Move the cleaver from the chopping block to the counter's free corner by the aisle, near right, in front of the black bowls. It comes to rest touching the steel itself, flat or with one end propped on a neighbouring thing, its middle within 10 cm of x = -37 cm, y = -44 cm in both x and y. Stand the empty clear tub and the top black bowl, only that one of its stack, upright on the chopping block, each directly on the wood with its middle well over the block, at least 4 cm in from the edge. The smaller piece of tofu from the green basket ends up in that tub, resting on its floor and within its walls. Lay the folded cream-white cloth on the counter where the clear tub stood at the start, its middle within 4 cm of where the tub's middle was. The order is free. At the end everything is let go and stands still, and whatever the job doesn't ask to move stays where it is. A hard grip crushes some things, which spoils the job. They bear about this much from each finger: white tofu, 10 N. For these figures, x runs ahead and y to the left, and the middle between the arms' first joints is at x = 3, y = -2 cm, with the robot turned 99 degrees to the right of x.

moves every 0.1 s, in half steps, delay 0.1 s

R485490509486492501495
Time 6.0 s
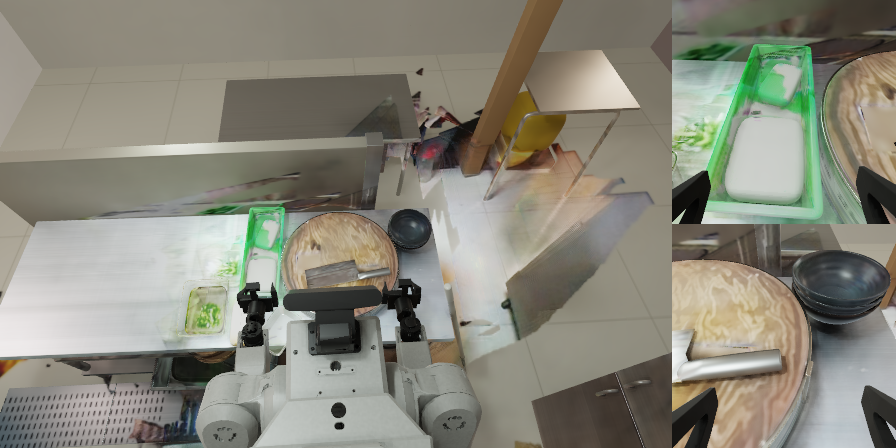C558 R552829393495538592600500505089e556816237 L430826388494537593600499507089e446816230

R471478518472484502495 L504492504
R464458532472482502492 L504492504
R464446540476482503495 L502492504
R462462530470480502492 L502494502
R477470523486488501495
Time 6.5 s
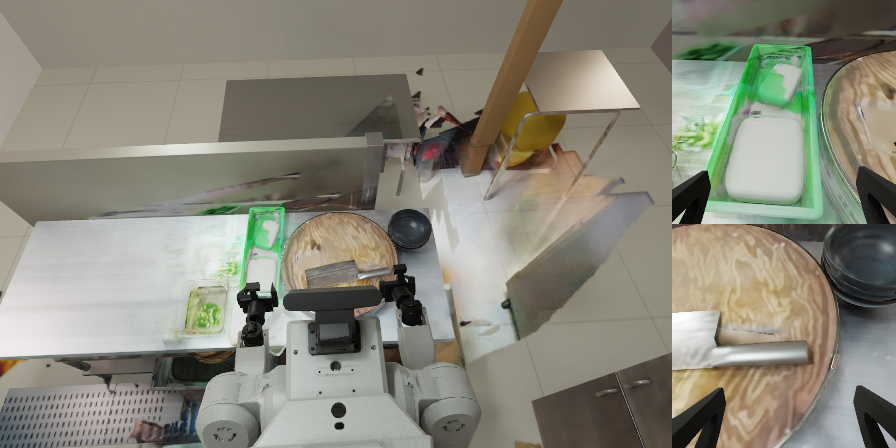C558 R545823398483559579598507517077e564819250 L430826388494537593600499507089e446816230

R479478519476482497500e787448632
R473486519466472494495e819414676
R463482524458464492495e834382725
R464486526455454485492e838348751
R471498522451444477495e835314771
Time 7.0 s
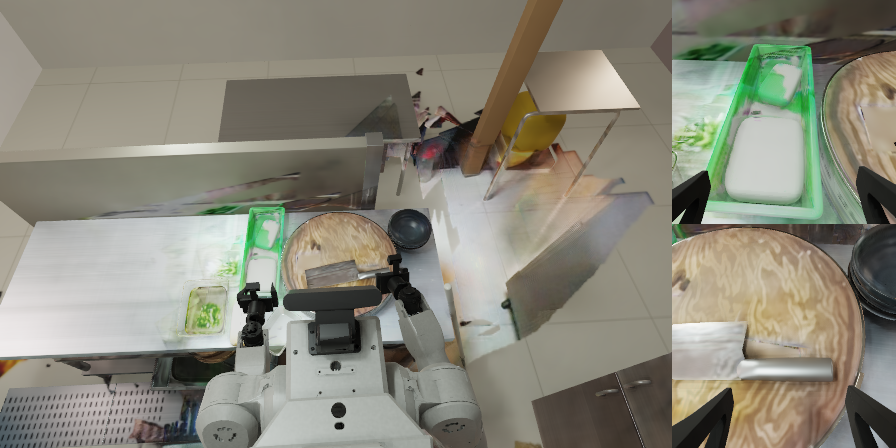C558 R539819401474562574596510525068e587817264 L430826388494537593600499507089e446816230

R481514519452436469493e827286775
R493528516454430463495e809266774
R509538513456426457500e787252767
R525550511461422452500e762242757
R541558512463420448500e736238748
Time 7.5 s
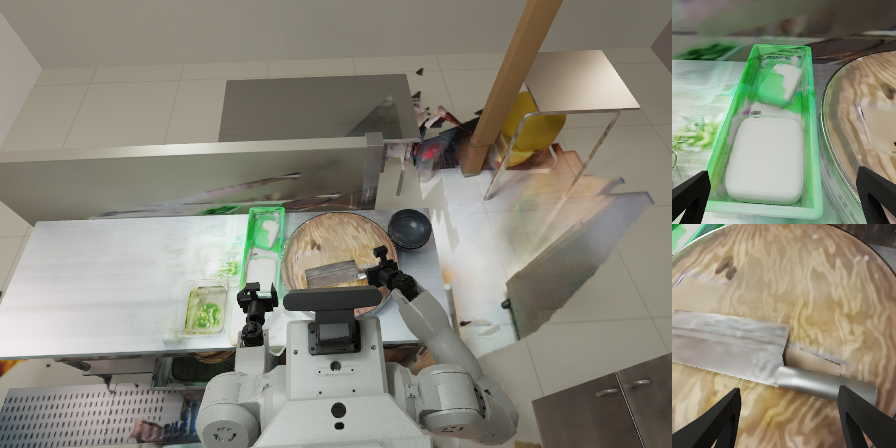C558 R526819403461568562588509546060e608808284 L430826388494537593600499507089e446816230

R555564515467418444500e709238734
R569568516469418442500e682242723
R577574516471414442500e658248711
R583578519473412440500e635254704
R591580523475410439500e615262697
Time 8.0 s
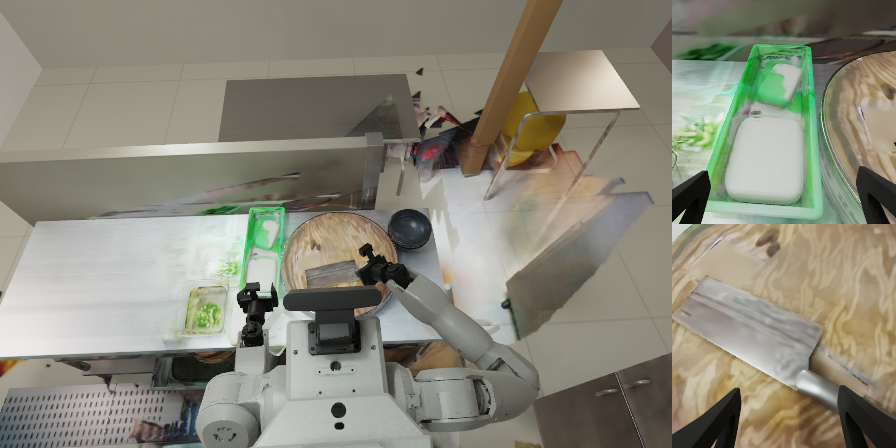C558 R519822403453575547574504568060e622795304 L430826388494537593600499507089e446816230

R595582525478406437500e597268692
R597584527478404437500e580276689
R598584530480400435500e562284686
R600586532480396435500e546292683
R602586534480392433500e532302682
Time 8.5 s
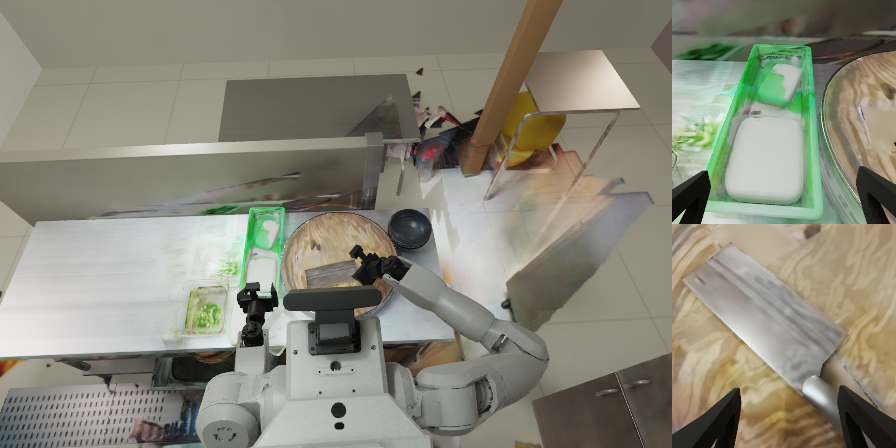C558 R515827404451580534555499583060e627784318 L430826388494537593600499507089e446816230

R604586534482388431500e516310679
R608578534482400435500e513324661
R608576534484400435500e503334654
R608572534484402435500e494344648
R606566534486406437500e488356638
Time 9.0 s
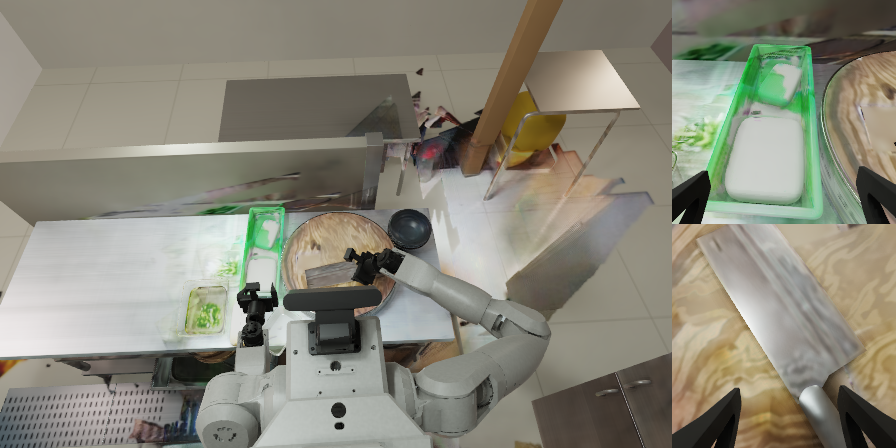C558 R514833404452586520532496595060e627774331 L430826388494537593600499507089e446816230

R602562536487410439500e481370629
R594556535487412441500e473386621
R586548535489418445500e466402610
R574538532491428451500e467420594
R564524532494444462500e472436573
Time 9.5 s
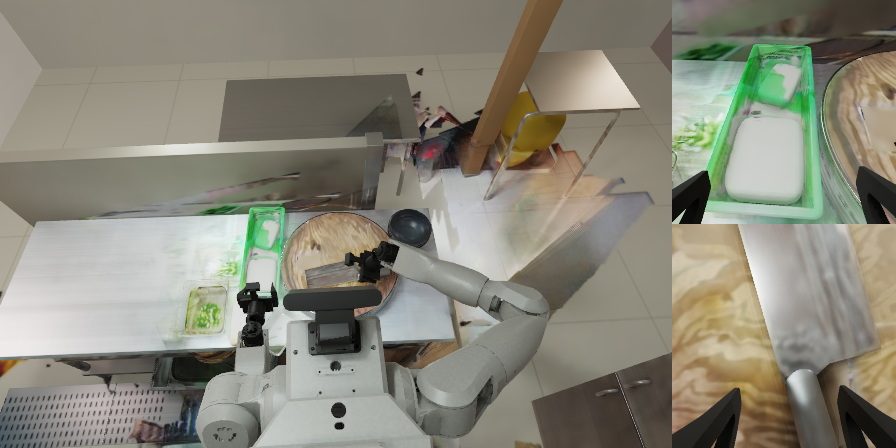C558 R520841406464593503501497600060e626764342 L430826388494537593600499507089e446816230

R552512529496462472500e481452551
R533498526499480482500e488470531
R507488520504494496500
R494492506
R498504494
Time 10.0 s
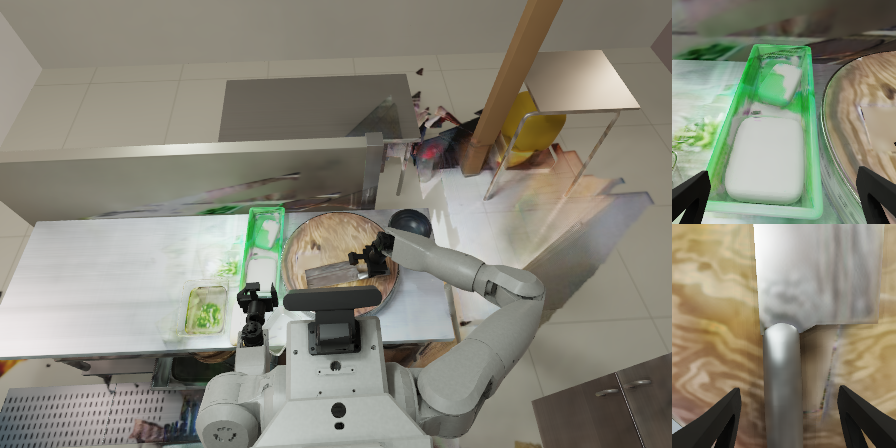C558 R527841411476597498484498599060e623758349 L430826388494537593600499507089e446816230

R498504492
R498504492
R500504496
hold
hold
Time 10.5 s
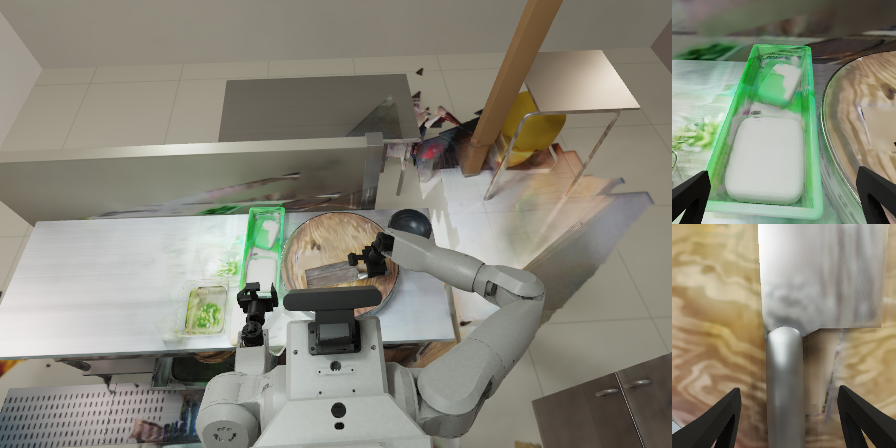C558 R527841410476597498484498599060e623758349 L430826388494537593600499507089e446816230

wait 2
R496506496498496500500
R492512494498494500500
R490530493
R490542497
R496548498
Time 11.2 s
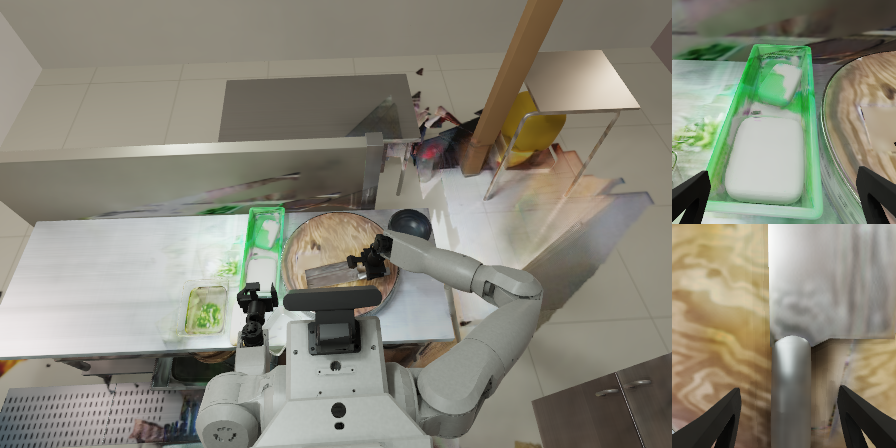C558 R526846409476597496481499598060e622760349 L430826388494537593600499507089e446816230

R498544496e488534491
R500530500e491530489
R496524498
R498514498500500500460
R498506502502500500460
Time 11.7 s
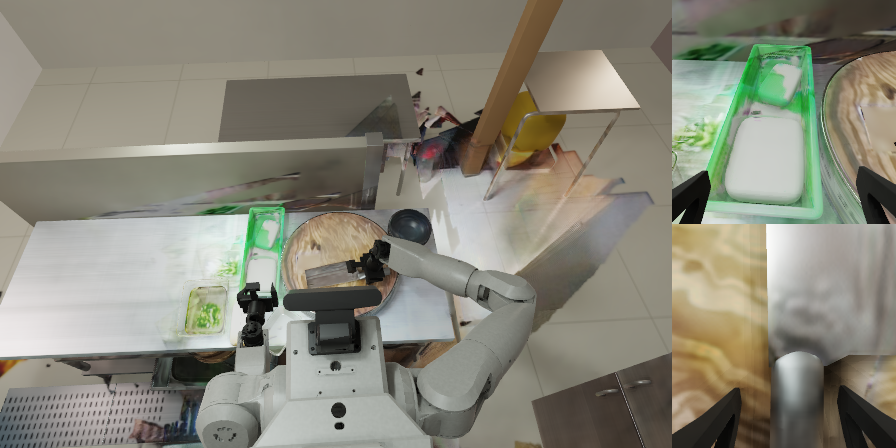C558 R526853408476597494481501598046e620765348 L430826388494537593600499507089e446816230

R498506506504500500460
R500502506504500500470
R500500502502500498470
R500502502502500498470
R500492504
R500480504
R500454504
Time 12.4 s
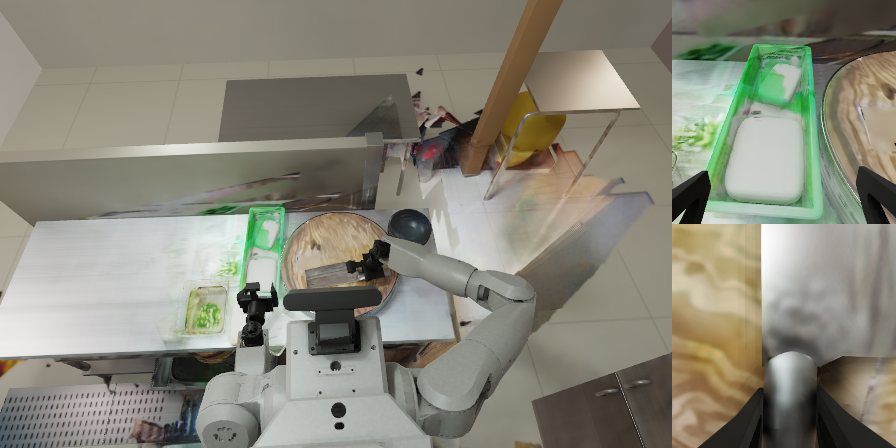C558 R525853408476597495481500598031e620764348 L430826388494537593600499507089e446816230

R498428502
R499438512
R499460524506502502490
R497482518
R498490508
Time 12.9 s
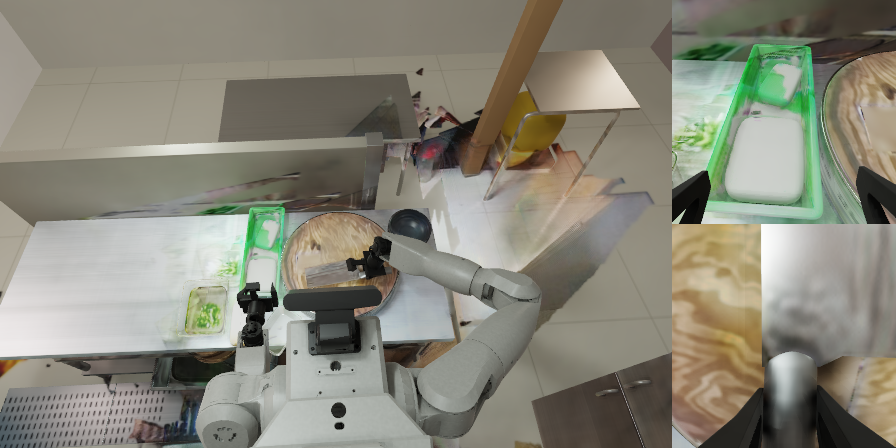C558 R526845407478597495481501598031e622762348 L430826388494537593600499507089e446816230

R496490506
R496490508
R496490508
R498490506
R498492506
R498494504
hold
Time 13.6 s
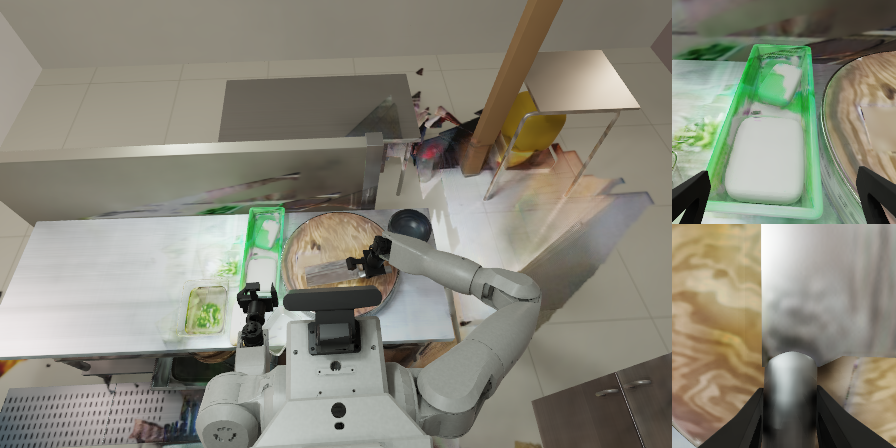C558 R526844408477597495481500598031e622761348 L430826388494537593600499507089e446816230

hold
hold
R509498482500516500490
R518494465500532500490
R525498447500538502490
R533508442498540500490
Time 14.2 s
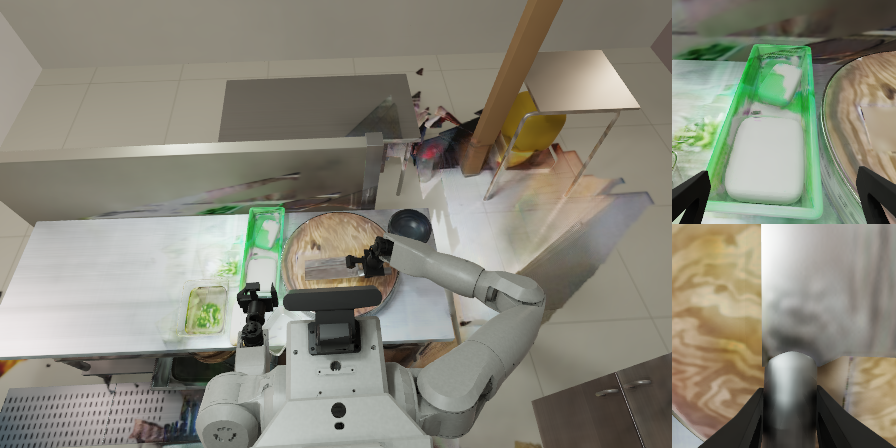C558 R526840405475597502499497600031e626762344 L430826388494537593600499507089e446816230

R534512436496540498490
R528510435494538500490
R523506439496538500490
R529490452500544498490e537400514
R532474462504552498490e540410502
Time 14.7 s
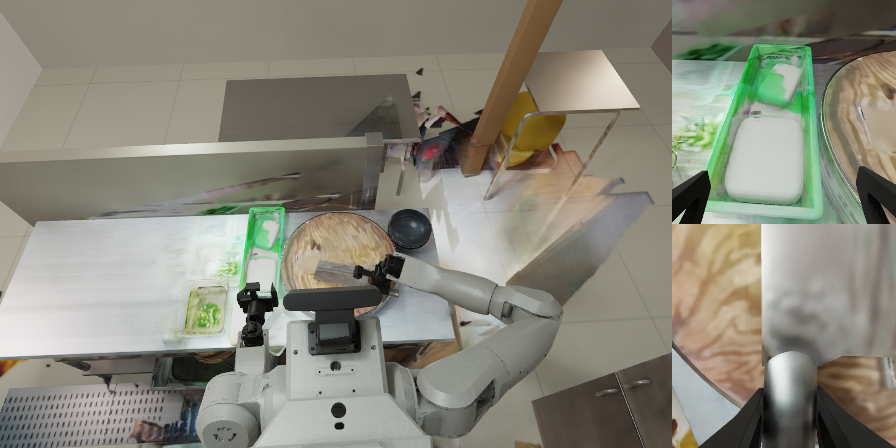C558 R531844391477597504526502597031e634760335 L430826388494537593600499507089e446816230

R541470454504560496490e543432478
R556482439500564496490e547462453
R562492431496564496490e546484434
R564498427496562496490e546494426
R564502431496560496490e542496426
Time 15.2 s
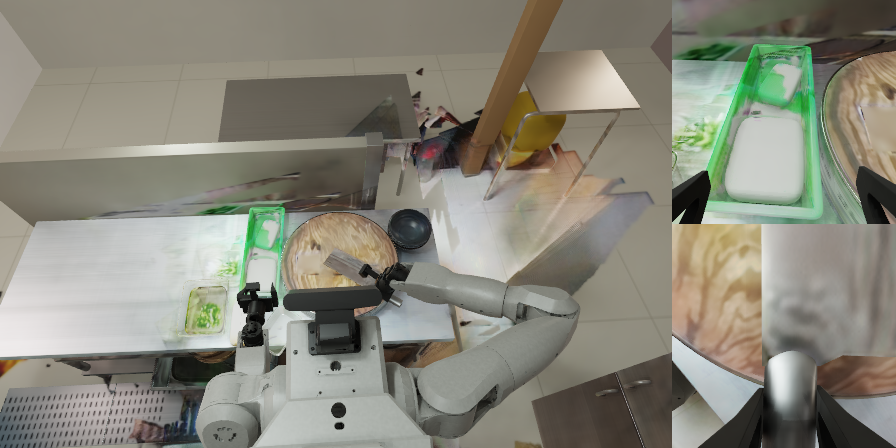C558 R537838386480597517559498581031e640751330 L430826388494537593600499507089e446816230

R570510436494556498490e540494426
R569512448496550498490e536488432
R572514462498542498490
R570510474500540500490
R569506478500540500490
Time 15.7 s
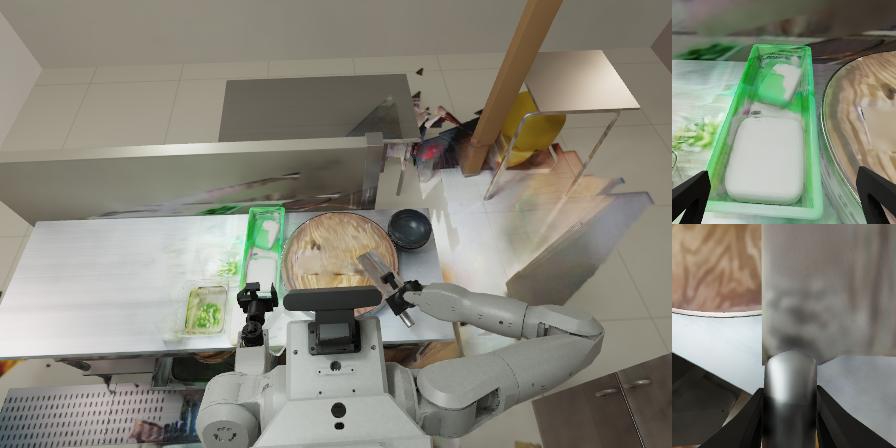C558 R552839375488597521587500549031e648748316 L430826388494537593600499507089e446816230

R569508476498540498490
R573510476498540498490
R571510478500540498490
R567526482500538498490
R565546486500536498490
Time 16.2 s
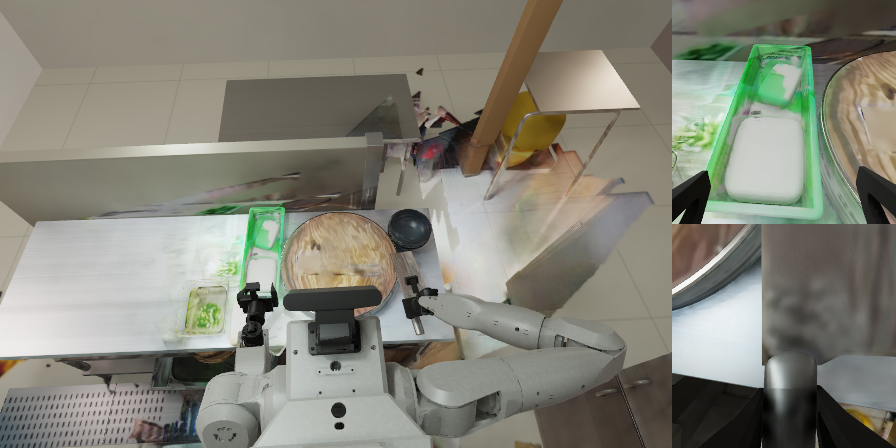C558 R568841371496597524599500515031e653744306 L430826388494537593600499507089e446816230

R545542486498522498490
R525554491498510498490
R506568498
R504578506
R502560500498500498490e488538507
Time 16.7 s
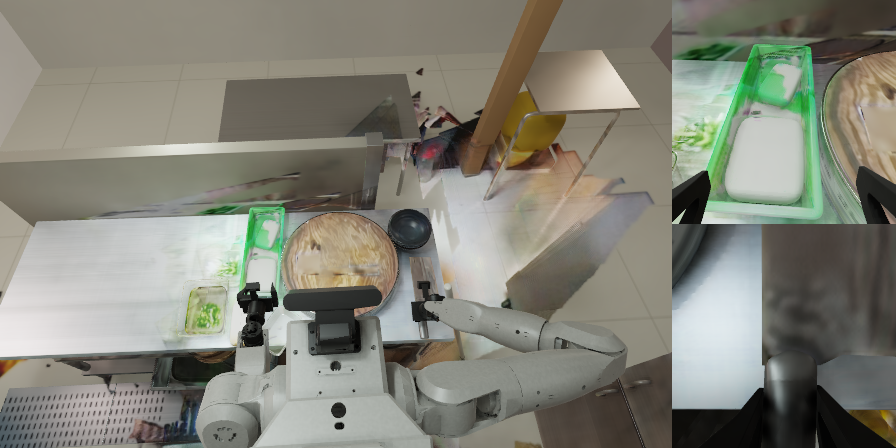C558 R575854372500597524600500503031e652746305 L430826388494537593600499507089e446816230

R500548498e490534501
R500546498
R505552488
R504542494
R500528500
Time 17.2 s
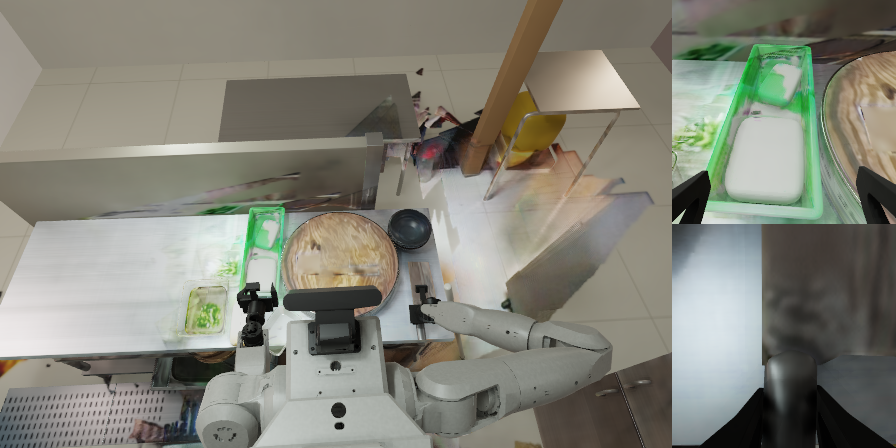C558 R575864372500597523600499503031e650752307 L430826388494537593600499507089e446816230

R498524500
R500522496
R502524494
R502522494
R502522496
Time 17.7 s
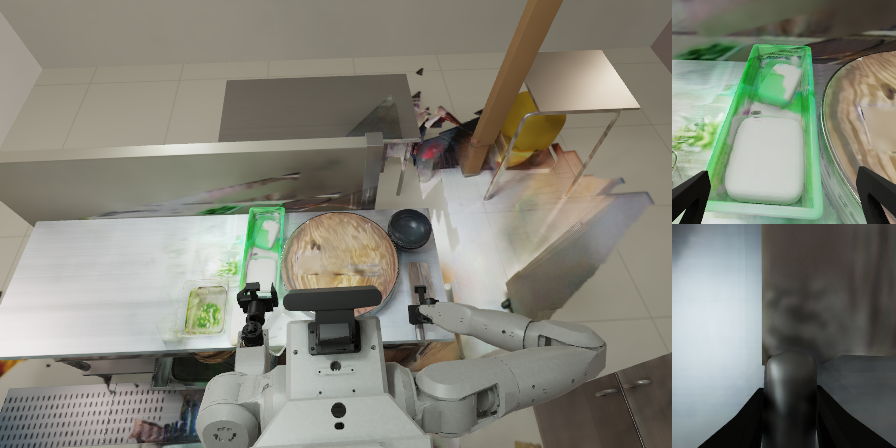C558 R575867374500597523600499503031e649754308 L430826388494537593600499507089e446816230

R502518494
R502512494
R502508492
R502508492
R502506492
R502506492
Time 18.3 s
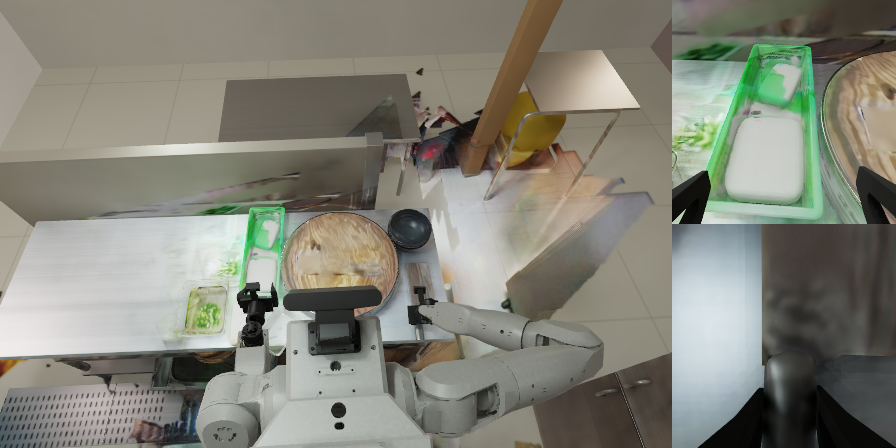C558 R575869374500597524600499503031e648755309 L430826388494537593600499507089e446816230

R502506494
R502504498
hold
hold
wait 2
R500500500500500500525
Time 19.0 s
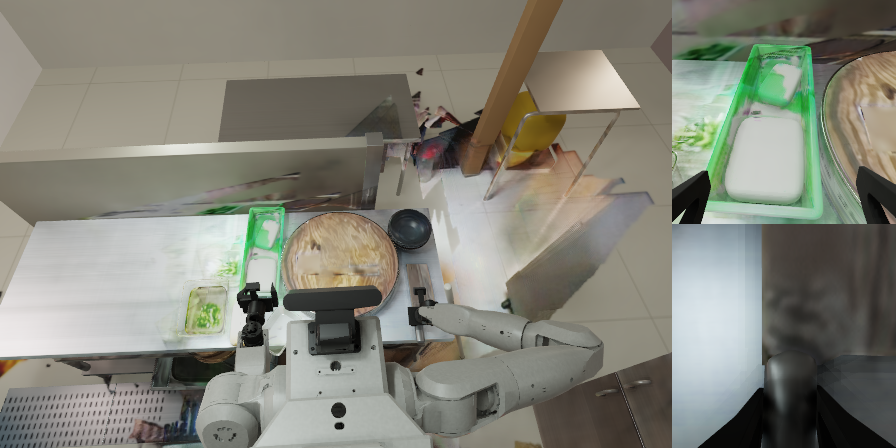C558 R575870373500597523600499503031e648755309 L430826388494537593600499507089e446816230

R500500500500500500525
R500500500500500500522
R500500496498500500505
hold
hold
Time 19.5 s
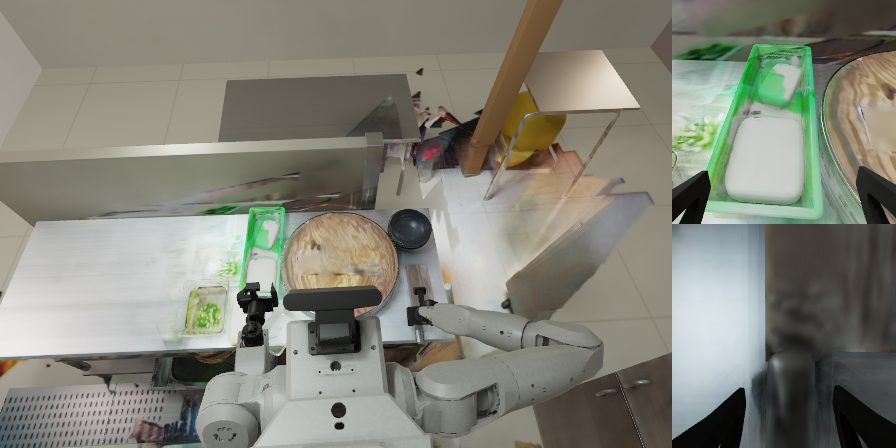C558 R575870373500597524600499504054e649754309 L430826388494537593600499507089e446816230

hold
R496454504500498500500
R492408508500494500500
R476380527502482502500
R478384543504472500500
R467392544502466500500
R460394542502464500500
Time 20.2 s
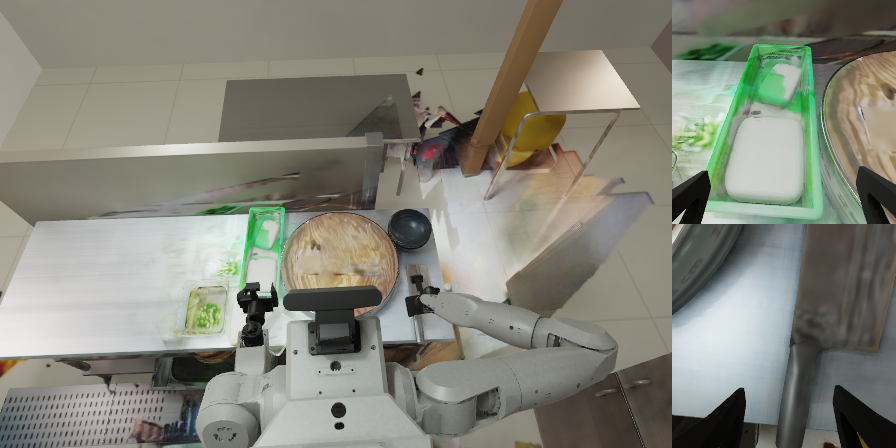C558 R569845378496597522598499522054e651748308 L430826388494537593600499507089e446816230

R472434528502480500500
R491476514
R502504498
R503508490
R500506494
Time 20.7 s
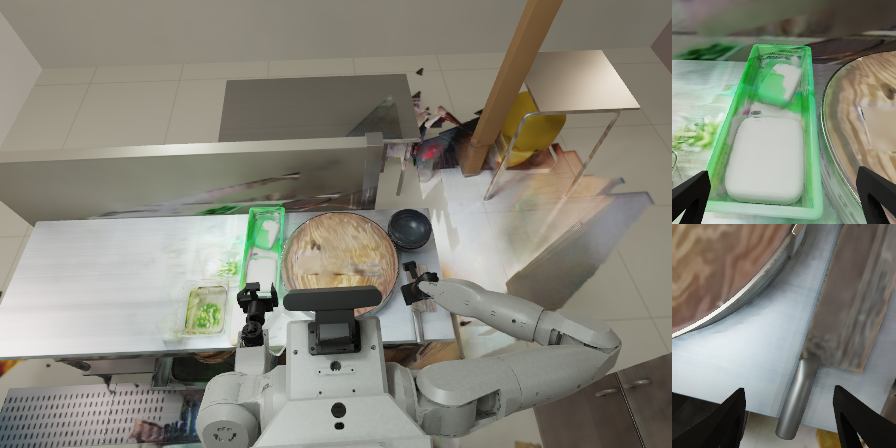C558 R565836383493597524595499531054e651745310 L430826388494537593600499507089e446816230

R500504496
R502504496
R500502498
hold
hold
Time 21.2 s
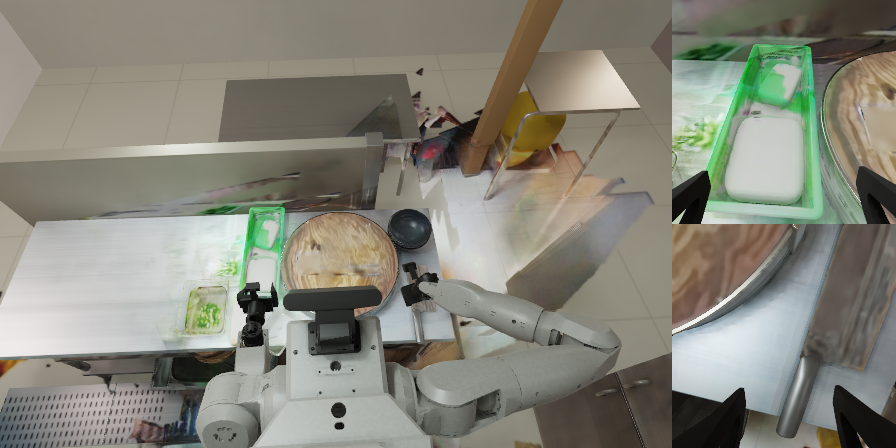C558 R565836383493597524595499530054e650746312 L430826388494537593600499507089e446816230

hold
R492494530504494498495
R485490557506490494495
R476488571508488494500
R469480580510488495495
R473480581510488495495
R476484575510488495500
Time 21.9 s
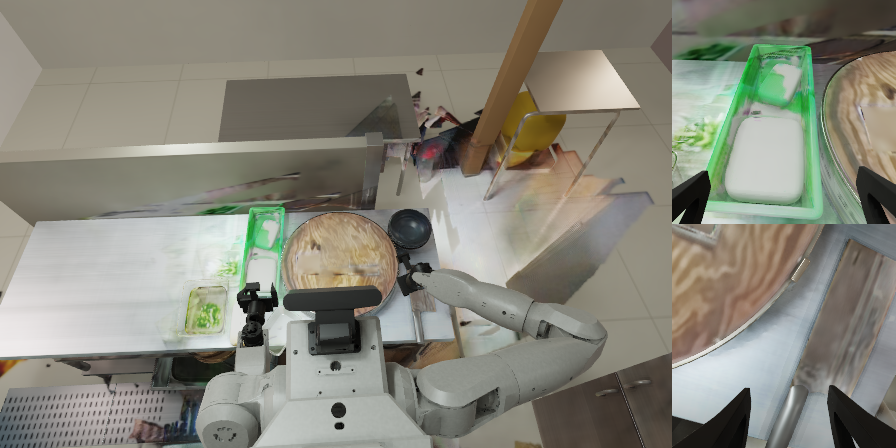C558 R562836396497596527592492539045e646750320 L430826388494537593600499507089e446816230

R476484577510488495495
R474484577508488494495e471498558
R476484577508490494500e471492560
R477482585510488493495
R479482593512488493495
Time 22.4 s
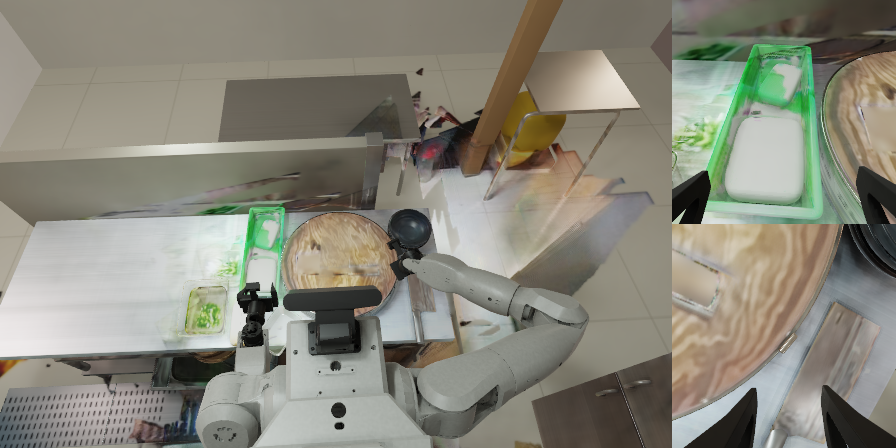C558 R558835413499595532587485547038e640752331 L430826388494537593600499507089e446816230

R479490583510490495500
R486502573508490496500
R490506574508490496500e469490546
R494508568506492494500e471488546
R493494552506496496500
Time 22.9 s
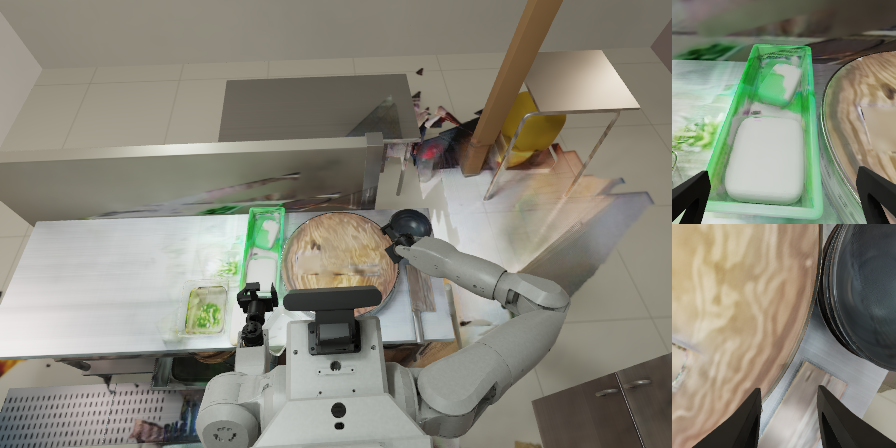C558 R556838429501593537582478553035e633752341 L430826388494537593600499507089e446816230

R491490548506496498500
R496500540504496498500
R504506538504496498500
R500506528
R497502524502498498500
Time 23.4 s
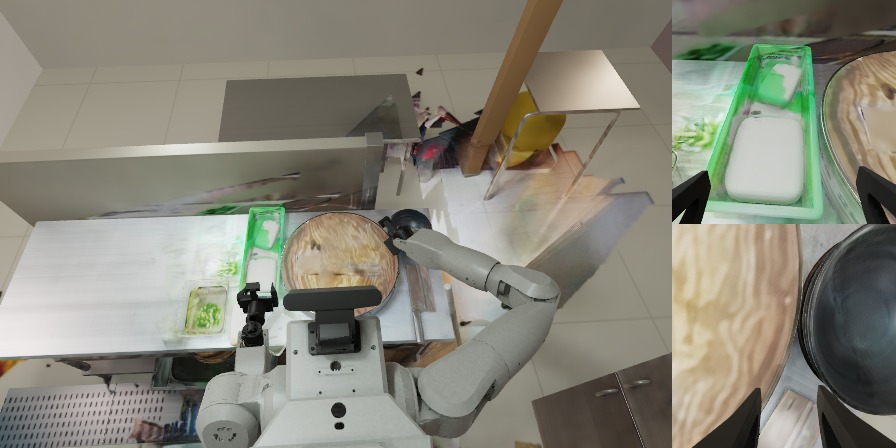C558 R556838438500592540580476554035e629752346 L430826388494537593600499507089e446816230

R497500522
R495500520
R497500518502498500500
R501500518
R499498516502498498500
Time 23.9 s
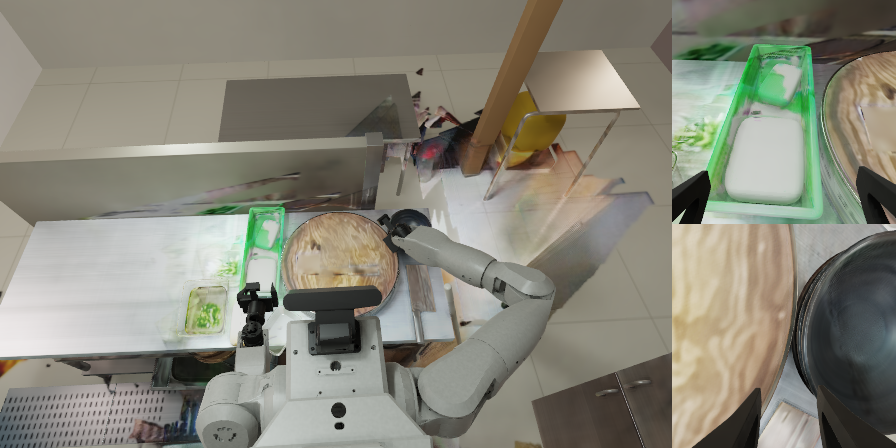C558 R555840442501591541580475555035e627752348 L430826388494537593600499507089e446816230

R497496512
R496496508
R498494504
R500496504
R500494504
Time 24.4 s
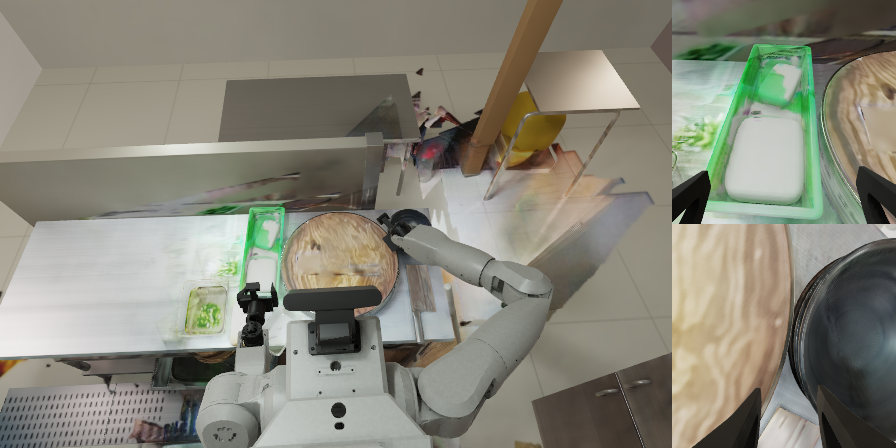C558 R555840443501591541579474555035e626753349 L430826388494537593600499507089e446816230

R500494504
R500496504
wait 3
R502502506
R505506514
R505524522
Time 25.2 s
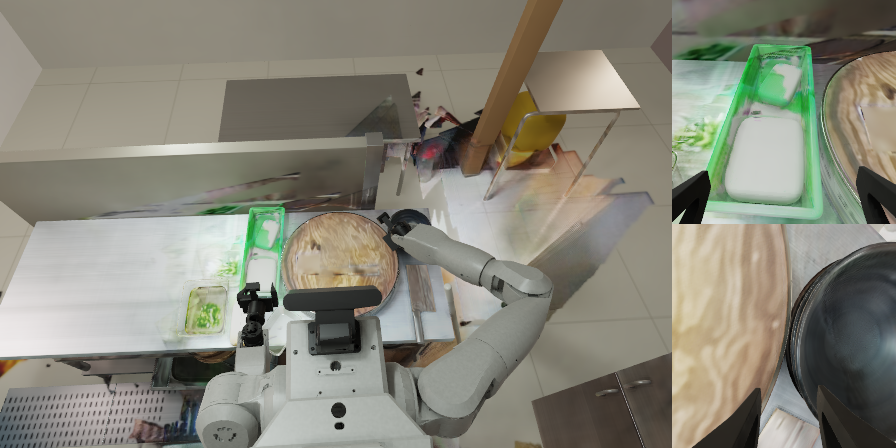C558 R556840445501591541579474555035e625753350 L430826388494537593600499507089e446816230

R502540528
R497540520
R495532512
R494524504e490522499
R498520502e492522496
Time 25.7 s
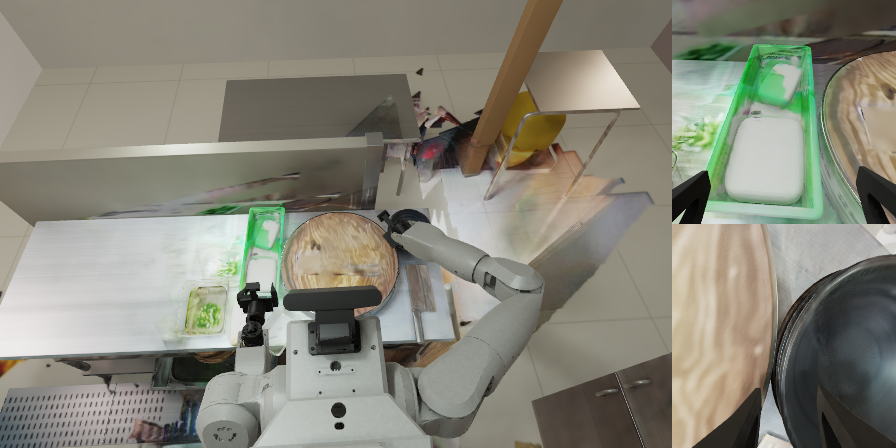C558 R556846451501590543579473555035e622755352 L430826388494537593600499507089e446816230

R498518496500500502465
R498512496500500500465
R500506496498500500480
R498504496
R498504496
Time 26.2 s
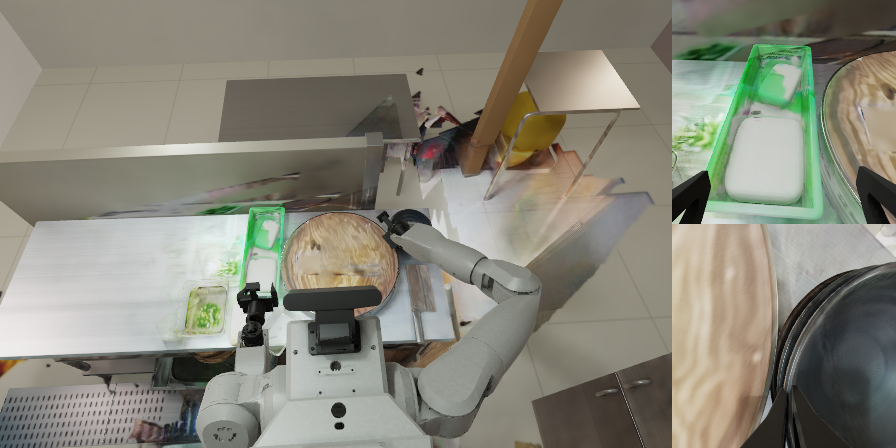C558 R556847451501590543579472555004e621757352 L430826388494537593600499507089e446816230

R498502498
R498496498
R498488496
R498466496
R498446498
R502412504
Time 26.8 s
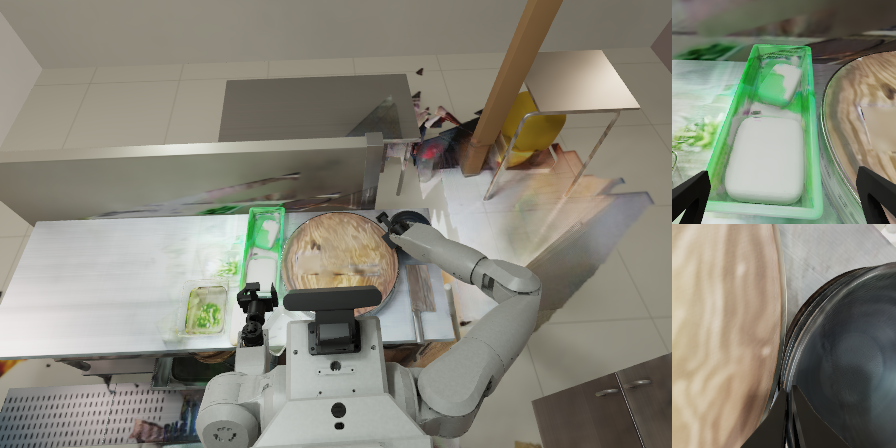C558 R555845448501592540579475556004e622755351 L430826388494537593600499507089e446816230

R505384512
R507412518508500500497
R509454521508500498497
R507490510
R504502502
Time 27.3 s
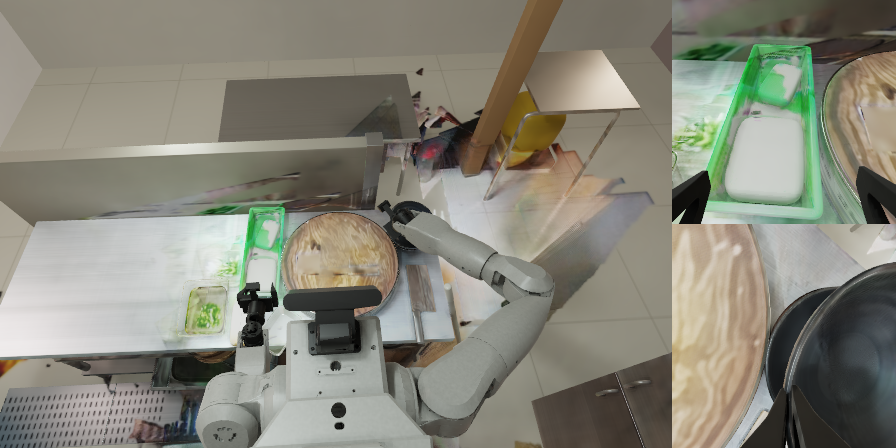C558 R555829450500591541579475556004e626750351 L430826388494537593600499507089e446816230

R504498502
R504494504
R504494506
R502494506
R500494504
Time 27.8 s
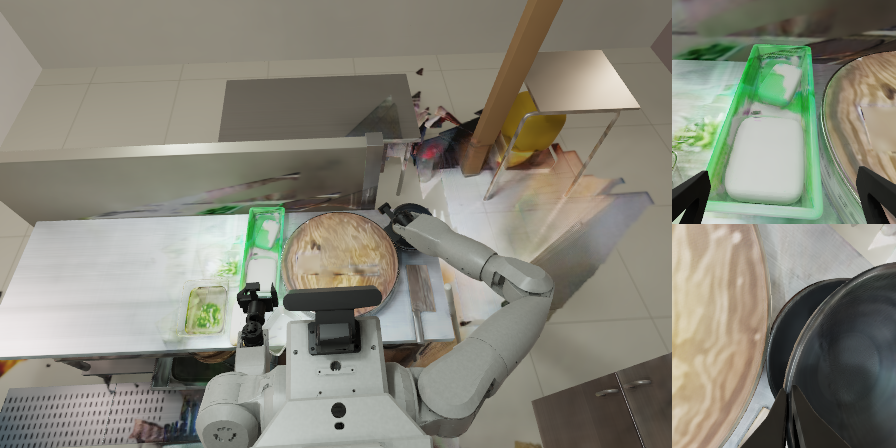C558 R556831449501591541579474556004e626750350 L430826388494537593600499507089e446816230

R500496504
R500496504
R500496502
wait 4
R471474480500496500497
R442446461500490500497
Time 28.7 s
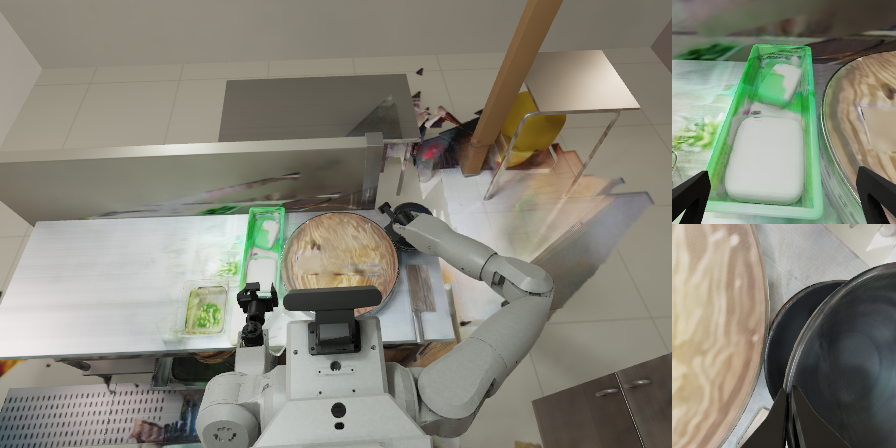C558 R556829449502591542578472556004e626750351 L430826388494537593600499507089e446816230

R421456449500484504497
R426476458502482502497
R438500458500484500497
R439514452498484500497
R435516450498482500497
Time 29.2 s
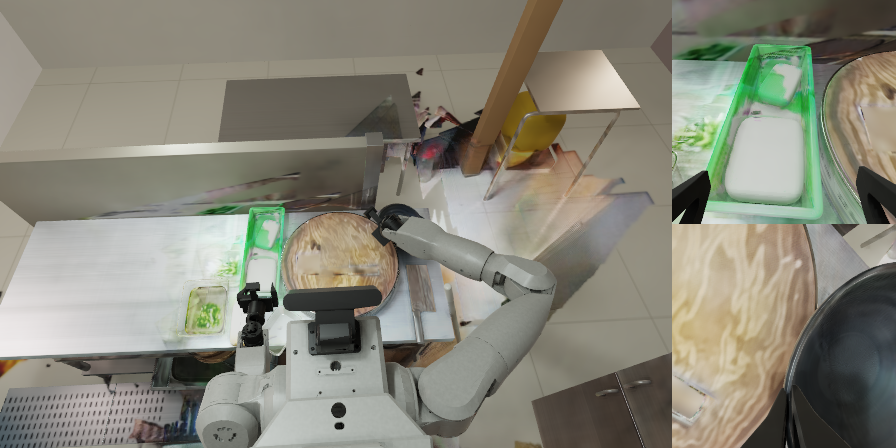C558 R539824438496591541571474566004e625747352 L430826388494537593600499507089e446816230

R431514452500482500497
R456510469500490502497
R458520466498490502497e487500511
R452526459498488500497e483504513
R448526457498486498497
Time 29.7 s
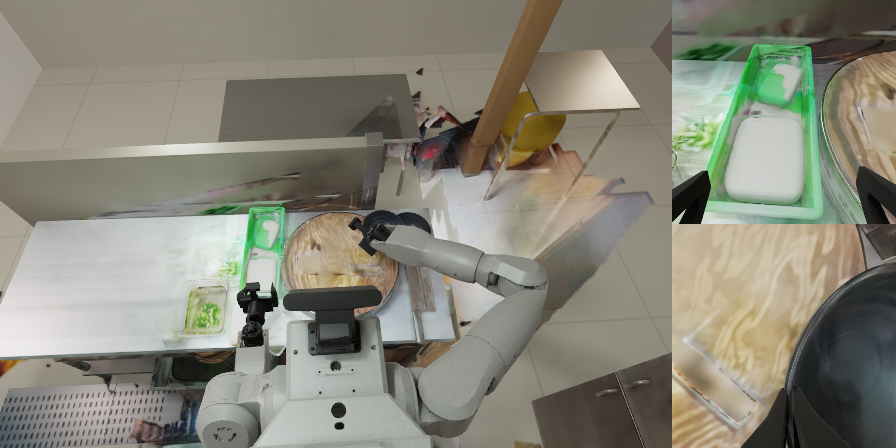C558 R528827429491591540563474573004e622749355 L430826388494537593600499507089e446816230

R456514469500490500497
R465522478500494502497
R477534481
R481538479498496500497
R485536479
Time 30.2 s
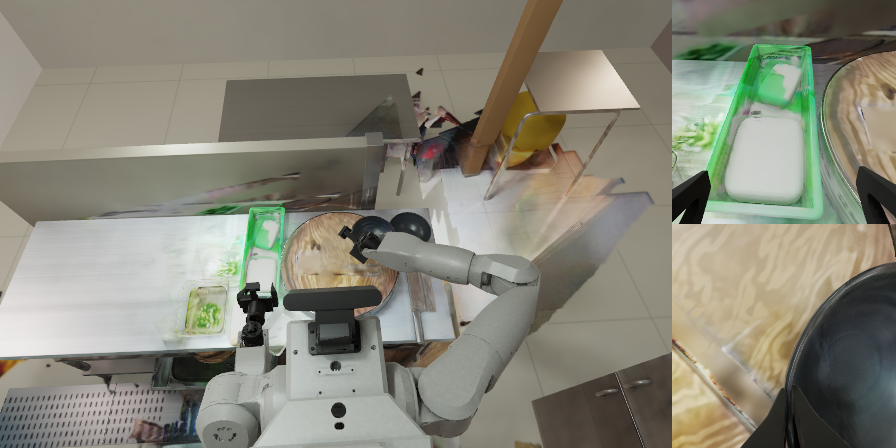C558 R519830426488590541559473576004e619751357 L430826388494537593600499507089e446816230

R487528481
R487520487
R489518489
R489518487
R491522485
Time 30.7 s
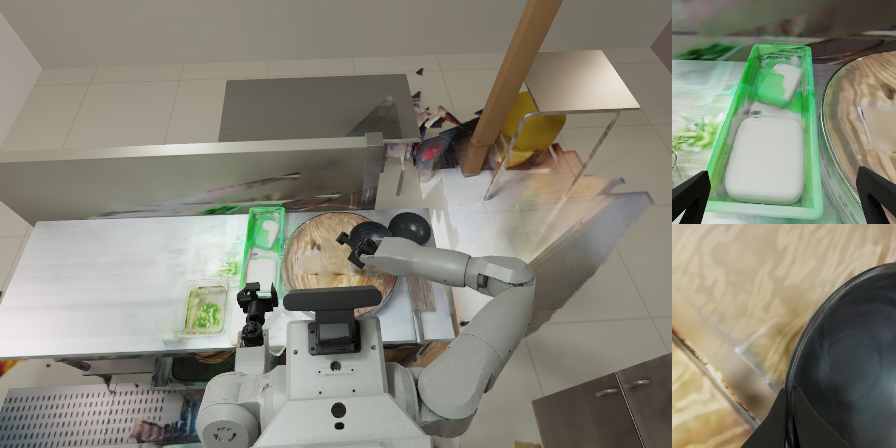C558 R517834424488590541558473576004e617753357 L430826388494537593600499507089e446816230

R491522485496498500497
R495518488
R496512492
R499510490
R499510490
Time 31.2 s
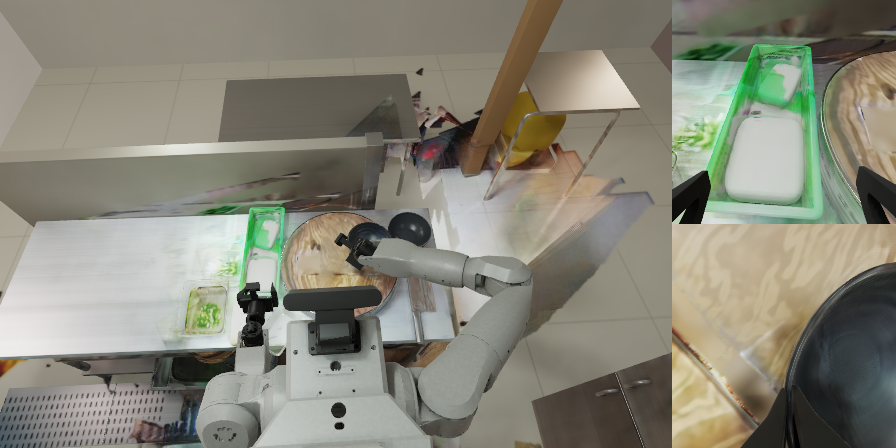C558 R516835423488590541558473577004e616754357 L430826388494537593600499507089e446816230

R499512490
R499510490
R498508492
R498508494
R498506496
R498504496
R500504496
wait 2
R500502498500500500525
R500502498500500500525
R502500500500500500519
R502496502
R502496504
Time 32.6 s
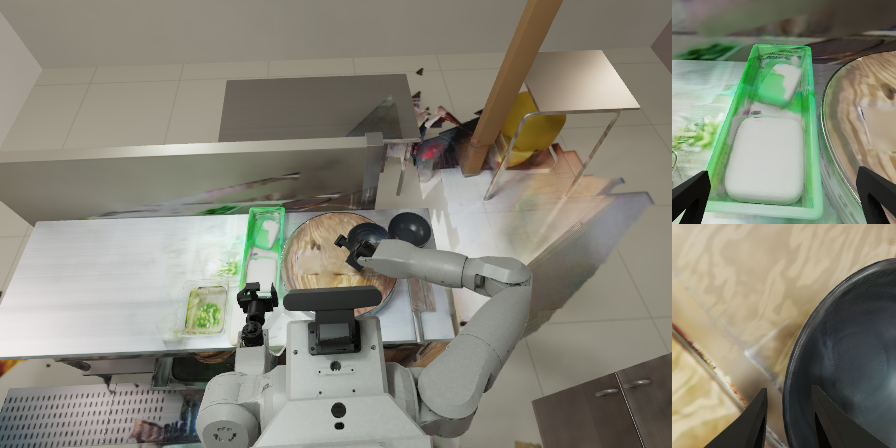C558 R516836422488591540558474577027e617754357 L430826388494537593600499507089e446816230

R500496504
R500496502
R505474490
R507452480
R524424469
R544406472
R575412478502502500532
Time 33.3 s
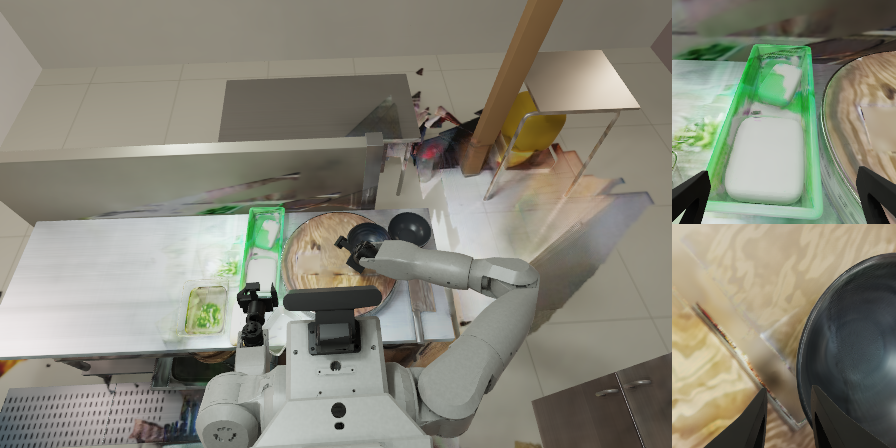C558 R518825415487591539557475578027e622750353 L430826388494537593600499507089e446816230

R597426485502502500532
R587450491502502498540
R564468498504502498534
R536478498502500498522
R520484493500500500507
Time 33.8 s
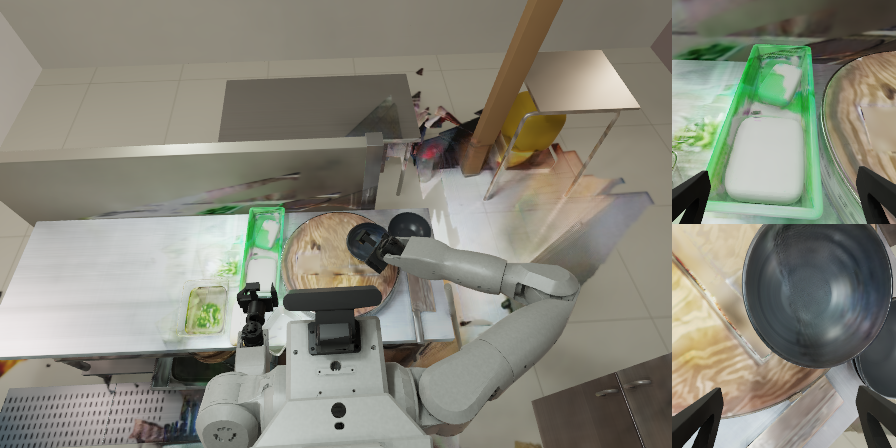C558 R535814413488591540558473577089e635738344 L430826388494537593600499507089e446816230

R518486497
R516486499
R518488499
R516488501
R516490499
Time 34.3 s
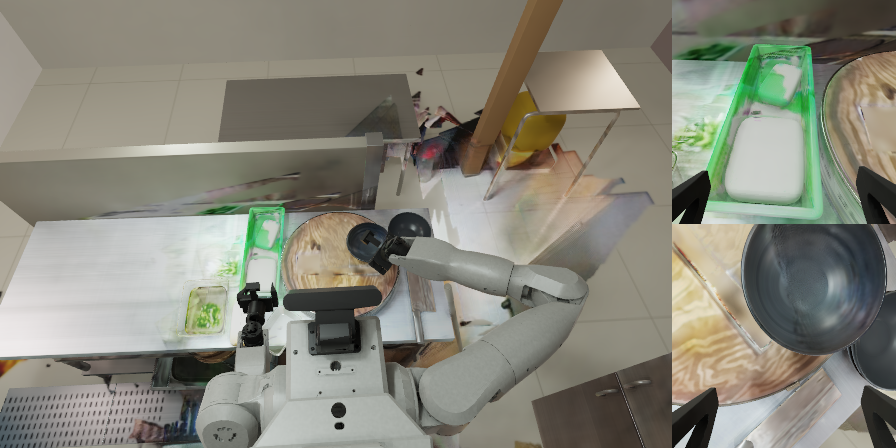C558 R538811412487591540558474577089e638736341 L430826388494537593600499507089e446816230

R516492499
R510492501
R506496500
hold
hold
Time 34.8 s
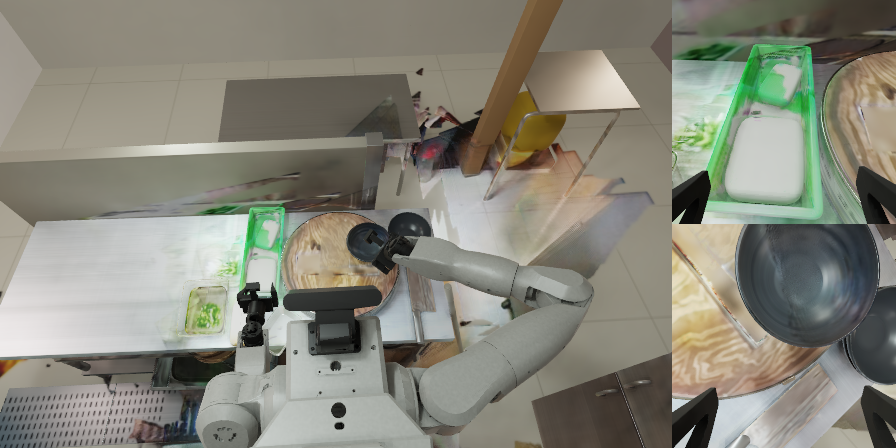C558 R540810411487591540558474577089e639735340 L430826388494537593600499507089e444815230

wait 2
L503510486492512500490
L504520472482522501490
L502524464478528503485
L496524462478528503491
L504524460478530501485
L502524462478530501490
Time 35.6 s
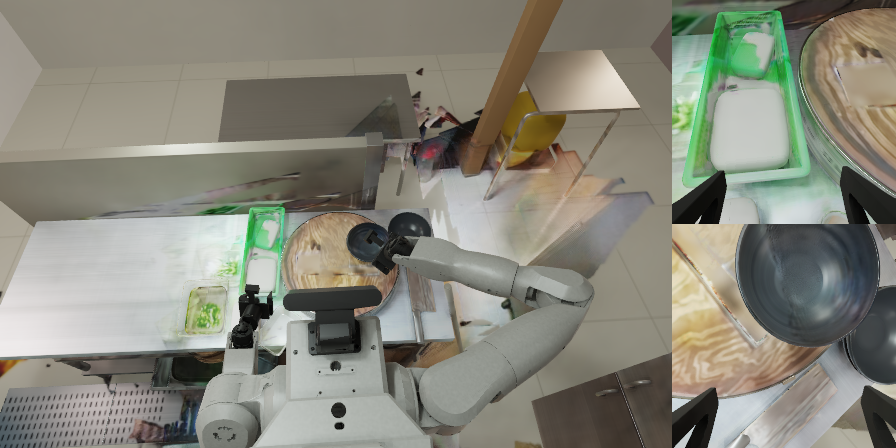C558 R540810411487591540558474577089e639735340 L432831381514552584599497485065e430813228

L502524462478530503485
L500524462480528503491
L500526462478528503485
L500528460478528503490e395464506
L498536468478528503495e393462516
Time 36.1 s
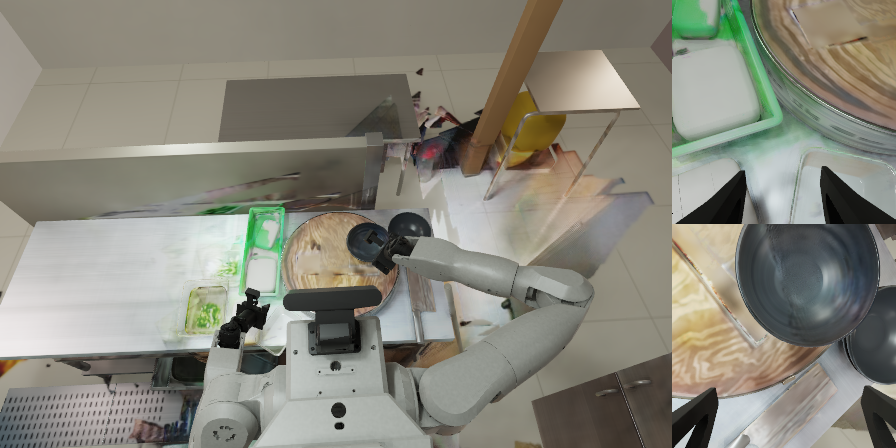C558 R540810411488591540558474577089e639735340 L433835373533565568592492462039e409807228

L498550470478528503500
L497540480484520501500
L494530492492512502500
L500528498494508500500
L504528496492510500500
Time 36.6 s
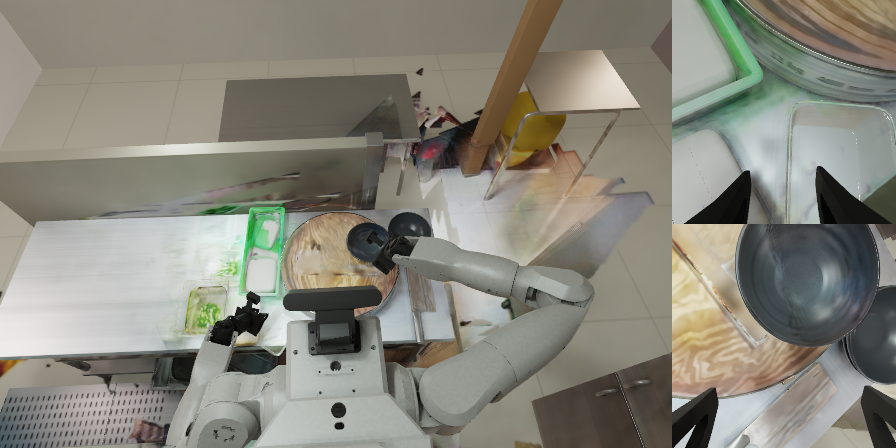C558 R540810411488591540558474577089e639735340 L433844368542573553585488449039e394802231

L496526498494508502500e461484520
L494518500496506502500e461484518
L494516500496504502500
L496516500496504500500
L500516500496504500500
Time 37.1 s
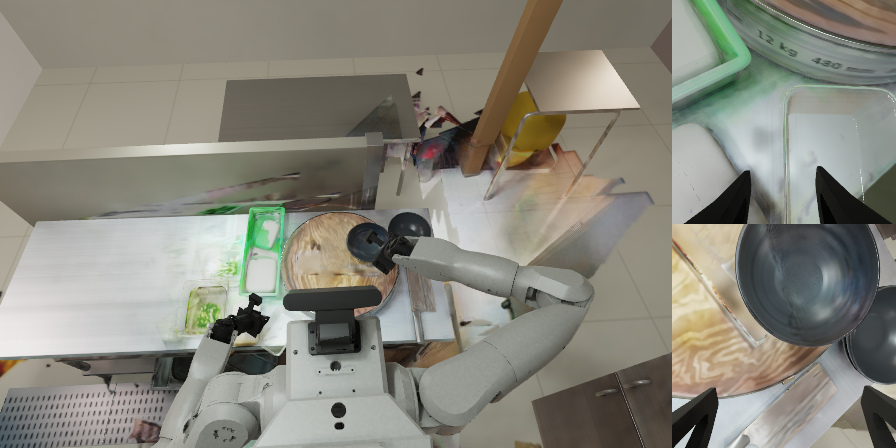C558 R540810411488591540558474577089e639735340 L432849368544576548583486446039e387799235

L500516498496506500500
L498510500e475486511
L496504500e480488507
hold
hold
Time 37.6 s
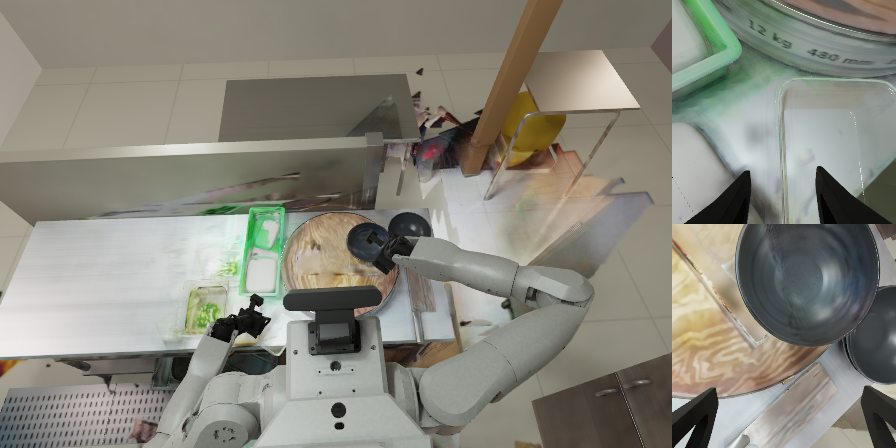C558 R540810411488591540558474577089e639735340 L433851367546576545581484443039e385799236

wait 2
L502508496500494500500
L505512490500490500500
L511524489500492498500
L511536487
L504538492e496498502
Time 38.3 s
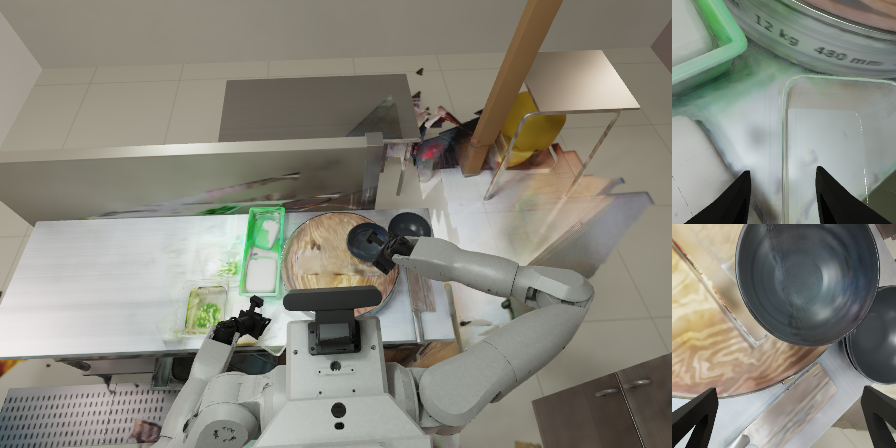C558 R540810411488591540558474577089e639735340 L434855366545575548583484447039e388799235

L496540496e490496507
L498528498
L496518502
L500508502500500500461
L500504502500500500461
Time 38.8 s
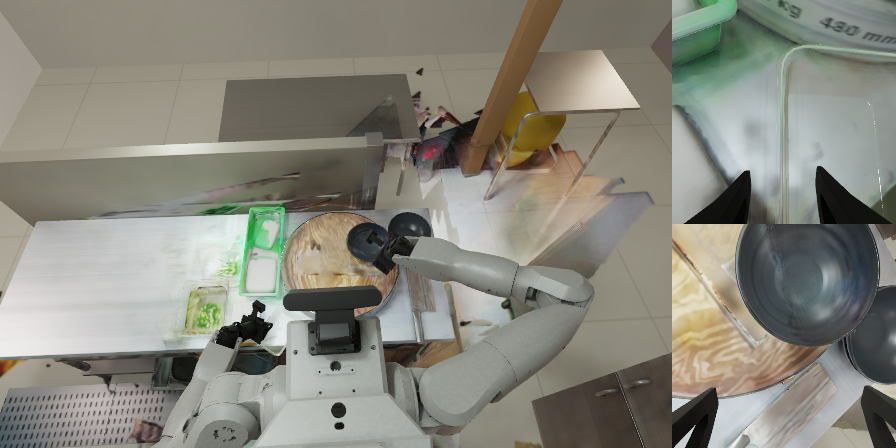C558 R540810411488591540558474577089e639735340 L434862365544576548584484448025e387799235

L500500502500500500475
L500500502500500500492e492496506
L500500502500500500492e492496504
L498500500500500502492
L500492500
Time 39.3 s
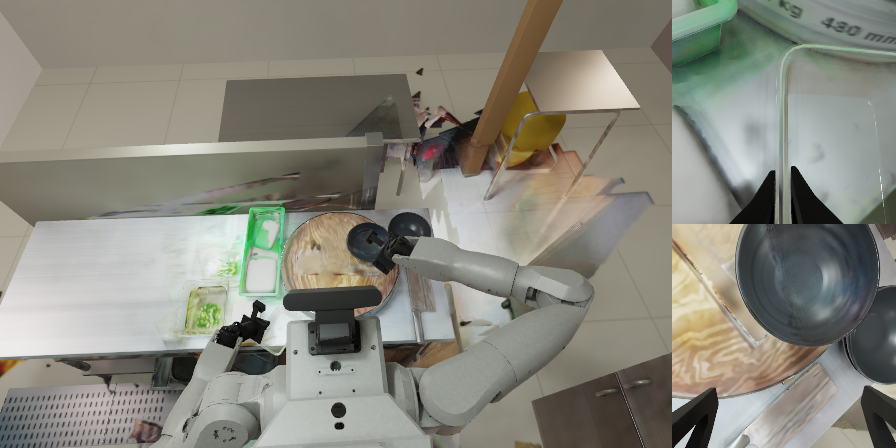C558 R540810411488591540558474577089e639735340 L434862365544576548584484448009e387799235

L500484500
L500464498
L502442500
L502420500e468476500
L502412496e462472502
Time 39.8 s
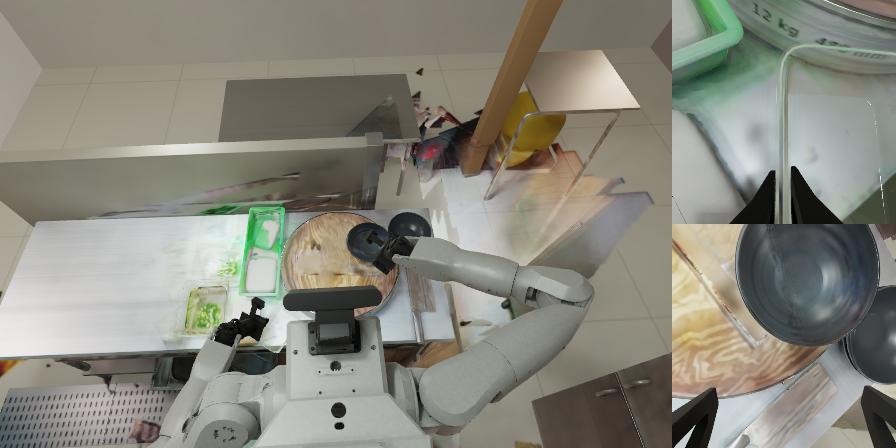C558 R540810411488591540558474577089e639735340 L434852366543576548584485449009e385798235

L502444494
L502480498
L504502496
L504504496
hold
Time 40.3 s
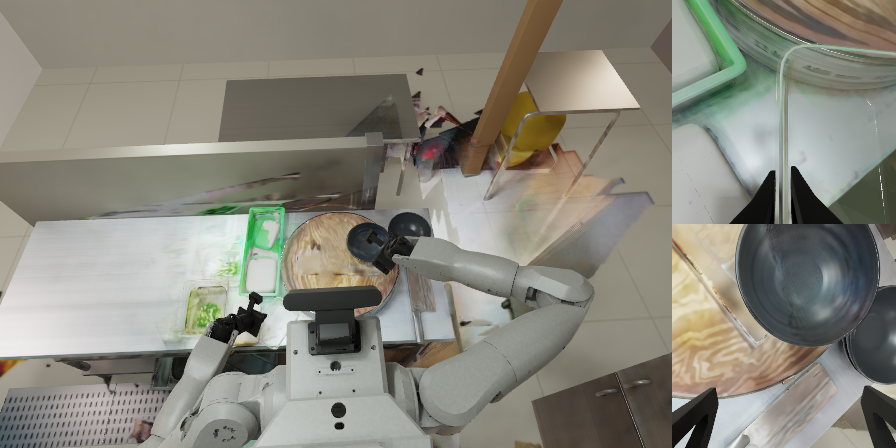C558 R540810411488591540558474577089e639735340 L434844366543576548584486447009e381795236

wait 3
L507456512
L515414525
L531426550
L536456574506500498492e494526580
L538488576e481516591
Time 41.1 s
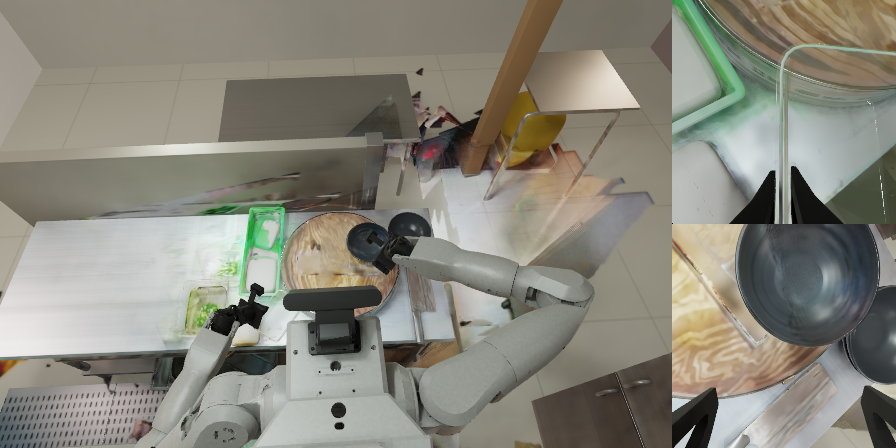C558 R540810411488591540558474577089e639735340 L439834373544576548584484448009e380797243

L523490551
L515488559504498504492
L520490569504496504492
L538494572
L521488559
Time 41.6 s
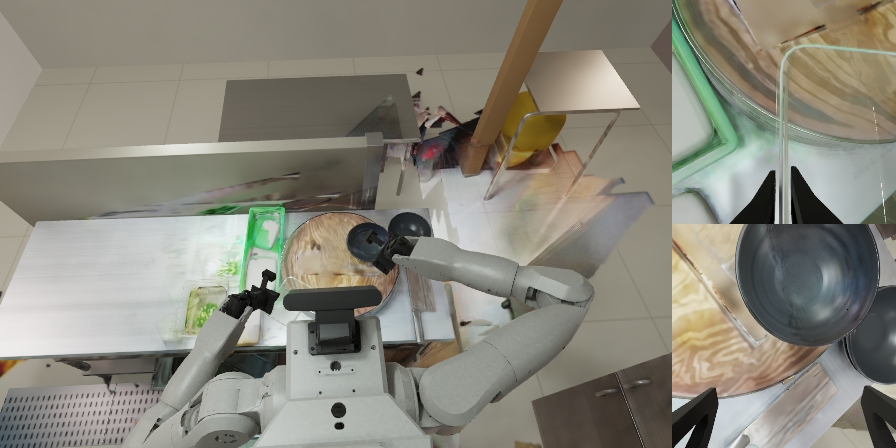C558 R540810411488591540558474577089e639735340 L448835384544577547584483449009e378800261

L516486567e490498574
L524490569e493500582
L534492576502498500492
L521486561
L523486561e502498566
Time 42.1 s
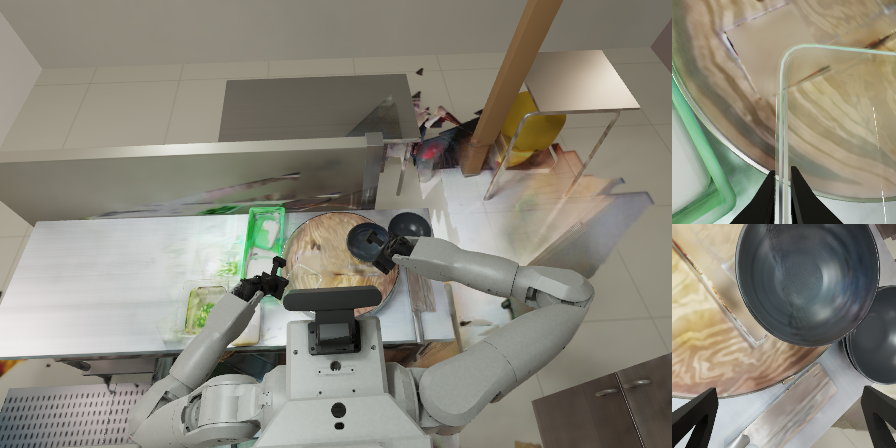C558 R540810411488591540558474577089e639735340 L453835399542577548585484450009e378801278

L530494566e508498575
L536498568
L520488563
L515498549e499490550
L514516533e486480541
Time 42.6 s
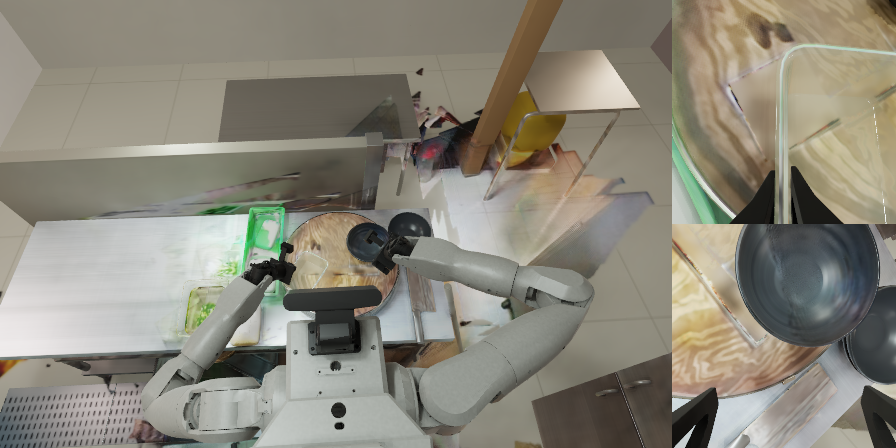C558 R540810411488591540558474577089e639735340 L460835411542576550586485451009e381802291

L509522525500498500492
L496508532
L503506524e482478531
L509506517e476470535
L501502516
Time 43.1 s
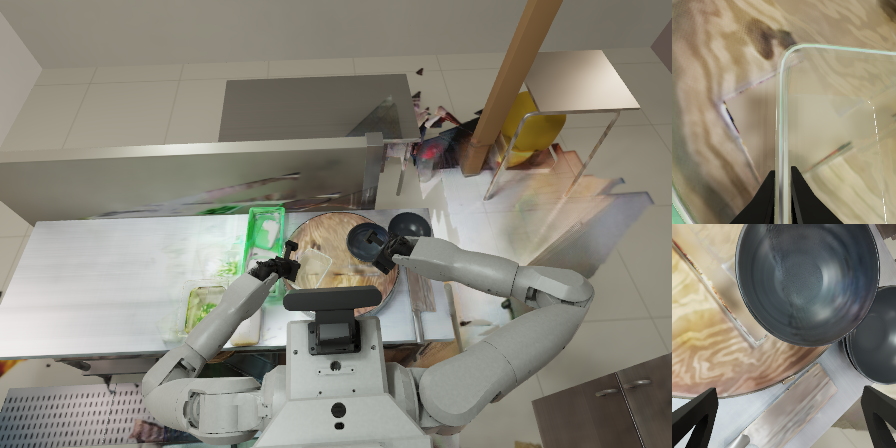C558 R540810411488591540558474577089e639735340 L465841413543576548585482451009e379799298

L489494525
L497504518e487480525
L503506514e484476527
L499500512
L491500510
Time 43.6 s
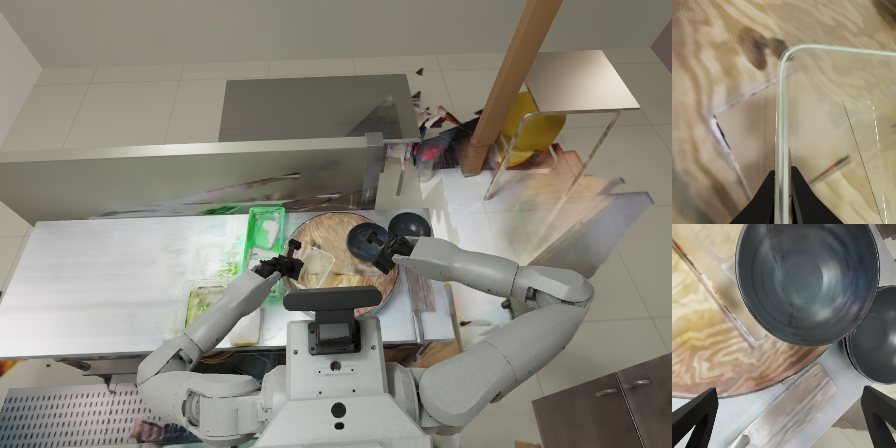C558 R540810411488591540558474577089e639735340 L464842417542576550586484451009e377795303

L494500504
L496500502
L496500500
L496500500
L496500500
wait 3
L500500500500500500527
L500500500500500500527
L500500500500500500521
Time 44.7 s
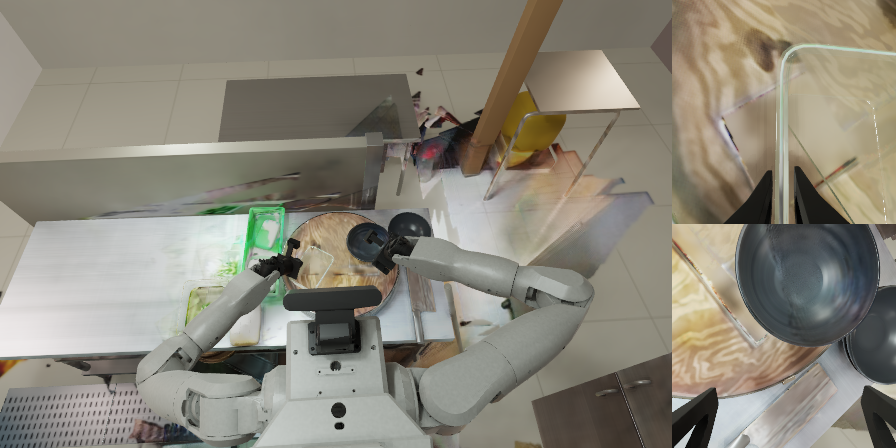C558 R540810411488591540558474577089e639735340 L463842418542576550586484451031e376795303

hold
hold
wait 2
L500476500
L500450500
L500424502
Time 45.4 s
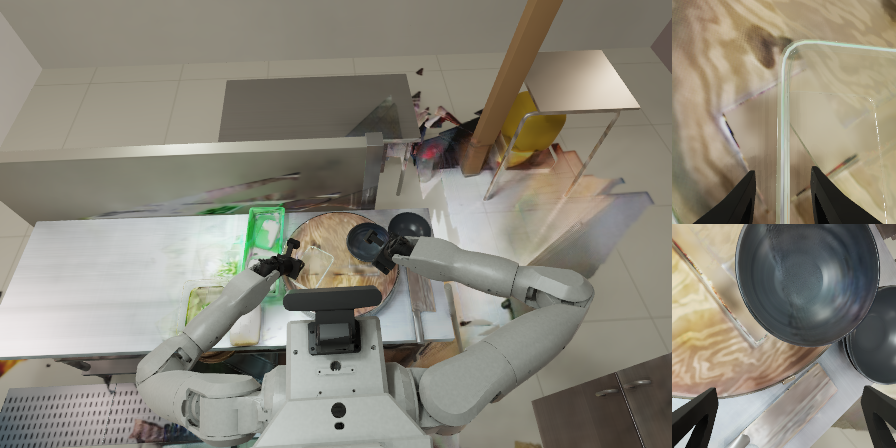C558 R540810411488591540558474577089e639735340 L463839417542577549586484452034e375793304

L502410502e468458526
L504442502e473462524
L496468508
L494488508
hold
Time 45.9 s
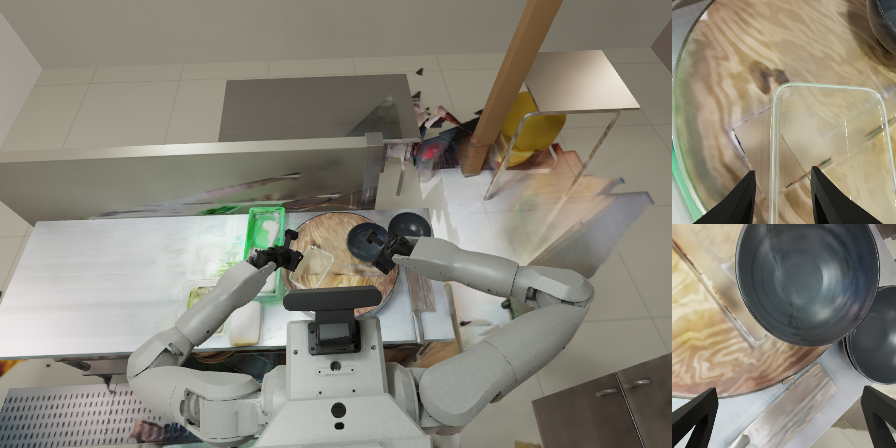C558 R540810411488591540558474577089e639735340 L463826418542576550586485451034e372789307

hold
hold
hold
L483506523498498504514
L463510546496494508514
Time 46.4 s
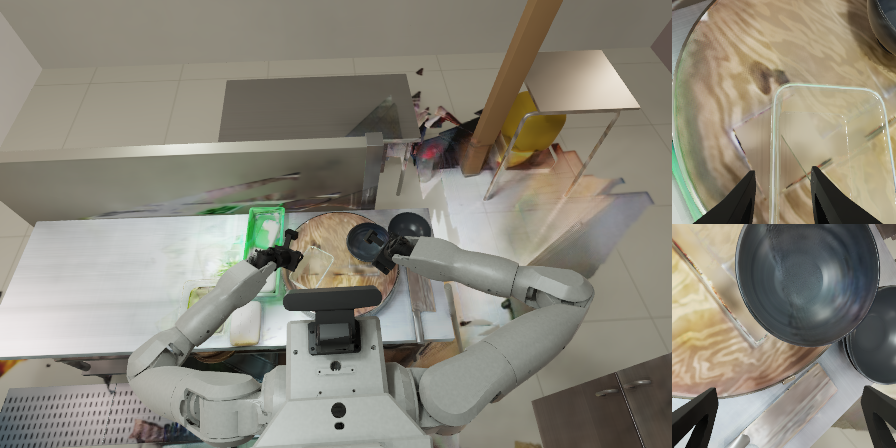C558 R540810411488591540558474577089e639735340 L462827418541576550586485452039e371788308

L448512561493490510508
L471498544498494504500e486462539
L473498545498496504515e482454543
L457500554498494506515
L436500571497490510509
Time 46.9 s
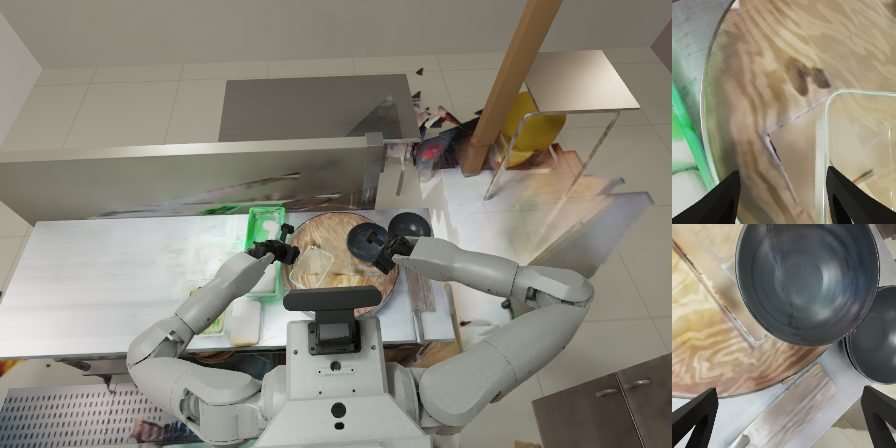C558 R540810411488591540558474577089e639735340 L454832428535581546589486457059e371783315

L455496552500492508500e494466536
L472504542498494506516e496464540
L467508548496494504516
L448502569498490508509
L461502548498494508500
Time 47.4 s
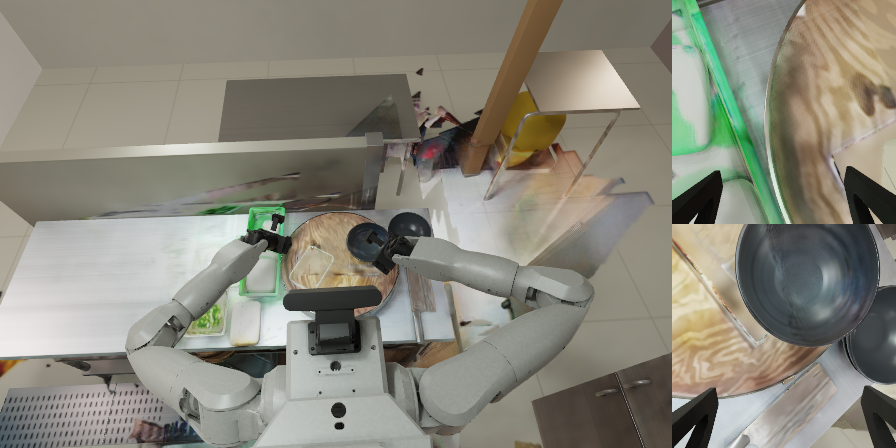C558 R540810411488591540558474577089e639735340 L441835441525585547593492465075e371777324

L476510541498496504515e504470538
L473522545496496504515e508466544
L457526560494492508509
L463502554500492506500
L475506549502494504500
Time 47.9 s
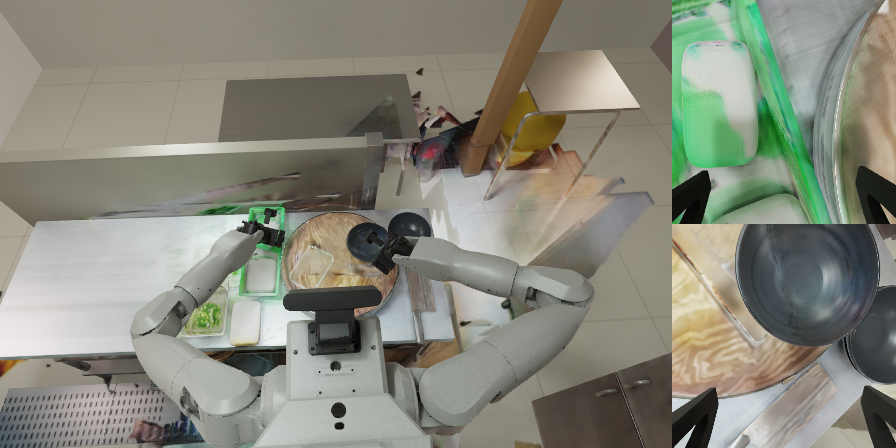C558 R540810411488591540558474577089e639735340 L431841451518588544595496470089e374773332

L478530541498496504500e520480541
L472544542494494508500e525478547
L476524535496496504500
L484506541502496502500
L490510533502498502500
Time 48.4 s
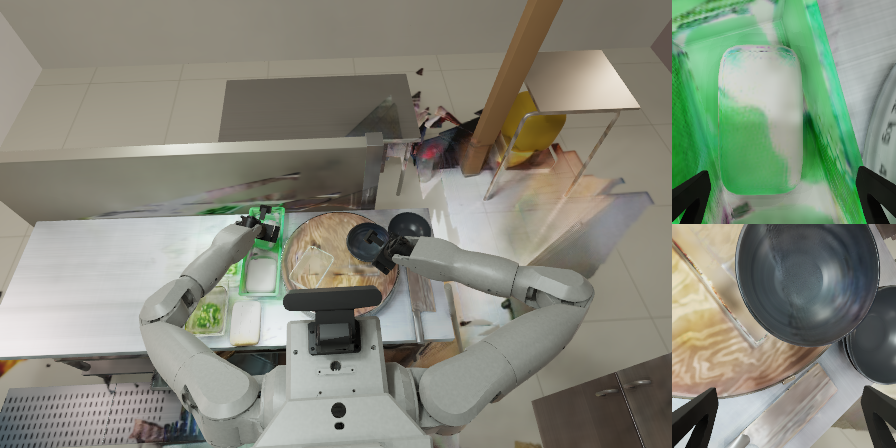C558 R540810411488591540558474577089e639735340 L426849459513590542596498473089e379771339

L491522524e519486527
L497522516498498502500e515484525
L493510518
L497496524
L499498518
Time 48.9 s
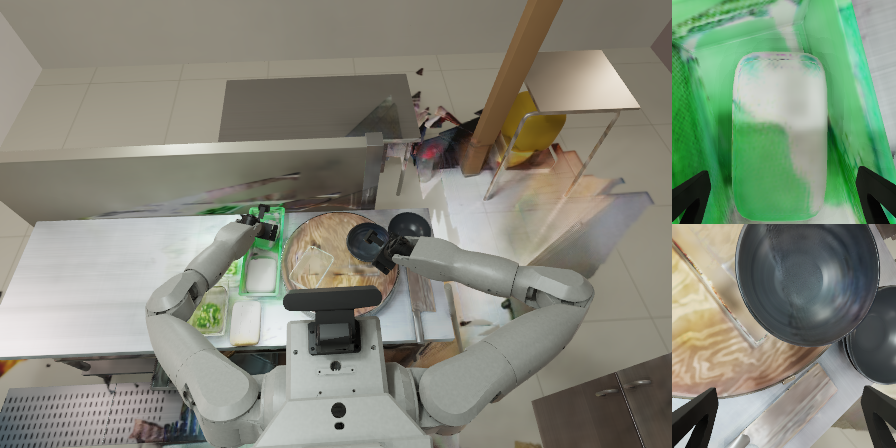C558 R540810411488591540558474577089e639735340 L423854462511591541597500475089e382769343

L497506512500500502500
L497510510e509484519
L499510510498500502500e509482521
L503494514
L503486514
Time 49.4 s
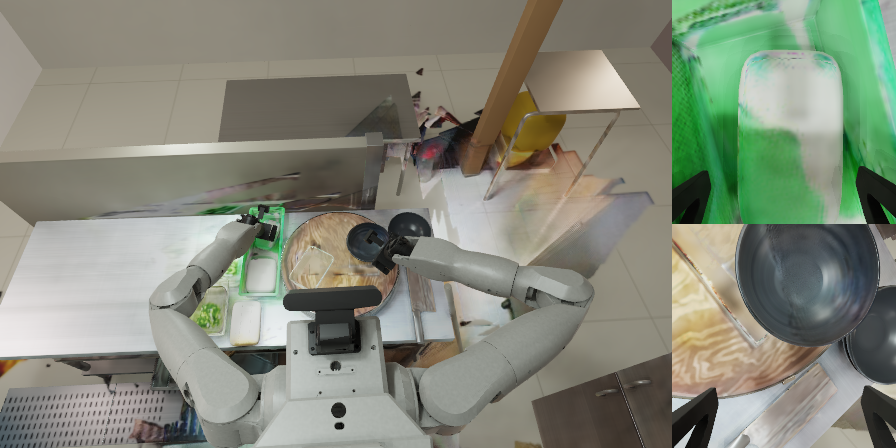C558 R540810411488591540558474577089e639735340 L421858463509591540597501475089e384768346

L506488508
L504496502
L504498502
L504498502
L504498502
hold
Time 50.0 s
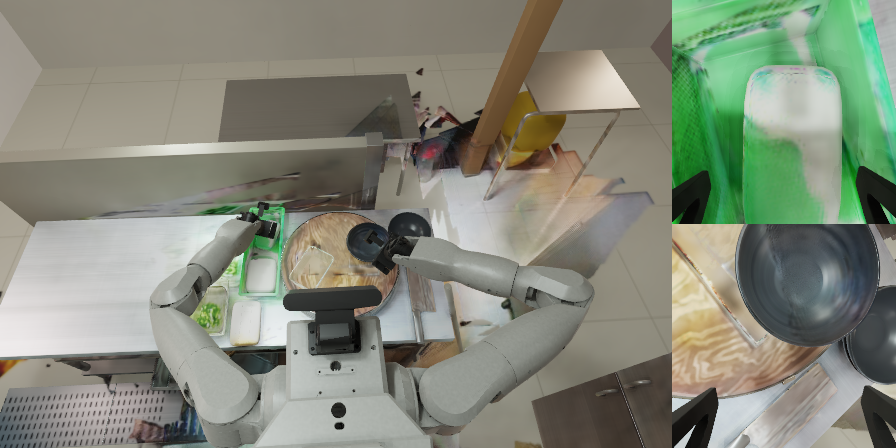C558 R540810411488591540558474577089e639735340 L422856465509591540597501475089e384767347

hold
hold
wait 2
L504512504
L508526508500502500500
L510536507
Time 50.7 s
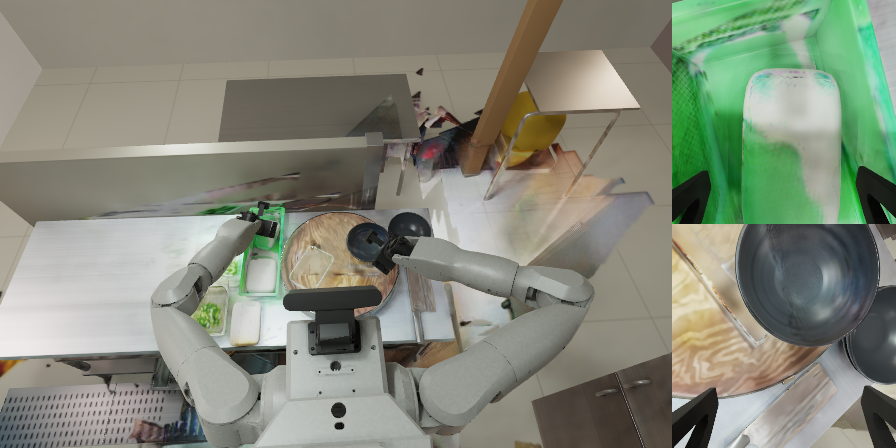C558 R540810411488591540558474577089e639735340 L422857466510591541597500476089e386768347

L508544498
L504540498
L498540496
L498536494500500500494
L500530494500500500494
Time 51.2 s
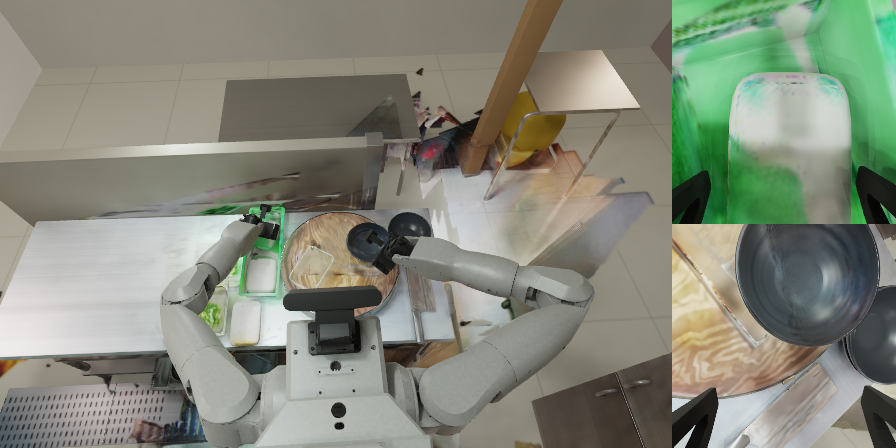C558 R540810411488591540558474577089e639735340 L423865467511590541597500475087e390770349

L502522494e508500504
L500518496e506498506
L498508498
L496504500
L496502500500500500485
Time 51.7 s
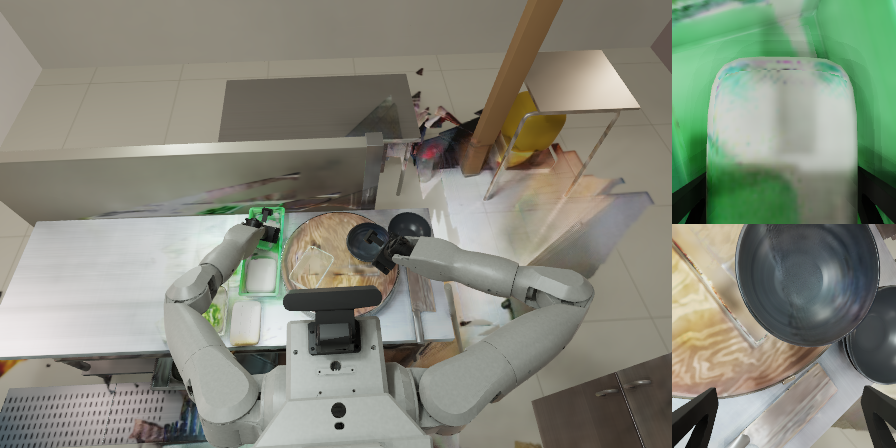C558 R540810411488591540558474577089e639735340 L424869466510591541597500474083e392771350

L494502500500500500485
L494502500500500500492
L496502500
L496502498
hold
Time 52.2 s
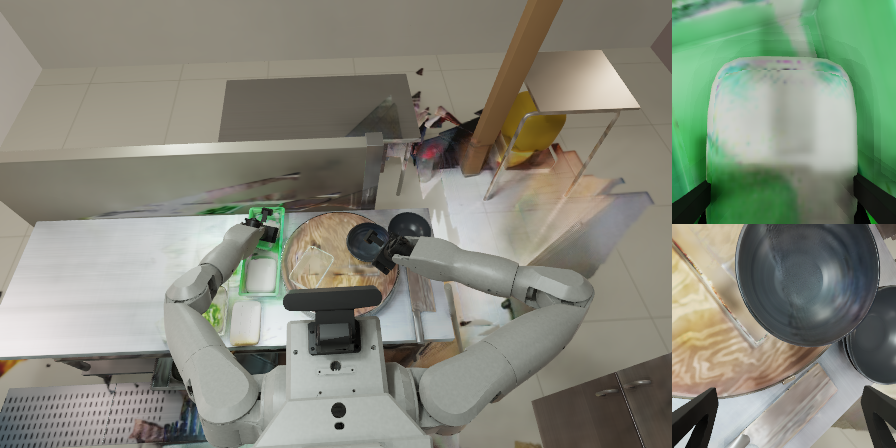C558 R540810411488591540558474577089e639735340 L424869466511591541597500474070e391771350

L498500500
L502498500
L500494498
L500488500
L498470502
L496456502
L496438504
L495420512
L497406514
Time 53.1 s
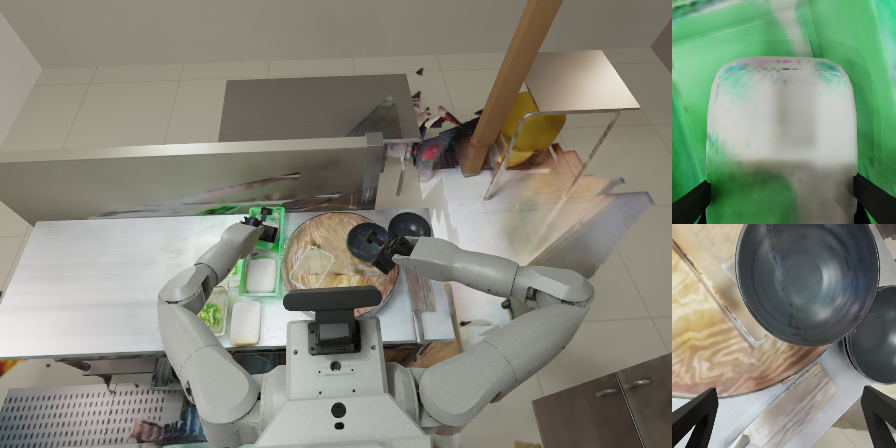C558 R540810411488591540558474577089e639735340 L423861464510592539596500474070e387768348

L499404514
L497436510
L498470508
L498492504
L502496500
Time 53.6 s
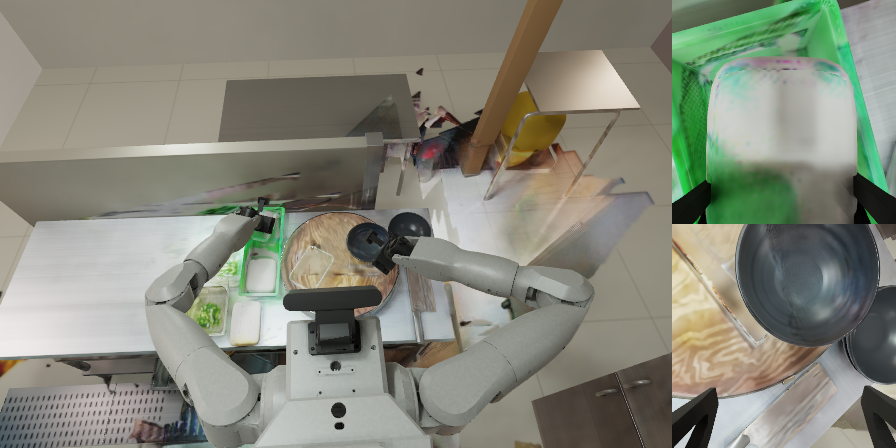C558 R540810411488591540558474577089e639735340 L423850465510591540597501474070e382763348

L502494502
L504494504
L502494504
L500494502
L500496502
hold
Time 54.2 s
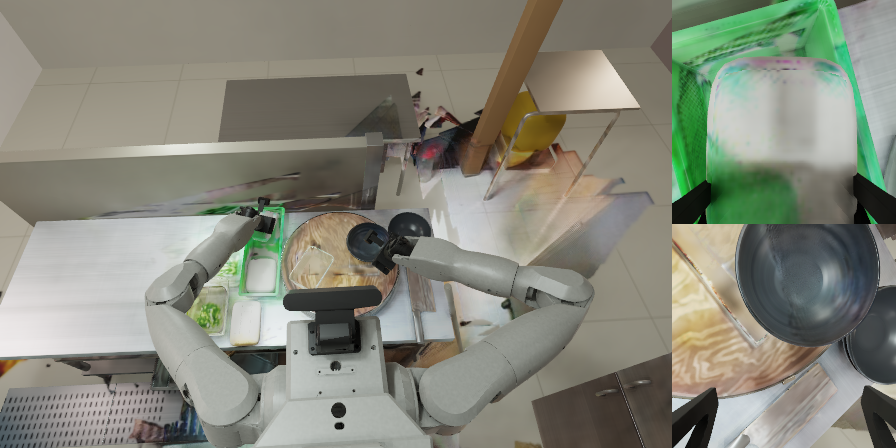C558 R540810411488591540558474577089e639735340 L423849465511591540597500474070e381763347

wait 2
L517472475
L537444448500504500500
L552430429498508498500
L546434426498508500500
L546440424500508500500e453464473
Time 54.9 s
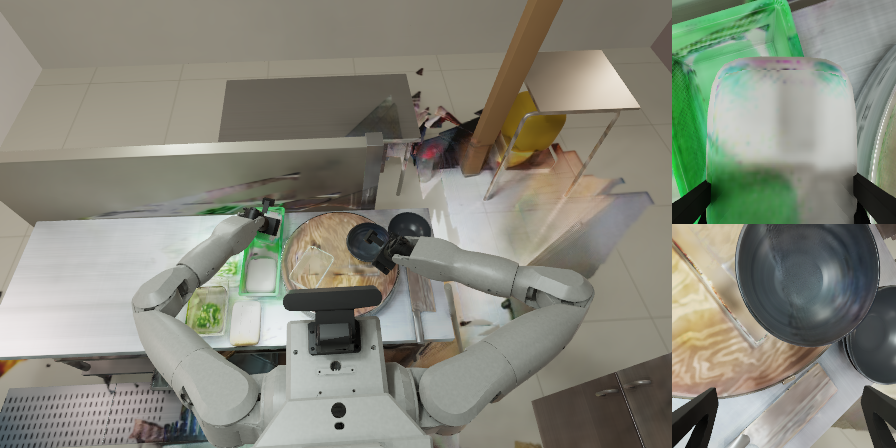C558 R540810411488591540558474577089e639735340 L432836455511591540596501471070e374760342

L551448421500508500500e457462476
L546454430500508500500
L543464442502508500500
L539474448502506500500
L539488442500508500500e484478493
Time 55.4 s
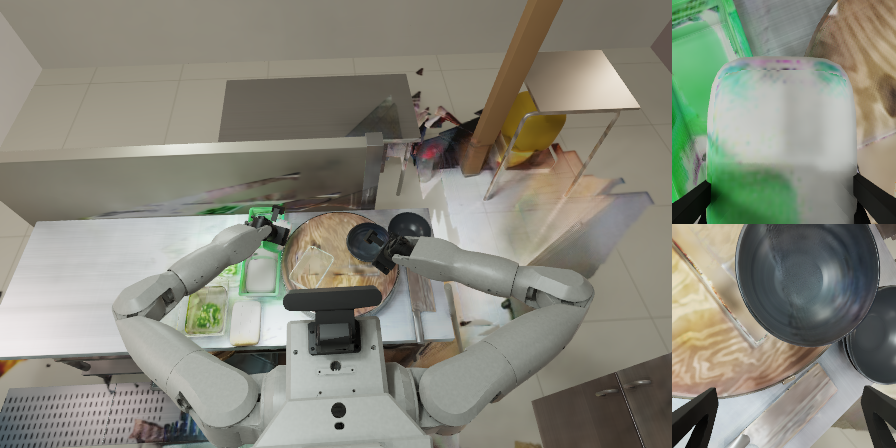C558 R540810411488591540558474577089e639735340 L443827438514591540594501466070e367754337

L544498436498508500500e486480493
L539492442500508500500
L543490446502508500500
L543498442500508500500
L542506438498508500500
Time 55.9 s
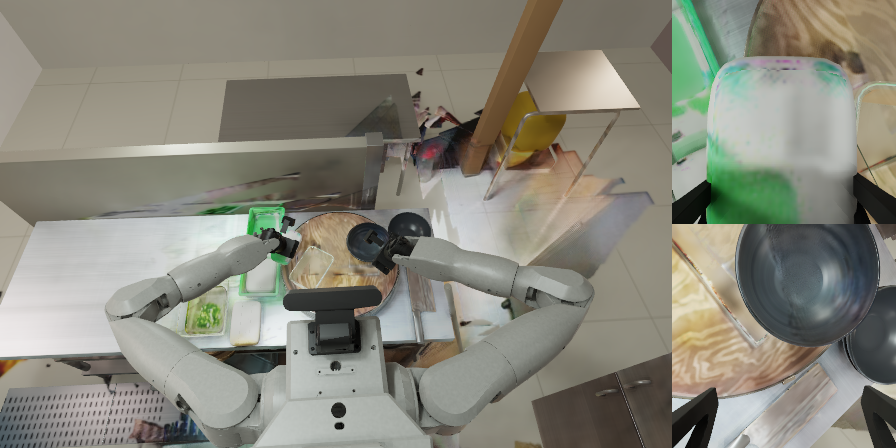C558 R540810411488591540558474577089e639735340 L453825425516591539592501460070e364753335

L544510434498510500500
L542512434498510500500
L539508440500508500500
L526506459
L522504467500504500500
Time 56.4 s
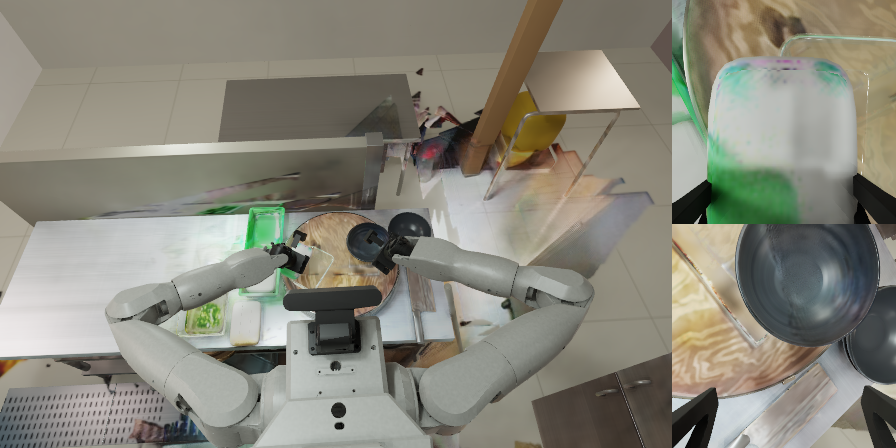C558 R540810411488591540558474577089e639735340 L463827411519591537589500454070e364754333

L520504471500504500500
L522506469
L520506471498504500500
L515506477
L513506479498504500500
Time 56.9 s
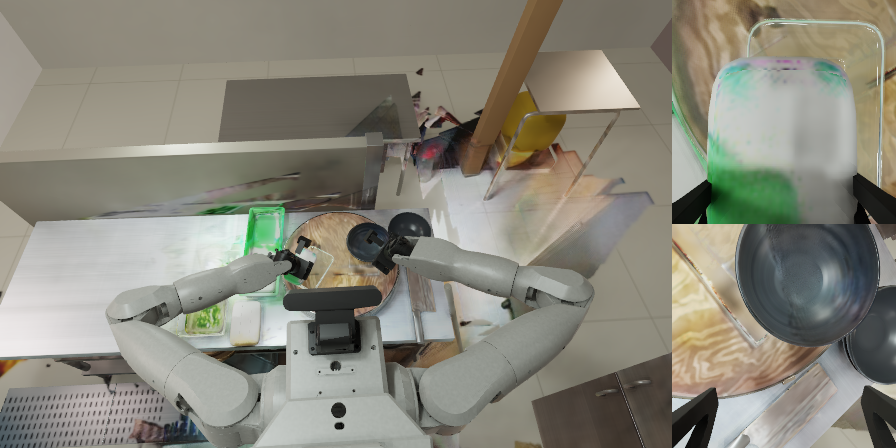C558 R540810411488591540558474577089e639735340 L466827406519591537588501453070e364755332

L513504481
L513504483
L513504483500504500500
L513504483
L511504487
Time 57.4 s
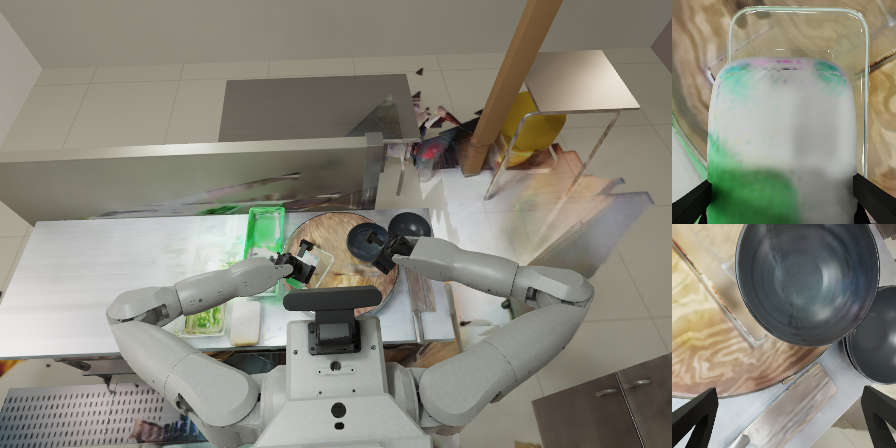C558 R540810411488591540558474577089e639735340 L468827403520591536587500451070e364756332

L508504492
L506504494
L506504494
L504504494
L504504494
L504502496
hold
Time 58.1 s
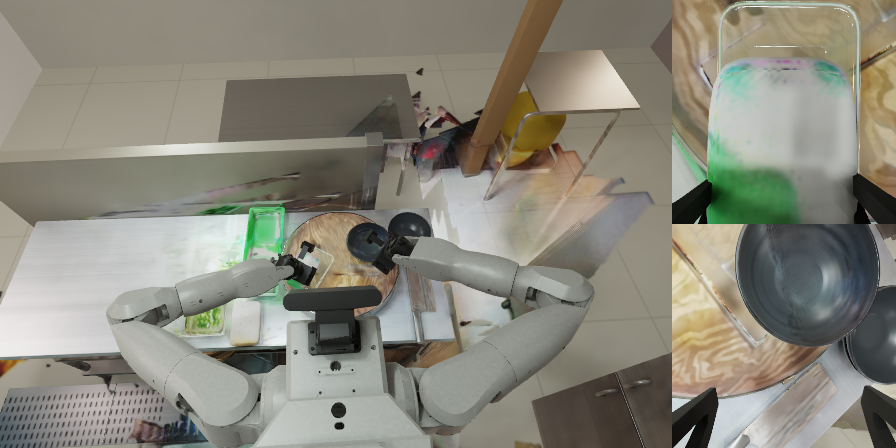C558 R540810411488591540558474577089e639735340 L468828402520591536587500451070e364756332

hold
hold
hold
L515506523
L527510546500502500500
L535520554
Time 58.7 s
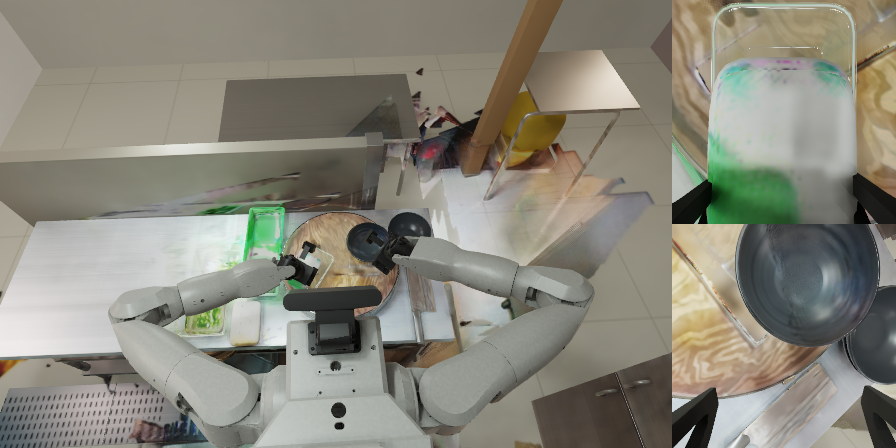C558 R540810411488591540558474577089e639735340 L471829404520591536587500450070e366757334

L531524552500504500500
L518514533
L505522512
L500530504
L498536502
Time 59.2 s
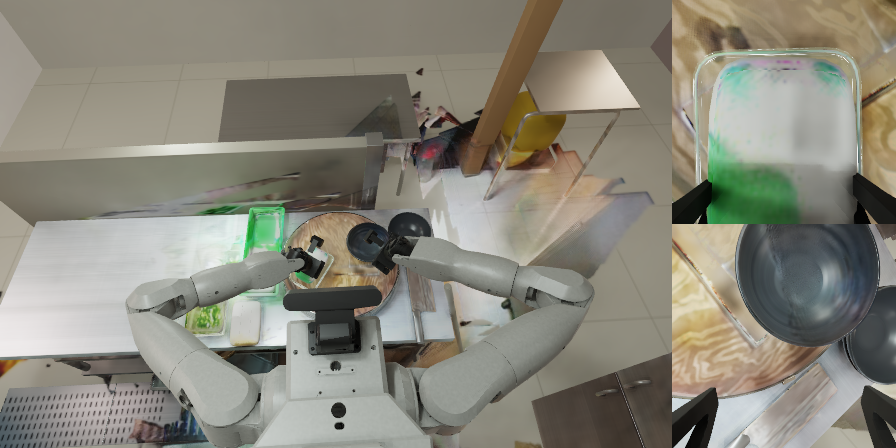C558 R540810411488591540558474577089e639735340 L475834411521591536586501448070e372760340

L496524502
L500518500
L502518500
L502516504
L500518502
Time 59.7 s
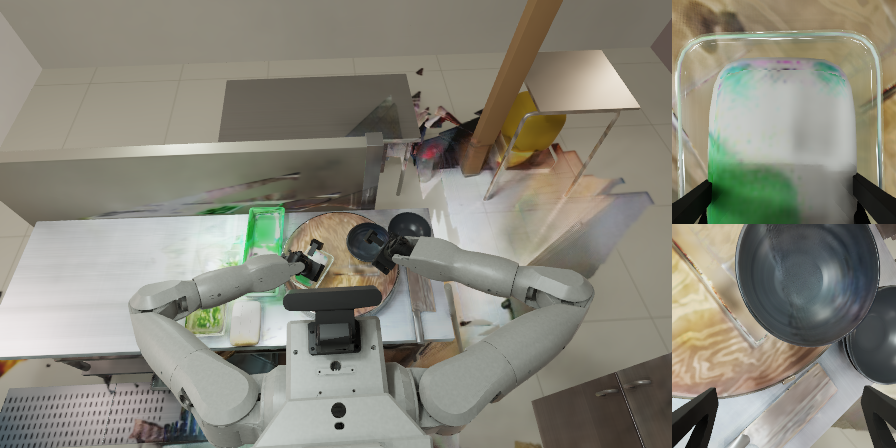C558 R540810411488591540558474577089e639735340 L475840411521591536586501448070e373762339

L498516502
L500516502e502518492
L500516502e505518490
L500510502
L500510494
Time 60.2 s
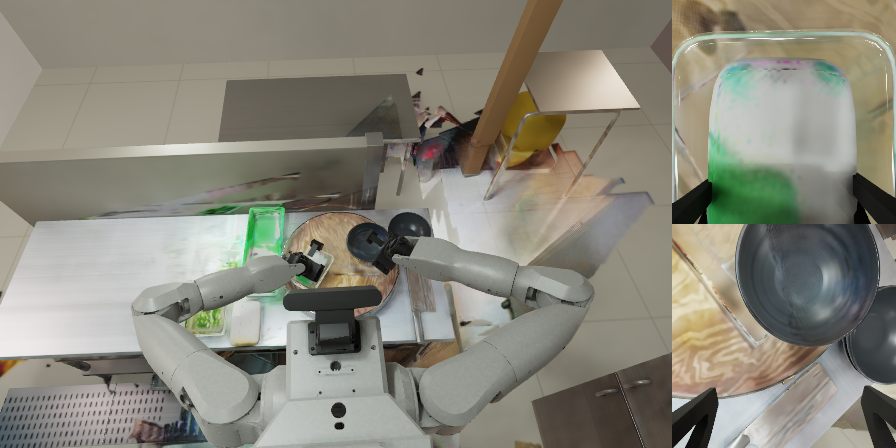C558 R540810411488591540558474577089e639735340 L475843411520591536586501449070e374765339

hold
L498498504
L498498504
L498498504
L500498504
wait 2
L500498502500500500506
L500500500500500500506
hold
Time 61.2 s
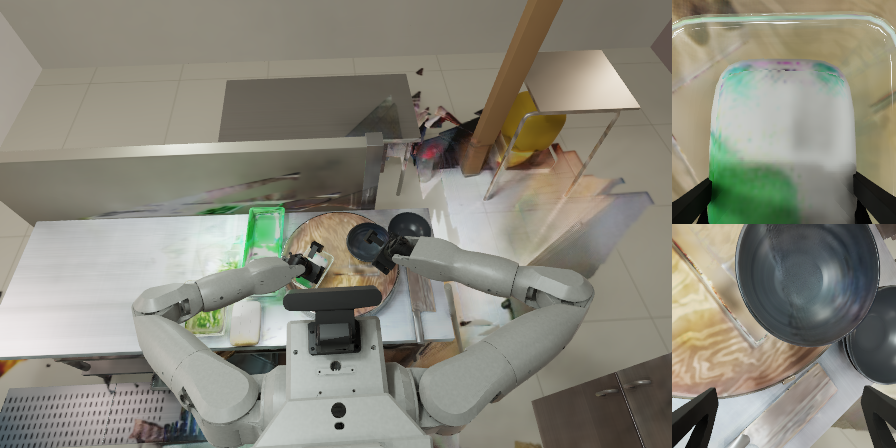C558 R540810411488591540558474577089e639735340 L475844411521591535586500449075e374765338

hold
hold
hold
L500490500
L500482500
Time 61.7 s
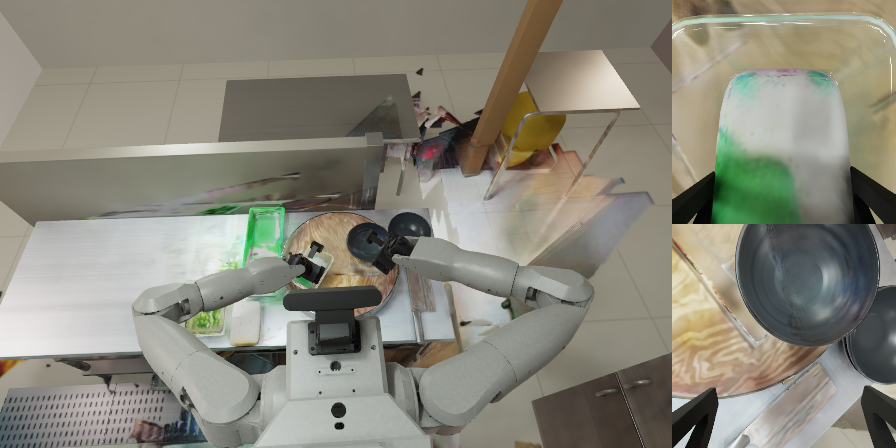C558 R540810411488591540558474577089e639735340 L475844411521591535586500449075e374764339

L498462502
L498446502
L498418502502500500510
L492406500502498500510
L494442496500500500507
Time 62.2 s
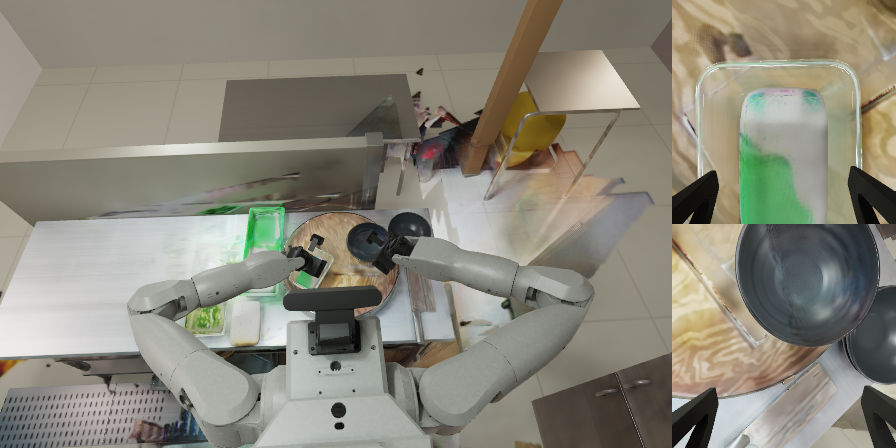C558 R540810411488591540558474577089e639735340 L476827412522591536586500449084e372761340

L492484496e492482504
L492512494e498492502
L492516492
L496508496
L496508496
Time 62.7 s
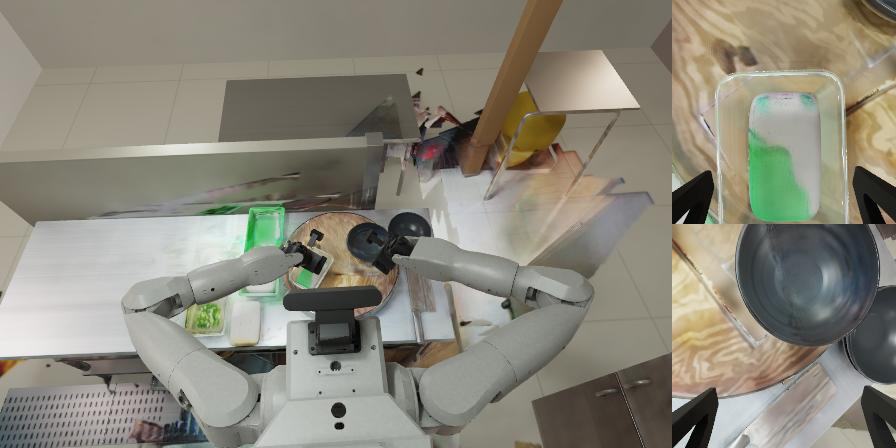C558 R540810411488591540558474577089e639735340 L476824412521590537586501448085e371757340

L496508496
L496506496
L498504496
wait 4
L479506481500510500500
L456512459500520502500
L433516450500522504500
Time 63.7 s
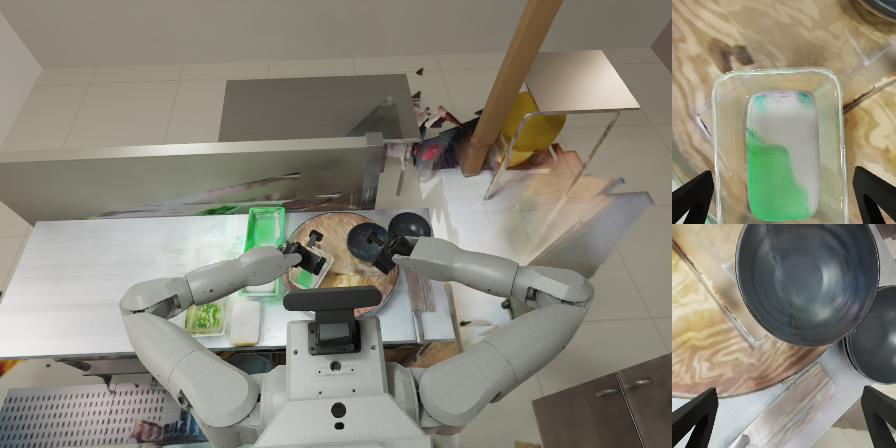C558 R540810411488591540558474577089e639735340 L473825409525590535582500443085e368756337

L450510469500514504500
L456506471500514504493
L456508461500522502493
L449506453500526500495
L447506473502514504500
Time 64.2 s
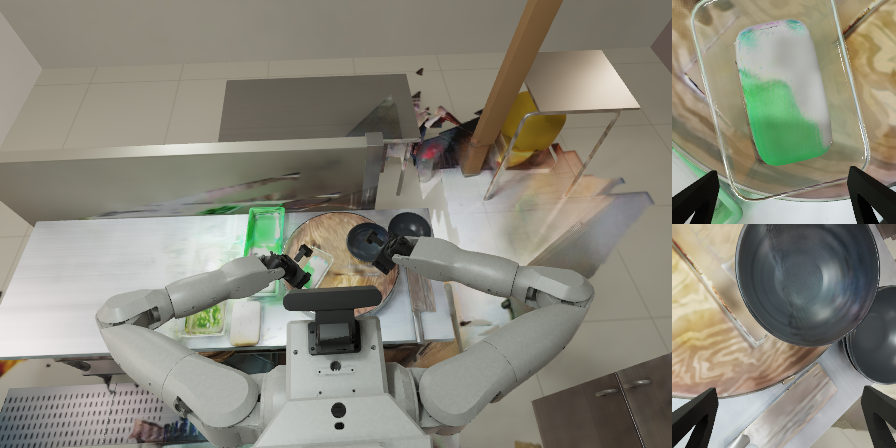C558 R540810411488591540558474577089e639735340 L462829397530591528570499428078e358751326

L449506473502512504492
L454506463502520502492
L450504457502524502500e465488438
L451504473502514504500e475500447
L454512467500514502492
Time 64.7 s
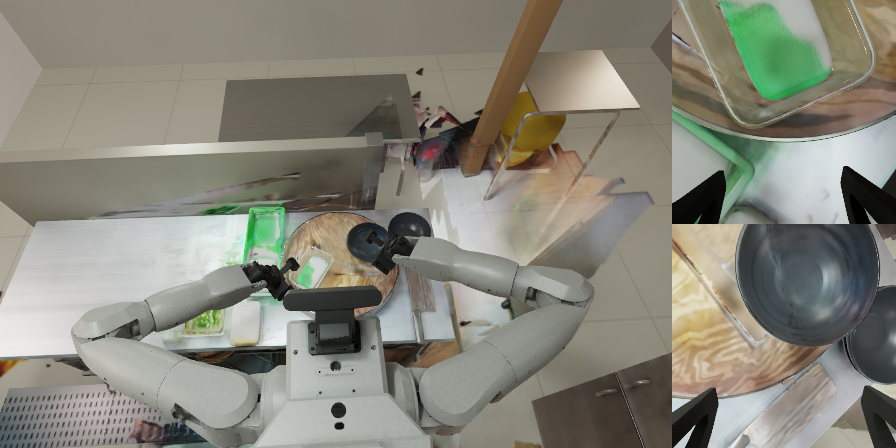C558 R540810411488591540558474577089e639735340 L449830391531592526559503419070e350746314

L453520447496522502492
L447516445498524502500
L453502475502514502500e481498447
L457500482504514502493e485504447
L456514463502520502493e485502443
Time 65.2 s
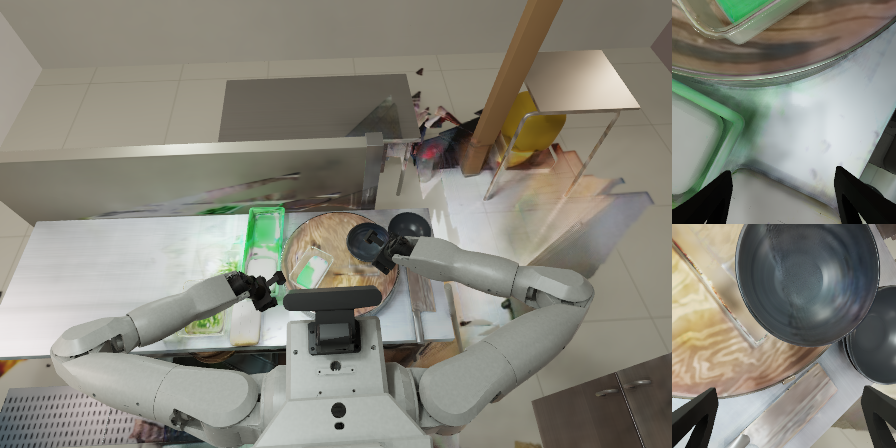C558 R540810411488591540558474577089e639735340 L439832383533592521545504411059e345743302

L446538429494524502500
L449532445496514504500
L458520468500514502500
L459520474504518500500
L450528461500520502500e492496456
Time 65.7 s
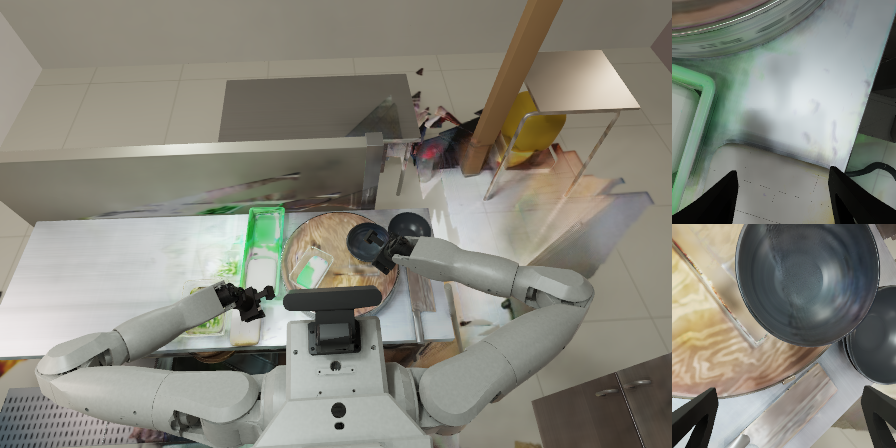C558 R540810411488591540558474577089e639735340 L431839369537592512527501404055e342742292

L456524469498512504500e494502462
L456538463498516502500e496504466
L455552449498520502500
L449558445496516504500
L462538464496510504500
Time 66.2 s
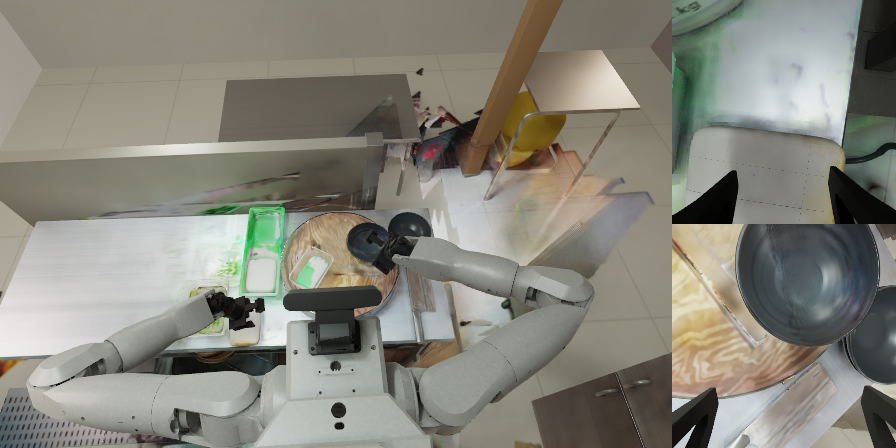C558 R540810411488591540558474577089e639735340 L420848359536593505514500401055e341741286

L473528480500508502500
L479526487502508500500
L481526487500508500500
L481526485498506502500
L487520489
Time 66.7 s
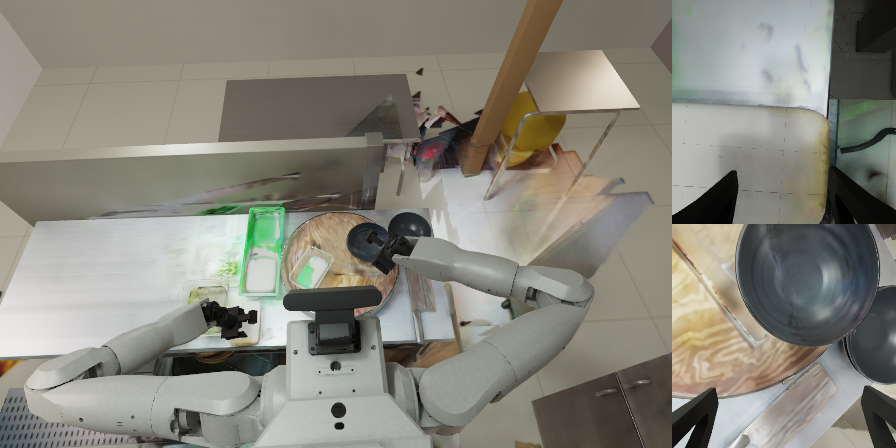C558 R540810411488591540558474577089e639735340 L414854356536593503508500400055e341741283

L490516493500504500500
L492514494502504500500
L490514493502504502500e500510492
L492514492e502510492
L491518485498504502500
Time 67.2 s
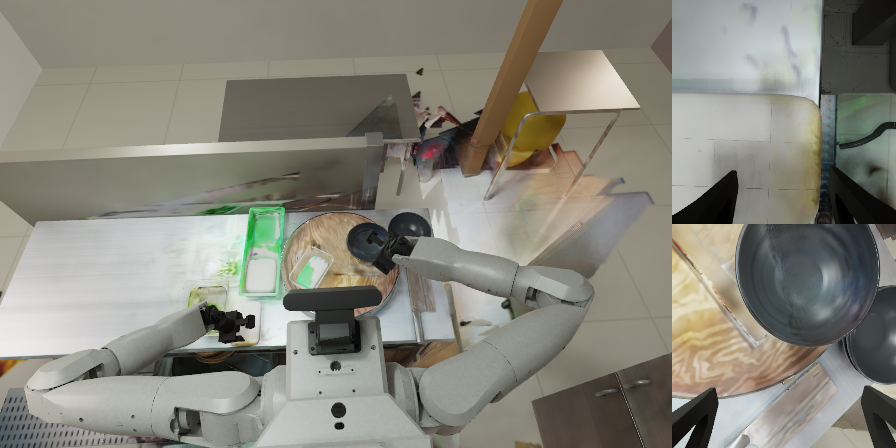C558 R540810411488591540558474577089e639735340 L413857355536593503505502400055e341741283

L493518484
L499508490
hold
hold
hold
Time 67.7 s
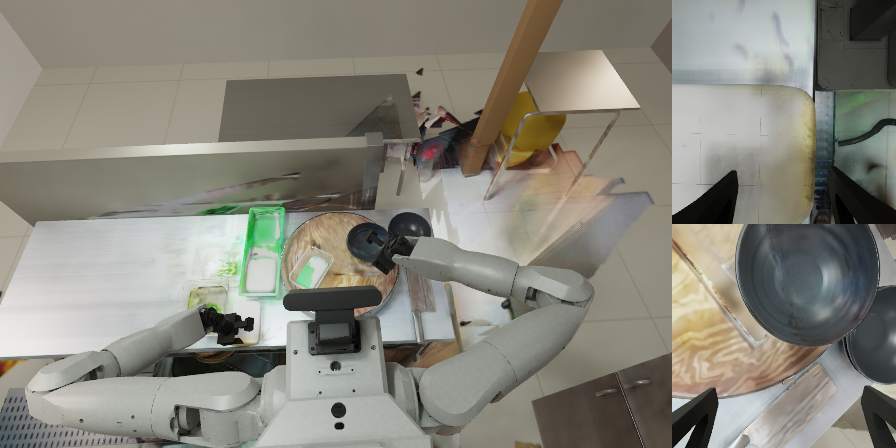C558 R540810411488591540558474577089e639735340 L411859352535594501505500400055e341742282

L504506496
L506512492
L507520490
L506528494
L506532496
L504530498
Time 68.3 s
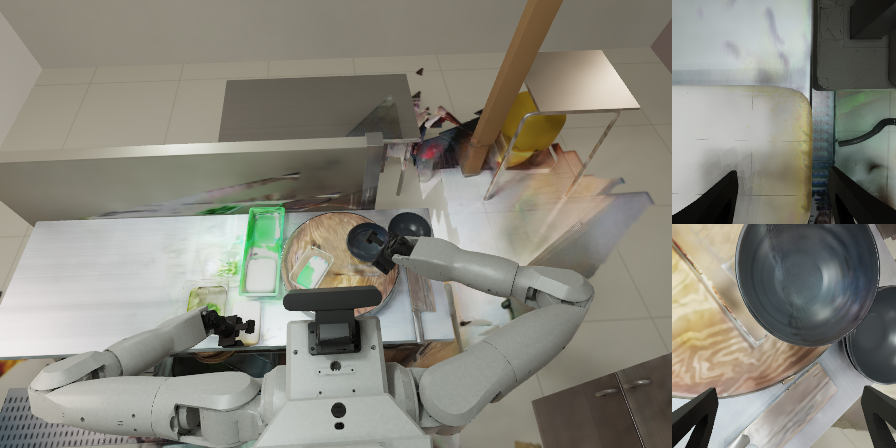C558 R540810411488591540558474577089e639735340 L412863351535594501504500400055e342744283

L504520500
L502516502
L502516502
L500514500500500500478
L502512498500500500478
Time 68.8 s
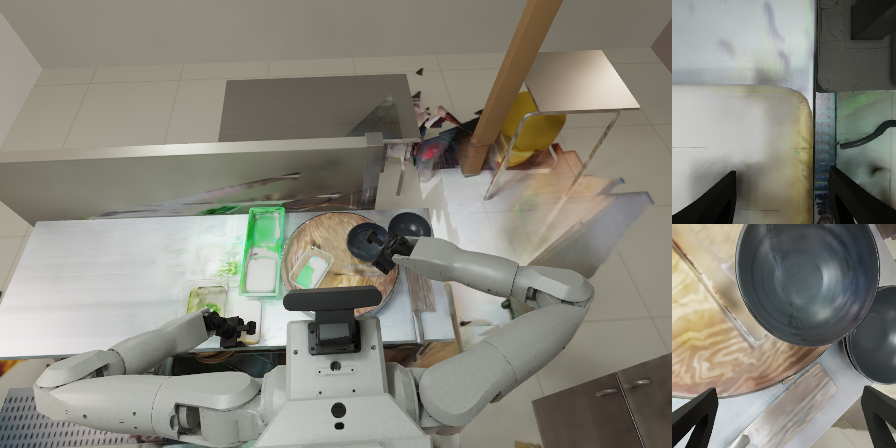C558 R540810411488591540558474577089e639735340 L412866353536593503504502400045e342746284

L500510492498500500489
L501508490498502502495
L501508490498500502495
L501508488498500502495
L501504490498500500505
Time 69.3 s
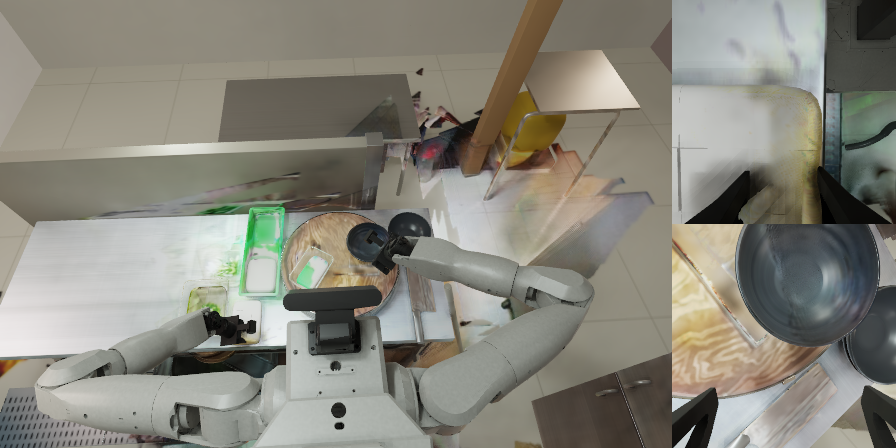C558 R540810411488591540558474577089e639735340 L412866353536593504504502400039e342746284

L501498490
L500490492
L498484492
L498488494
L496492500
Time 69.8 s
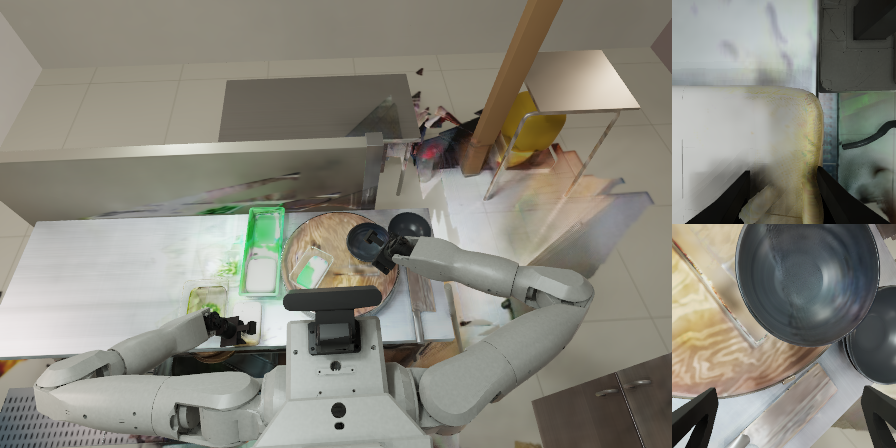C558 R540810411488591540558474577089e639735340 L412865351536593502504501400038e342746284

L498494504
L498494504
L498494504
L498494506
L498496504
L500496504
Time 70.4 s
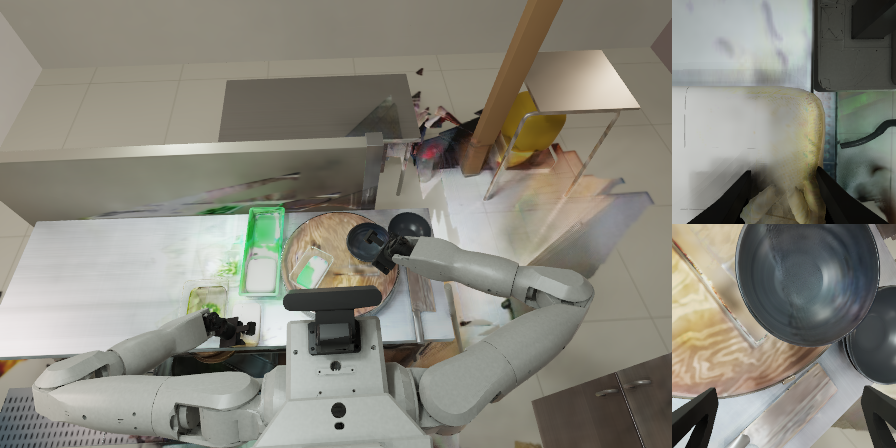C558 R540810411488591540558474577089e639735340 L412865351536593502504501400038e342745283

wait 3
L520500495498484500500
L539500490496470500500
L554500493496464498500
L556502493494464498500
L558502501494464498500
L560500505496464496500
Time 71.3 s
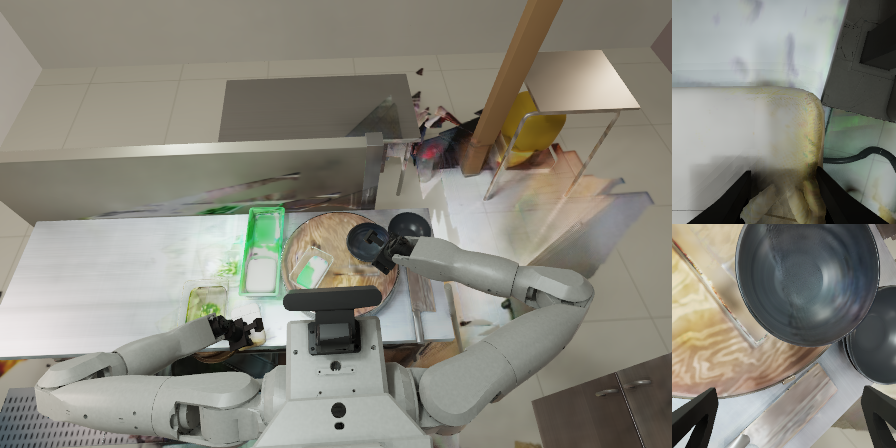C558 R540810411488591540558474577089e639735340 L421865351533594509535497407037e343748284

L560502505496464496500
L558504503494466496500
L560504503494466496500
L560504505496464494500
L562504503496464494500
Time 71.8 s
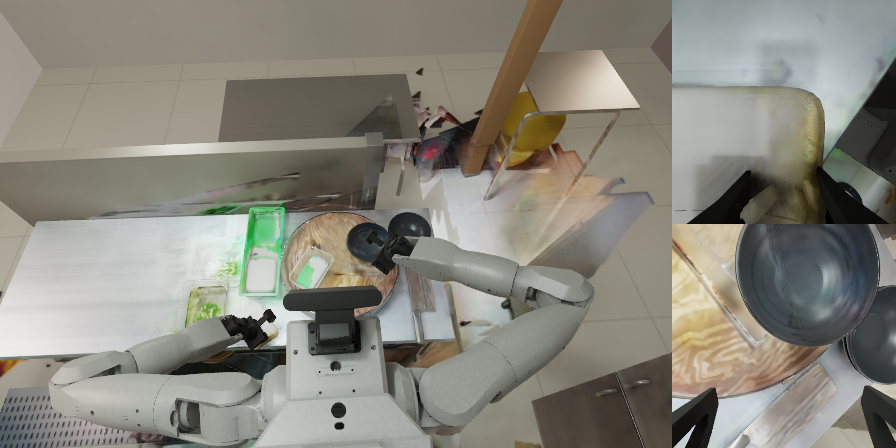C558 R540810411488591540558474577089e639735340 L433865355530593519565495424037e346755286

L560504503494466494500
L560504503494466494500e524556501
L562504505496464494500e528558502
L562508499494462494500
L568508498494464492500
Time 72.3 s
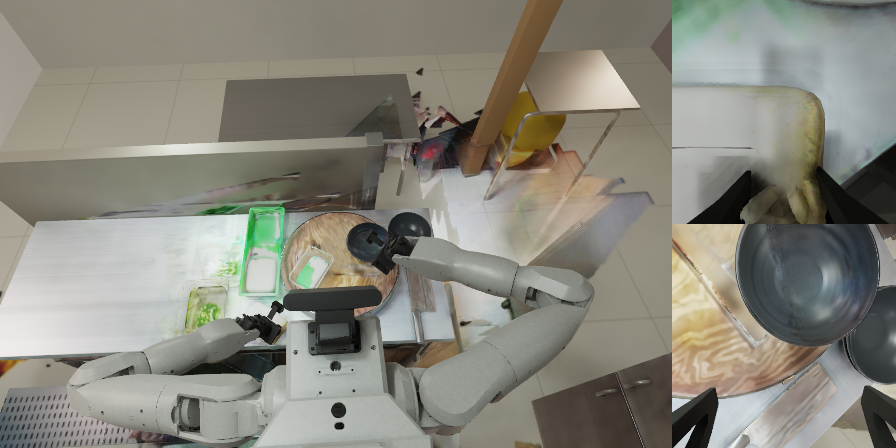C558 R540810411488591540558474577089e639735340 L443865359524593527586492450037e351766288

L564504504496466492500
L558504501496468492500
L546504499496478494500
L538504498496484494500
L532504500498484496500
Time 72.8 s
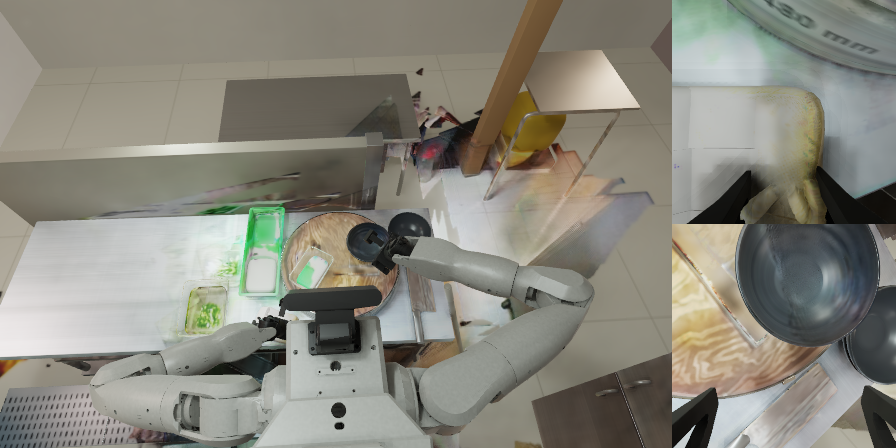C558 R540810411488591540558474577089e639735340 L454864361521593532595488472037e357776290

L530504500498484496500
L528504498498486496500
L526504497498488496500
L518504497498492498500
L514510495
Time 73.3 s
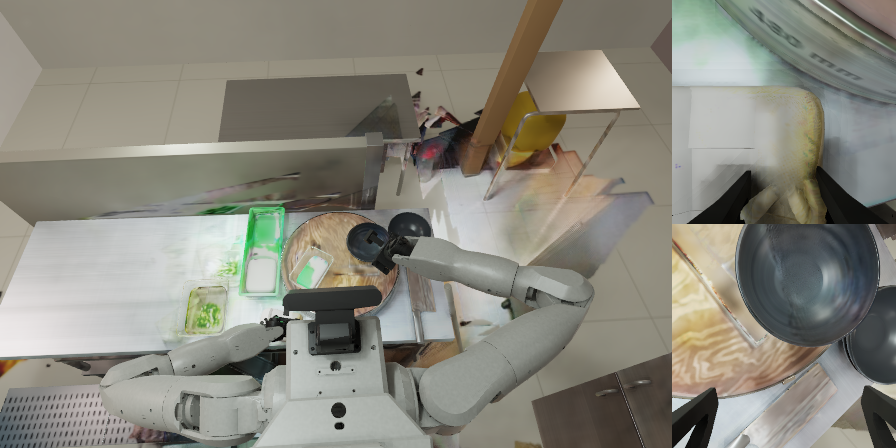C558 R540810411488591540558474577089e639735340 L458864363518592534598487483037e360781290

L508516494
L506514494
L504512494
L504510492
L504510494
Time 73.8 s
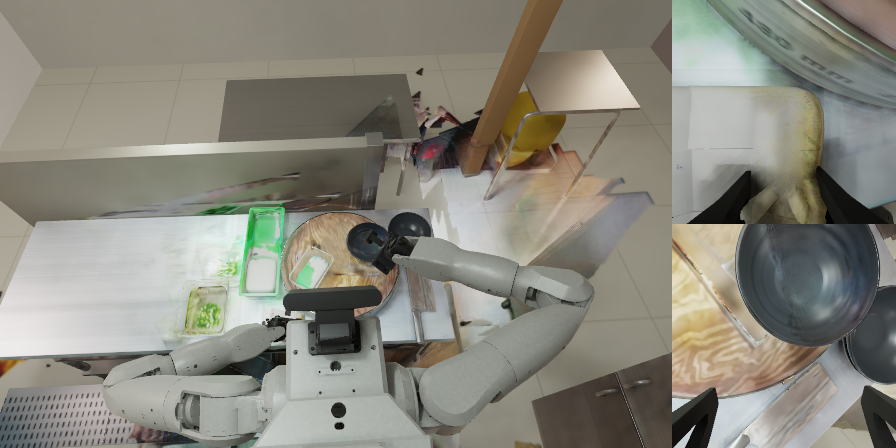C558 R540810411488591540558474577089e639735340 L459865363519592534598487483037e361782290

L504510492
L504508492
L502506494
L502506494
L500504494
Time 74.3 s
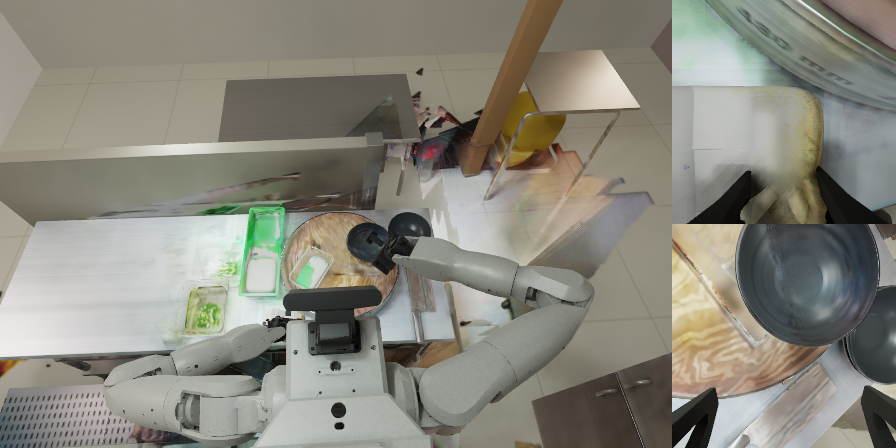C558 R540810411488591540558474577089e639735340 L459865363519592535598486484037e361782290

L500504496
L500502496
L500502496
L500502496
hold
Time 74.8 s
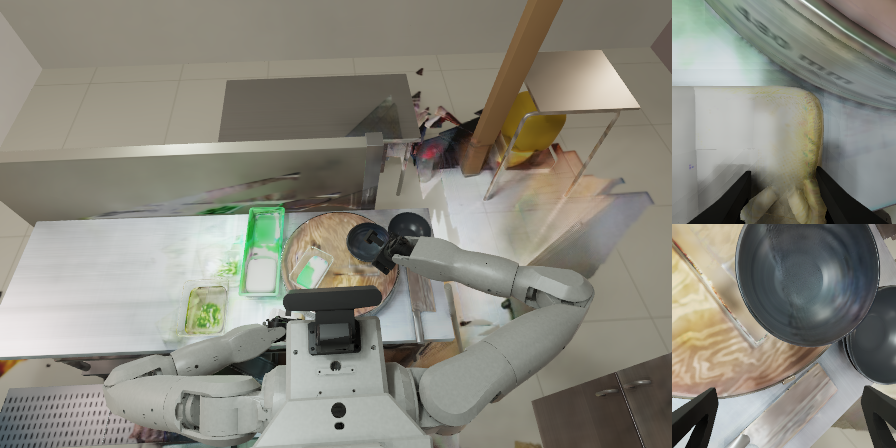C558 R540810411488591540558474577089e639735340 L459866363519592535598486484037e361782290

hold
hold
hold
L502502498498500500514
L504502498498500500511
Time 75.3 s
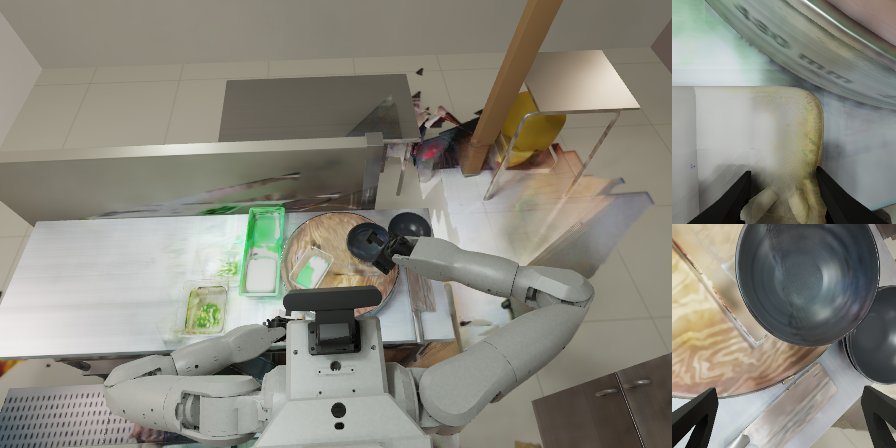C558 R540810411488591540558474577089e639735340 L460866362520592534598485484041e361782290

L502494500500500500507
L496488502
L494468504
L496446506
L483418517516504507500
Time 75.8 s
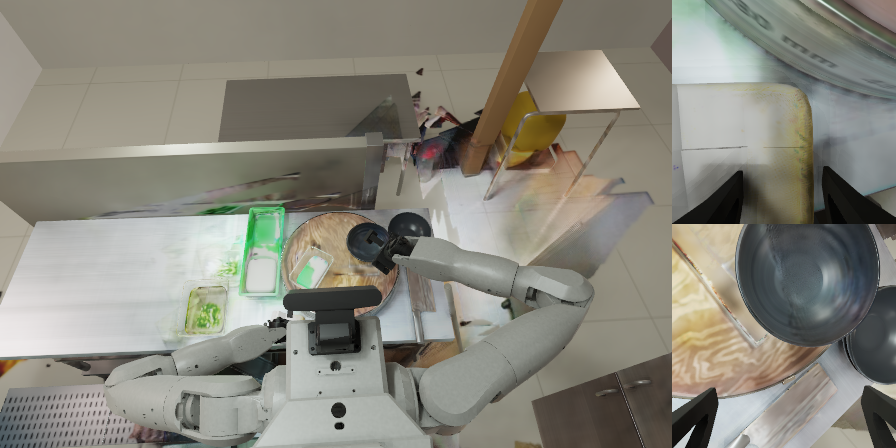C558 R540810411488591540558474577089e639735340 L461864358521593530597484484047e360780290

L474396527528510510500
L452392535533512512522
L430400538531510512522
L418408537529508512533
L416412535529508512523
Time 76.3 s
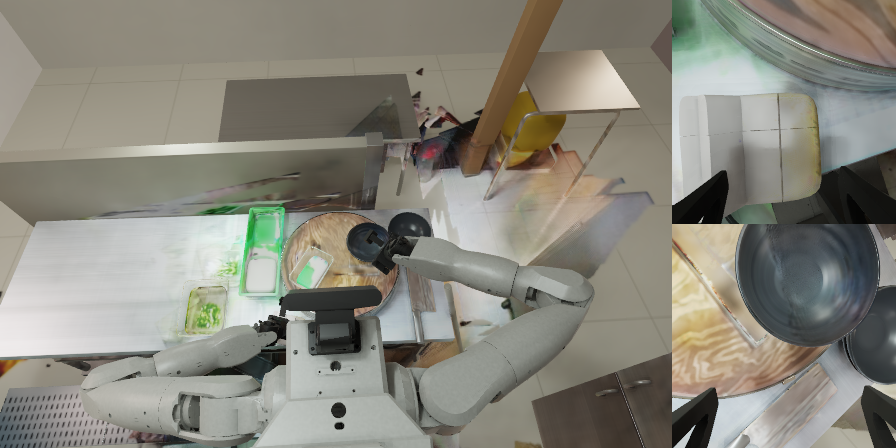C558 R540810411488591540558474577089e639735340 L451845360518588543596494472077e352769286

L446438529522506509513e471444474
L475464525514502505500
L501482516508500500500
L506488508
L503482516506500500500
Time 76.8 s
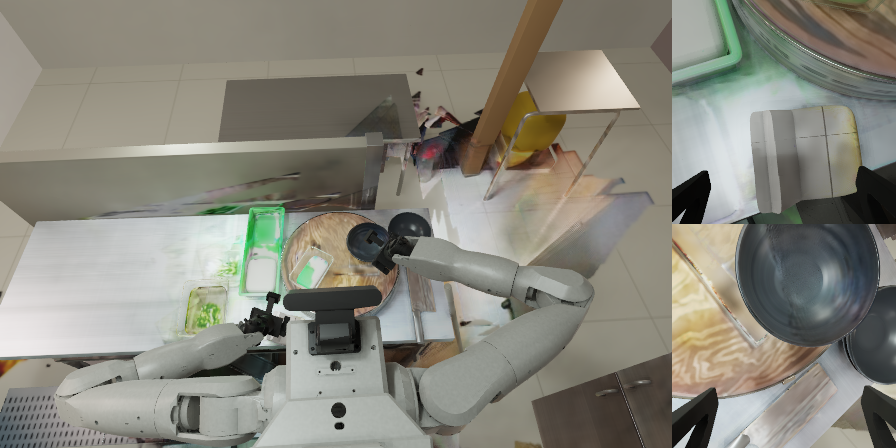C558 R540810411488591540558474577089e639735340 L444839362516586549595500470089e347760282

L499480518508500500500
L499484514506500500500
L500490508
L500494506
L500496506
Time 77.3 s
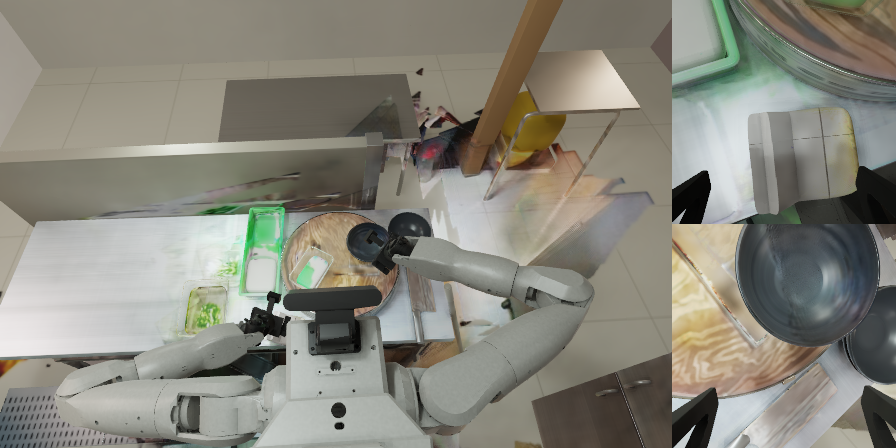C558 R540810411488591540558474577089e639735340 L445838363516585550595500469089e347760282

L500496504
hold
hold
hold
hold
L494524504498496500460
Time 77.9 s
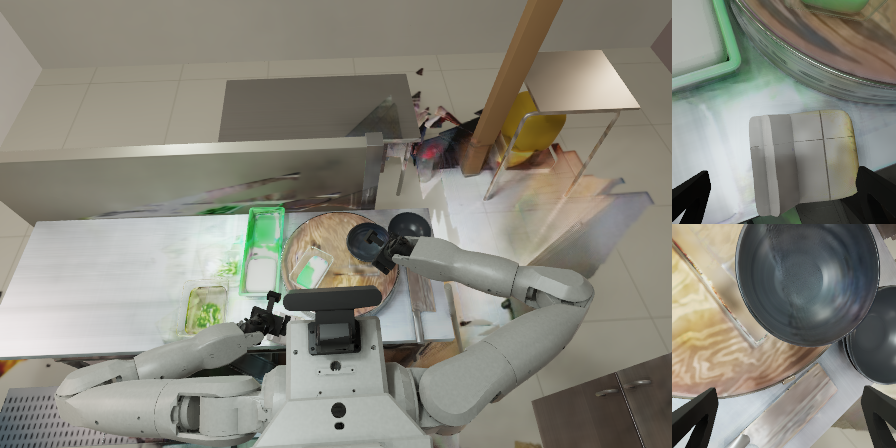C558 R540810411488591540558474577089e639735340 L445837363516585551595501469089e347760283

L488546507498494500460
L486560507496492500460
L486564503494492502460
L490564499492494500461
L490564501494494500477
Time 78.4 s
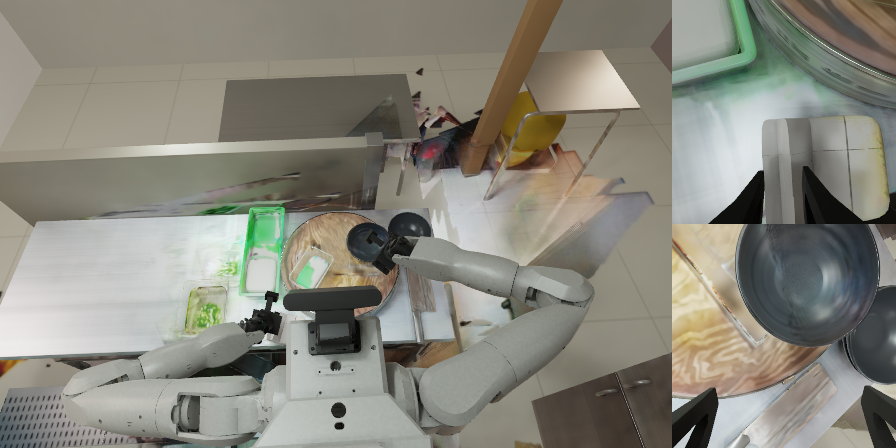C558 R540810411488591540558474577089e639735340 L441848366512585551597502475003e349764283

L490560501496494500500
L492554500496496500500
L500534496e511524491
L498528498e511520489
L500532492
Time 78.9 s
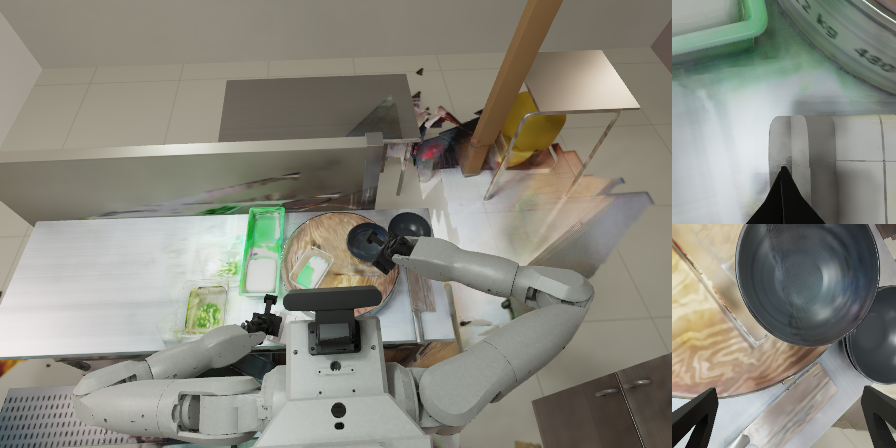C558 R540810411488591540558474577089e639735340 L438857368510586551598502478000e351769283

L501530488
L496524492
L496520496
L492520498
L494520498
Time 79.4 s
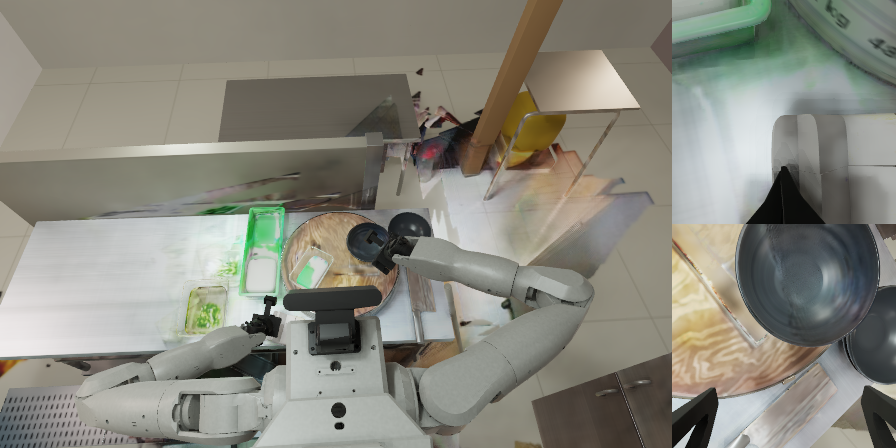C558 R540810411488591540558474577089e639735340 L437862368510586550598502478000e352771282

L494520496
L492520494
L494518494
L496516492
L501512490
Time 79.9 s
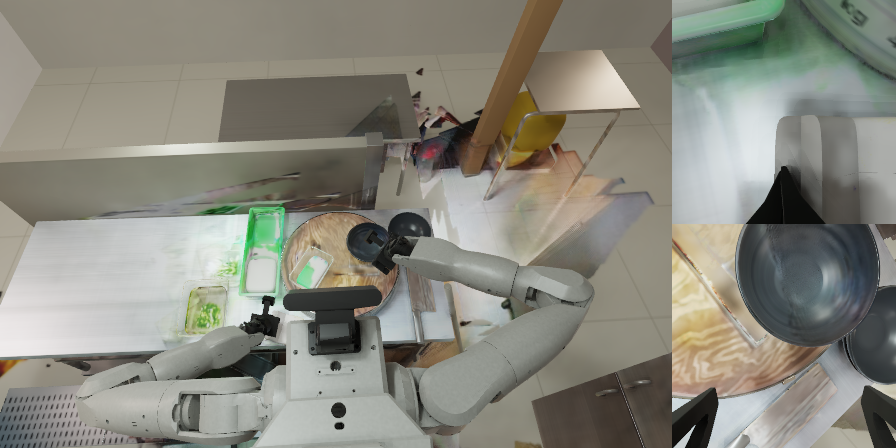C558 R540810411488591540558474577089e639735340 L435864369510586551598502478000e352771282

L501510490
L503510490
L503510490
L503510490
L503510490
L500508492
L502506492
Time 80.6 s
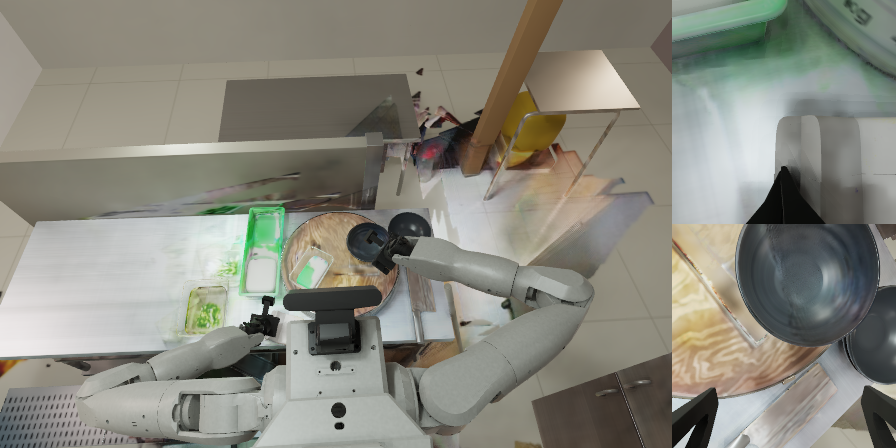C558 R540810411488591540558474577089e639735340 L435864369510586551598502478000e352770282

L502506492
L502506494
L502504494
L502504494
L502504494
L502504494
L502504494
L500504494
L502504496
L502504496
L502504494
L504462494
L504422494
L513394491502504498540
L510382503512508501540
L518384503514510501540
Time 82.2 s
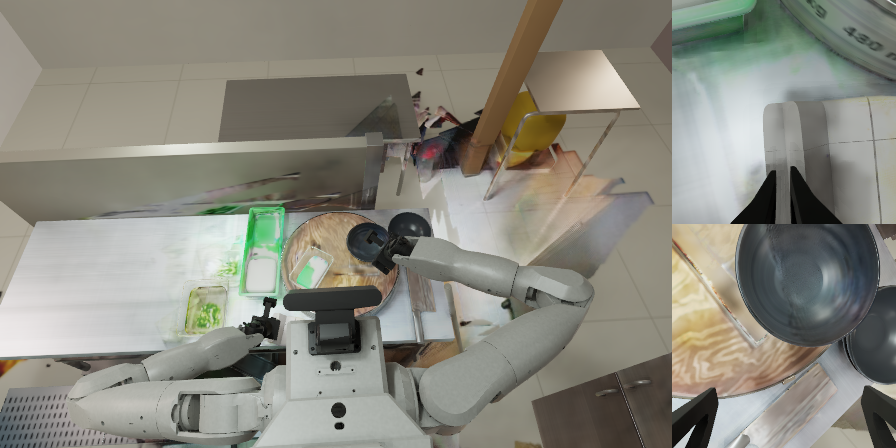C558 R540810411488591540558474577089e639735340 L440851364514587548597499474029e349765281

L526390497514512501540e485466489
L516428503510506501540e492482492
L502470504506500500533
L492496502502498502517
L491490510504498502506
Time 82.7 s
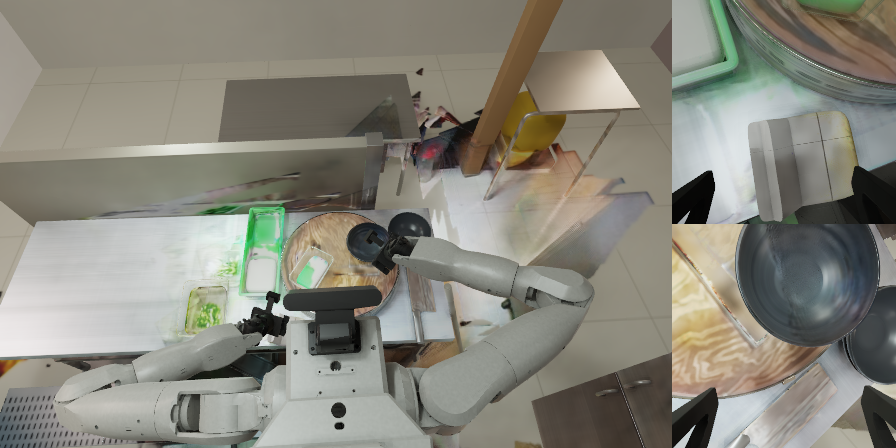C558 R540810411488591540558474577089e639735340 L445838362518585550595499469088e347760279

L491486512
L491486514
L493490510
L498494506
L500496504
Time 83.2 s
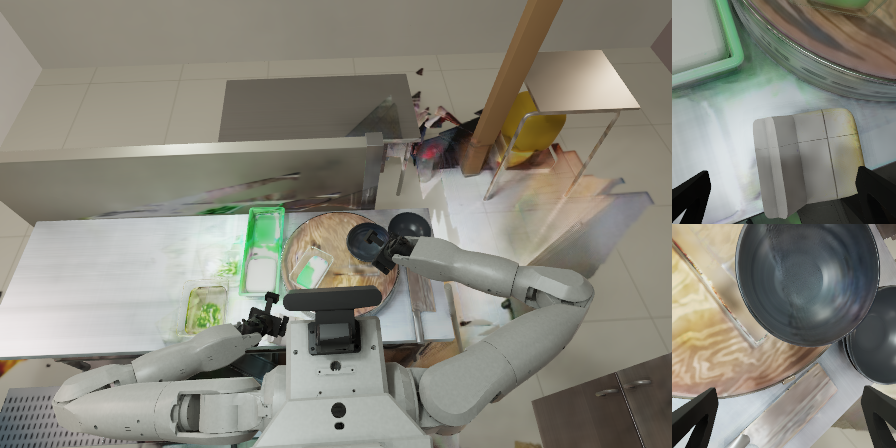C558 R540810411488591540558474577089e639735340 L443837363517584551595500469089e347760279

L498498504
L500498502
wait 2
L496526498492494504460
L492554494484490505460
L498566492480488503460
L500556492482490501460
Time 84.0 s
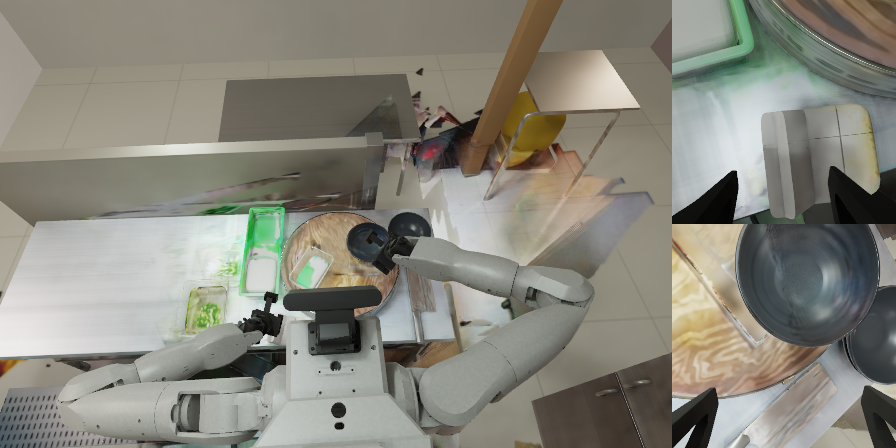C558 R540810411488591540558474577089e639735340 L441844363510588546597501476039e348763280

L502546492486492501461
L502526494492496502477
L504524494492498500500
L502524492492496500500
L500526494492496502500
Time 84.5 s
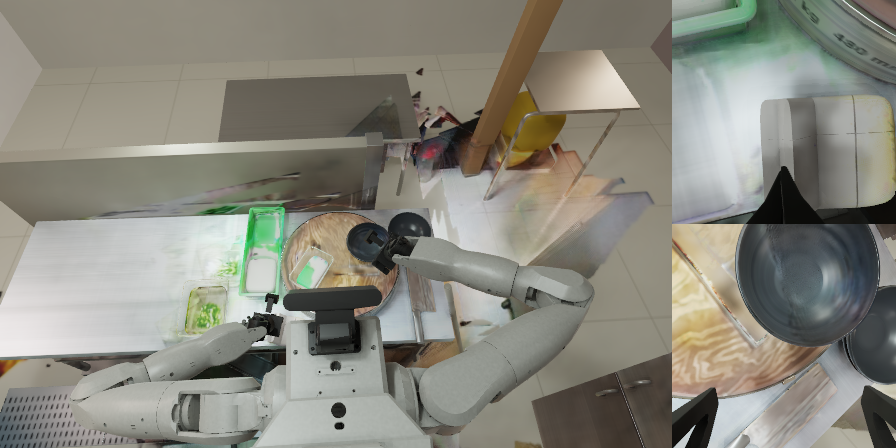C558 R540810411488591540558474577089e639735340 L440851363507592540598501480000e351769282

L502522494494498502500
L504520492494498500500
L502518494494496500500
L502520494494496500500
L504518494494498500500
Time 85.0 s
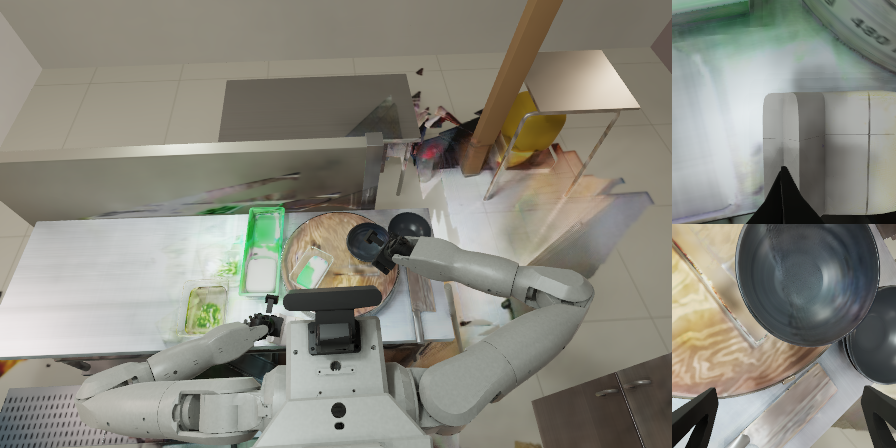C558 R540810411488591540558474577089e639735340 L439855362505593536599501484000e353771282

L504512492
L504506494
L502504494
L502504494
L504504494
L502504494
L502502496
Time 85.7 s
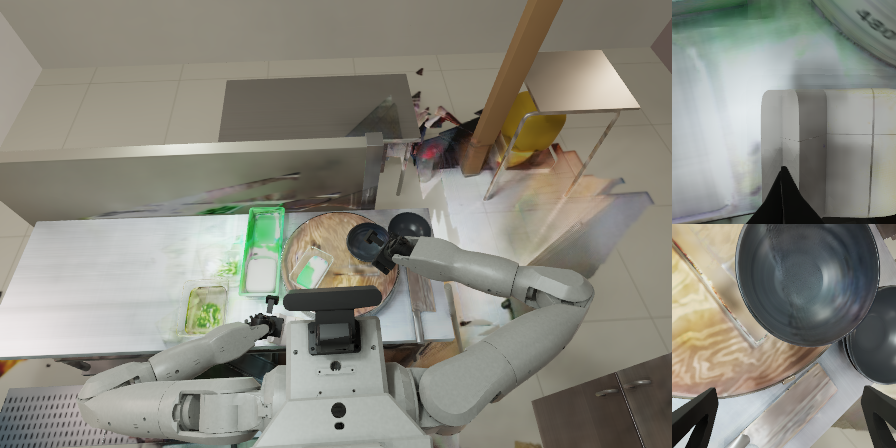C558 R540810411488591540558474577089e639735340 L440856362505594535599501484000e353772283

hold
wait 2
L504514500
L506524500
L506522500
L508514504
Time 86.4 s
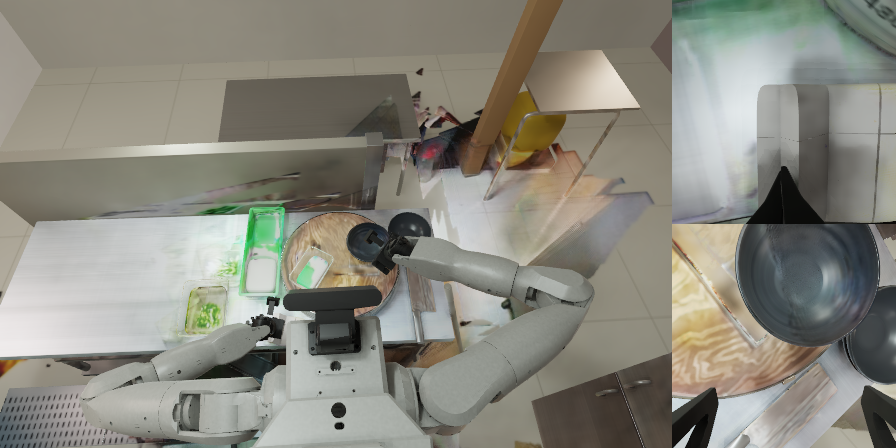C558 R540810411488591540558474577089e639735340 L440860361505594533599501484000e354774283

L506512508
L504506506
L506506504
L506510506
L506508506
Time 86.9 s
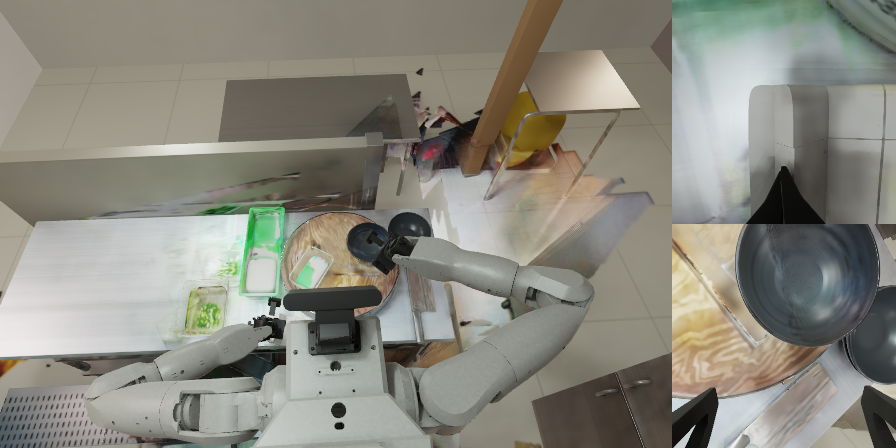C558 R540810411488591540558474577089e639735340 L441862362504594534599501484000e356776283

L508510506
L508512506
L506510504
L504508500
L500508498
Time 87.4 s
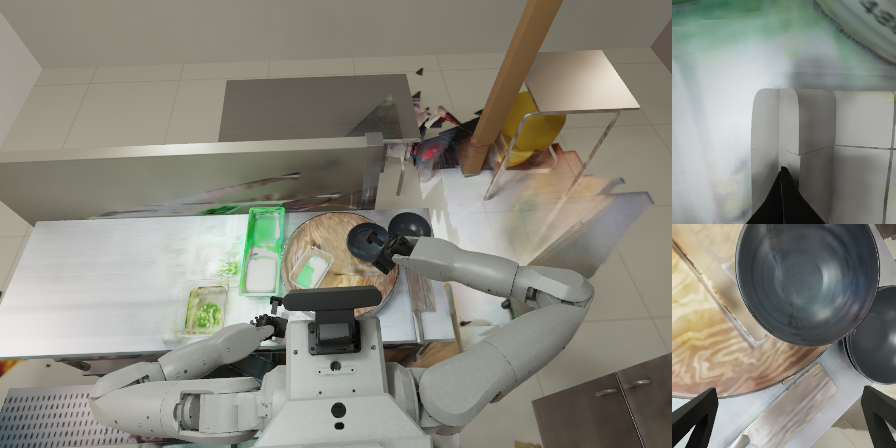C558 R540810411488591540558474577089e639735340 L442863363504594535599501484000e357778284

L500508498
L500506498
L500506498
L500506498
L500504498
L500504498
L500506498
L500506496
L500504498
L500504496
L500504496
L502506496
L502508496
L508508494
L514508493
L519510489
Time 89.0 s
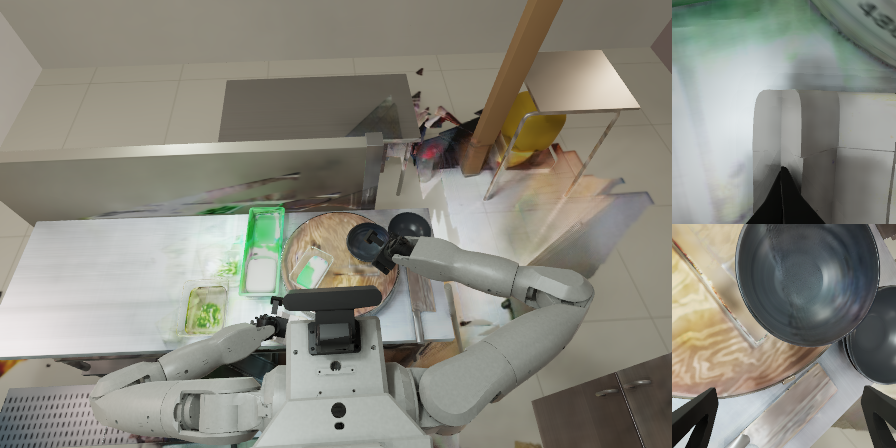C558 R540810411488591540558474577089e639735340 L443863364504593536599502484000e357779284

L521512487
L513512489
L509514488
L505512490
L506504496
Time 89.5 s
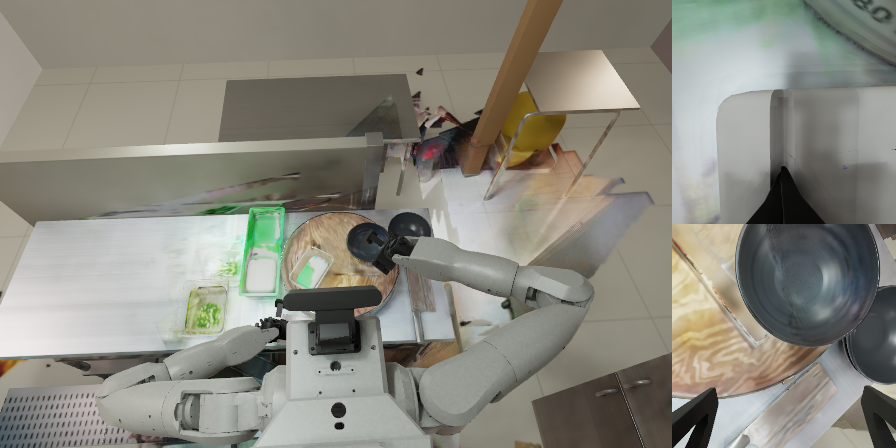C558 R540810411488591540558474577089e639735340 L447867361505594534599500484000e359781284

L508502502
L506506502
L504504502
hold
hold
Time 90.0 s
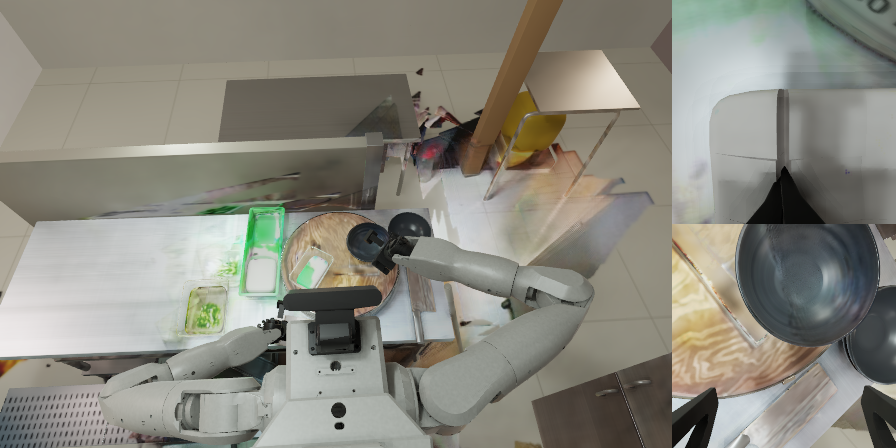C558 R540810411488591540558474577089e639735340 L448868361505594534599501484000e360782284

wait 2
L488500505
L477500513
L467500516
L457498522
L453500521
L455500519
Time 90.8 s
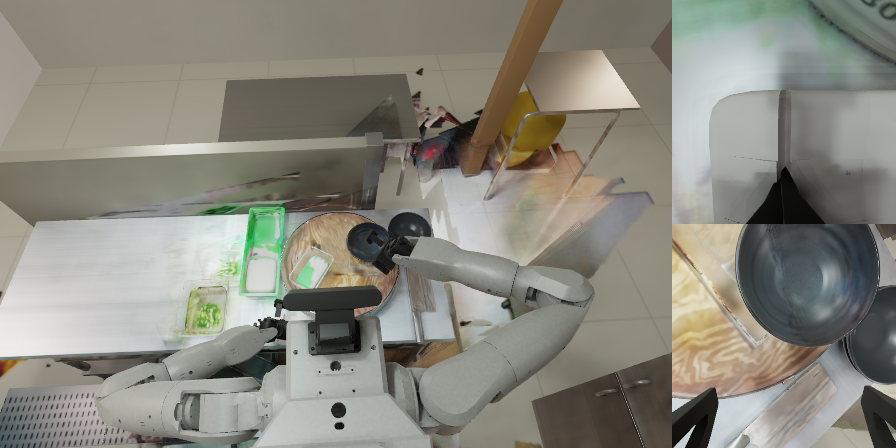C558 R540810411488591540558474577089e639735340 L444868363508594534599498483000e359780284

L463500516
L473500513
L475500513
L475500513
L471500512
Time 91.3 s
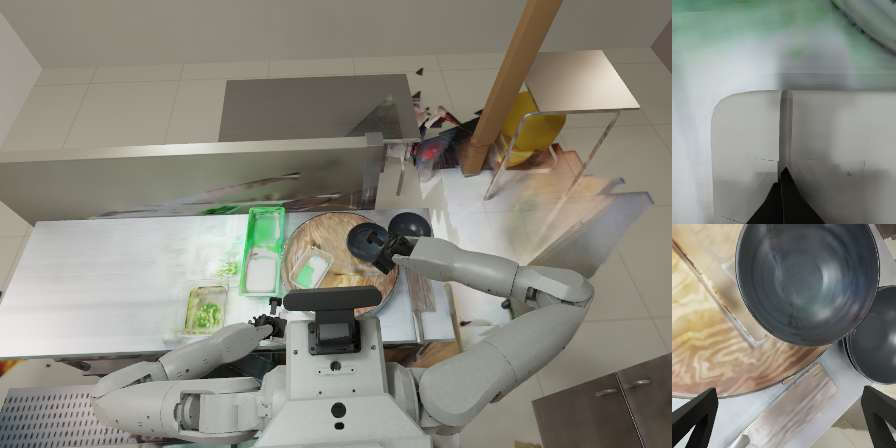C558 R540810411488591540558474577089e639735340 L441868365508594533599498483000e357778284

L467500514
L471500512
L477500509
L482500507
L484498507
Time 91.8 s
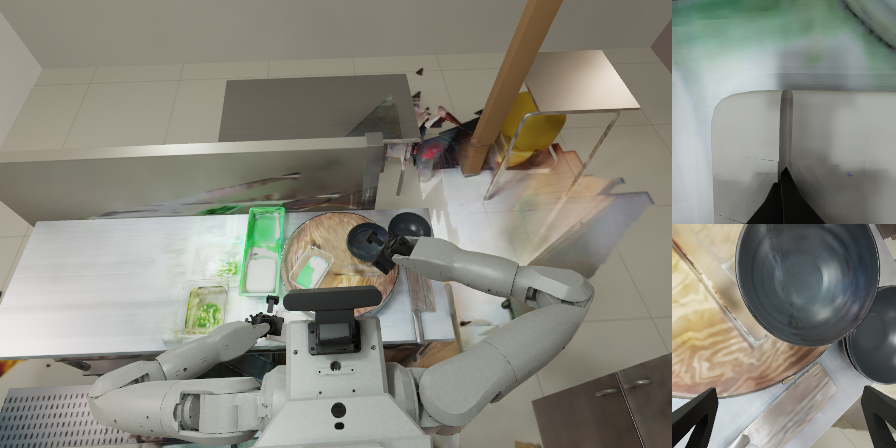C558 R540810411488591540558474577089e639735340 L439868366507594534599498483000e356777284

L486498507
L488500503
L492500502
L496500502
hold
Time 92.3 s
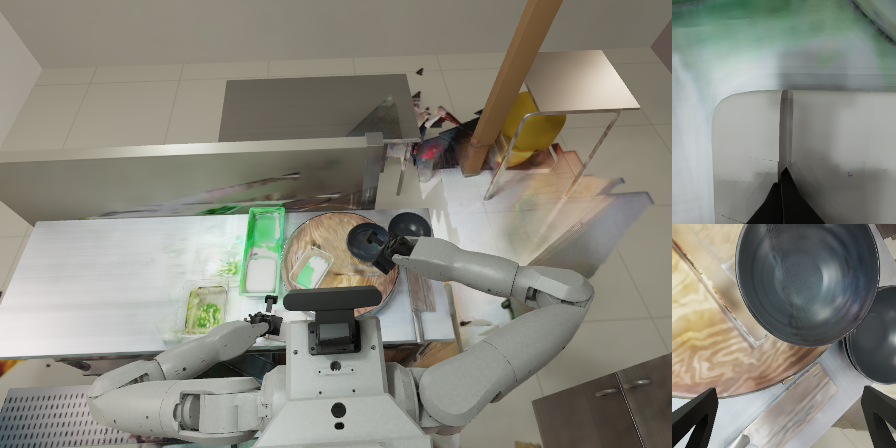C558 R540810411488591540558474577089e639735340 L437868367506594534599499484000e356776284

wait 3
L500492500
L500486500
L502470500
L508456500
L514430501508506494530
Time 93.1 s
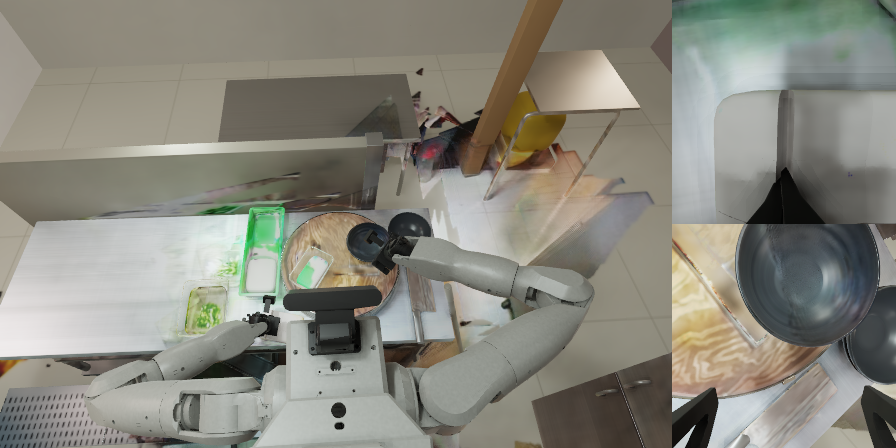C558 R540810411488591540558474577089e639735340 L434866365503595532599502484000e354773283

L518408503518512493530
L520402495522514493540
L525404489522514493540
L535406484523516491540
L539406480523516489540
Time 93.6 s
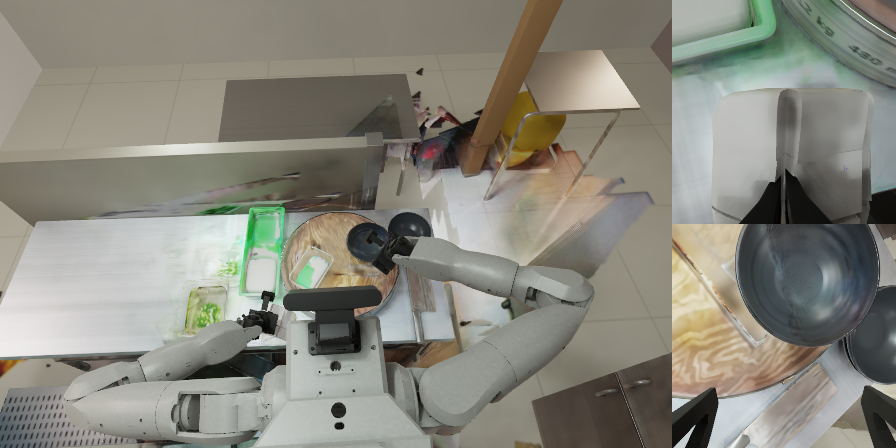C558 R540810411488591540558474577089e639735340 L438844365511588547597502474003e348764281

L527442485512510493540e489476479
L515476491504504496540e497496488
L512500493500502496540
L517502489498502496540
L514496499500502496540
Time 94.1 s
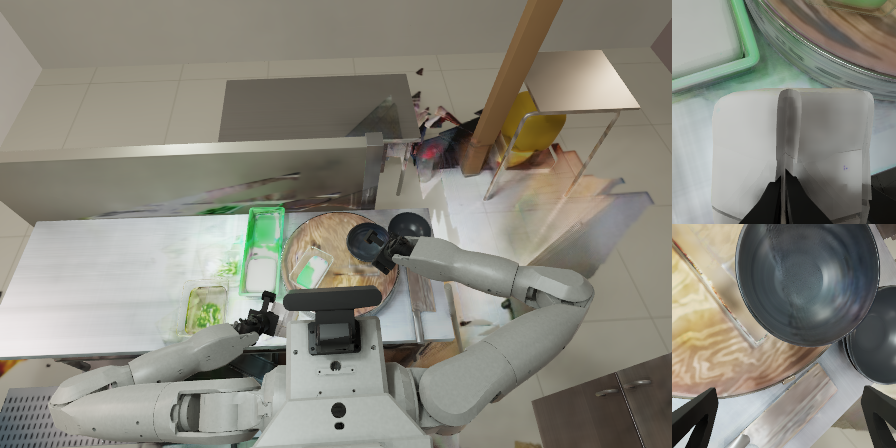C558 R540810411488591540558474577089e639735340 L440837363514585551595502470003e346759278

L514492501500502496540
L510496499500502496540
L506496500500500498540
L502498500500500500540
L502498500502500500540
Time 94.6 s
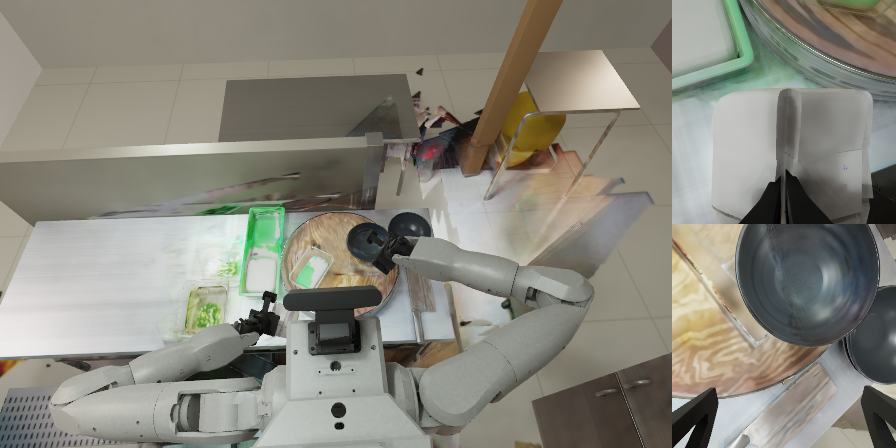C558 R540810411488591540558474577089e639735340 L441837363515584551595501470003e346759278

L502500500500500500540
L502500500500500500540
L502500498500500500540
L500500500500500500540
L500500500500500500540
L520516493490492503540
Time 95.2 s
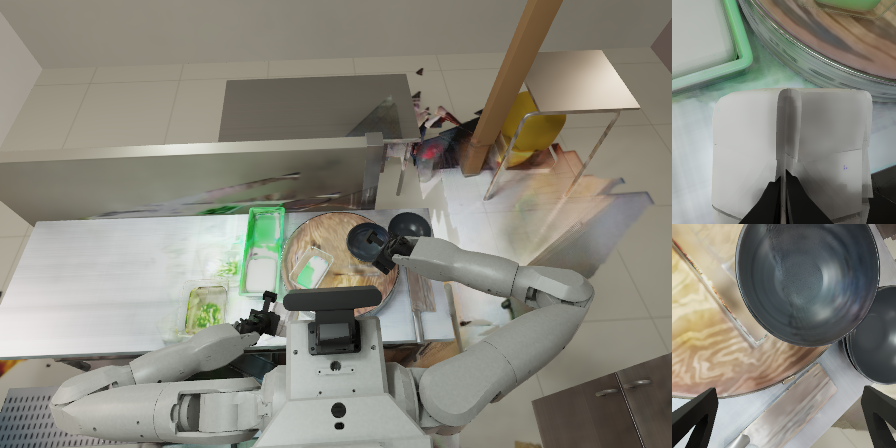C558 R540810411488591540558474577089e639735340 L441837363516584551595501470003e348762279

L543534486478486505540
L571542484472484500540
L573542490474488495540
L546524501486494495540e516510571
L516506509496498498540e485448595
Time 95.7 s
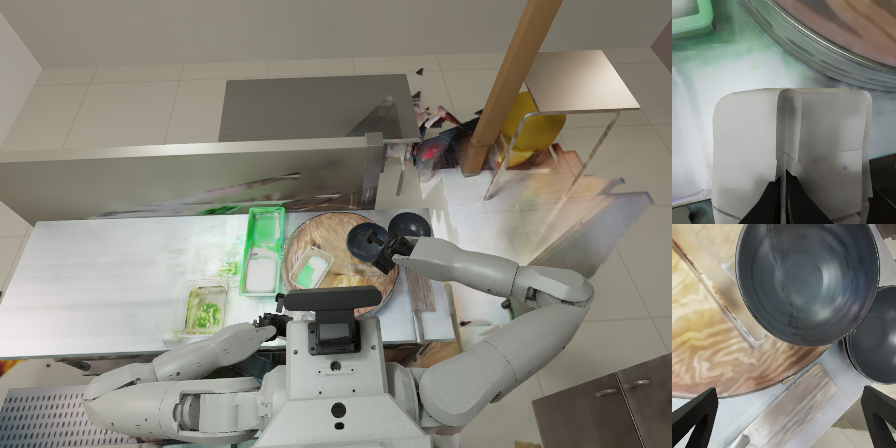C558 R540810411488591540558474577089e639735340 L454846358511593534598496479003e355774285

L495490520504498502540e475428593
L487486523504494508540e474406613
L477504523499492510540e479398627
L467522520495490510540e486412613
L447534525495490510540e483422583
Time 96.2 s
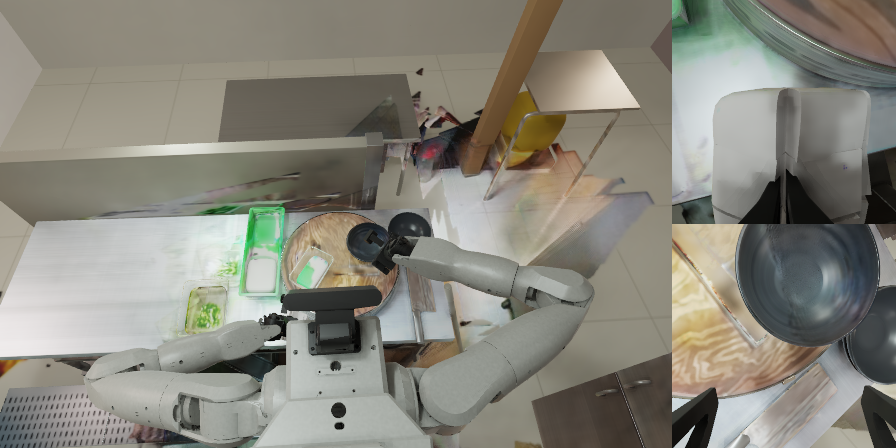C558 R540810411488591540558474577089e639735340 L455846358511593535598496479003e354769295

L428540534497490510540e481430557
L416546539499490510540e478442531
L410550539500492508540e479454509
L418546537502494506540e484470491
L434536530502496504540
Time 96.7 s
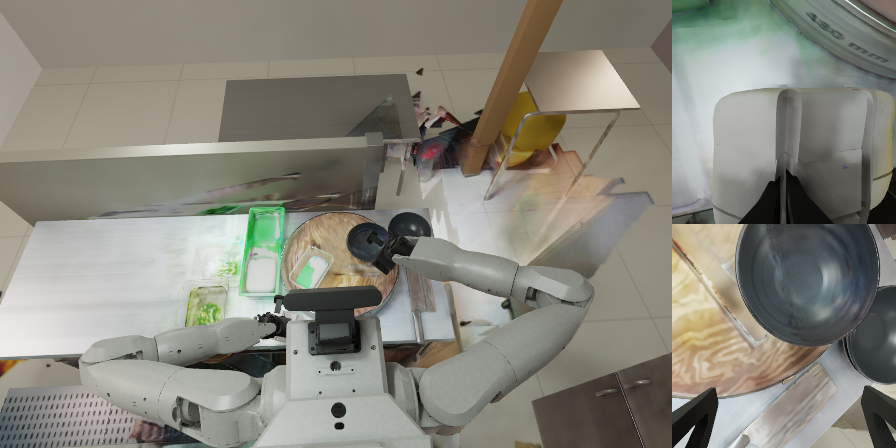C558 R540810411488591540558474577089e639735340 L442856363505594533599501483004e351762300

L457534518502498502540
L472534506500500500540
L480524503500500500540
L482524503500498500540e501510486
L486522503500498500540e503514486
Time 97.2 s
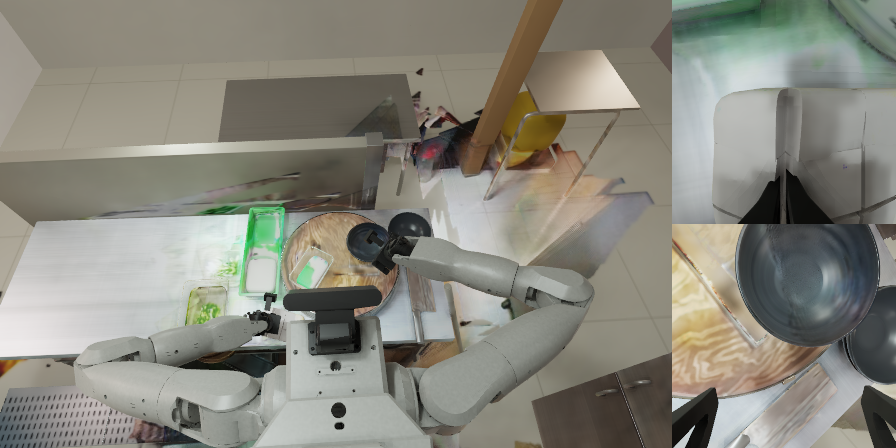C558 R540810411488591540558474577089e639735340 L437861366505594534599500483004e350761298

L486526495498500500540
L488524495498500502540
L490518499498500502540
L494518500500500500540
L496518500500500500540
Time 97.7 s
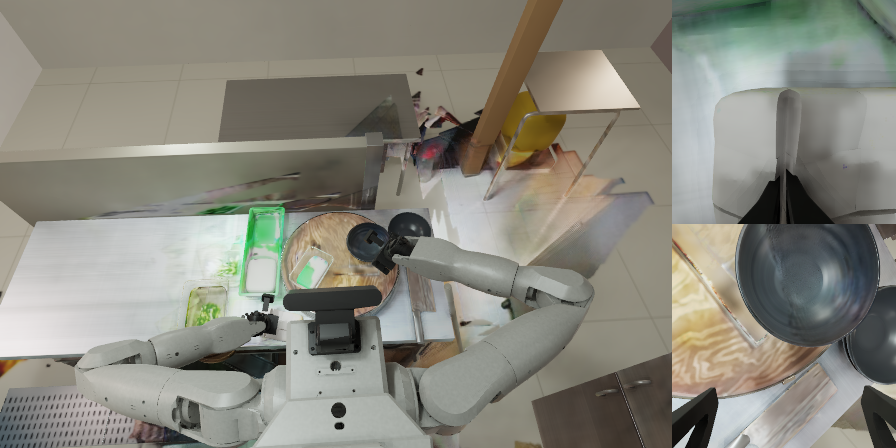C558 R540810411488591540558474577089e639735340 L434865367505594534599501484004e351763297

L496520500500500500540
L498514500500500500540
L498510498500500500540
L498508496498500500540
L496508496498500500540
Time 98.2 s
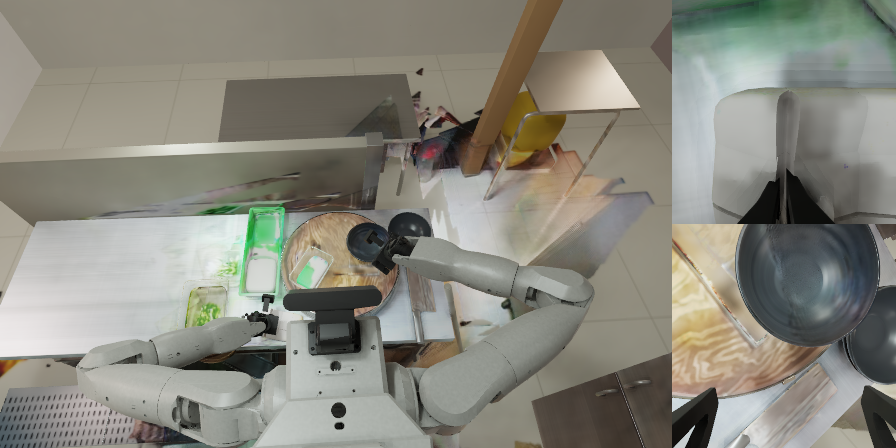C558 R540810411488591540558474577089e639735340 L434867367505594535599501484004e351764297

L496508496498500500540
L496506496500500500540
L498506496498500502540
L498506496498500502540
L498504496500500500540
L498502496500500500540
L498502496498500502540
L498502496498500500540
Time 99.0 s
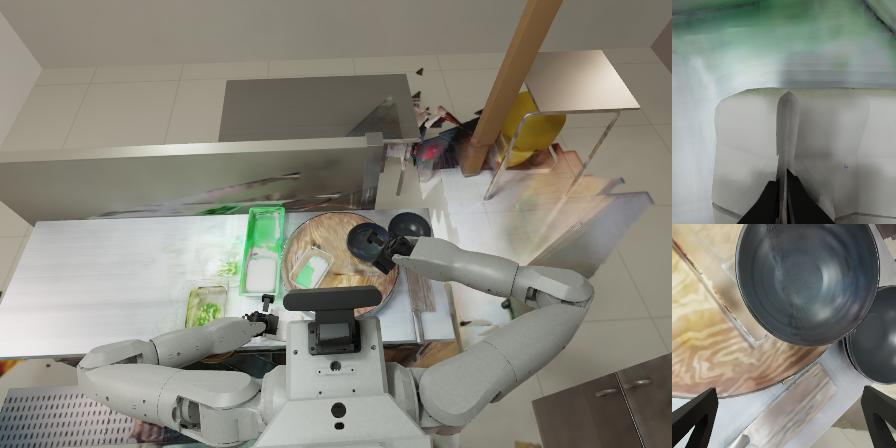C558 R540810411488591540558474577089e639735340 L434867367505594535599500484004e351764297

L500502498500500500540
L498502498500500502540
L498502498500500500540
L500502498498500500540
L498502498498500500540
L498502498500500500540
L498502498500500500494
L498502498500500500494
hold
L502496502
L502496504
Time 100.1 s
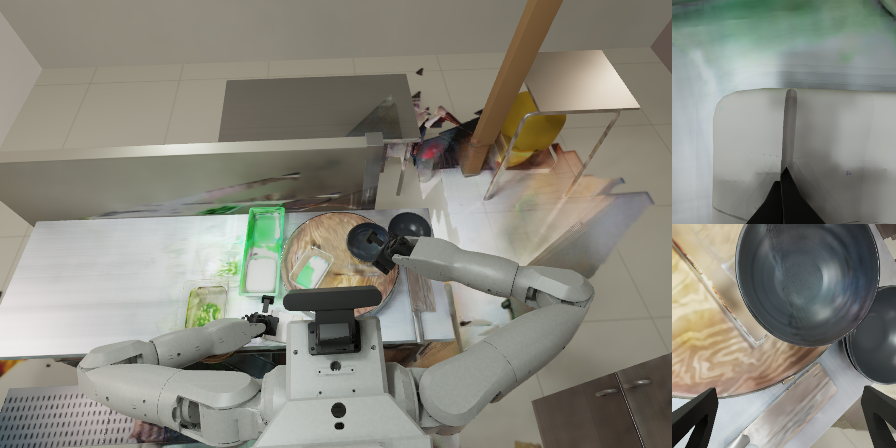C558 R540810411488591540558474577089e639735340 L434868366505594534599501484000e351764297

L502496504
L502496504
L502496502
L504496502
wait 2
L500494502
L500490502
L498484502
L498478500
L498472500
L498464504
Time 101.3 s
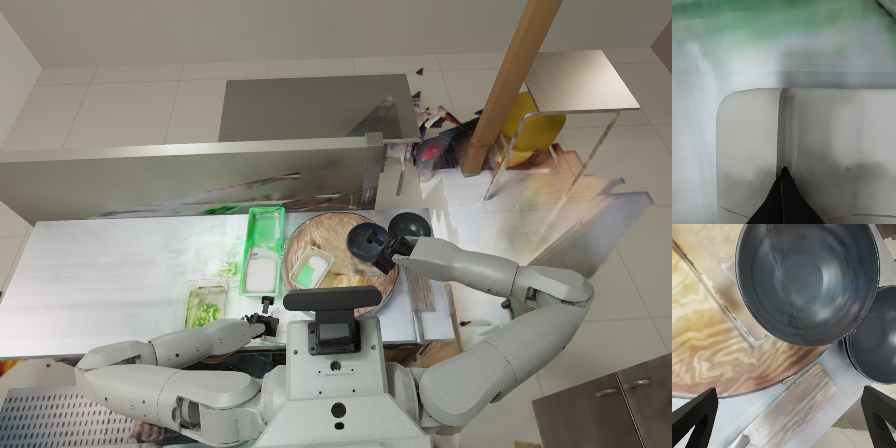C558 R540810411488591540558474577089e639735340 L434866365506594533599500484000e350762296

L498456506
L498450504
L496466506
L496484504
L498496502
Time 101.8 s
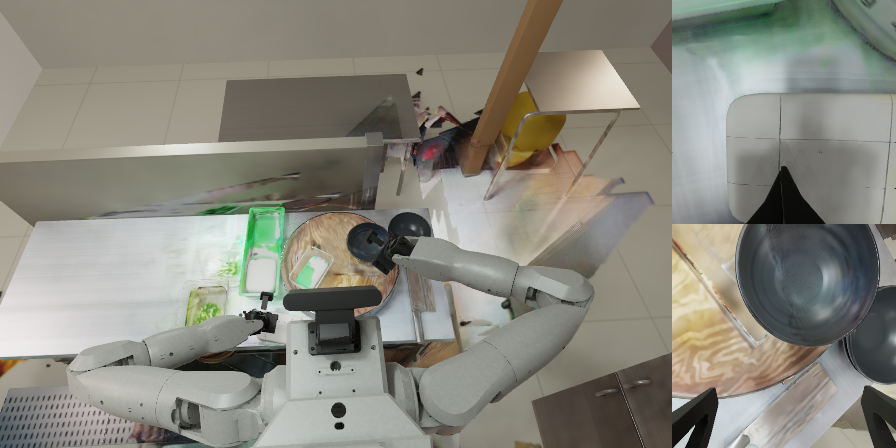C558 R540810411488591540558474577089e639735340 L434857366506594534599500484000e348758294

L498498502
L498498502
L498498504
hold
L484454493510508499540
L473408482518516497540
L459378474524522495540
L451374473526520495540e456382399
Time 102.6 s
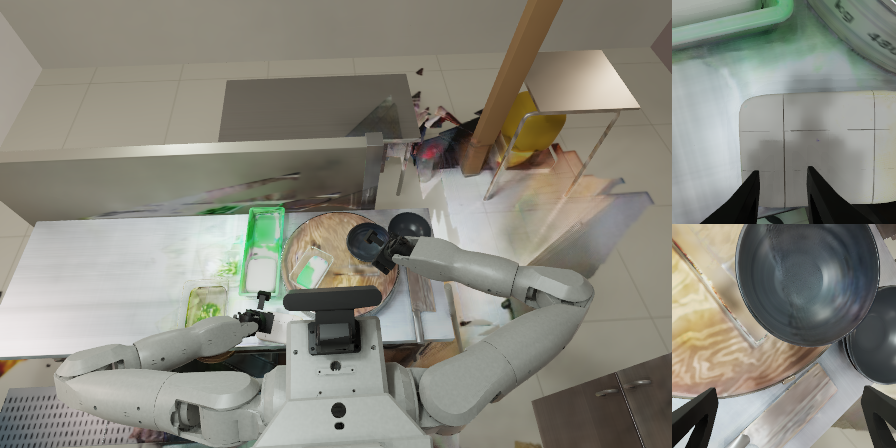C558 R540810411488591540558474577089e639735340 L431846364510591541597500476042e345751289

L465412480518514497540e472418428
L479448487510508499534e484450455
L489486489502502500517
L504506494500500500506
L506504496
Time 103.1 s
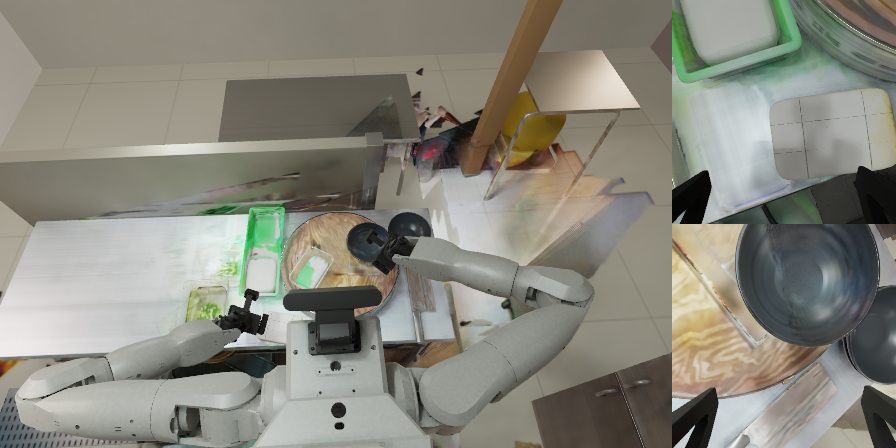C558 R540810411488591540558474577089e639735340 L426833362514587548595501470089e340738278

L506502498
L504502498
L504502500
hold
hold
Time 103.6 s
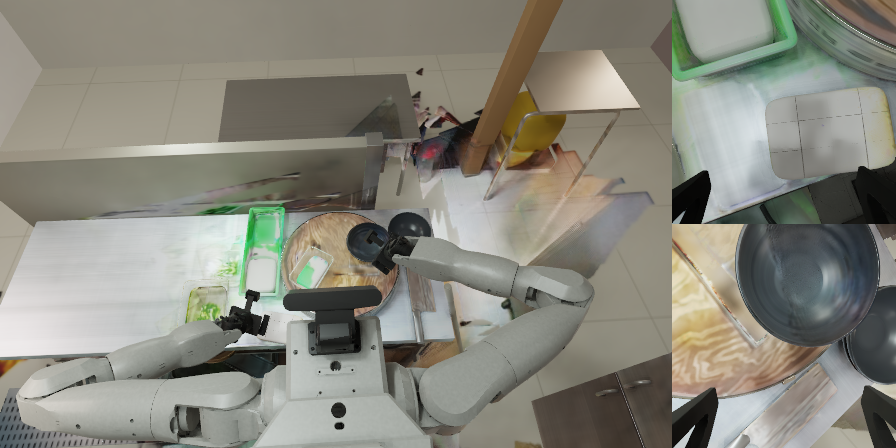C558 R540810411488591540558474577089e639735340 L427834362515587548595501470089e340739279

hold
hold
hold
hold
hold
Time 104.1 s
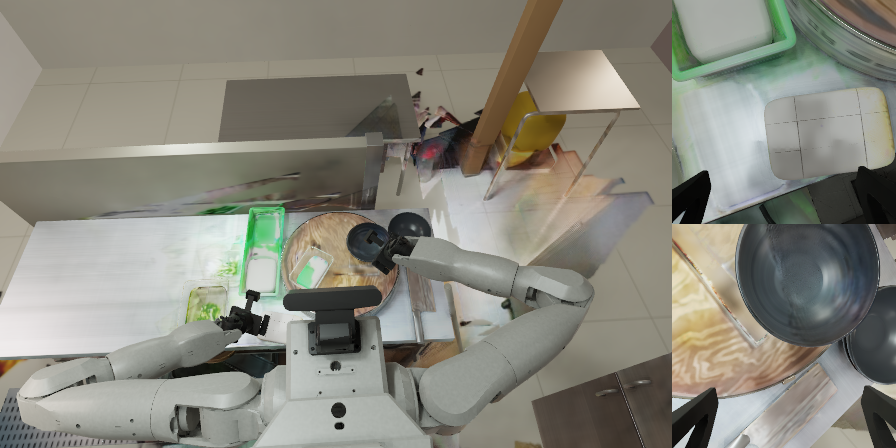C558 R540810411488591540558474577089e639735340 L427834362515587548595501470089e340739279

hold
hold
hold
hold
hold
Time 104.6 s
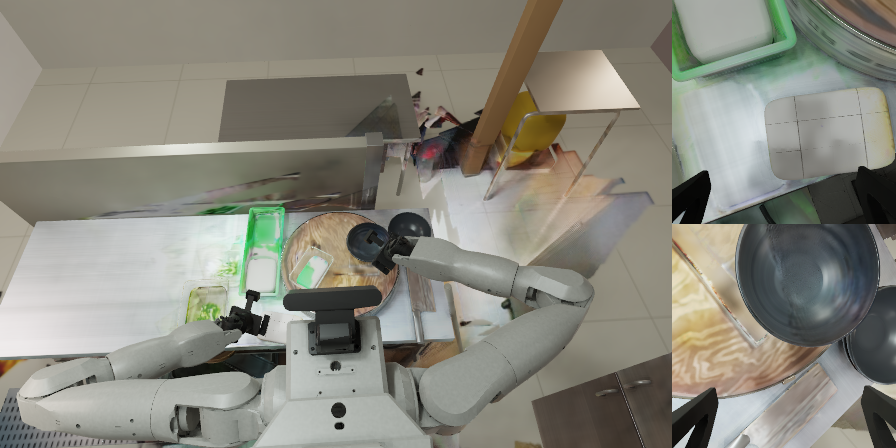C558 R540810411488591540558474577089e639735340 L427834362515587548595501470089e340739279

hold
hold
hold
hold
hold
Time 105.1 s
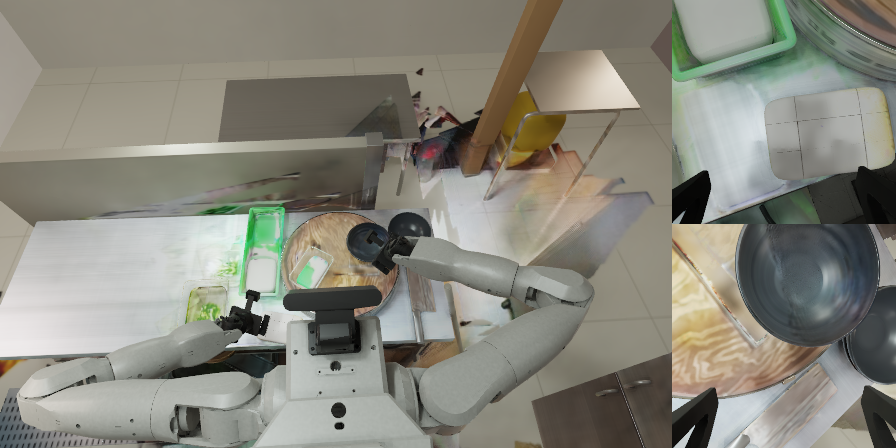C558 R540810411488591540558474577089e639735340 L427834362515587548595501470089e340739279

done
